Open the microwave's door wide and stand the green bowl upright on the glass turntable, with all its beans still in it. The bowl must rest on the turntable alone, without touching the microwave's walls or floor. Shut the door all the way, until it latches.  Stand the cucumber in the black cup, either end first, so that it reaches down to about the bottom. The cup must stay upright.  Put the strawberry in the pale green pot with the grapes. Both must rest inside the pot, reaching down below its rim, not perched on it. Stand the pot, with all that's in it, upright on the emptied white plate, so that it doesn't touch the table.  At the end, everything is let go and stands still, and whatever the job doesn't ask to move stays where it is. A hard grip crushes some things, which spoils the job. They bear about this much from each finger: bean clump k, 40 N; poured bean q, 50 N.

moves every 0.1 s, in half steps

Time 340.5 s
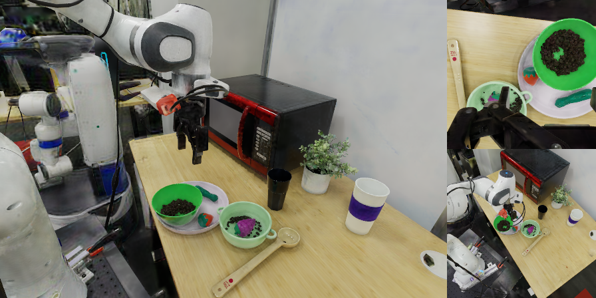C530 R477591393492599491448503585087e400480324

R509506525503500495472
R519514549507498492472
R526520574510498488475
R529526590510498488484
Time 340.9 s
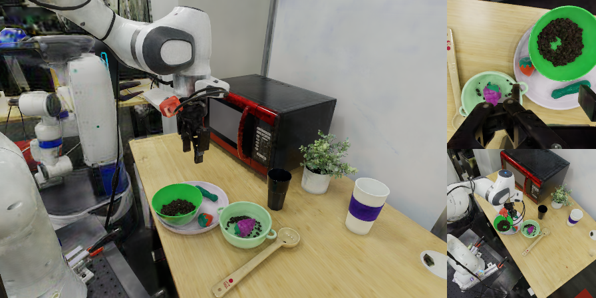C530 R480593398497600495446503584063e402479326

R533528599510500488493
R526518576506500491500
R529518578506500491500
R534518583508500488500
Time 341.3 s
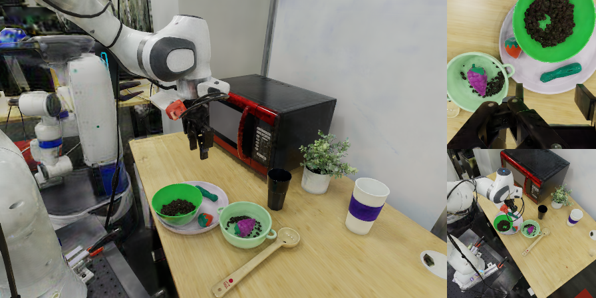C530 R483596409502600499446502584059e407479331

R538520592509498486500
R531516577508498488500
R534520581508498488500
R536520584508500488500
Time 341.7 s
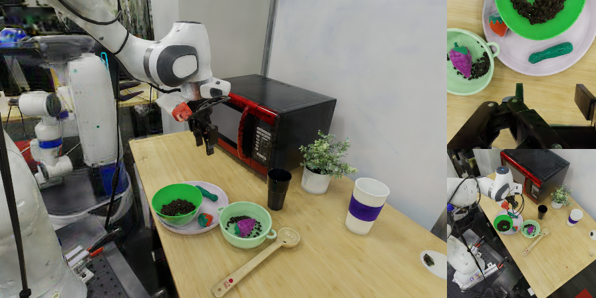C530 R487599420509600505445501584059e412480337

R540522594509500486500
R533518579506500489500
R532520583508498488500
R535522589508498488500
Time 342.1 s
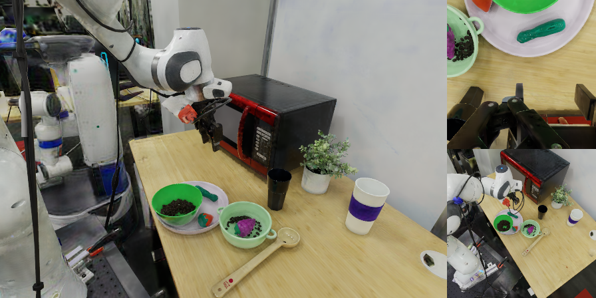C530 R491602431515599509444501583059e418481344

R539522598509498486500
R532520581508500488500
R536522584510500488500
R539522588509498486500
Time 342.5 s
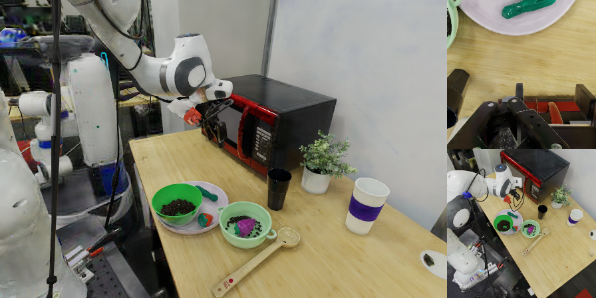C530 R495605442521597514444500583059e424483350

R545520595511498483500
R536518580510498488500
R545516578507500492500
R557514576505500493500
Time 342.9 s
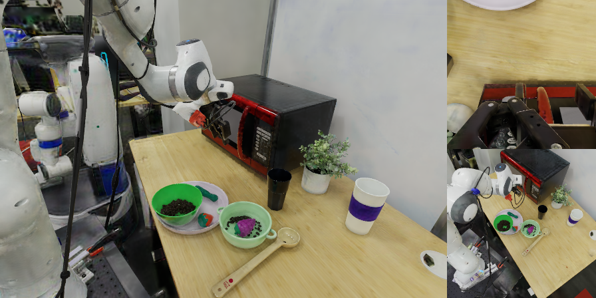C530 R499608453526595518443500582059e430487356

R563510574503500493500
R566508568
R562508558
R557506547
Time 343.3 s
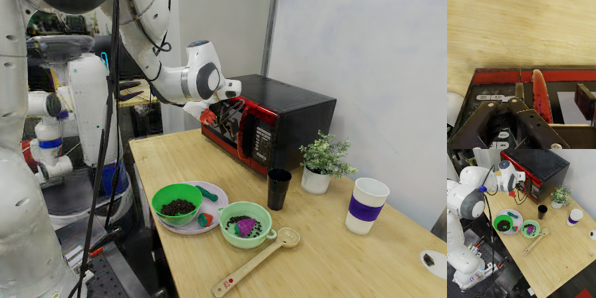C530 R507609461527594521443499582059e435491362

R546502533
R540502524
R535500519
R532498516
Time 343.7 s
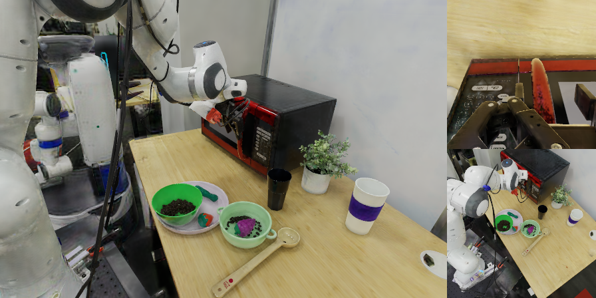C530 R512609465528594521444498582059e438494365

R528498515
R527500513
R527500513
R527500511
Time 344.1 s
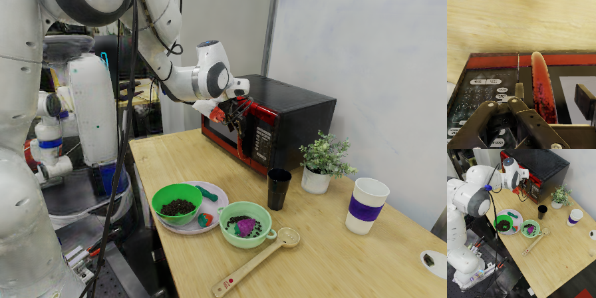C530 R514609467528594521443499582059e439495366

R522500508
R517500504
R513500501
R510500500
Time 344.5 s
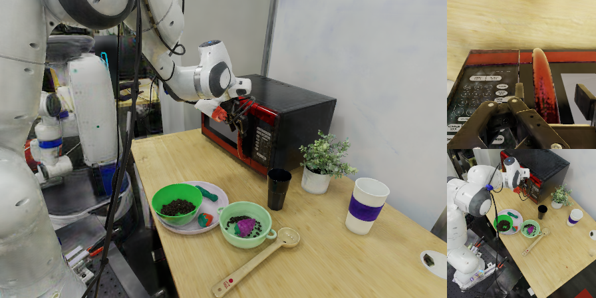C530 R516609468529594520443500582059e440496367

R508500500496500501460
R504500501498500500460
R500500502500500502460
R498502502500500502460
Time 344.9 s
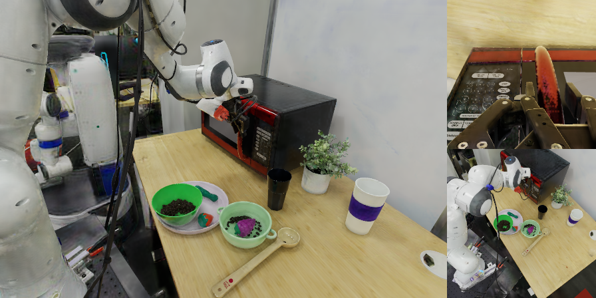C530 R517609468528594519443500582034e441496367

R496502501500500502461
R498500500500500500470
R496500501500500500477
R496500501500500500477
R496500501500500500477
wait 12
R478500494500506500490
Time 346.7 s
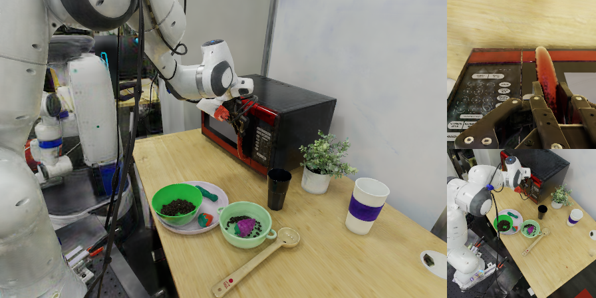C530 R517609468528594519443500582023e441496368

R460500486500512500490
R440500478500520500490
R420500470500526500490
R394500461500532502490
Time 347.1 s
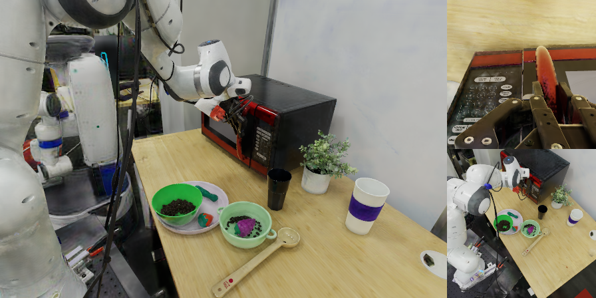C530 R515609467531594517449501586023e438495368

R372500456500534502490
R356500457501536504490
R353500462502536502490
R363502470502532502490
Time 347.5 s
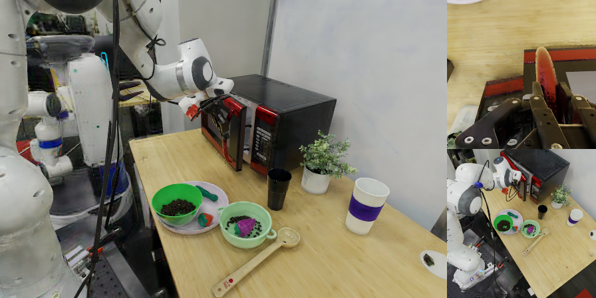C530 R500609461532594510466502594023e431491365

R369502481504530499490
R370504487504528499490
R374504492504528499490
R375504498504528499490
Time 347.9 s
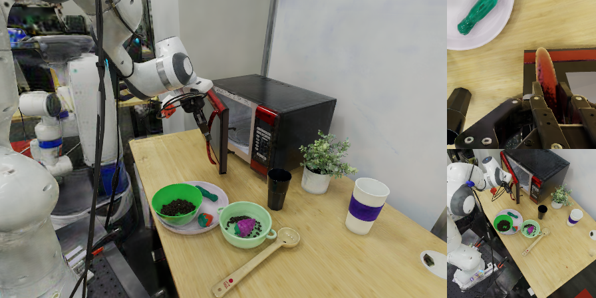C530 R485608458533594504483502599023e424487362

R376504504504528499490
R379506507506528499490
R381506515505528497490
R382506521505526497490
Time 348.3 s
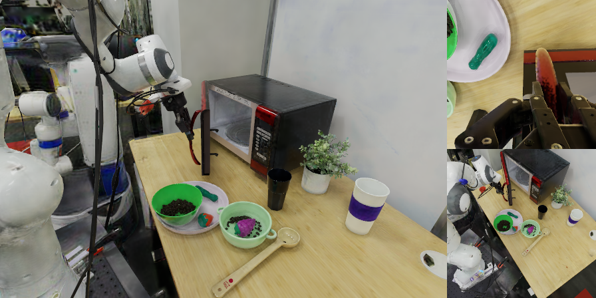C530 R469608459533594498500502600023e420486361

R387508524505526497490
R392508529505528497490
R396508532504530499490
R401508535502530500490
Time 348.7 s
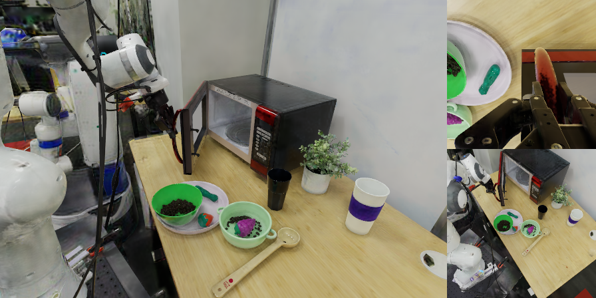C530 R453608462534594494515501599023e416487363

R404510541502532500490
R407510544502532500490
R408510546502534500490
R411510552500534500490
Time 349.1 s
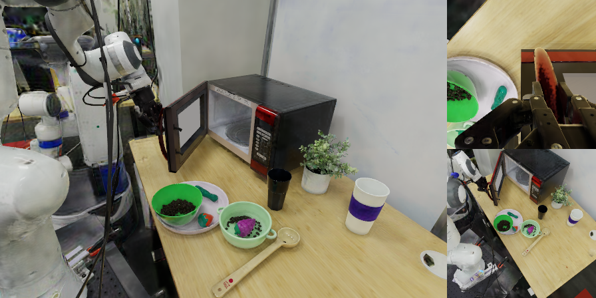C530 R440607467533594489530500595023e414489368

R410510556500536502490
R413510560500536502490
R416512565500536502490
R419512569500536500490
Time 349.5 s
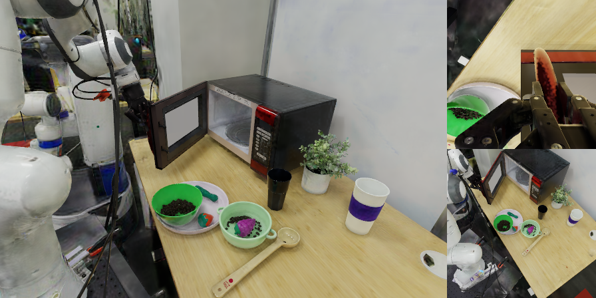C530 R428607474531594484545500589023e412494376

R419512570500536500490
R422512576500536500490
R425512579500538502490
R427512581500538502490
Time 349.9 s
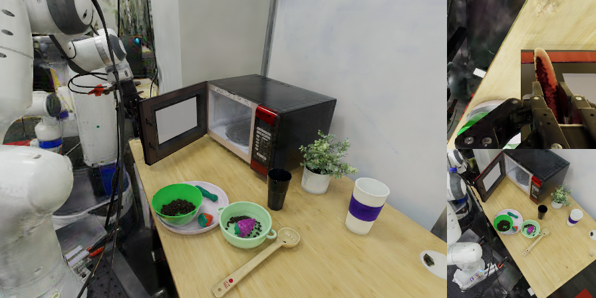C530 R417607483528594479559500581023e409501386

R434512582502536502490
R441512578502534502490
R450512572502530502490
R458512562500526502490
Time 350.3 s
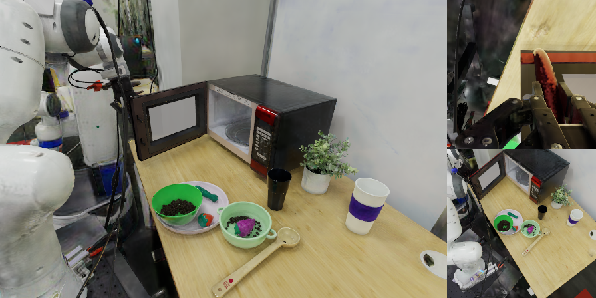C530 R409607492525594476570500572023e407511394

R468512552500522502490
R475512544500518502490
R479512537500516502490
R482512532500514502490
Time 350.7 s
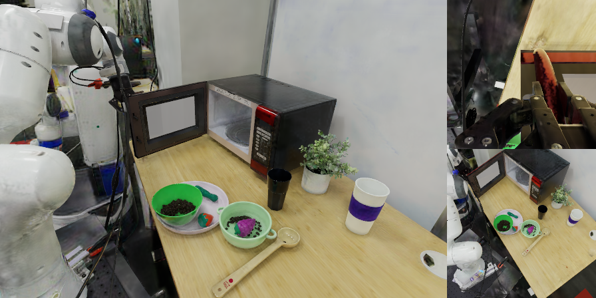C530 R405607497523594474574500567023e405518399

R486512530502512502490
R485512528502512502490
R487512527502512502490e483546524
R487512525502512502490e482546522
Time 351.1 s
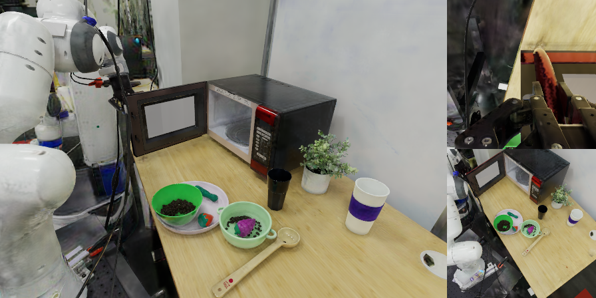C530 R404608500522594473577500564023e403522402

R490512521500510502490
R495512515500506500490
R496512511
R498512509
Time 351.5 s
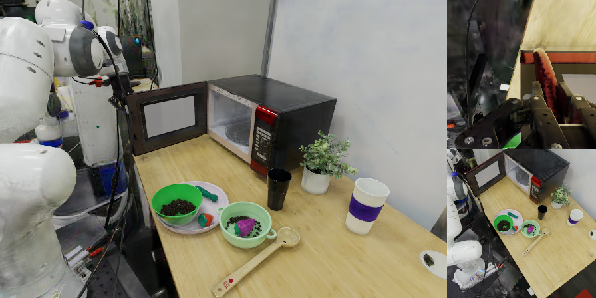C530 R403608502522594473578500563023e402526403

R499512506500504502530
R499512506500504502530
R501512504502504502530
R507506505502504500522
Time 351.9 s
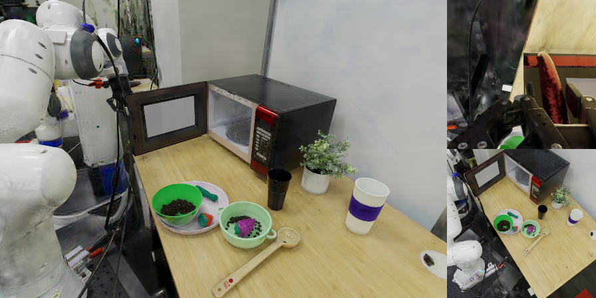C530 R401610502521594472578502563043e401527404

R509498506504504499513
R510492508504504499505
R509492506
R509494502
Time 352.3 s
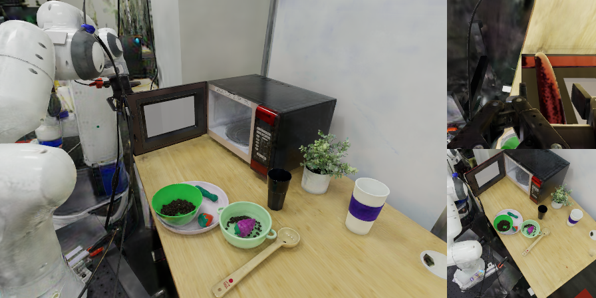C530 R402609503521594472579500561053e401527404

R506498501
hold
hold
R499500496
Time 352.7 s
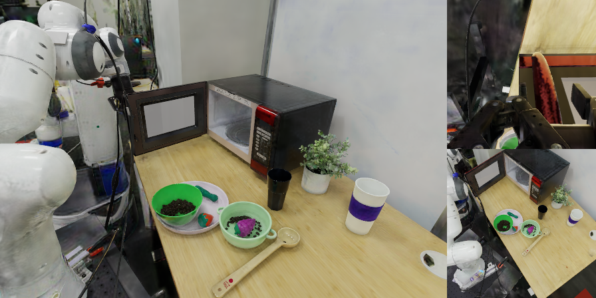C530 R403609503521594473579500561053e402527404

R497498497
R497500497
R497500497
R497500497
R497500497
R499500496
R499500496
R501498496
R501498496
R502496498
R502496498
hold
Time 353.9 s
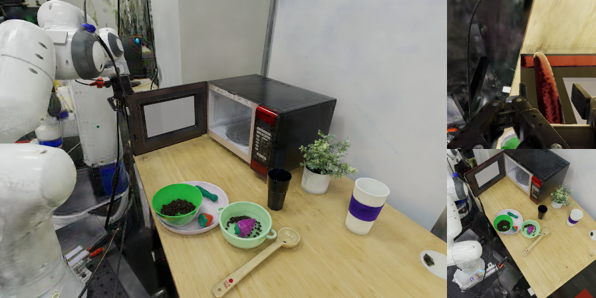C530 R403609502521594473579500561053e402527404

hold
hold
hold
hold
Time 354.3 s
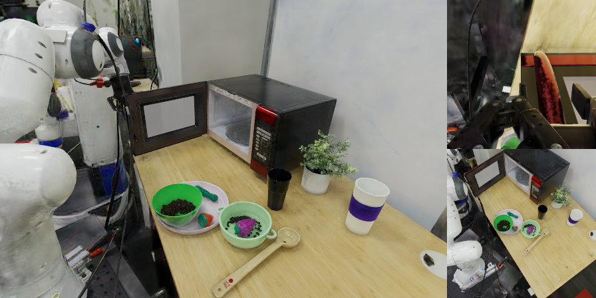C530 R403609502521594473579500561053e402526404

hold
R490516512505500505500
R481530525512500508500
R464550530519500514500
R451562531523500520500
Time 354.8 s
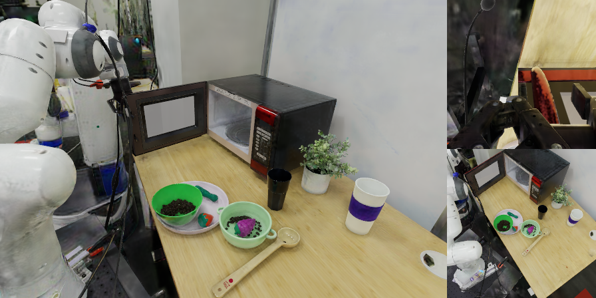C530 R400614507518596480579498562053e402526404

R455554520518500519500
R452546488512502516500
R449542462507502513500
R440540441504502509500e478440464
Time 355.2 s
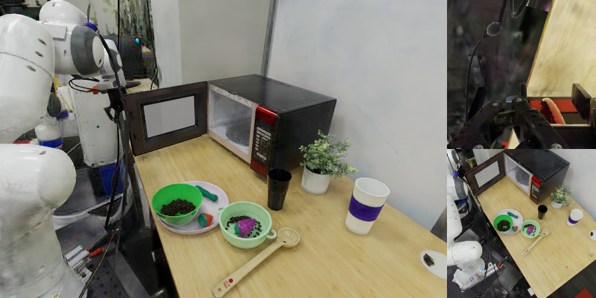C530 R392623508511599488578499562053e402523402

R454528446502502508500e475448469
R457526442503502503500
R457526442503504503500
R451534435505504503500
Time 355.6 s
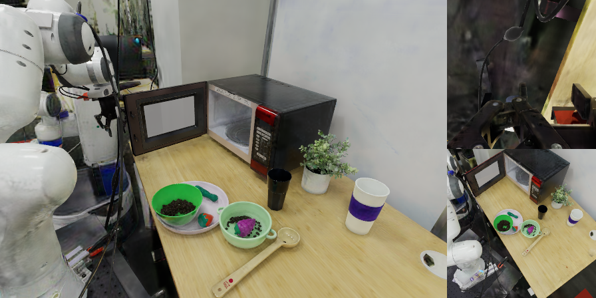C530 R384628500508599489578500562053e400517398

R466524448
R480522437500502500500e468460466
R494518426e467456462
R500518416497502497500
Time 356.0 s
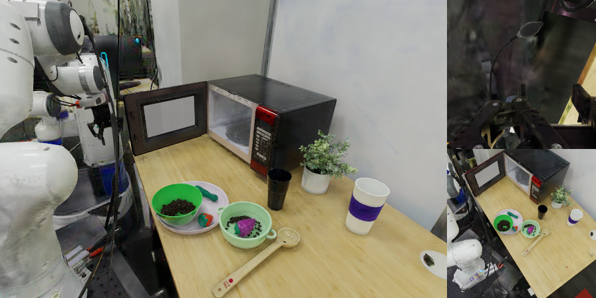C530 R380633491508599489579500561053e397512394

R518510410493500495500
R534500409490500492500
R549492412488502492500
R540486440492502493500
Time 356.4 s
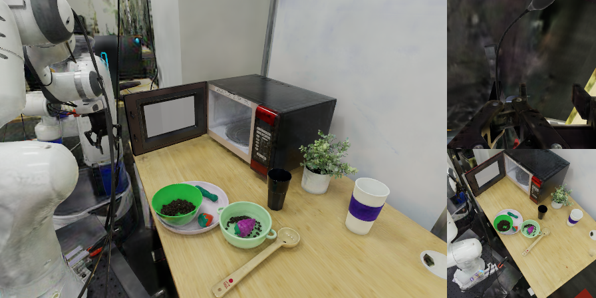C530 R384636477511598484579501561053e396506389

R545484441492500491500e482468465
R548484439492498490500e480470463
R550486428490498490500
R533486444491498494500
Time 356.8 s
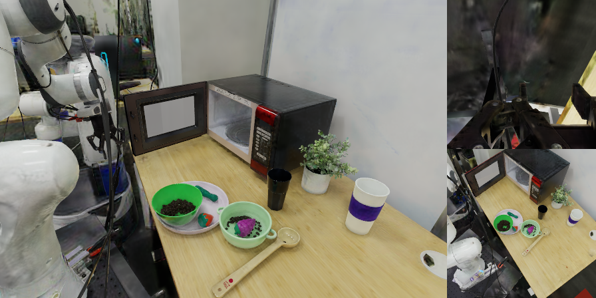C530 R391636467516596479580499560053e395502385

R537482443490500492485
R545478441489502488485
R555476431488504482487
R544478448491502486500e480480472
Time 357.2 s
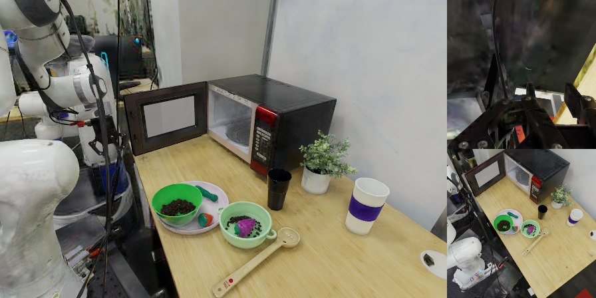C530 R397635457520594474581499559037e395499381

R546476445492504483500e477480468
R547474443492506481500
R551472434490508480500
R541474452492506483500
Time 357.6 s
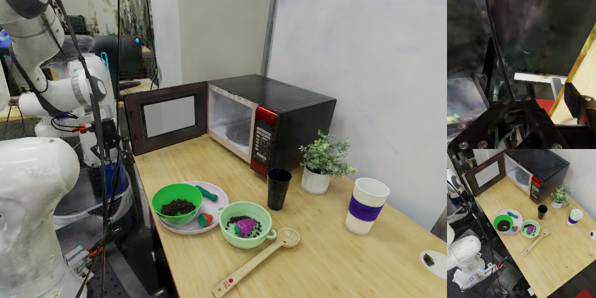C530 R404635447527591469582495557037e393496378

R545470452492506481500
R550468446491508479500e486484472
R556468439489508478500e483484469
R544470456492506483500
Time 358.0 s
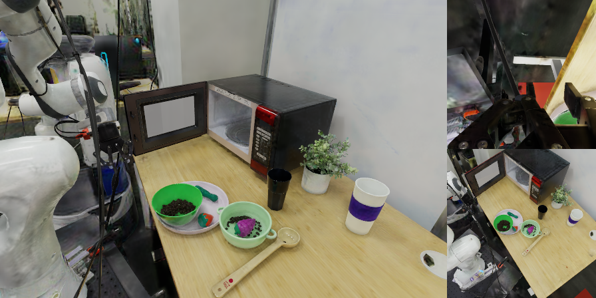C530 R411633438533587463584491553037e393494374

R543470454492506483500
R547468451494506481500
R557466443491508477500e484486471
R545468460494506483500e478490474
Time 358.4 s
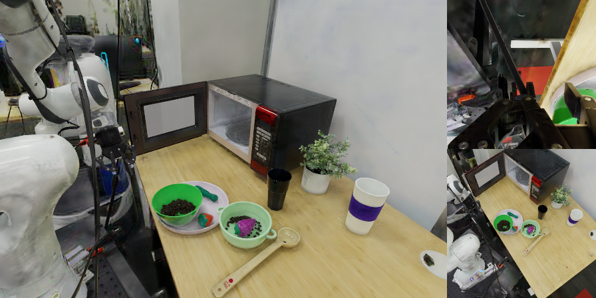C530 R418632428538582457585487551037e392492372

R542466458494506481500
R544466456494506481500
R550466446491508477500
R540470465494506483500
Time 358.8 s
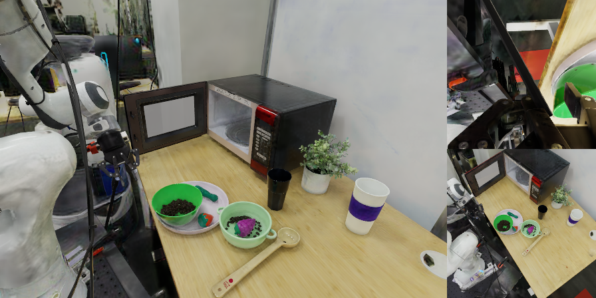C530 R425630417543577452586482549037e388491368

R542472466494506481500
R548472465493506479500e443510483
R556470457493508475500
R544472474494506481500
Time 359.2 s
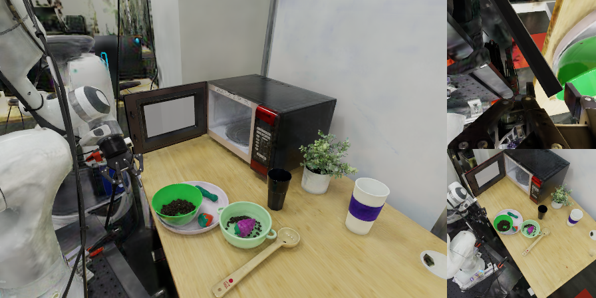C530 R432629407547571447585478547037e384491365

R540472477496506480500
R539472481496506480500e431526492
R539470483496508480500e425530492
R536470488496506480500
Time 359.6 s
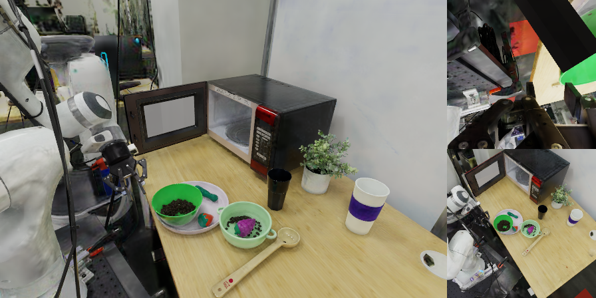C530 R437628398550565443586473544037e378492364

R529472504497502484500
R525472513499500486500e421540494
R520474518500502490500e419542493
R519474523500500490500
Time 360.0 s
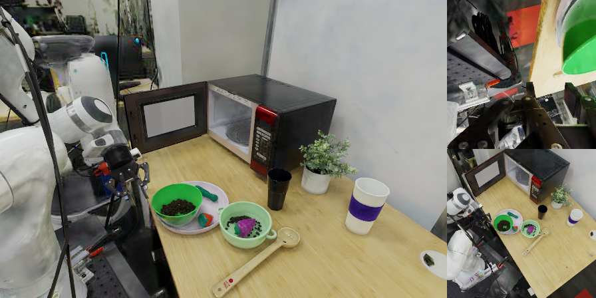C530 R440628392551561439586471542037e372495363

R520474528500498490500
R519474531502496491500e420550490
R515476530503498493500e418552489
R515474532503496493500
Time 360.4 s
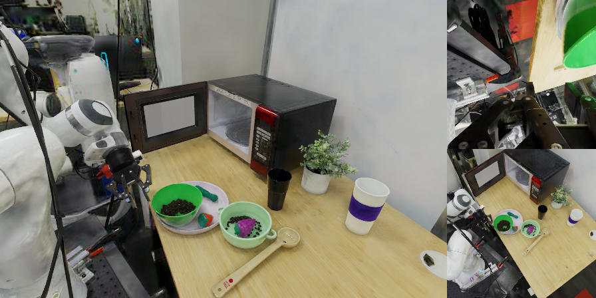C530 R443627389551559437586469541037e365499363

R514476538502494491500
R511478543505494493500e436546489
R506480546505494495500e447538491
R503480551505494497500
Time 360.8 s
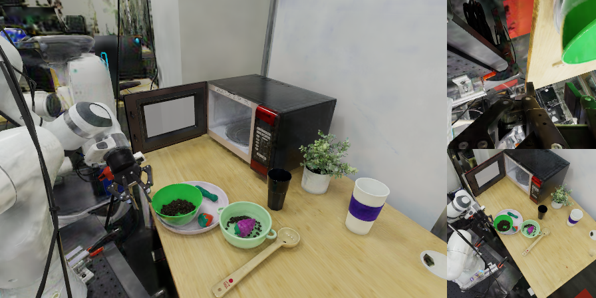C530 R444627388552557436585468541037e360503362

R501480551505494497500
R499480551506494499500
R497482552506494501500
R496482548506494501500
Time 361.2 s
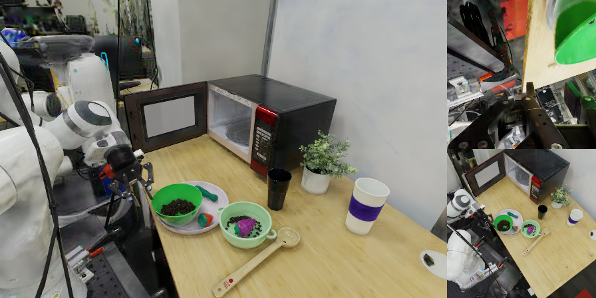C530 R444625391554557438584467542037e358504362

R497488535
R498492519
R501496504
R501498496
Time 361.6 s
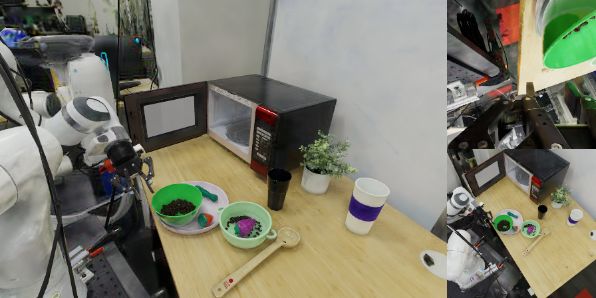C530 R444624395555558441583466544037e356505361

R498500492
R499500494
R497500497
hold
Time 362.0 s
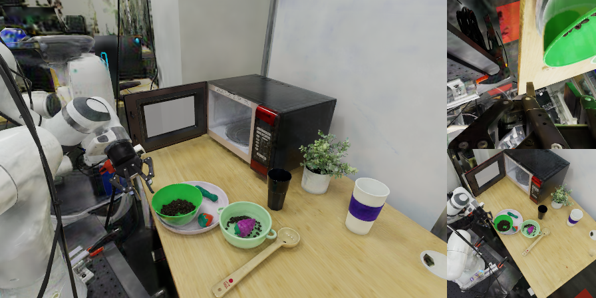C530 R444624394555558440583466543037e356506361

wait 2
R506520499
R512534499
R512536499e472542524
R519542504e465556530
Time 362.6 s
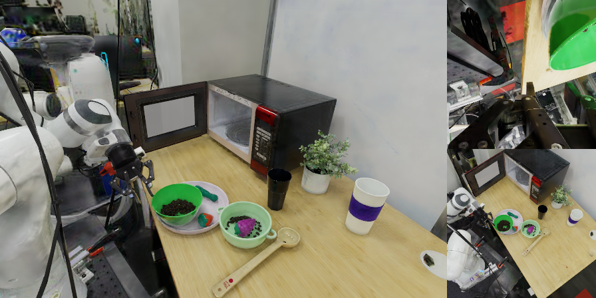C530 R444627393553559439585467542037e355507363

R524540507
R528538508499496494500
R528536508499496494500e467560529
R526534509e471556527
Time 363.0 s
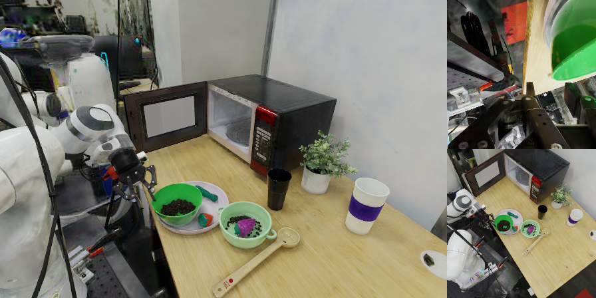C530 R445631393553558438585467542037e352513365

R524532509
R522526510
R520526508
R520528508e483538518
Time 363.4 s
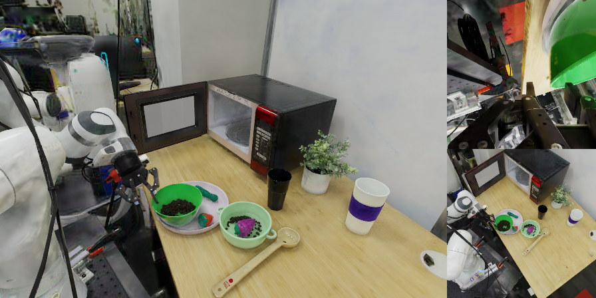C530 R447633393553558438584467542037e349517367

R518526506e485536515
R518522506
R518516506
R515514505
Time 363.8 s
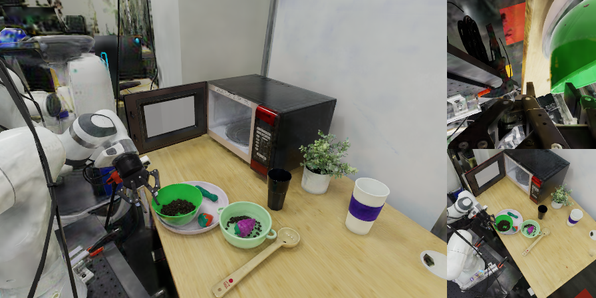C530 R448634394553558438584467542037e348520368

R513512505
R511512506502498500462
R511512504502498500462
R509508502500498500465
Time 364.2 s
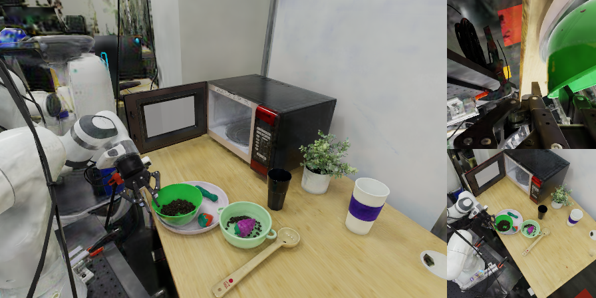C530 R449636394554558439584466543021e347521369

R504504501500500500474
R500500500500500500483
R498500500500500500492
R498498500500500500495
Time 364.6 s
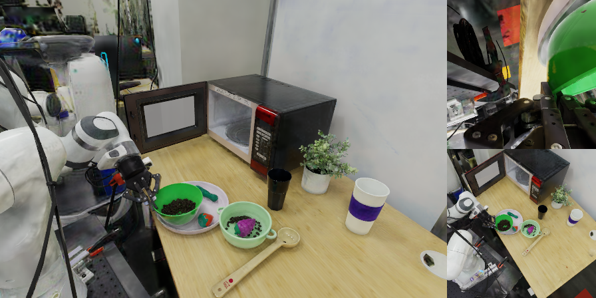C530 R449636394554558439584466543005e347522369

R498498500500500500495
R498498500500500500495
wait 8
R498476500
R498452500
R503422512
R509400521500498500495
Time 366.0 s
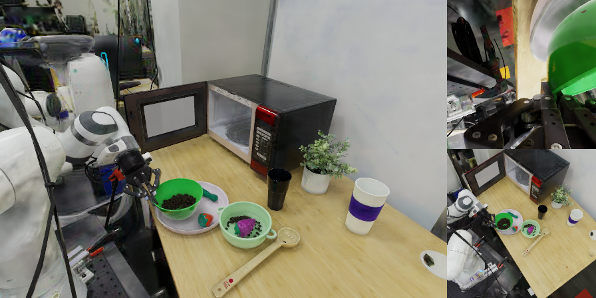C530 R450631396555558440583465543005e347521367

R515408542498486500495
R521426559498476500495
R522444565497472503495
R528460572498470500495
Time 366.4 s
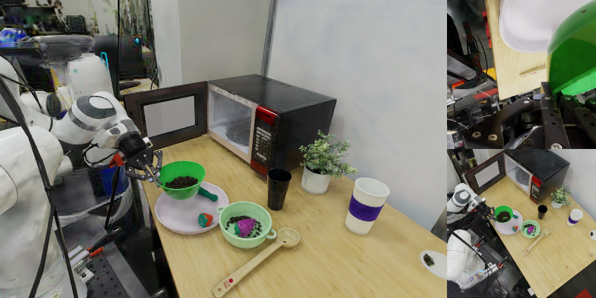C530 R453620405561558446578465551005e346518364

R534470581498468500495
R537474588498468500495
R533478571498474500495
R538478574498476500495
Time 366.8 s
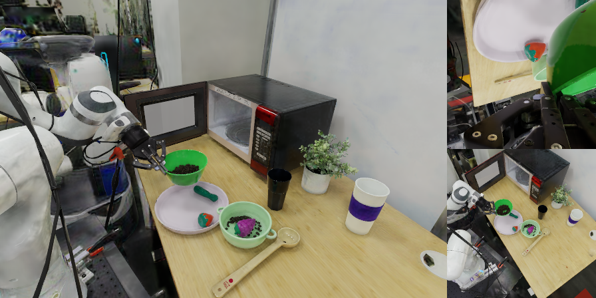C530 R456618417568558455570466562005e347518365

R543478579498474500495
R548476590500470498495
R543480575500476498495
R543480575497474497495
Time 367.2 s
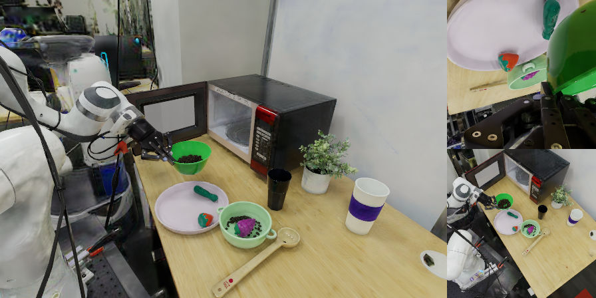C530 R461615428572559465562466570005e349518368

R544478581497472497495
R546478590497470497495
R539482576497474497495
R539482578497474497495
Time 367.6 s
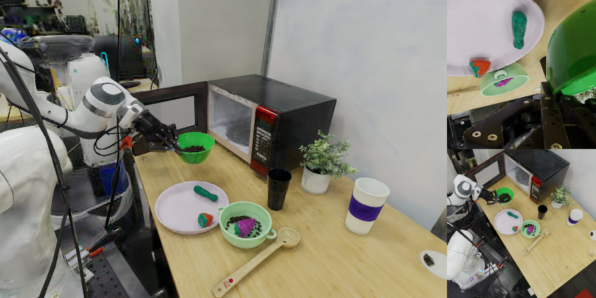C530 R465613439576559475552465578005e351519372

R540484581497472497495
R542484591497468497495
R537488576495474497495
R537490578495474497495
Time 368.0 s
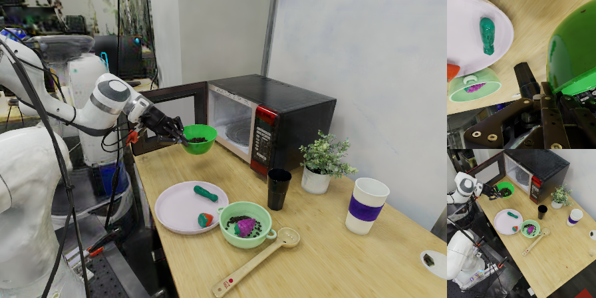C530 R470610451579559485542465584005e354520376

R535490576495474497495
R533490577497474497495
R531492569497478497495
R523496552498482498495
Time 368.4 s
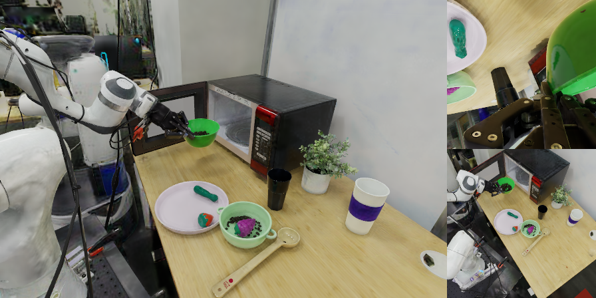C530 R474608461581559494532465588005e357520379

R520498545496484499495
R517498539496486499495
R514498536496486499495
R513500532498488498495
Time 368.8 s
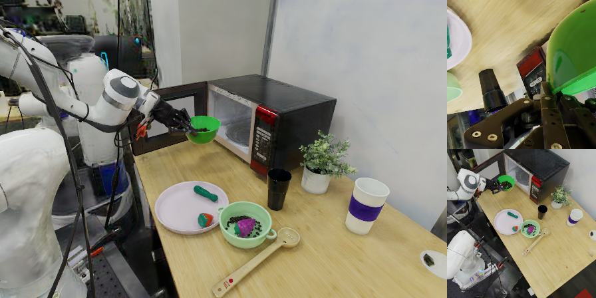C530 R476607465581558498527465590005e358521381

R512502528498488498495
R512502528498490498495
R514502526498490498495
R514502526498490498495
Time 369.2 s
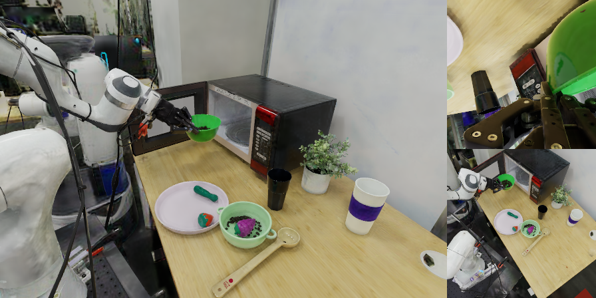C530 R477607468581558501524465590005e359521382

R510502520498492498495
R507504515496494499495
R506504511496494499495
R504506509496496499495
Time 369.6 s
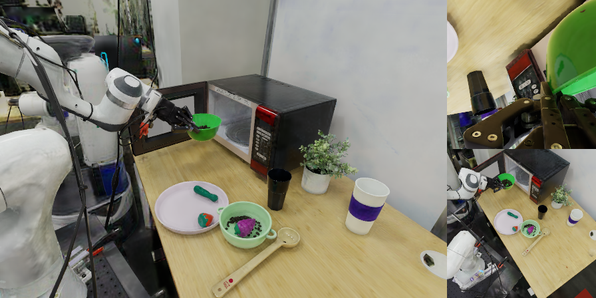C530 R477607469581558502523465591005e360521383

R506506507
R506506507
R506504507
R503502505
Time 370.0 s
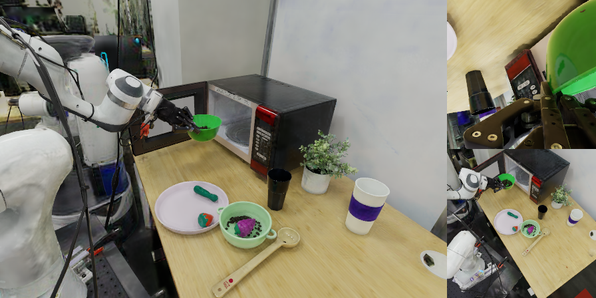C530 R478607470581558502522466592005e361521384

hold
hold
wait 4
R519500512
R540502524
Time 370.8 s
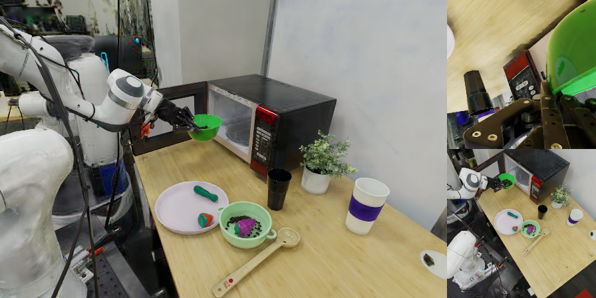C530 R478607471581558502522466592005e362521385

R564504542
R581504552
R584504556
R582506558
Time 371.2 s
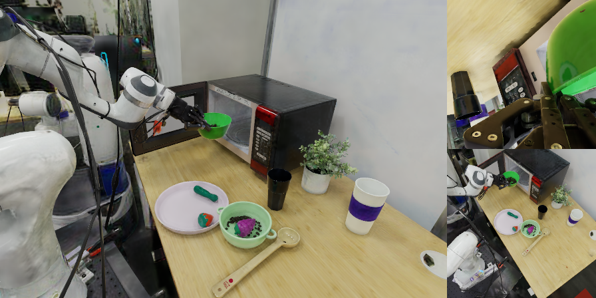C530 R489608477581559502522466591005e370523392

R578508561
R575510562
R575514564
R577518563
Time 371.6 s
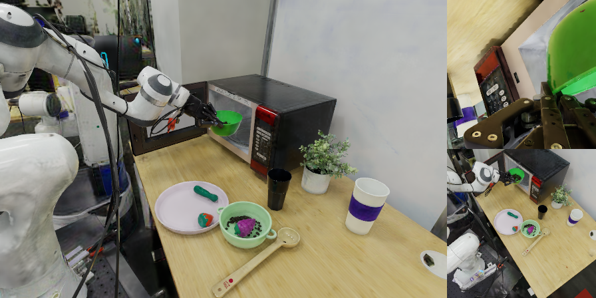C530 R501608485581558503522466591005e380527399

R560518551
R560524551
R560528551
R565536554
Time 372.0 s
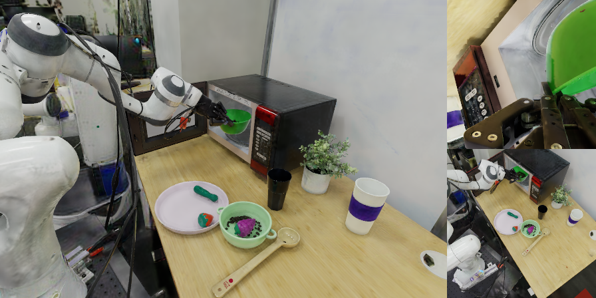C530 R511610492582558504520465592005e390532404

R569540555
R550536542
R543536540
R534536536
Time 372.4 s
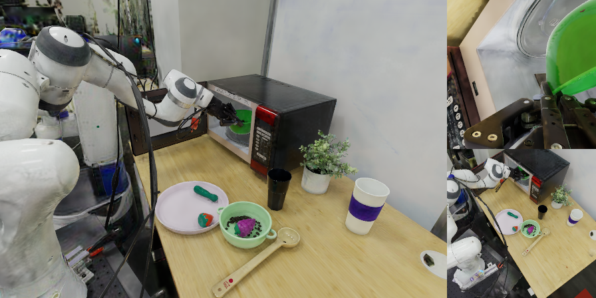C530 R521612498582557504520465591005e399538408

R528536535
R525538529
R520538524
R514538519
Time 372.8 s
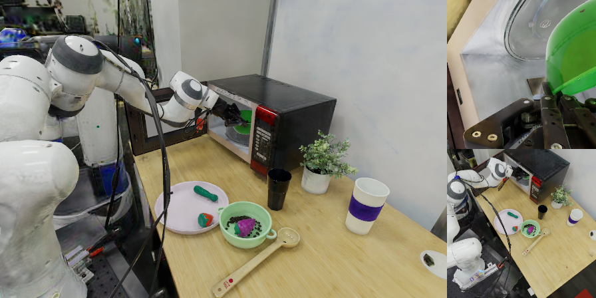C530 R526615502582557504520465591005e405543409

R505534513
R501532512
R500532508
R500534508
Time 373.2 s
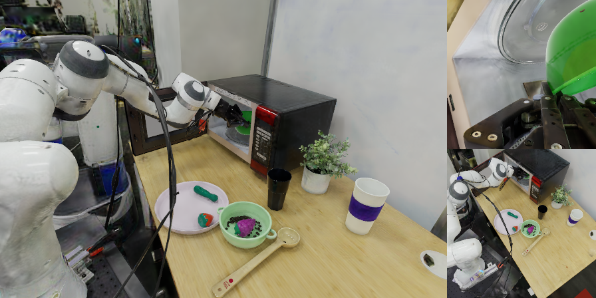C530 R528616504582556504520465591005e408545410

R499532506
R499536504
R497536503
R494534501
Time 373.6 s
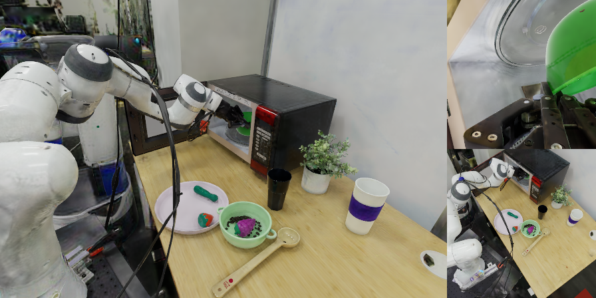C530 R529618505582556504520465592005e410547410

R492530500
R489526498
R489524498
R489524496499502504526
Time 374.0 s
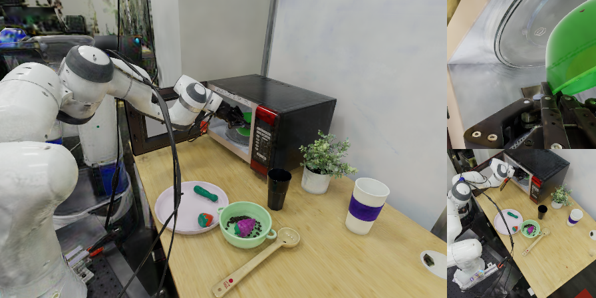C530 R529619505582556504520465592005e410548410

R489524496499502504526
R491522498497502503525
R493516497497502503516
R494510499498500500507
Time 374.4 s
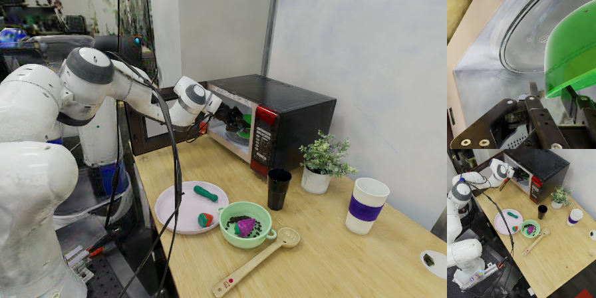C530 R528621505582558502521466592031e410549411

R498504498
hold
hold
hold
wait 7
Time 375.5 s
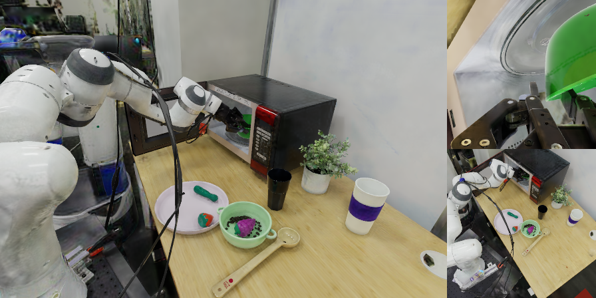C530 R528622505582558503521466592030e410550411

hold
hold
hold
hold
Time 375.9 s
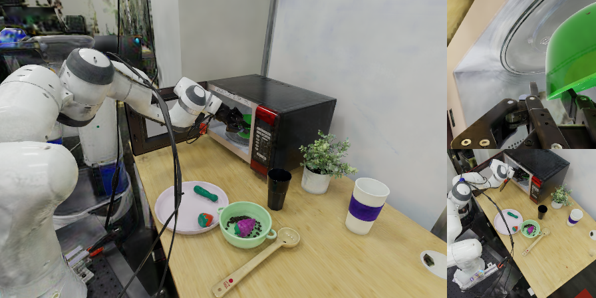C530 R528622505582558503521466592030e410549411

hold
hold
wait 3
R484486499
R465472497
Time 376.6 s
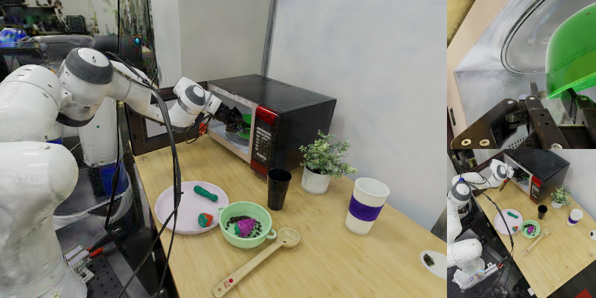C530 R527621505582557503520466592030e408549411

R443456492
R429446482499498504500
R422450459496494509500
R422458441494488511500
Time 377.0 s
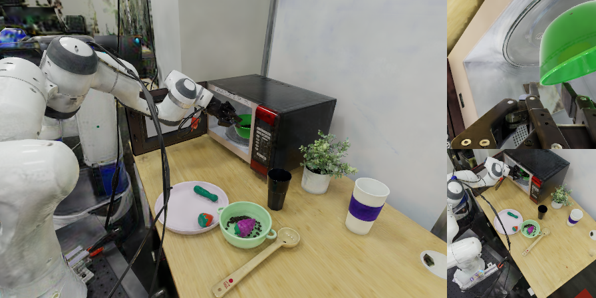C530 R518614504581558505519466592030e400542409

R427466428493484514500
R428470419491482514500
R427472417489480517500
R423468418489480517500
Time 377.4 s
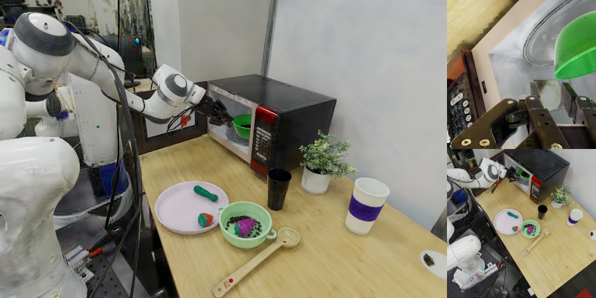C530 R508610495578562509513470595030e391529403

R437474436493484514500
R433466447493484516469
R427460456493484516469
R422450459492482518472
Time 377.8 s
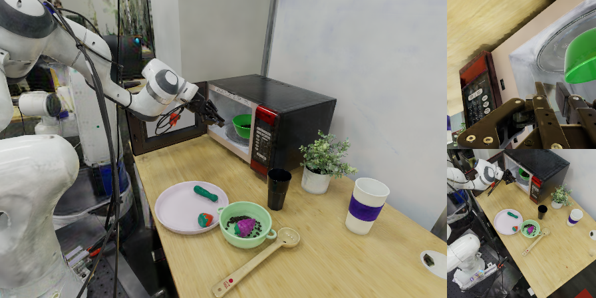C530 R498607487573568512507475597014e386517395

R438456470495484515481
R420442478492486520490
R401428488491486526500
R381412499488486531500
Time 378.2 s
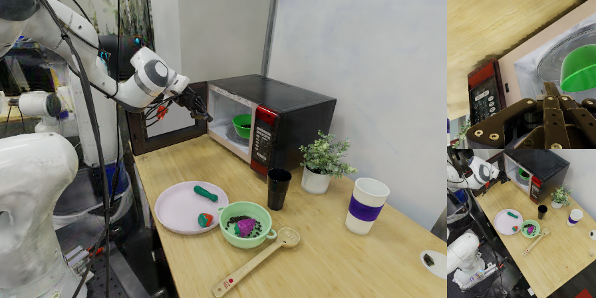C530 R486601485565574514502479598000e385506386

R366400506487486534500
R365394508487486535500
R370390512487486534500
R375386517487488534500
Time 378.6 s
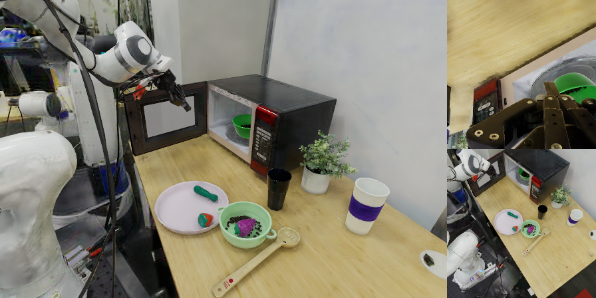C530 R464590486551585513498486599000e389495374

R376386520489488533500
R390400530490490531500
R403412535491492526500
R419424540491492524500
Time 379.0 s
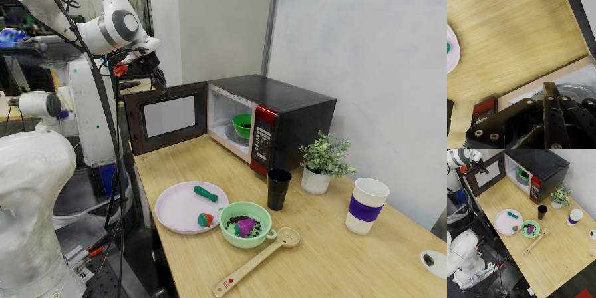C530 R445579488536593511493492599000e393490369

R450442535493496516500
R459454548495498513500
R461460557493498514500
R454464571491496514500e497546570
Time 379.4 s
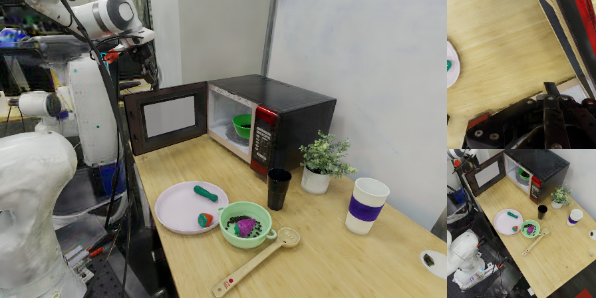C530 R435574493525597509489494599000e394491370

R469472566493498508500e496544566
R471482576493498508500
R470490582491498508500
R467492593490498510500
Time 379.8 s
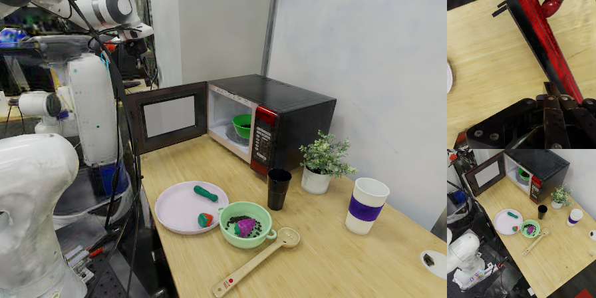C530 R426572500516598507486495599000e393496378

R479494582491498506500
R479508584491498506500
R473520585490496508500
R469526586490496510500
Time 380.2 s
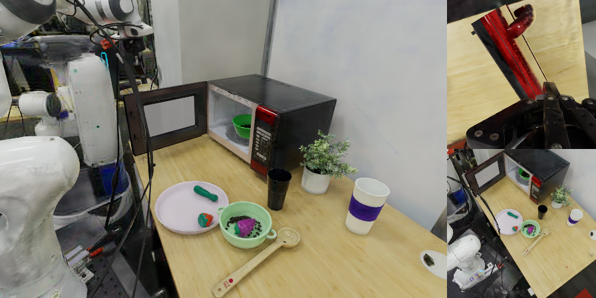C530 R419572509508600504484498599000e394505388

R484546571491498506500
R501560553
R509566535
R511560524
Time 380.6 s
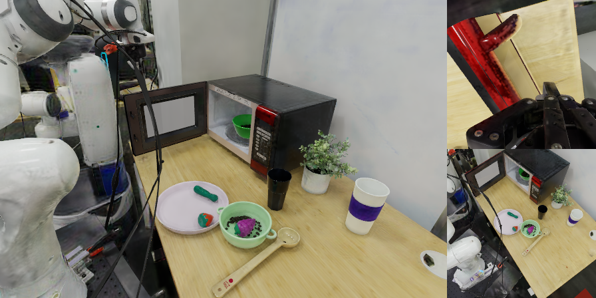C530 R417580515506600501482500598000e395513395

R510540520
R512530520
R514526519
R516526517
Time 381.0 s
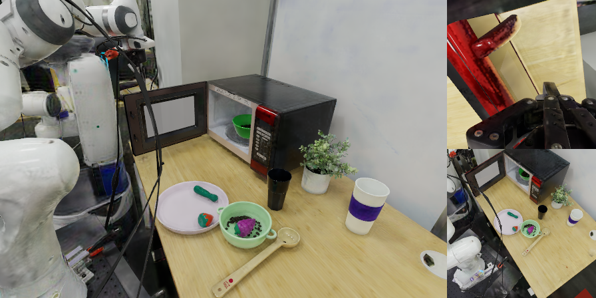C530 R416585516506600500482501598000e395515397

R515528515
R515530513
R515530511
R514530509
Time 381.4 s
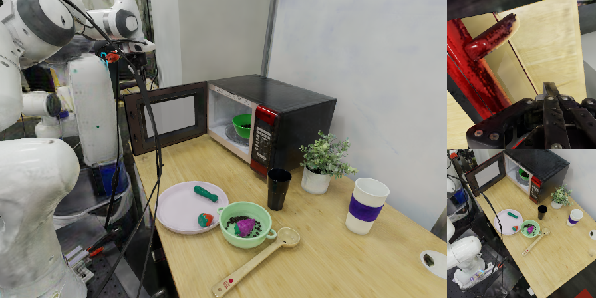C530 R417587516507600500482501598000e395516397

R514524509
R512518510
R512512510
R512510510
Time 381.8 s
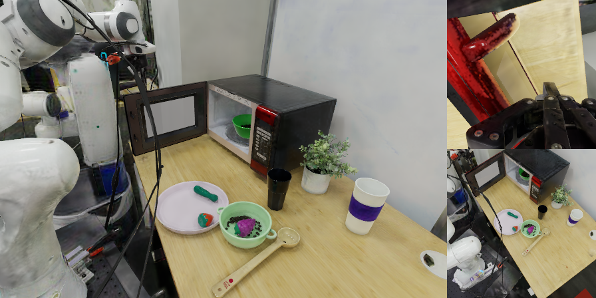C530 R417589516506600500482501598000e395516397

R512510510
R512510510
R512508510
R510506508
R506502507
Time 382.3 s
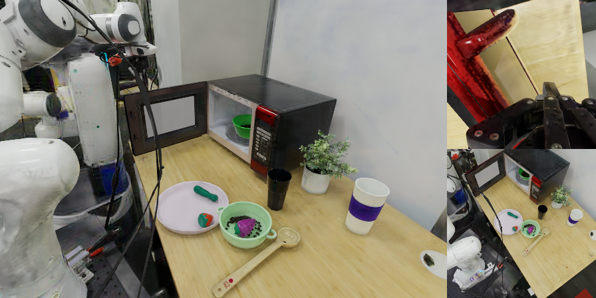C530 R419590516507600500483501598000e395517398

R501498506
R497496507
R497496505
R497498503
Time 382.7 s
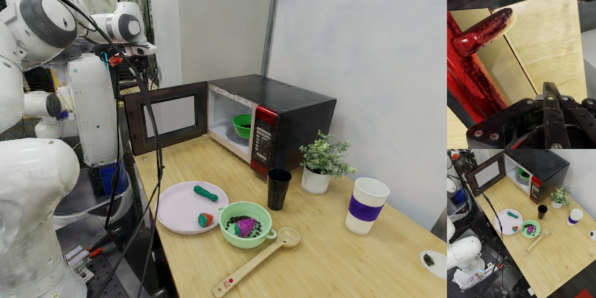C530 R418590517507600501483500598000e395517398

hold
hold
hold
R501500496
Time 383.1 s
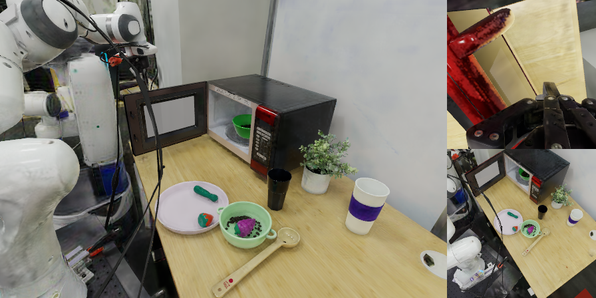C530 R418590518507600501483500599000e395518398

R501500496
R501498496
R499498496
hold
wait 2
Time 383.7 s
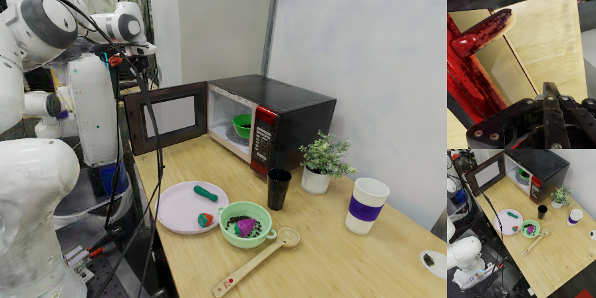C530 R418590517507600501483501599000e395517398

hold
R513500483
R524500468
R536500449
R545498435
R554494417503496497500
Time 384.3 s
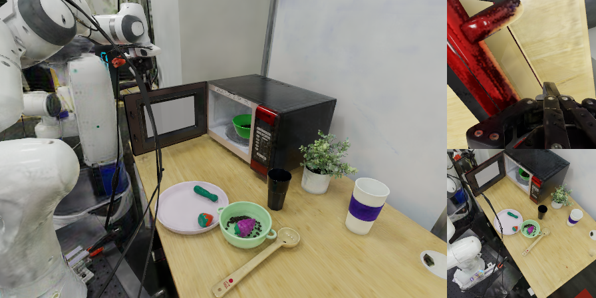C530 R423591514507600500485501599000e396515396

R555492404503492495500
R542496411501492496500
R545500406501492496500
R552502407501492496500
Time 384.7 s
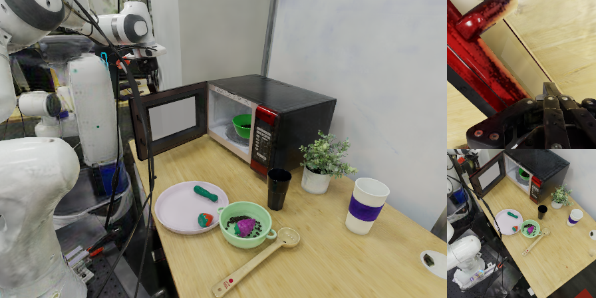C530 R431589506509600501485501599000e395506390

R556502408503492495500
R564504407501490496500
R570502407503490495500
R568502414503490495500
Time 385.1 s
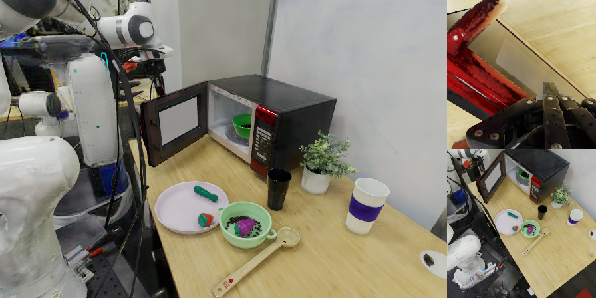C530 R442590497512599501484501599000e397500384

R571502419503490495500
R572502425503490495500e535450441
R569502432503490495500e533456446
R575502439503490495500
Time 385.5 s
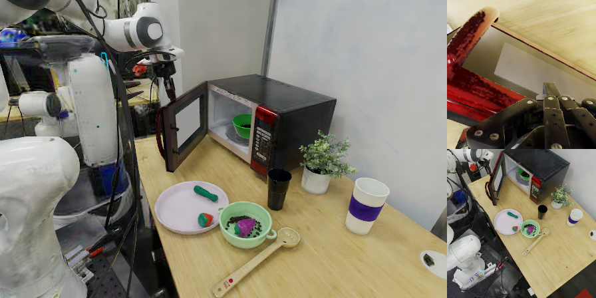C530 R454589489516599501483501599000e400496379

R578502444503488497500
R577502451503488497500
R583502458503488495500
R588502463503490493500
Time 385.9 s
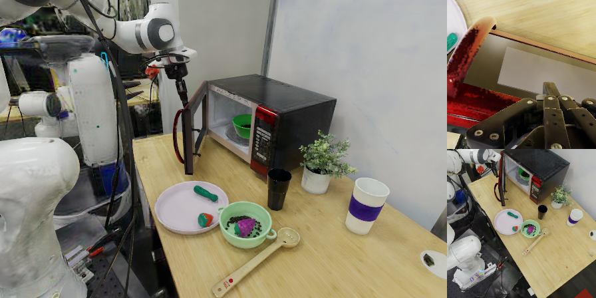C530 R466589484517598502482501598000e404495378

R583502468503490493500
R589502477503490493500
R593504484503490493500
R592504491502490491500
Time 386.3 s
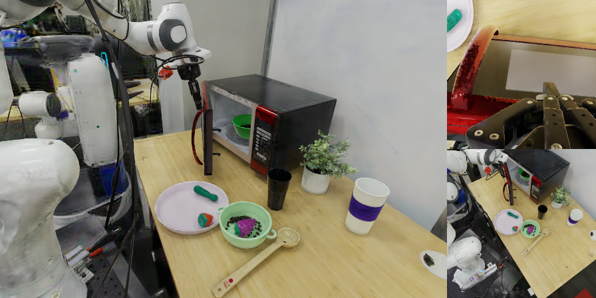C530 R479589481519598504480500598000e408495378

R595506504502490491500
R596506516502490491500
R587508522502490491500
R586510531502490491500
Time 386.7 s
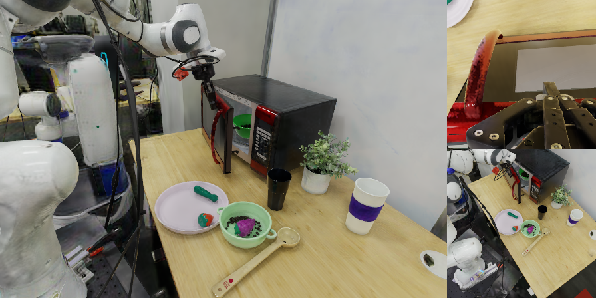C530 R492589481522597504479500598000e411498382

R581510534502490491500
R562508530503492493500
R554506531501492496500e529530529
R546506531501492496500
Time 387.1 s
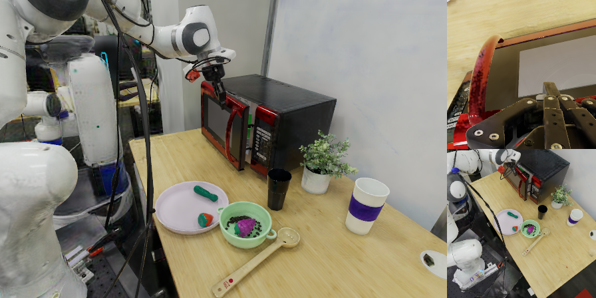C530 R501589484524597505478500597000e415502386

R543504530501492496500
R537502521501494496500
R541500522503494493500
R548500524503494493500
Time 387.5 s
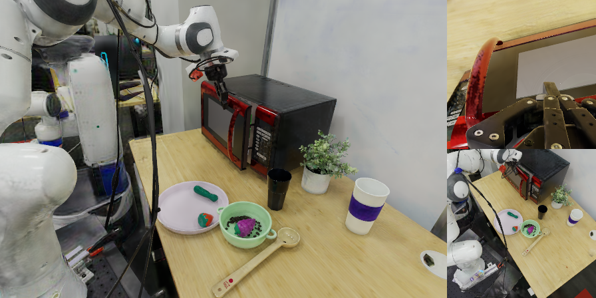C530 R502590485523597504478501597000e417504387

R553500528502492491500
R555500529504492491500
R560500530504492489500
R560500530506494489500
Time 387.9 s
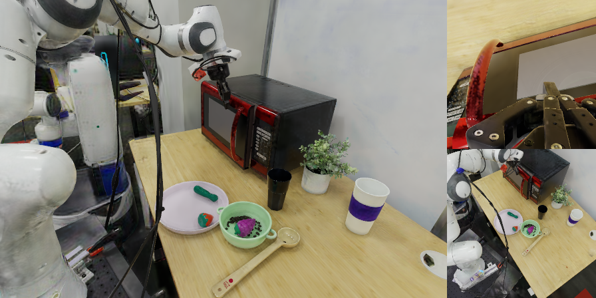C530 R505590487522597504477501597000e419505389

R553500528504494489500
R543500521504494491500
R526502515503494493500
R513502514503494495500
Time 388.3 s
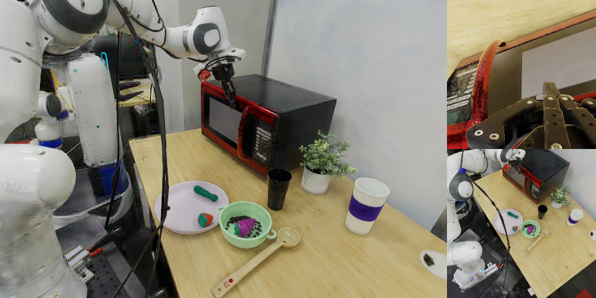C530 R510590488525597505477501597000e420508391

R511500512503492495500
R511500512503494495500
R511500512503494495500
R511500512503494495500
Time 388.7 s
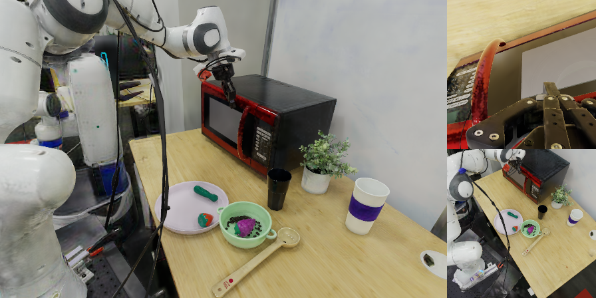C530 R510590488525597505476501597000e420508391

R511500512503496495500
R511500512503496495500
R511500512503496495500
R496502499502504491500
R479504488501510487500
R462516465500520482500
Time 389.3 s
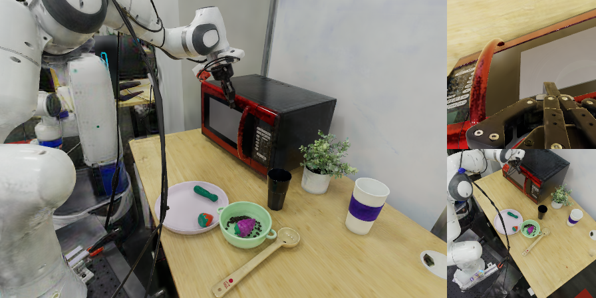C530 R509590489527596505478501597000e418508391

R447528442497528476500
R445530432496526480500
R444540418496526482500
R447544407496528482500
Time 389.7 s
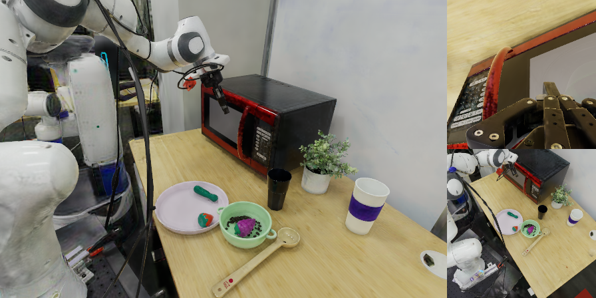C530 R503595484539592499491505599000e409506391

R452548400497530484500
R450554398497530484500
R448556399497528484500
R450558398496528482500
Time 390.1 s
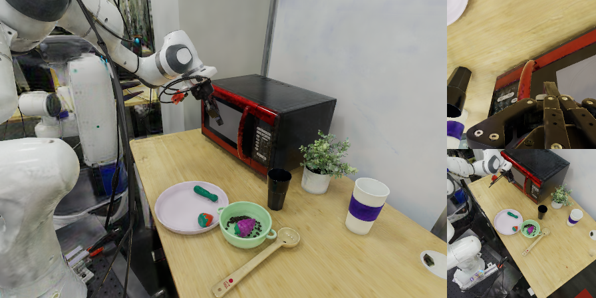C530 R497603474546588491506507600000e400505389

R462542418497520486500
R465544422499520486500e459486478
R468546419499520484500e457492483
R465554411497522484500
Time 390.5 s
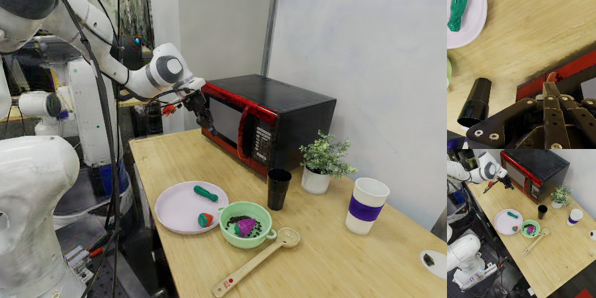C530 R492610465550585485517507598000e394505388

R469544423497518486500
R469544423496522482540
R469546421495528478540
R474540426495526478538
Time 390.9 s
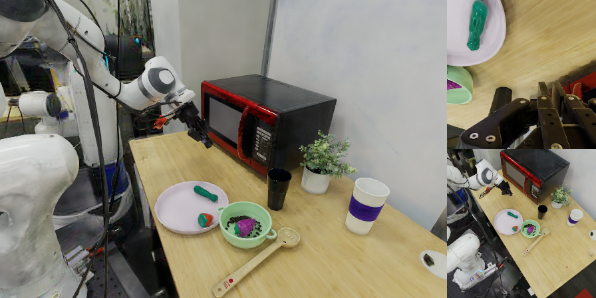C530 R487618457554582479529506596015e388508389

R471544420493528477529
R469544414493530475520
R470538416493530477512
R470538418493530479500
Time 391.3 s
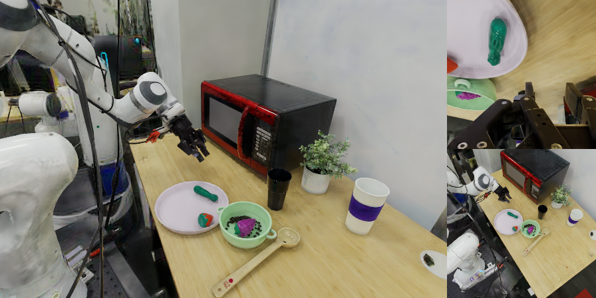C530 R483626449559575469541505591040e380514391

R471534422496528480500
R472530428497526484500
R474524436497522486500
R478516445496518491500
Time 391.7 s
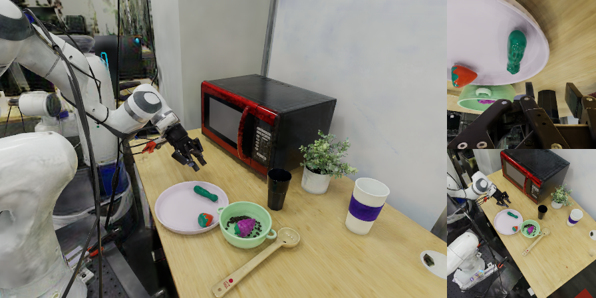C530 R480631442561569462551502586040e374520392

R479514451496516493500
R480512455497514495500
R481510459499512496500
R479508459499512496500
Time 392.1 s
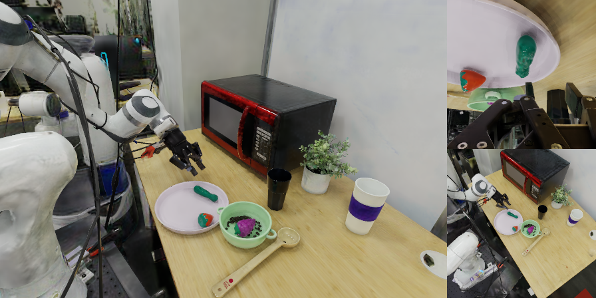C530 R479634440562567459555501584040e372523393

R479508459499512496500
R477508460497512497500
R479506459498510498500
R482502465498508498500
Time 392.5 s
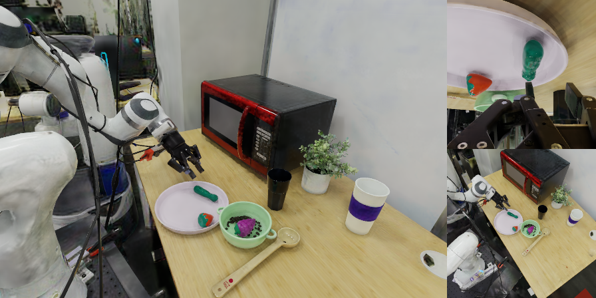C530 R478635438562566457557500582040e371524393

R485498468498506500500
R485496470498506500500
R485496470498506500500
R484496473498506500500
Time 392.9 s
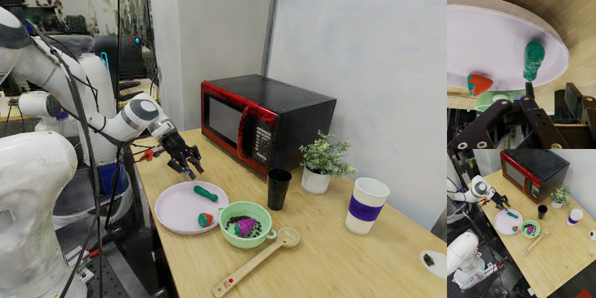C530 R478636437562565456558500581040e371525393

R484496473
R487496476
R490496484
R494494491
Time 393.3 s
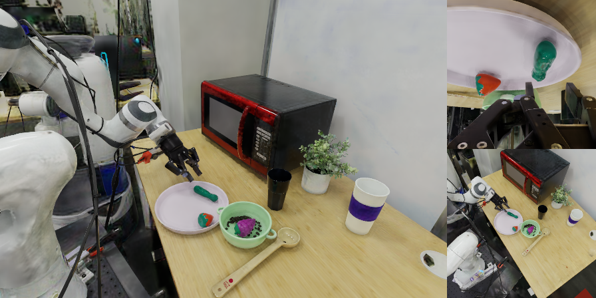C530 R477636434562564454559500580040e369525393

R497492497
R500492500
R498496500
hold
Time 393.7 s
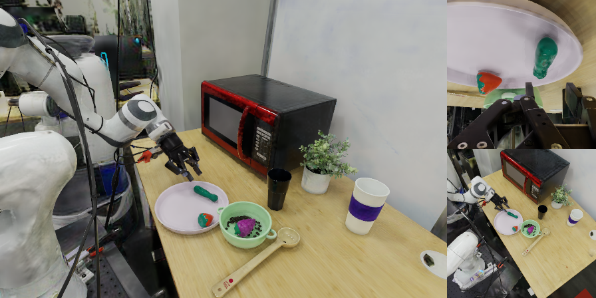C530 R477635434561565454560500580040e369524392

hold
hold
hold
hold
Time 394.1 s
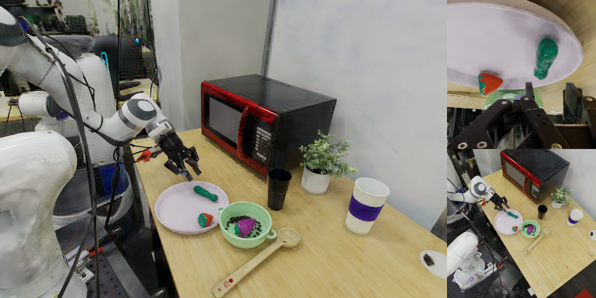C530 R476635434560565454560500580040e370523392

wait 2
R505520497
R511538494
R511538494
R518546496502496500500
R523546501
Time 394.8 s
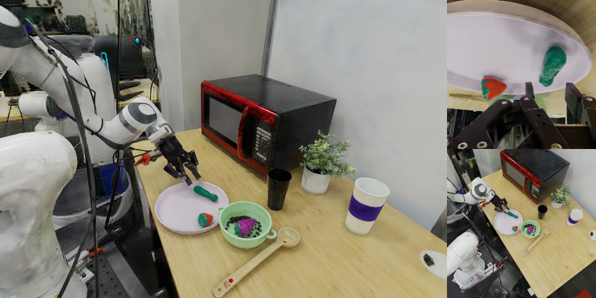C530 R476639432559566454560502580040e371524393

R523548501
R521538504
R520536506
R518534506
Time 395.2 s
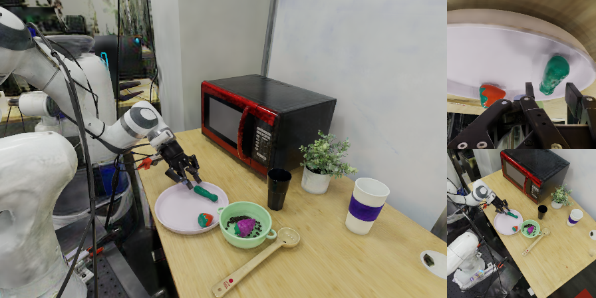C530 R476642431559566454559502581040e371525394

R516536509
R518534508
R519534510503498495500
R519536510503500495500
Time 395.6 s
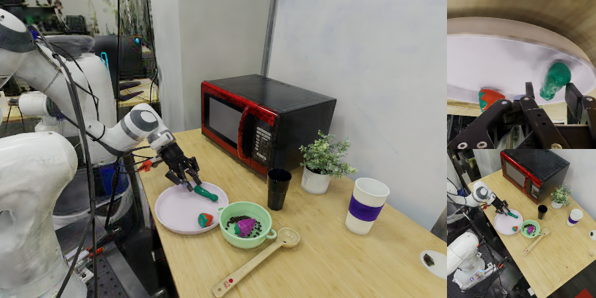C530 R476644431560566455559502581040e371526395

R516536509
R516536509
R516534507
R514532507
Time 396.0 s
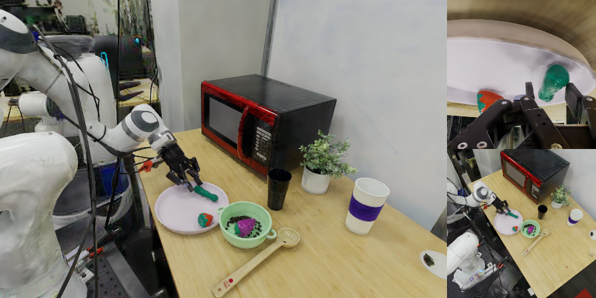C530 R477645431560566455559502581040e372527395

R513532505
R514528507501498496460
R516518509501498494460
R514508509501498496463
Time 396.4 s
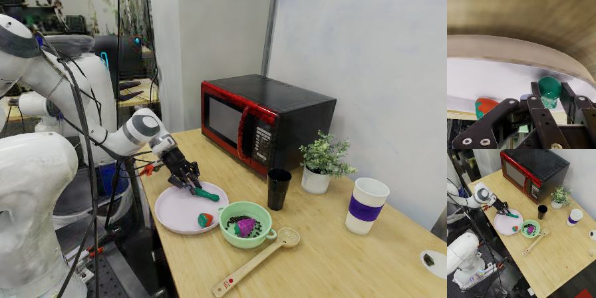C530 R478648431560566455559501581026e372530396

R508502509502500498472
R504500507502500500475
R501500506502500500476
R501500506502500500476
R501500504
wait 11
R501478504
R503454503
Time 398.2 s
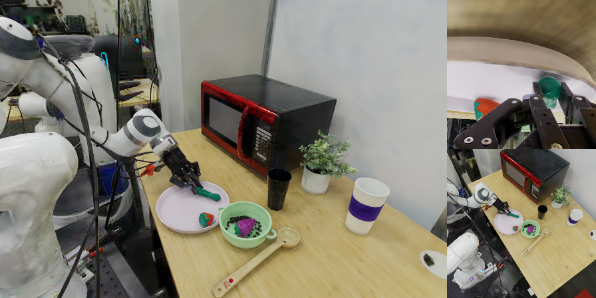C530 R479648432561565455559500581024e372530397

R516422499510504508490
R527394492518506517490
R535372484529510529490
R537364472535512540490
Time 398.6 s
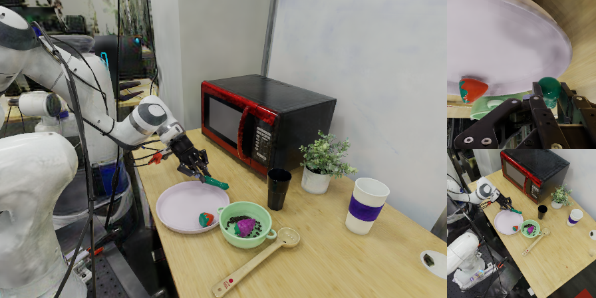C530 R488635434560569459562493579024e375524394

R533366464541514547490
R529374461544514552490
R529388463546514554490
R532398467547512555490
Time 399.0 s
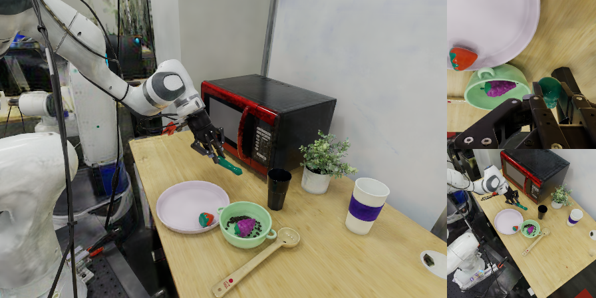C530 R499614431545584470569488571024e388504385

R542414468549512555490
R551424469548510553490
R551440473546510554490
R549448481546508552490
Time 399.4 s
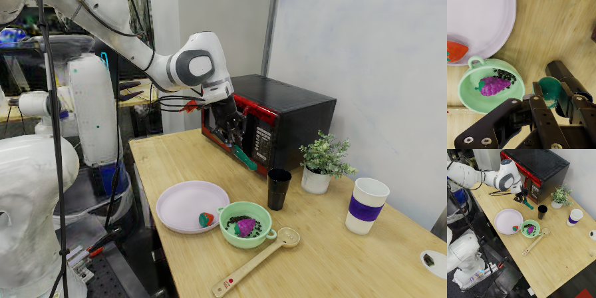C530 R512602426526596487577487562024e405491373

R525464493535504540490
R522470499537504537490
R521474504537504537490
R533478501539506541490
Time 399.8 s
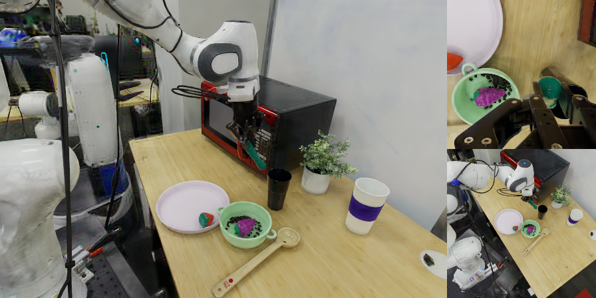C530 R521598424511599505583489554024e418488366

R550476493541506540490
R561476489543508540490
R565480490540508536490
R546488494528504527490
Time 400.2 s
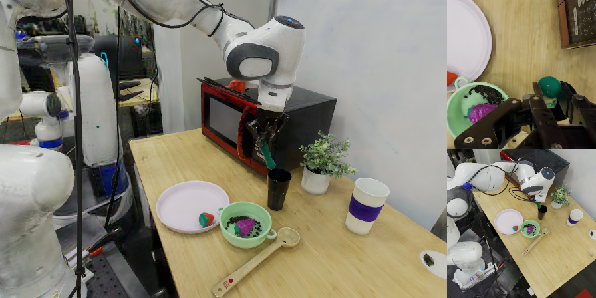C530 R532594421494596528589492545024e428491366

R541498499521500522490
R532504505516500519490
R528508508514500519490
R527508502512498516490
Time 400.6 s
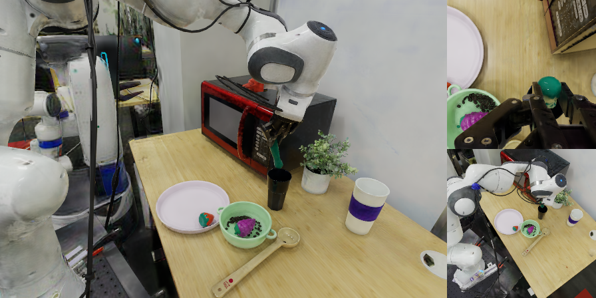C530 R539593421487592538591495542024e436495368

R518506500509498512490
R513504501508496510490
R507500503508496510490
R505500503508496510490
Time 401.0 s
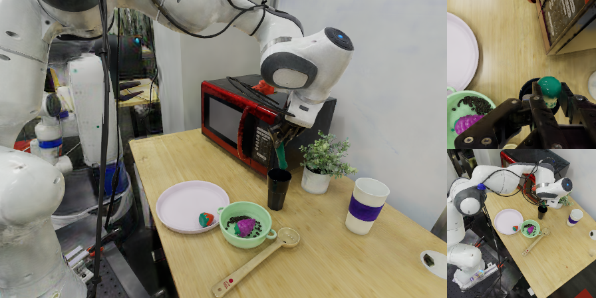C530 R543594421485589542591497540024e441498370

R506500501506498511490
R506500499506498511490
R504500499506498511490
R498500500504496507490
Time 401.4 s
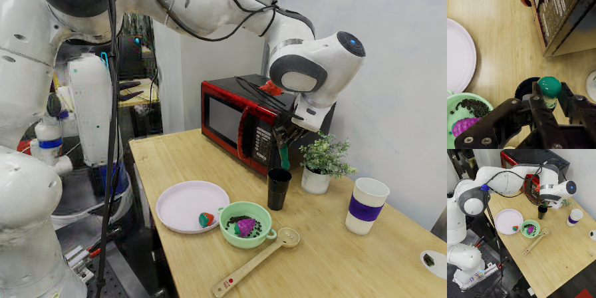C530 R546594420482587546592498539024e444500370

R492500502503496505490
R489500504501494506490
R485498505501494506490
R486498503501494504490
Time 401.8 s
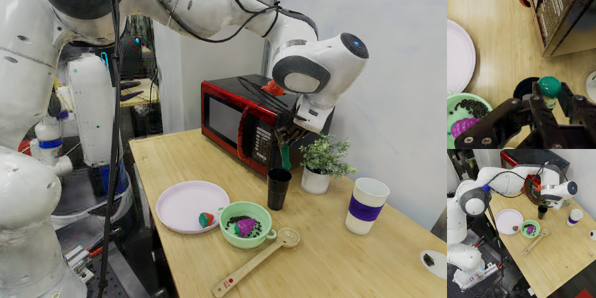C530 R546594420482587546592499539024e445501370

R486498501501496504490
R488500501
R492500500
R494500499
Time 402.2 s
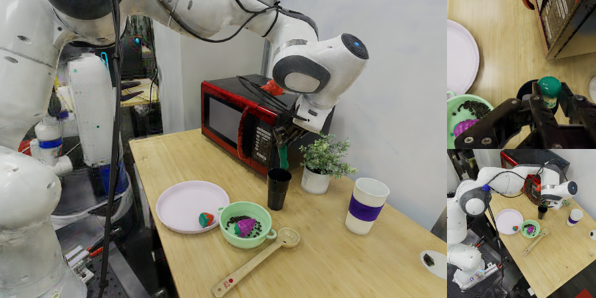C530 R545594421480586546592500540024e445501371

hold
hold
hold
R498504498499500506490
R498506498499500515490
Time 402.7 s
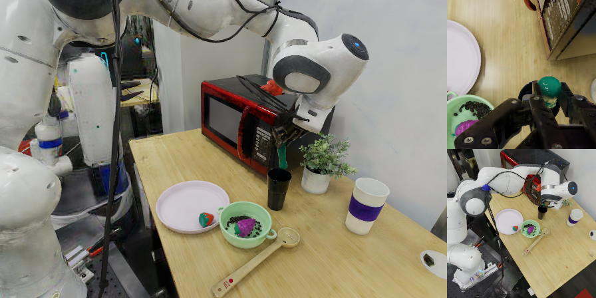C530 R544594420478586546591502541024e446501371

R500522498498500519490
R504538499497502523490
R509566502496504517490
R509588504496504511490
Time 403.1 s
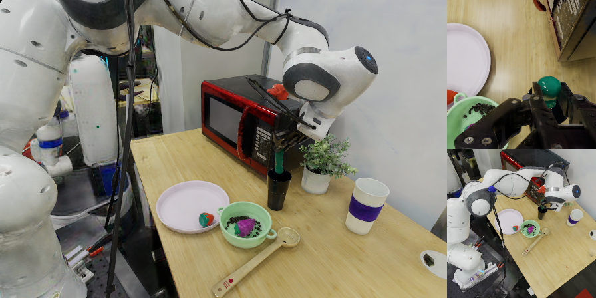C530 R543599419470583546590510542024e450505372

R509578506495504505490
R508578509
R512570508
R514558507
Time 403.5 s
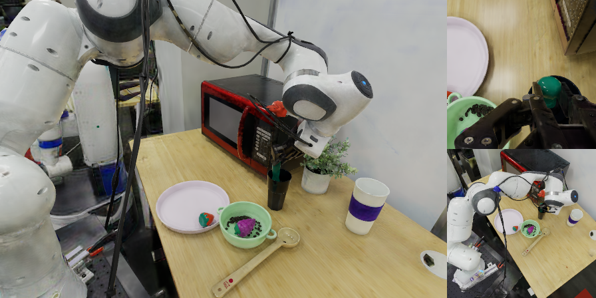C530 R542611420467583545590513541024e453510375

R513554503
R515548503
R515538503
R513534503
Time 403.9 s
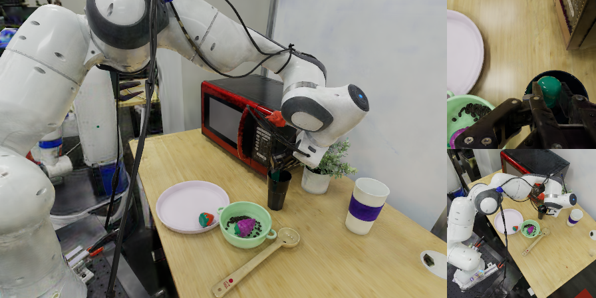C530 R542617420467583545590514541024e455513376

R513530503
R513526503
R513526503
R513520503
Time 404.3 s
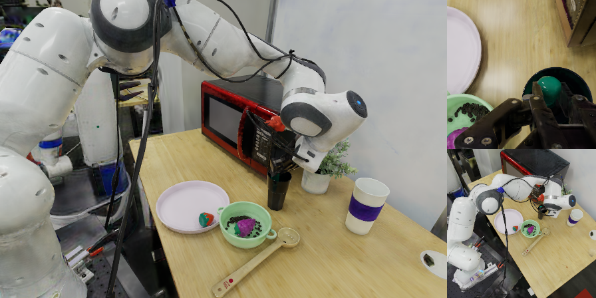C530 R542620420467583545590514541024e456515377

R513520503
R513522503
R513522503
R513518503e509502494
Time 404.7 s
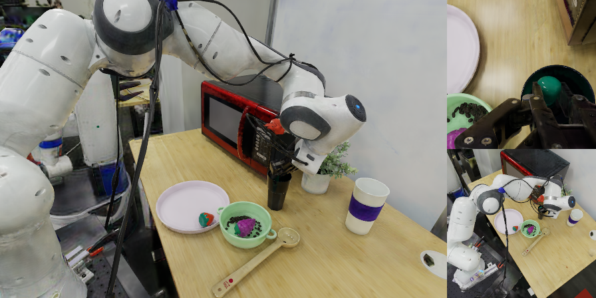C530 R542623420467583545590514541024e456516377

R513512503e507500494
R511508502
R510502500
R510502500497502497514
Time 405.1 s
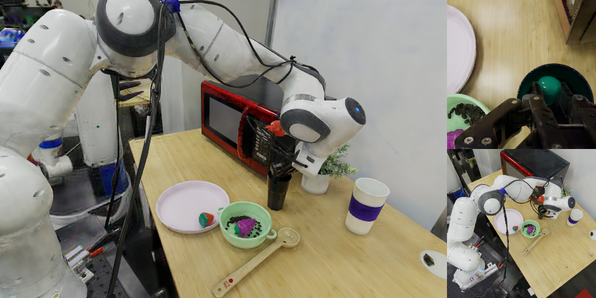C530 R543624420468583546591513541024e457516377

R506502501497500497512
R502500500498500498512
R499500496498500500506
R499498496
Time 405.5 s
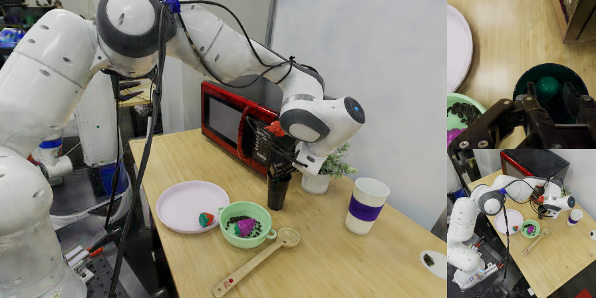C530 R544624420469584545591512541036e457516377

R499498496
hold
R496498501
R496496501
R496496501
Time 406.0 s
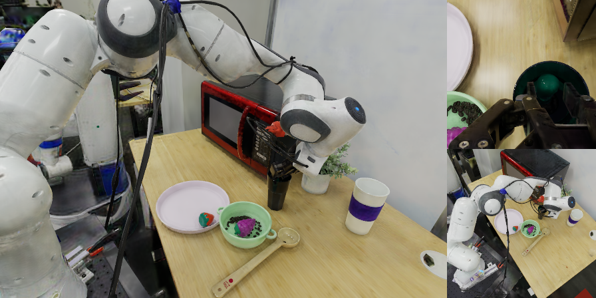C530 R544624420469584545591512541036e457516377

R496496501
R496496501
R496496501
hold
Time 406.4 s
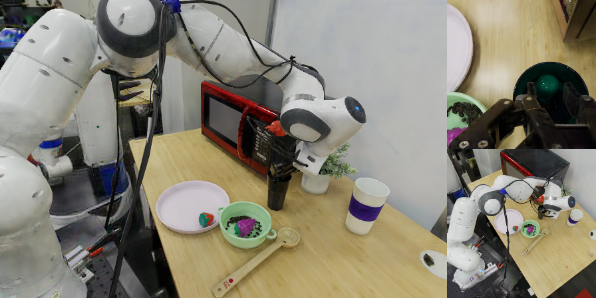C530 R544624420469584545591512540036e457516377

hold
hold
hold
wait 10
R505478495
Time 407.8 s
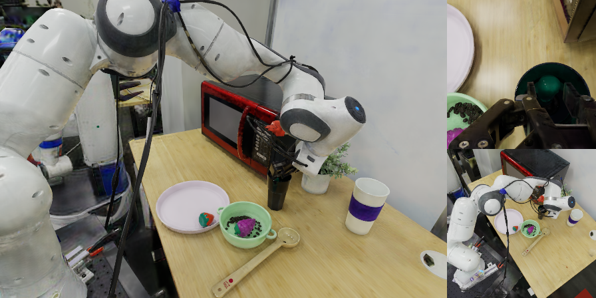C530 R544624420468584545591512540036e457515376

R508458490
R502440481500494498500
R499430476499490496500
R480444476497476495500
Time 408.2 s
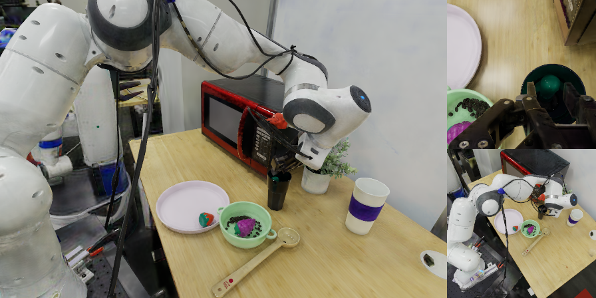C530 R543616418467584544589512543036e456512374

R464464477496464491500
R449486480496454489500
R439498480495448487500
R434504479495446487500
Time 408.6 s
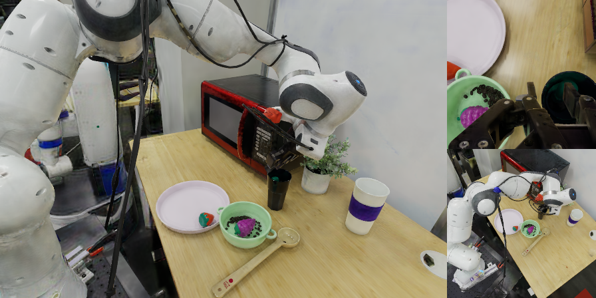C530 R536613415462586534579510561036e452508374

R434502477495444487500
R433502475495444487500
R435504475497446486500
R433510475497446484500e452460488
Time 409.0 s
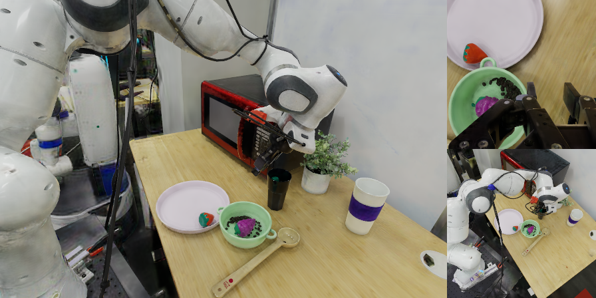C530 R525613412458589520559510580036e446504374

R431518474497446484500e450456484
R429524474499446484527
R426528479501446484527
R439528482501446484525
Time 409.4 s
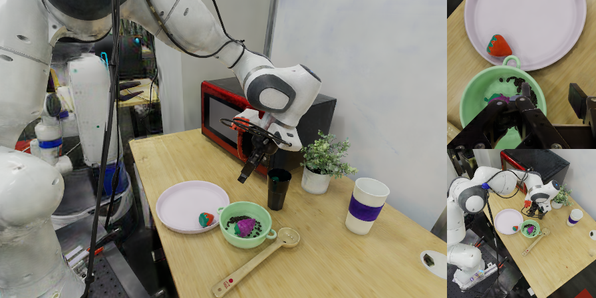C530 R514617408460591505536510593051e440499373

R450526484501446485516
R460522486499446486507
R466522487499446486500
R471522488501444484500
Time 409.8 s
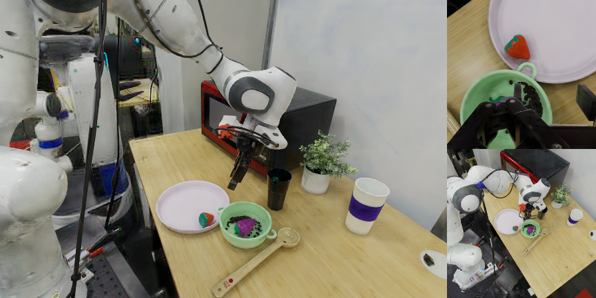C530 R505621406464593492510512599062e434496372

R469524490501444484500
R469524490501444485500
R467524489501446485500
R467526489501446485500
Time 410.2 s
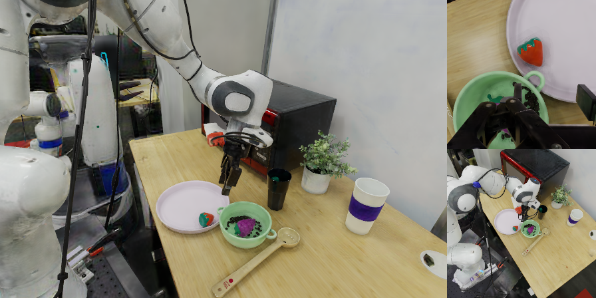C530 R499626404473595481483515597062e430494371

R467528489501446485500
R465528489499446488500
R465528491499448488500
R478518494502462491500
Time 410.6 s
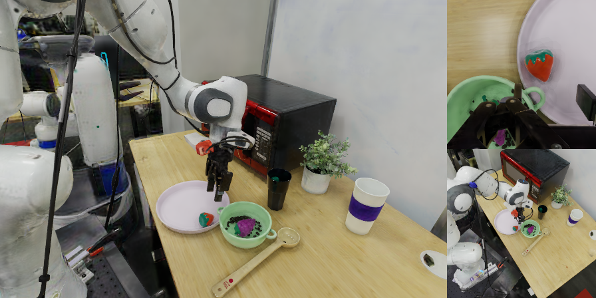C530 R492631402484595472459519589062e426491369

R485516497504466491500e491486479
R493512497505470493500
R495508497505474493500
R498506498505478495500
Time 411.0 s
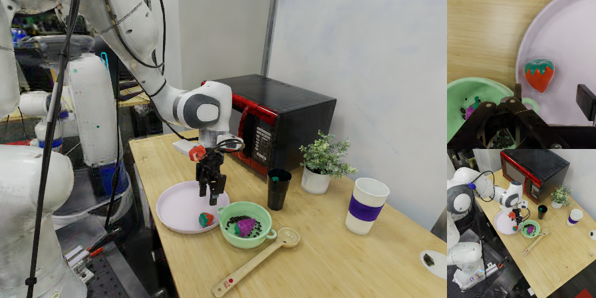C530 R488634401491595470447521582062e424490367

R502502500505484495500
R504502501503484495500
R505504503503484495500
R503506503503484495500
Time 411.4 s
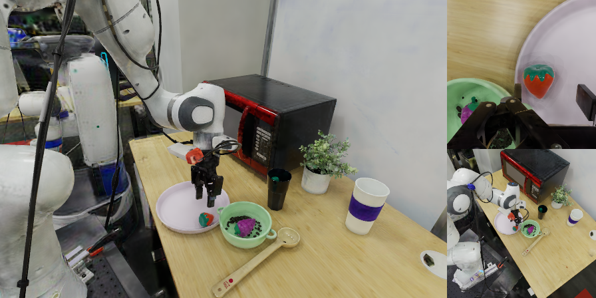C530 R486635400494595469441522577062e423489366

R503506503503484495500
R507502505503488495500
R511498506503492495500
R516494507505496497500
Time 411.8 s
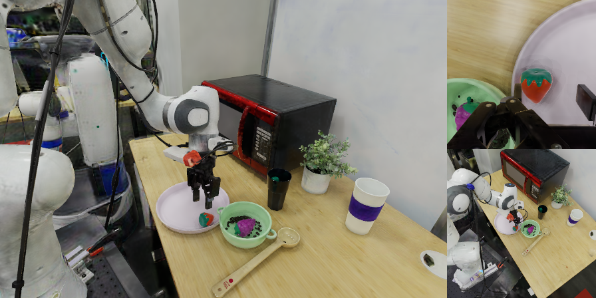C530 R484637399497595468437523574062e422489366

R518494506505498497500
R518494506
R520494506
R517494504
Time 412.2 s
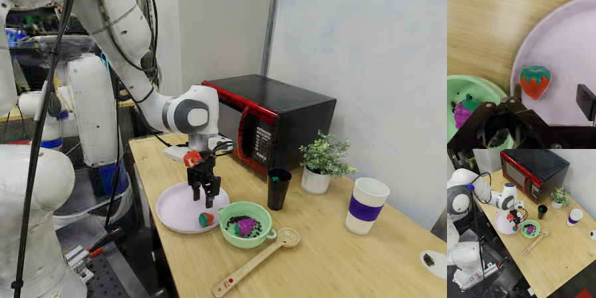C530 R485636400498595469436522574062e422489366

R515494501
R510496500
R506498501
hold
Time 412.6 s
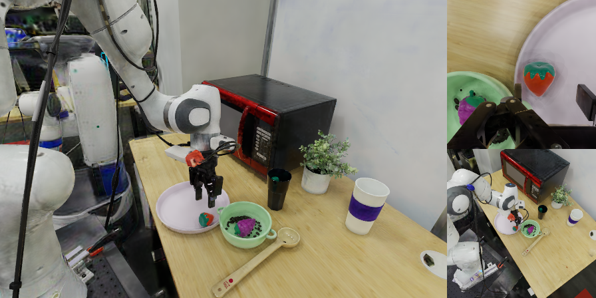C530 R486636400498596470436522574062e423489366

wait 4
R500518498500502500500
R500534492500506498500
R499548486500508498500
R498560482498510498500
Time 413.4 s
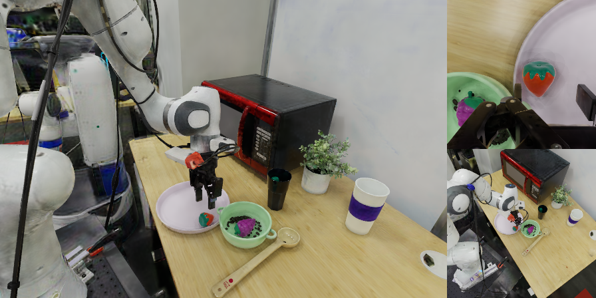C530 R486638400499596471438522575062e423490367

R498560482498508498500
R499550486498506498500
R499544488
R498538490
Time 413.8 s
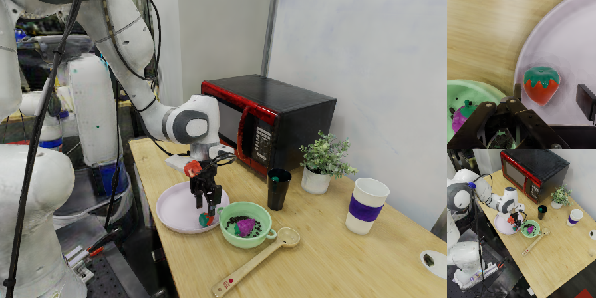C530 R486643398500595470439524576062e423492371

R498536490
R498532490
R498532490
R497534488
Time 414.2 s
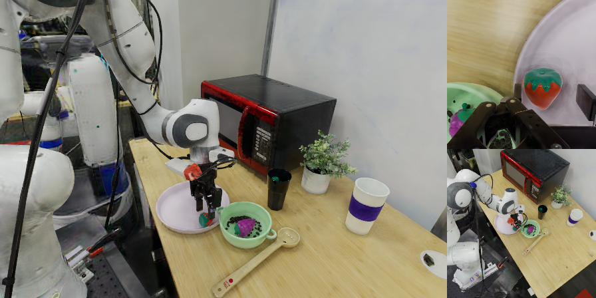C530 R486645397500595470439524576062e423493373

R496530491
R496526491
R496522493
R495522495
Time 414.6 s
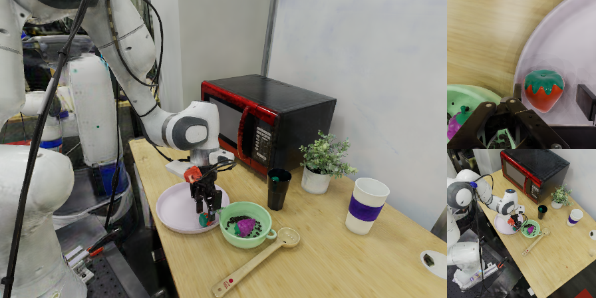C530 R486647397500595470440524576062e423494374

R493522497
R495520497
R495516497
R497512497
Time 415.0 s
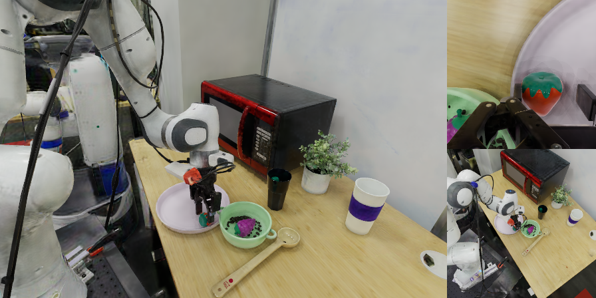C530 R486648397500595470440524576062e424495375

R497512497
R498510498500504502460
R498510498500504502460
R500510498500502502460
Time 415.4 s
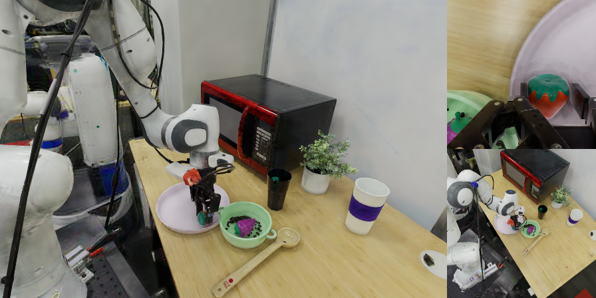C530 R485649397499595470440523577046e424495375

R502506498500500500460
R502504500500500500460
R502504500500500500460
R502504500500500500460
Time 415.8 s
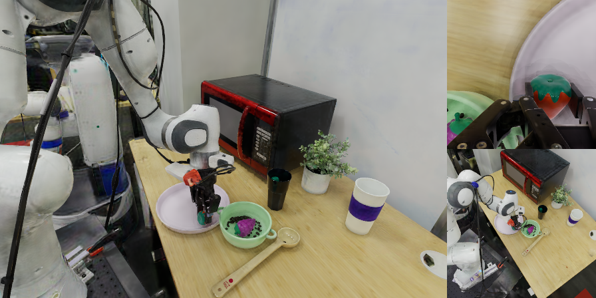C530 R485649397498595470440523577041e424495375

R502504500500500500460
R502504500
R502504500
R502504500
R502504500
R502504500
R502504500
R502504500
R502504500
R502504500
R502504500
R502504500
R502504500
R502488500502506498490
R502472500505512497490
R502444500511522496490
R502420500517532494490
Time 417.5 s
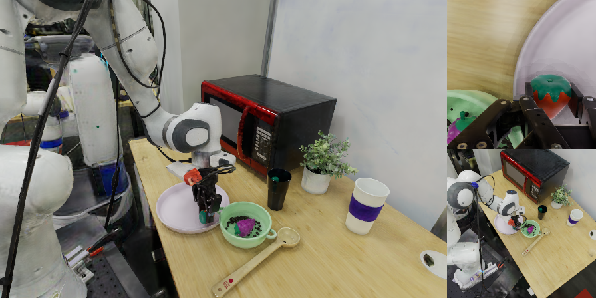C530 R487647397499596472445522580041e424494373

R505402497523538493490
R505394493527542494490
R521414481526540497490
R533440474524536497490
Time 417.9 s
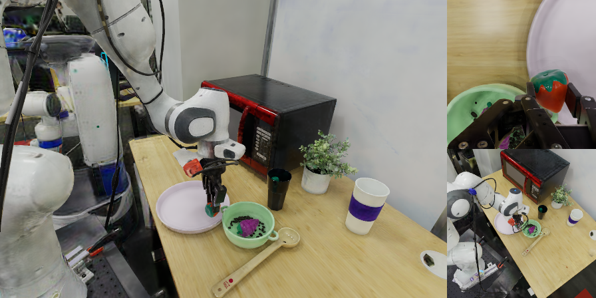C530 R493635396499599484462514591033e425487361

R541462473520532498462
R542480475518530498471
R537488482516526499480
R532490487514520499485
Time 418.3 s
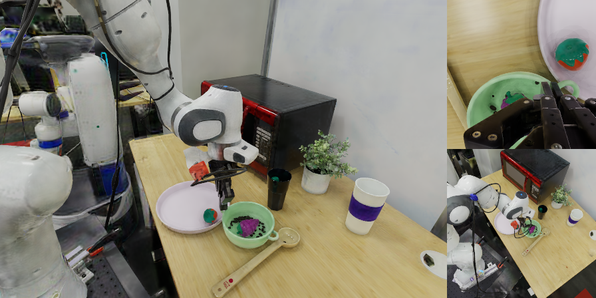C530 R501632392499600493476507597002e427486357

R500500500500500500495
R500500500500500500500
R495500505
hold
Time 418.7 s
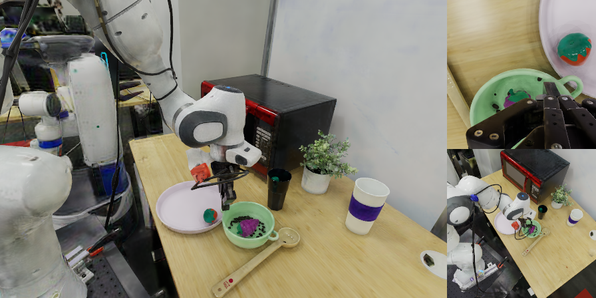C530 R502632391499600494477505597000e427486356

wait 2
R490502508497494497500
R481504514495488495500
R464506524490476490500
R455510528485470487500
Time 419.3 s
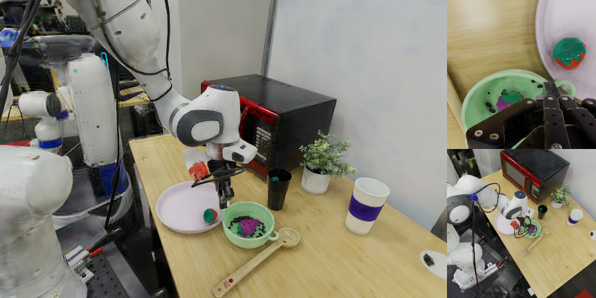C530 R499633394502600492470508595000e426486357

R459508521487476488500
R461506519489480488540
R470504513492482490540
R473502510492484490540
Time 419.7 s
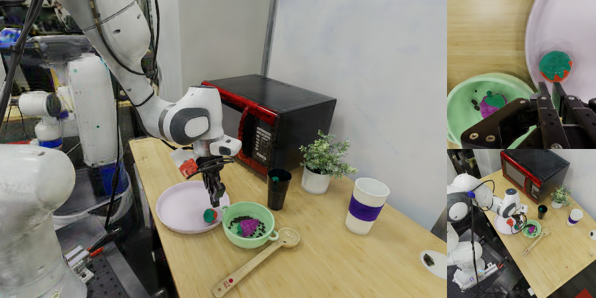C530 R494634398508599487459516590015e423486358

R475502509494486491540
R481500506494490493540
R482500504497490495534
R486500503497492495526
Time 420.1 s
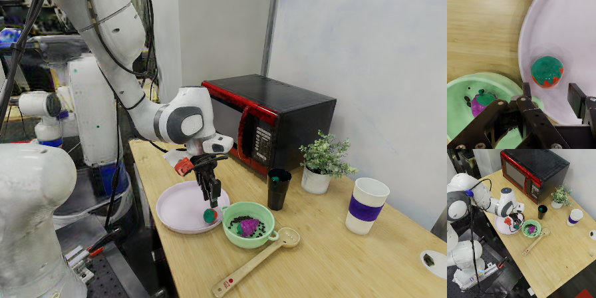C530 R491635400512598485453519586049e422486359

R484500503497490495517
R485500505495492495509
R488500503497494495500
R494498499
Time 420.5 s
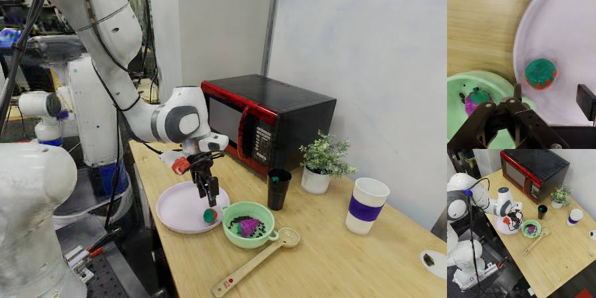C530 R489635402515598484450521584063e421486359

R497498495
R501498494
R501498494
R499498494
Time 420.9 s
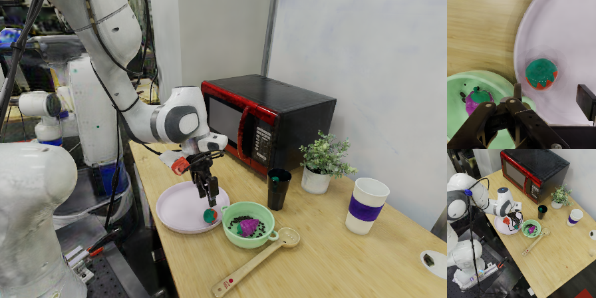C530 R489635401516597483450522583063e421486359

R497498497
R498498498
hold
hold
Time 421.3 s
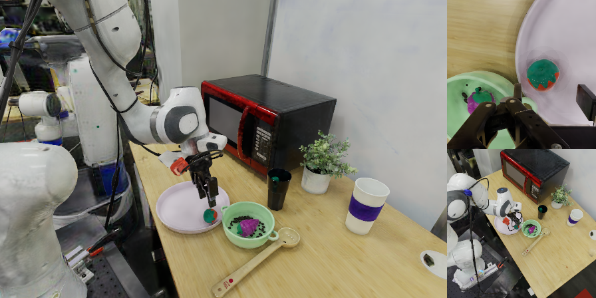C530 R489635401516597483450523584063e421486359

hold
R498498502497500507500
R499500506492500512500
R500502510486498521500
R505504513482498528500
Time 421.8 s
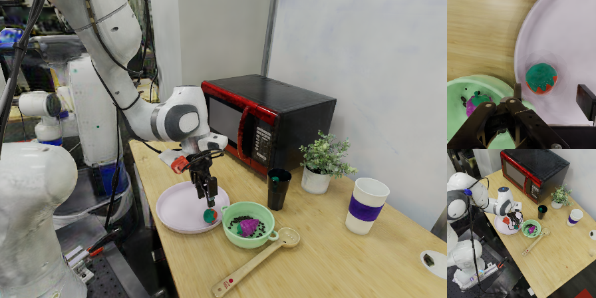C530 R487635401511597481449522583063e421486360

R513524512483496524500
R518544506483496518500
R513548501488496513500
R509554496490498508500
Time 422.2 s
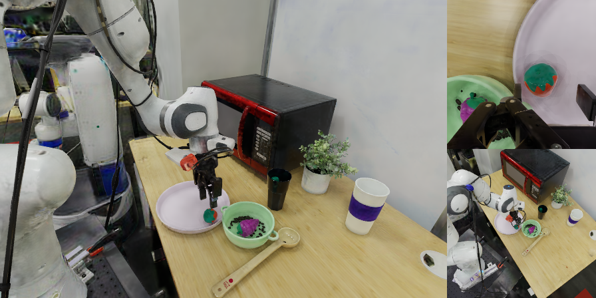C530 R489638401505597476447523582063e422489367

R505552495493498508500
R505546497495498505500
R506542501
R507538503
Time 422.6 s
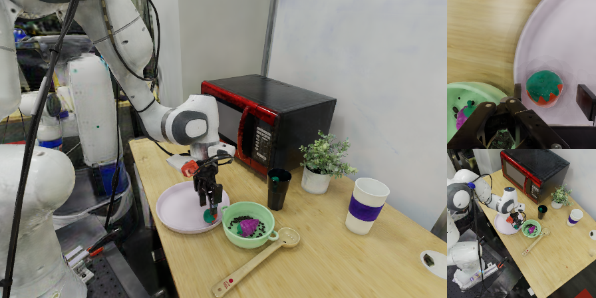C530 R489643400504596473447525581063e422492371

R507536505
R507534505
R507534505
R505534503
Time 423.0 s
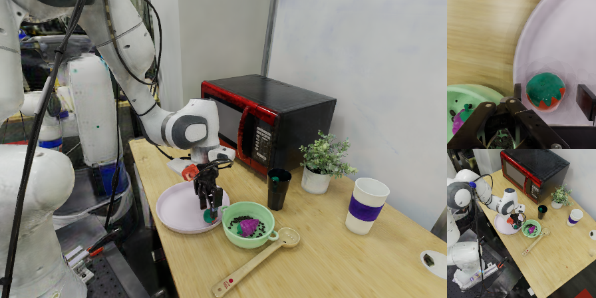C530 R489645399504596473447525581063e423493374

R505530503
R503526505
R504522507
R504518507
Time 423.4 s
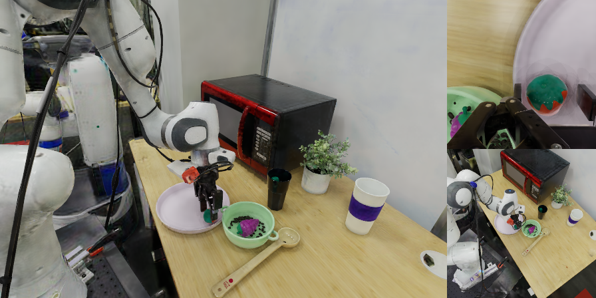C530 R489647399504596473447525581063e423494375

R504516507
R504516507501498506460
R504516507501498504460
R505512503500500502460
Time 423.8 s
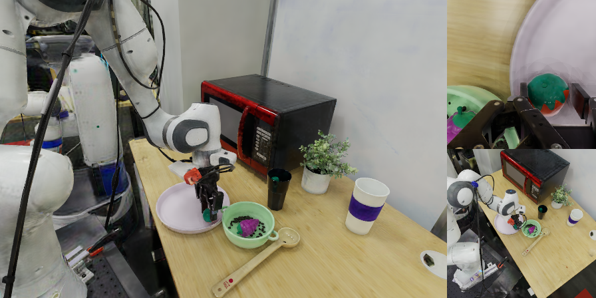C530 R489648399503596474446524581047e424495376

R502506502498500502460
R500502502500500500460
R496504499498500500460
R496504499498500500460
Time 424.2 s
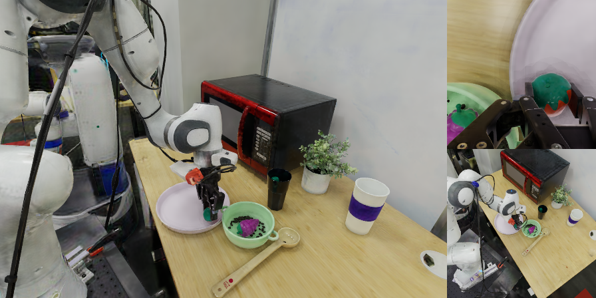C530 R490648400502596474446523581041e425496376

R495504497498500500460
R495504497
R495504497
R495504497
R495504497
R495504497
R495504497
R495504497
R495504497
R496504499
R495504497
R495504497
R495504497
R496484499502506502490
R496462499506510501490
R497430497514520499490
R499398494520528500490
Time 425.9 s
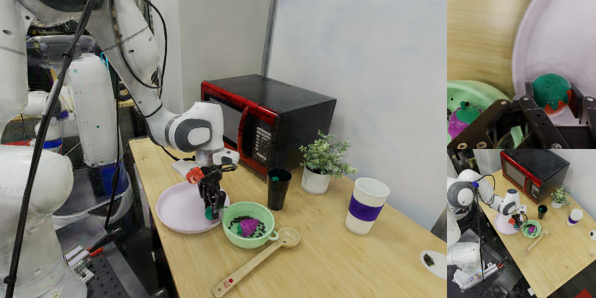C530 R492646400503597476450522583041e425494374

R514392481527532500490
R521402465527532502490
R517424457526526505490
R519450453522524506490
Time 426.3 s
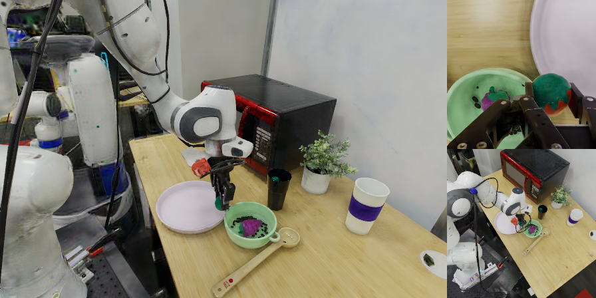C530 R500634397502599487463513592041e426488363

R517470457517520504490
R517482464517516504490
R516486470515512503490
R512488479513508501490
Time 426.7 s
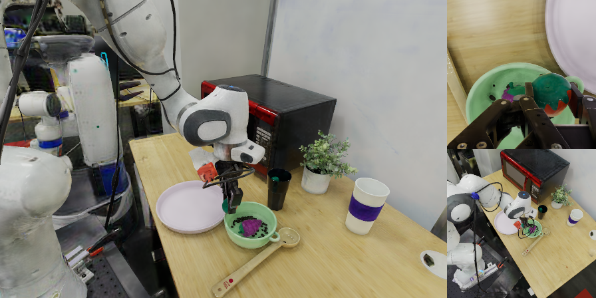C530 R505632392500600493471507595041e428487359

R509488484511506502490
R506488489510506500490
R506488491510506500490
R508488490510506500490
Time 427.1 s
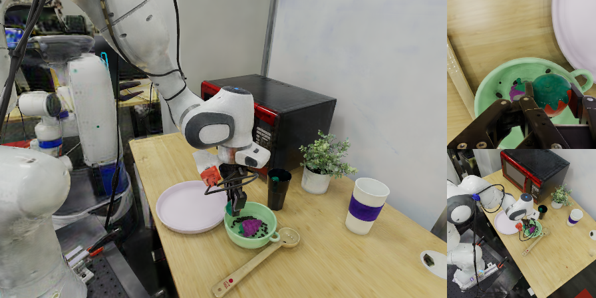C530 R508632389500600496474504596041e429487358

R508490490508504500490
R508490490508504500490
R505490495508502500490
R502490500506502501490
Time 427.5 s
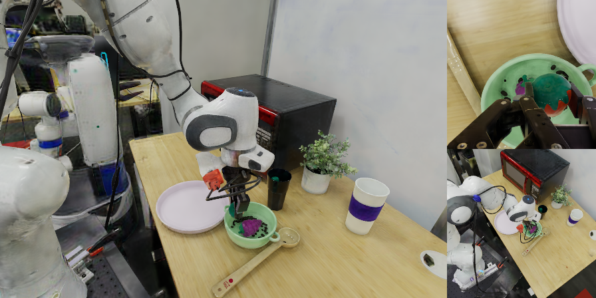C530 R510632388500600498476502597040e430487357

R498490502
R495490505
R495492505
R495492505
R495492503
R495492503
R495492503
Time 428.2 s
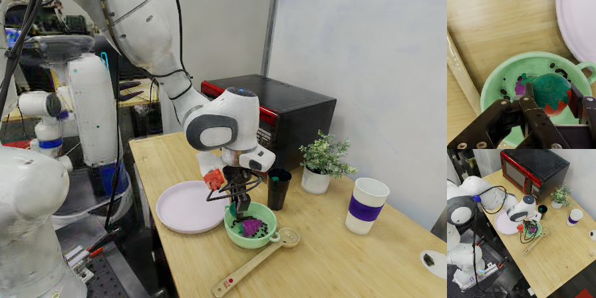C530 R510631388500600499476501597040e430487357

R494494501
R494496499
R493500495
R493502495
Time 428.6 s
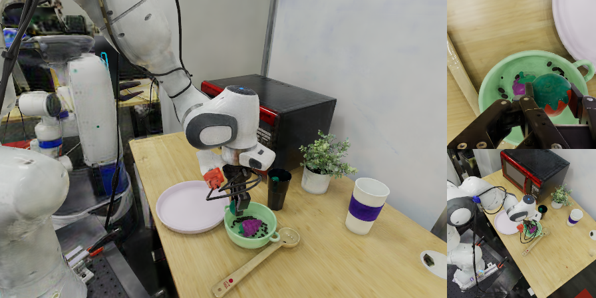C530 R510630389500600500476499597040e429486356

R495502495
R497502497
hold
hold
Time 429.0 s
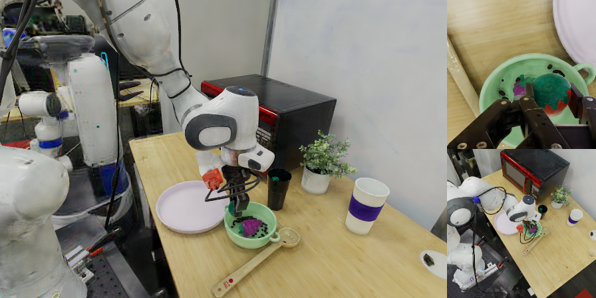C530 R509631388499600500476499597040e429486356

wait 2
R504520499
R506538499
R510554498
R516564497
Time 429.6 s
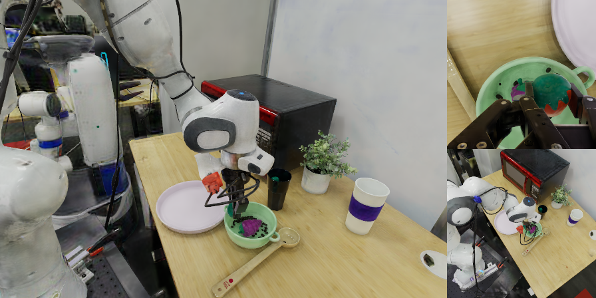C530 R508633388498600503476497597040e430487357

R520566496495500497490
R520556498493500495490
R521548502495500495490
R521542504495500497490
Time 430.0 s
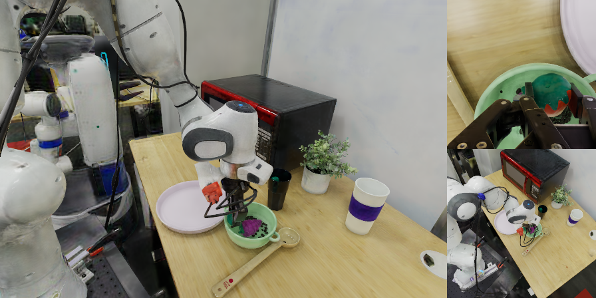C530 R508639387498600502476498597040e433490362

R522538506
R521536504
R521536504
R519536504
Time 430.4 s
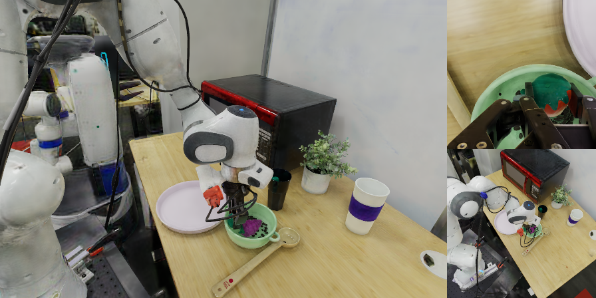C530 R509642388498600502476498597040e434492364

R519534502
R517530503
R517524503
R517520504
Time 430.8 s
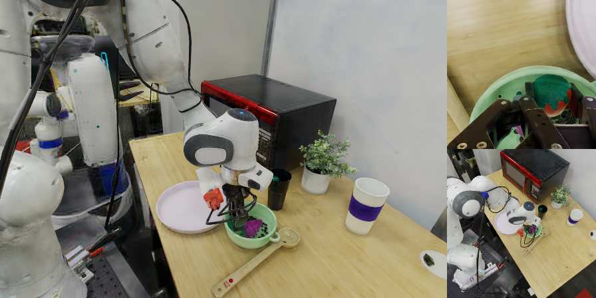C530 R509644387498600501475498597040e435493366

R517518504
R517518504497502497514
R515518503497502497514
R510514500497500497514
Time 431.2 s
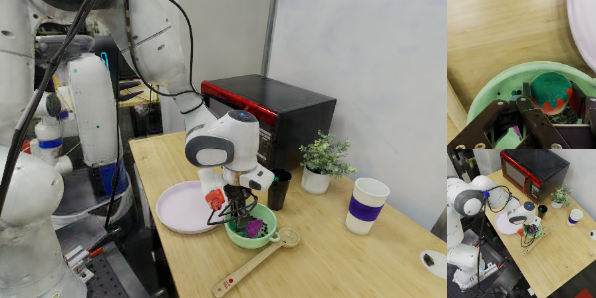C530 R510645388499600501476499597050e436494368

R506510499498500498509
hold
hold
R498494502
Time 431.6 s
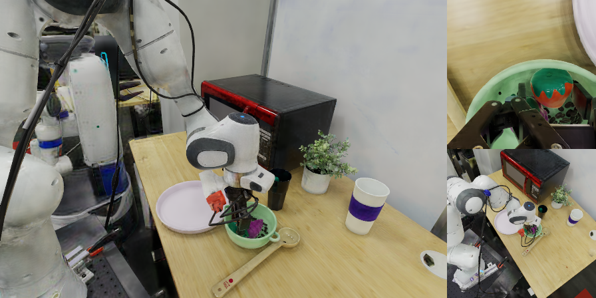C530 R511647388500600499476500597054e437495370

R496494501
R496494501
R496494501
R496494501
R496494501
R496494501
R496494501
R496494501
R496496499
R495498497
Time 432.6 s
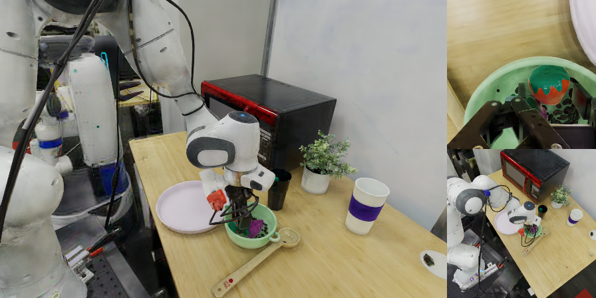C530 R512646388500600500476500597054e436495369

R493500495
R493500495
R495500495
R497500497
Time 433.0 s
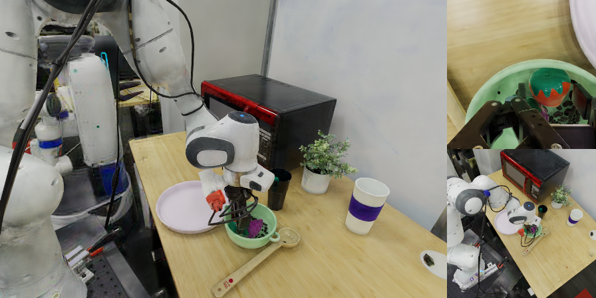C530 R511646388500600500476500597054e436495369

hold
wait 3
R500482500
R500464500
R501436504
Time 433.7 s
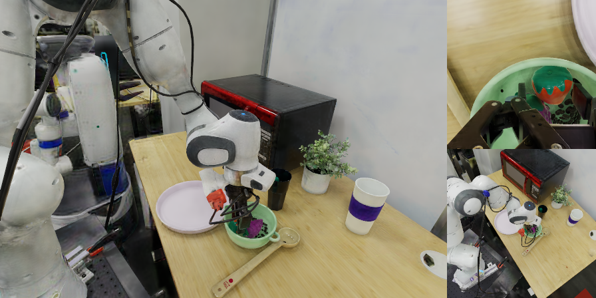C530 R512644387499600500476500597054e435494367

R498414511
R502420540494504499500
R508436564489508496500
R510460567487510497500
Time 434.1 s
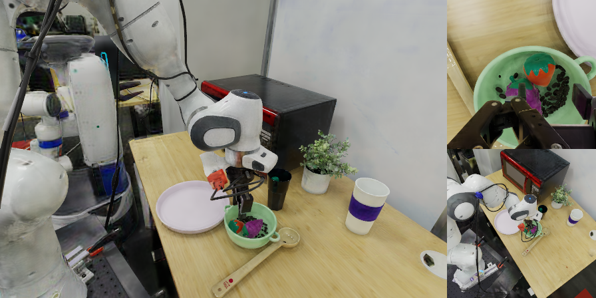C530 R512633392499600498478502597054e431489362

R521482569482510494477
R527496560480510494477
R535504550478508494480
R538510543478506492489
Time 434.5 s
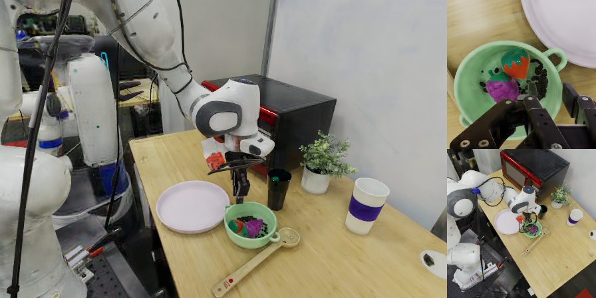C530 R512630400499600493482506598032e429490365

R538512533480504492500
R535512529482504494500
R530510526484504493500
R528508525486504493500
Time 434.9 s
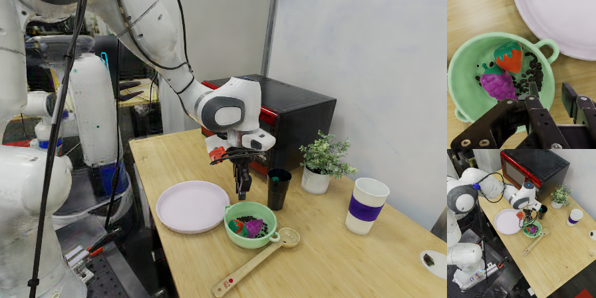C530 R514630404500599488484511598031e429493370

R526508527486502493500
R524508528487502495500
R524508526487502495500
R523510520489502494500
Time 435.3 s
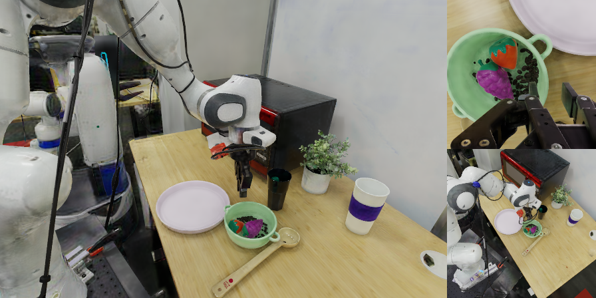C530 R515630406500599486486514598031e429495373

R521510514491500494500
R519512510491500496500
R516510509491500496500
R516510509491500496500
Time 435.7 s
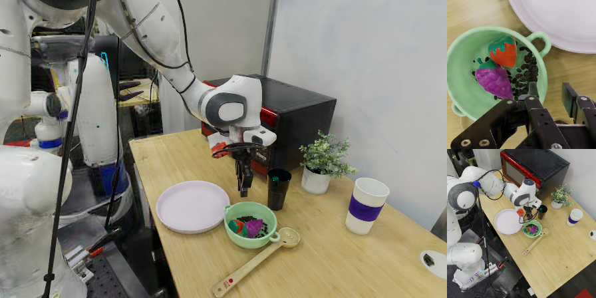C530 R515630407500599485486515598031e429496374

R516510509493500495500
R514510509493498495500
R509508506495498497500
R505504503
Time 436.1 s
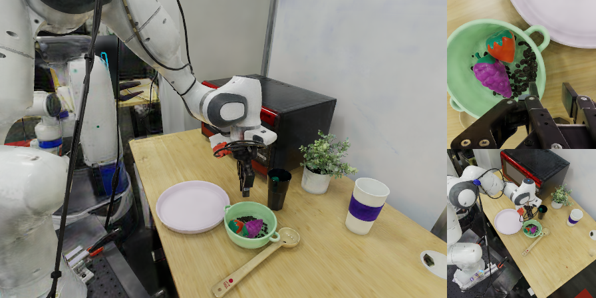C530 R517631408502598482486518597031e429497377

hold
hold
R498496498
R496496499
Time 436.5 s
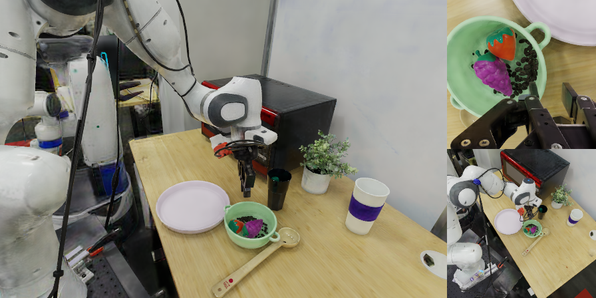C530 R518632408503598481486519597031e429498378

R494496501
R494498501
R494498501
R494496501
R494496501
R494498501
R494498501
R496498499
R496500499
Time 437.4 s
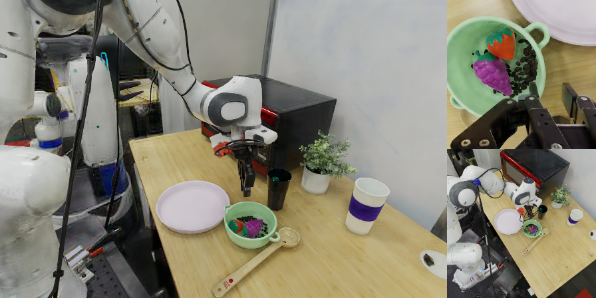C530 R518631408502598482486518597031e429498377

R496500499
R495502497
hold
hold
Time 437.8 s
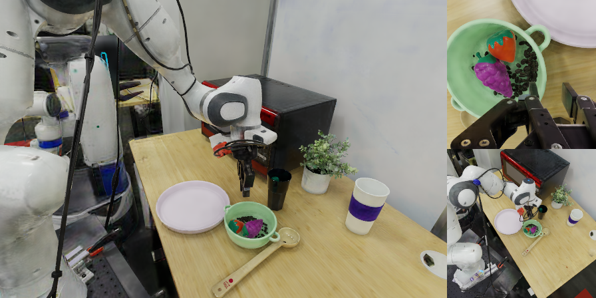C530 R517631408502598482486518597031e429497377

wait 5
R504500501
R504518499
R505532497
R505534497
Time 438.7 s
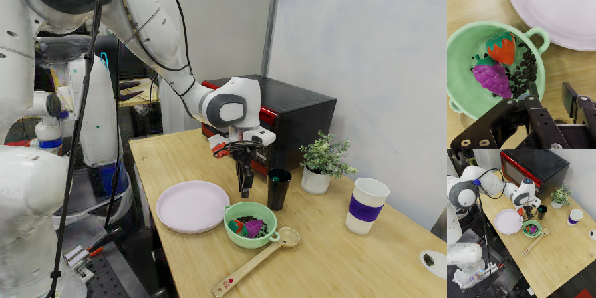C530 R516632408502598482485518597031e429498377

R509542494
R513544493
R515544495
R515544495
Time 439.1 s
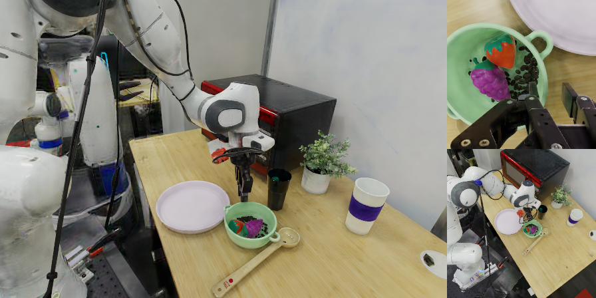C530 R516636407502598482485518597031e430499378

R516542497
R514540497
R514534499
R514534499
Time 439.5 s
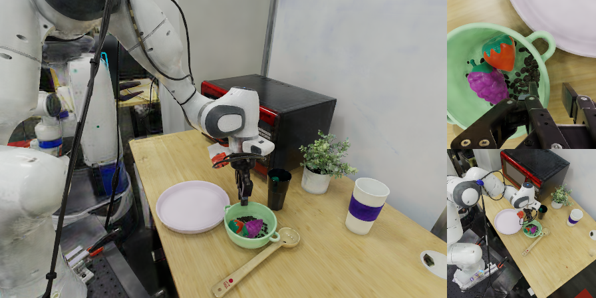C530 R516639406502598482485518597031e431500379

R514534499
R514532499
R514528499
R514524499
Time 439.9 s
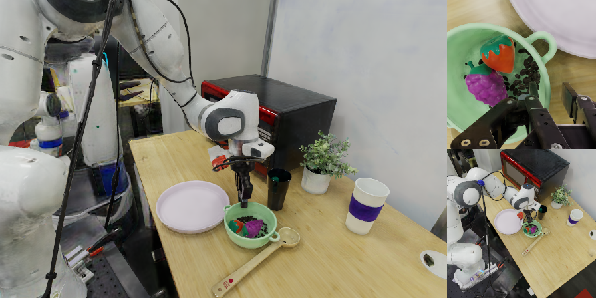C530 R516641406502598482485518597031e431501380

R514520499
R515518501
R513516501500502498468
R511512502500502498468
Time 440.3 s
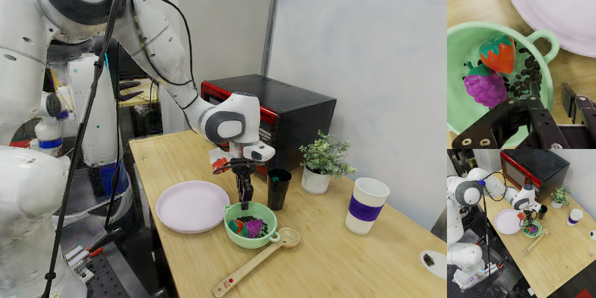C530 R517642405502598482486518597024e432502381

R509506504500502498471
R505502505500500500480
R503498503500500500489
R500498502500500500492
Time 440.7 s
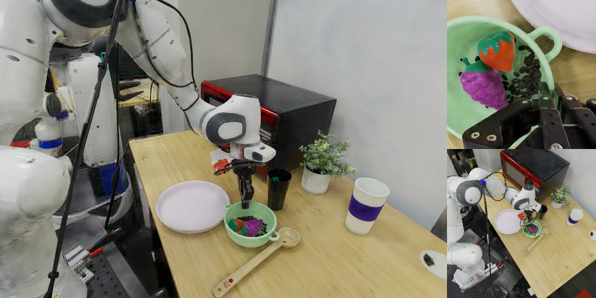C530 R518643406503598482486518597008e432503383

R500498500500500502492
R498498498500500502492
hold
R498498498
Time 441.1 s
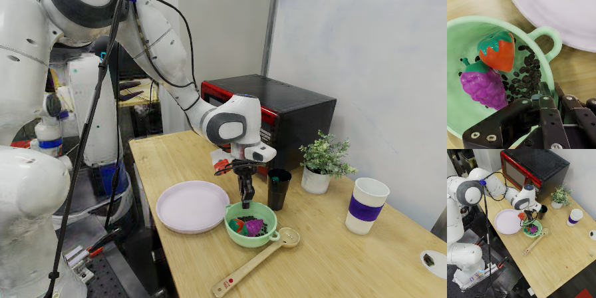C530 R518643406503598482486518597007e432503383

R496498499
R496498499
R496498499
R496498499
R496498499
R496498501
R498498500
hold
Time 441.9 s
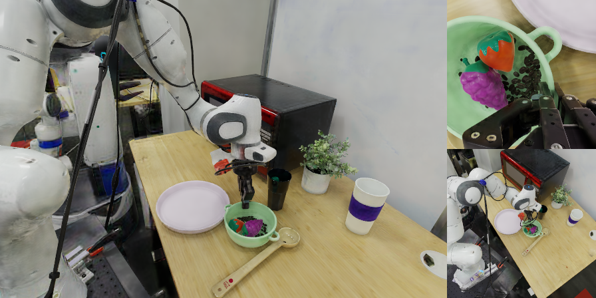C530 R518643406502598482486518597007e432503382

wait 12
R498476500
R498456500
R485434507
R473416510
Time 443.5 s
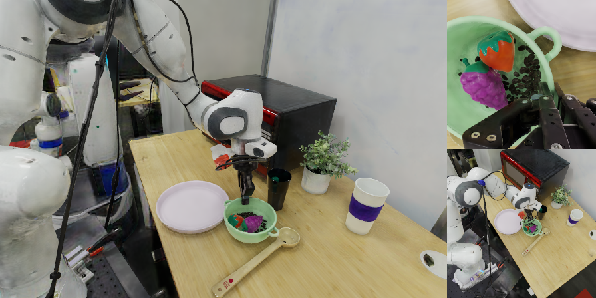C530 R518638407501599484486516598007e431501380

R447432521
R425458530495502497492
R411482531495502495492
R406498530493502495492
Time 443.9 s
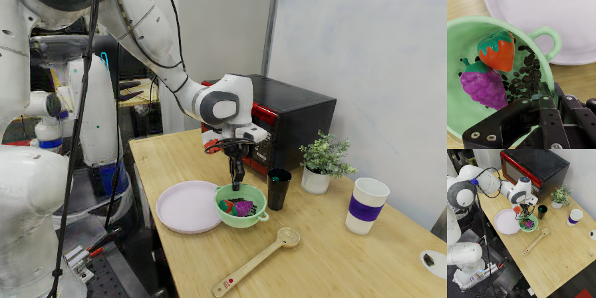C530 R508631414500599484485515598007e426496376

R408504528493502495492
R412504529495502495492
R414500531494502493492
R414500531496502493492
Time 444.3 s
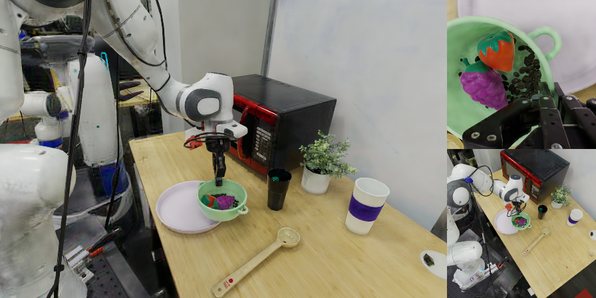C530 R495632421500599483484517597007e420494375

R415498532496504493492
R420500529497504495492
R430500525499502494492e480486484
R441500519497502495492e485488485
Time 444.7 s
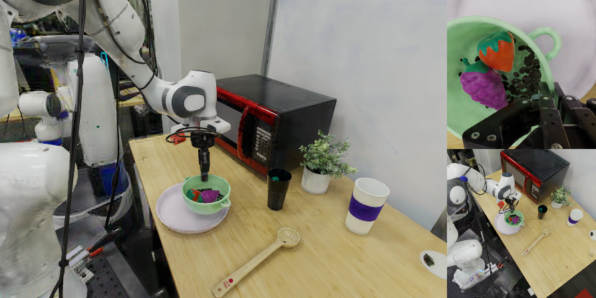C530 R483632428500598483485517597007e416493375

R452500512499502494492
R463498508499502494492
R468500505499502494492
R474500502499502494492
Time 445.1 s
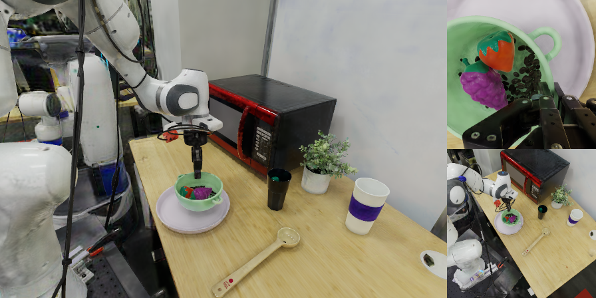C530 R478632431500599483485517597007e415492374

R476502501497502495492
R477502499497502495492
R477502499497502495492
R477502499497502495492
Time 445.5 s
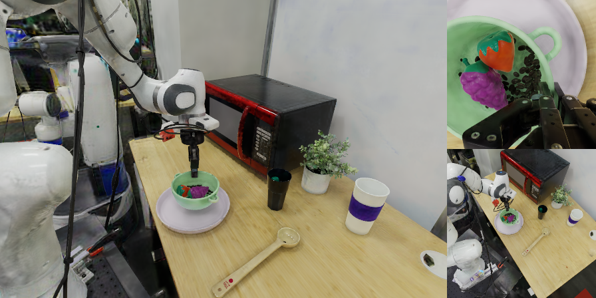C530 R475632433500599483485517597007e415492374

R479502498497502495492
R485502495497502495492
R490502492497502495492
R494500489497502495492
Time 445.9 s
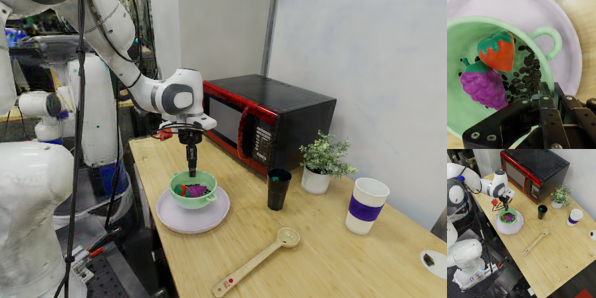C530 R473632433500599483485517597007e414492374

R496500489497502495492
R494500491497502495492
R496500493
R501500496
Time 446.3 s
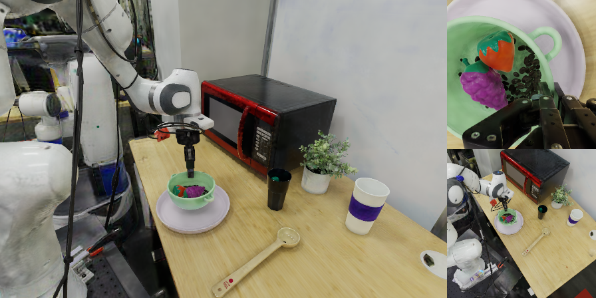C530 R472633432502598481486519597007e413492373

R504500499
R506500501
R507500503
R505500503
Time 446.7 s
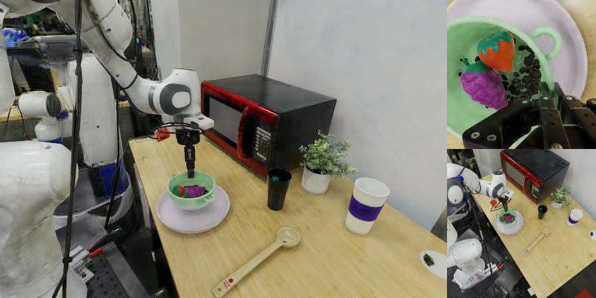C530 R472632432502598481486519597007e413492373

hold
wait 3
R500518500
R502530498
R502532498
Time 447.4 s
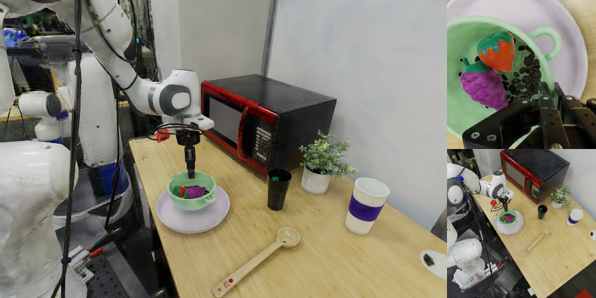C530 R473633432503598482486519597007e413492373

R502540500
R503542503
R503540505
R505540505
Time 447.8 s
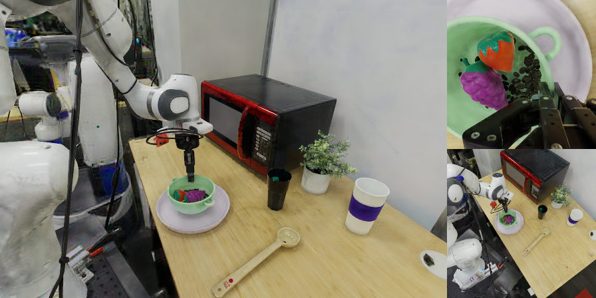C530 R472636431504598481486519597007e413493375

R505538505
R506538507
R506536507
R506536507
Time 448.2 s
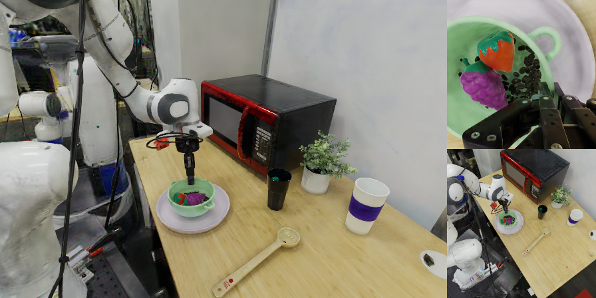C530 R472639431504598481486519597007e413494377

R506532507
R506526507
R506522509
R506518509
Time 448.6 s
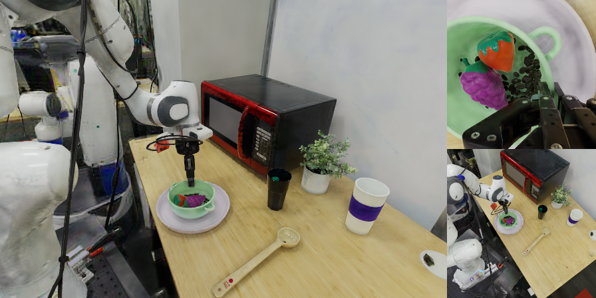C530 R472641431504598481486519597007e413495378

R506518509501500504522
R506518509501500504522
R508516509501500504521
R508512507500500502513
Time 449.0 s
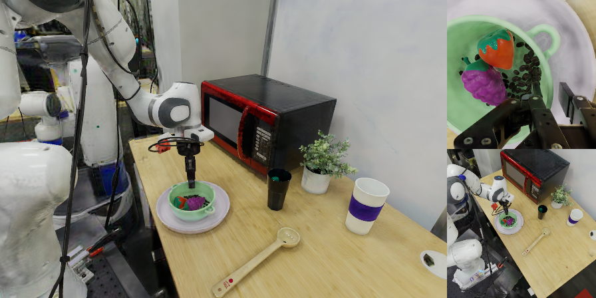C530 R473642431502598482486518597027e413496379

R505508505
R501504504
hold
hold
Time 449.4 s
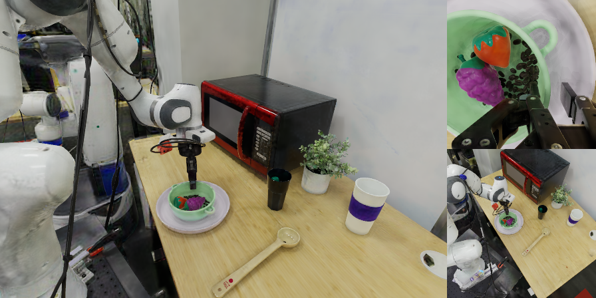C530 R473643432502598482486518597029e414497381

R498496498
R497496497
R497496497
R497496497
R497496497
R497496497
R497496497
R497496497
R497496497
R497496497
R497496497
R497496497
R497496497
R497498497
hold
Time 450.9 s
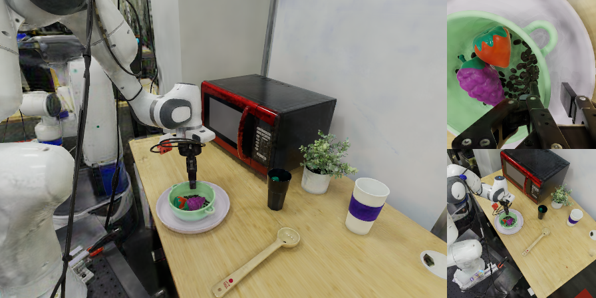C530 R473643432502598482486518597029e414497381

hold
hold
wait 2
R499480504
R500460508
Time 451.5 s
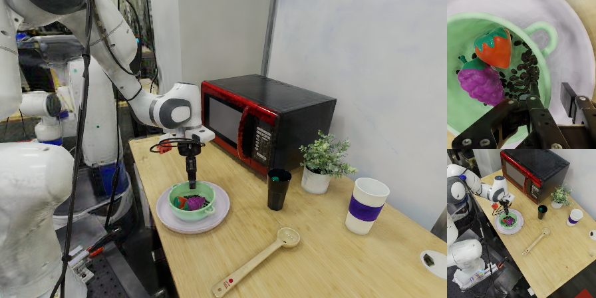C530 R473642432502598482486518597029e414496379

R498426511500500500540
R499398513500500500540
R501378512500500500540
R500366510500502500540
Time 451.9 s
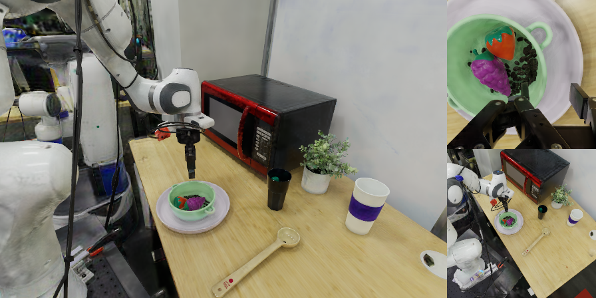C530 R473630433502598482485518597053e413491372

R501380506500502500538
R501396504500502500530
R502432502500500498521
R505462503497500497513
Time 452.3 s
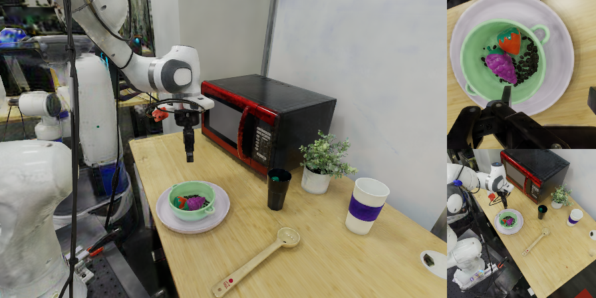C530 R472616433501599483486517598085e415486361

R507482503
R509494502
R509496504
R511496504
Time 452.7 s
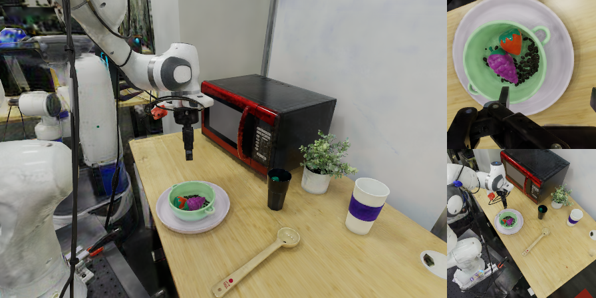C530 R472615433501598483486517597087e415485360

R511496504
R509496506
R508498507
R507500505
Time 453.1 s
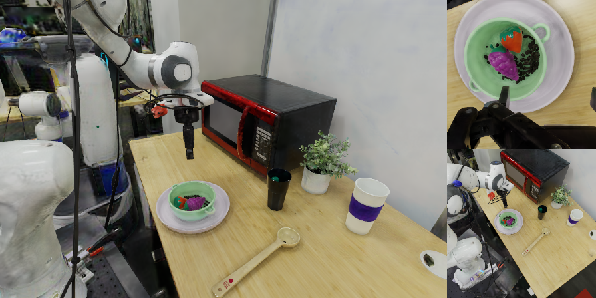C530 R472614434502598482486518597087e415485360

R505502503
R504504501
R502504500
hold
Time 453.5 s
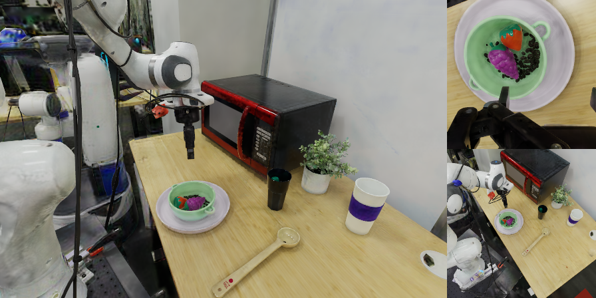C530 R473614434503598481486519597087e415486361

hold
hold
hold
hold
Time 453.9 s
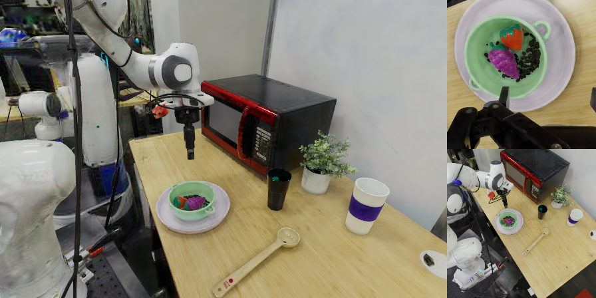C530 R473614434503598481486519597087e415486361

hold
hold
hold
hold
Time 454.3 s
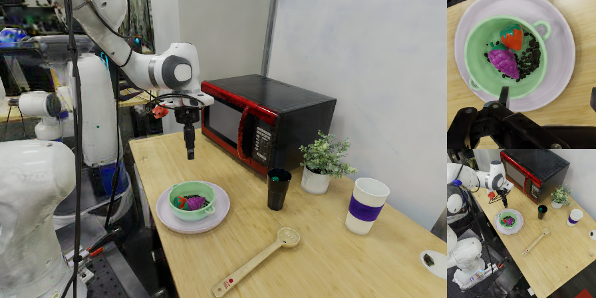C530 R473614434503598481486519597087e415486361

hold
hold
hold
hold
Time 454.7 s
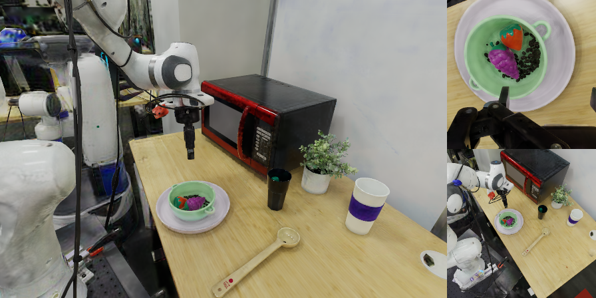C530 R473614434503598481486519597087e415486361

done
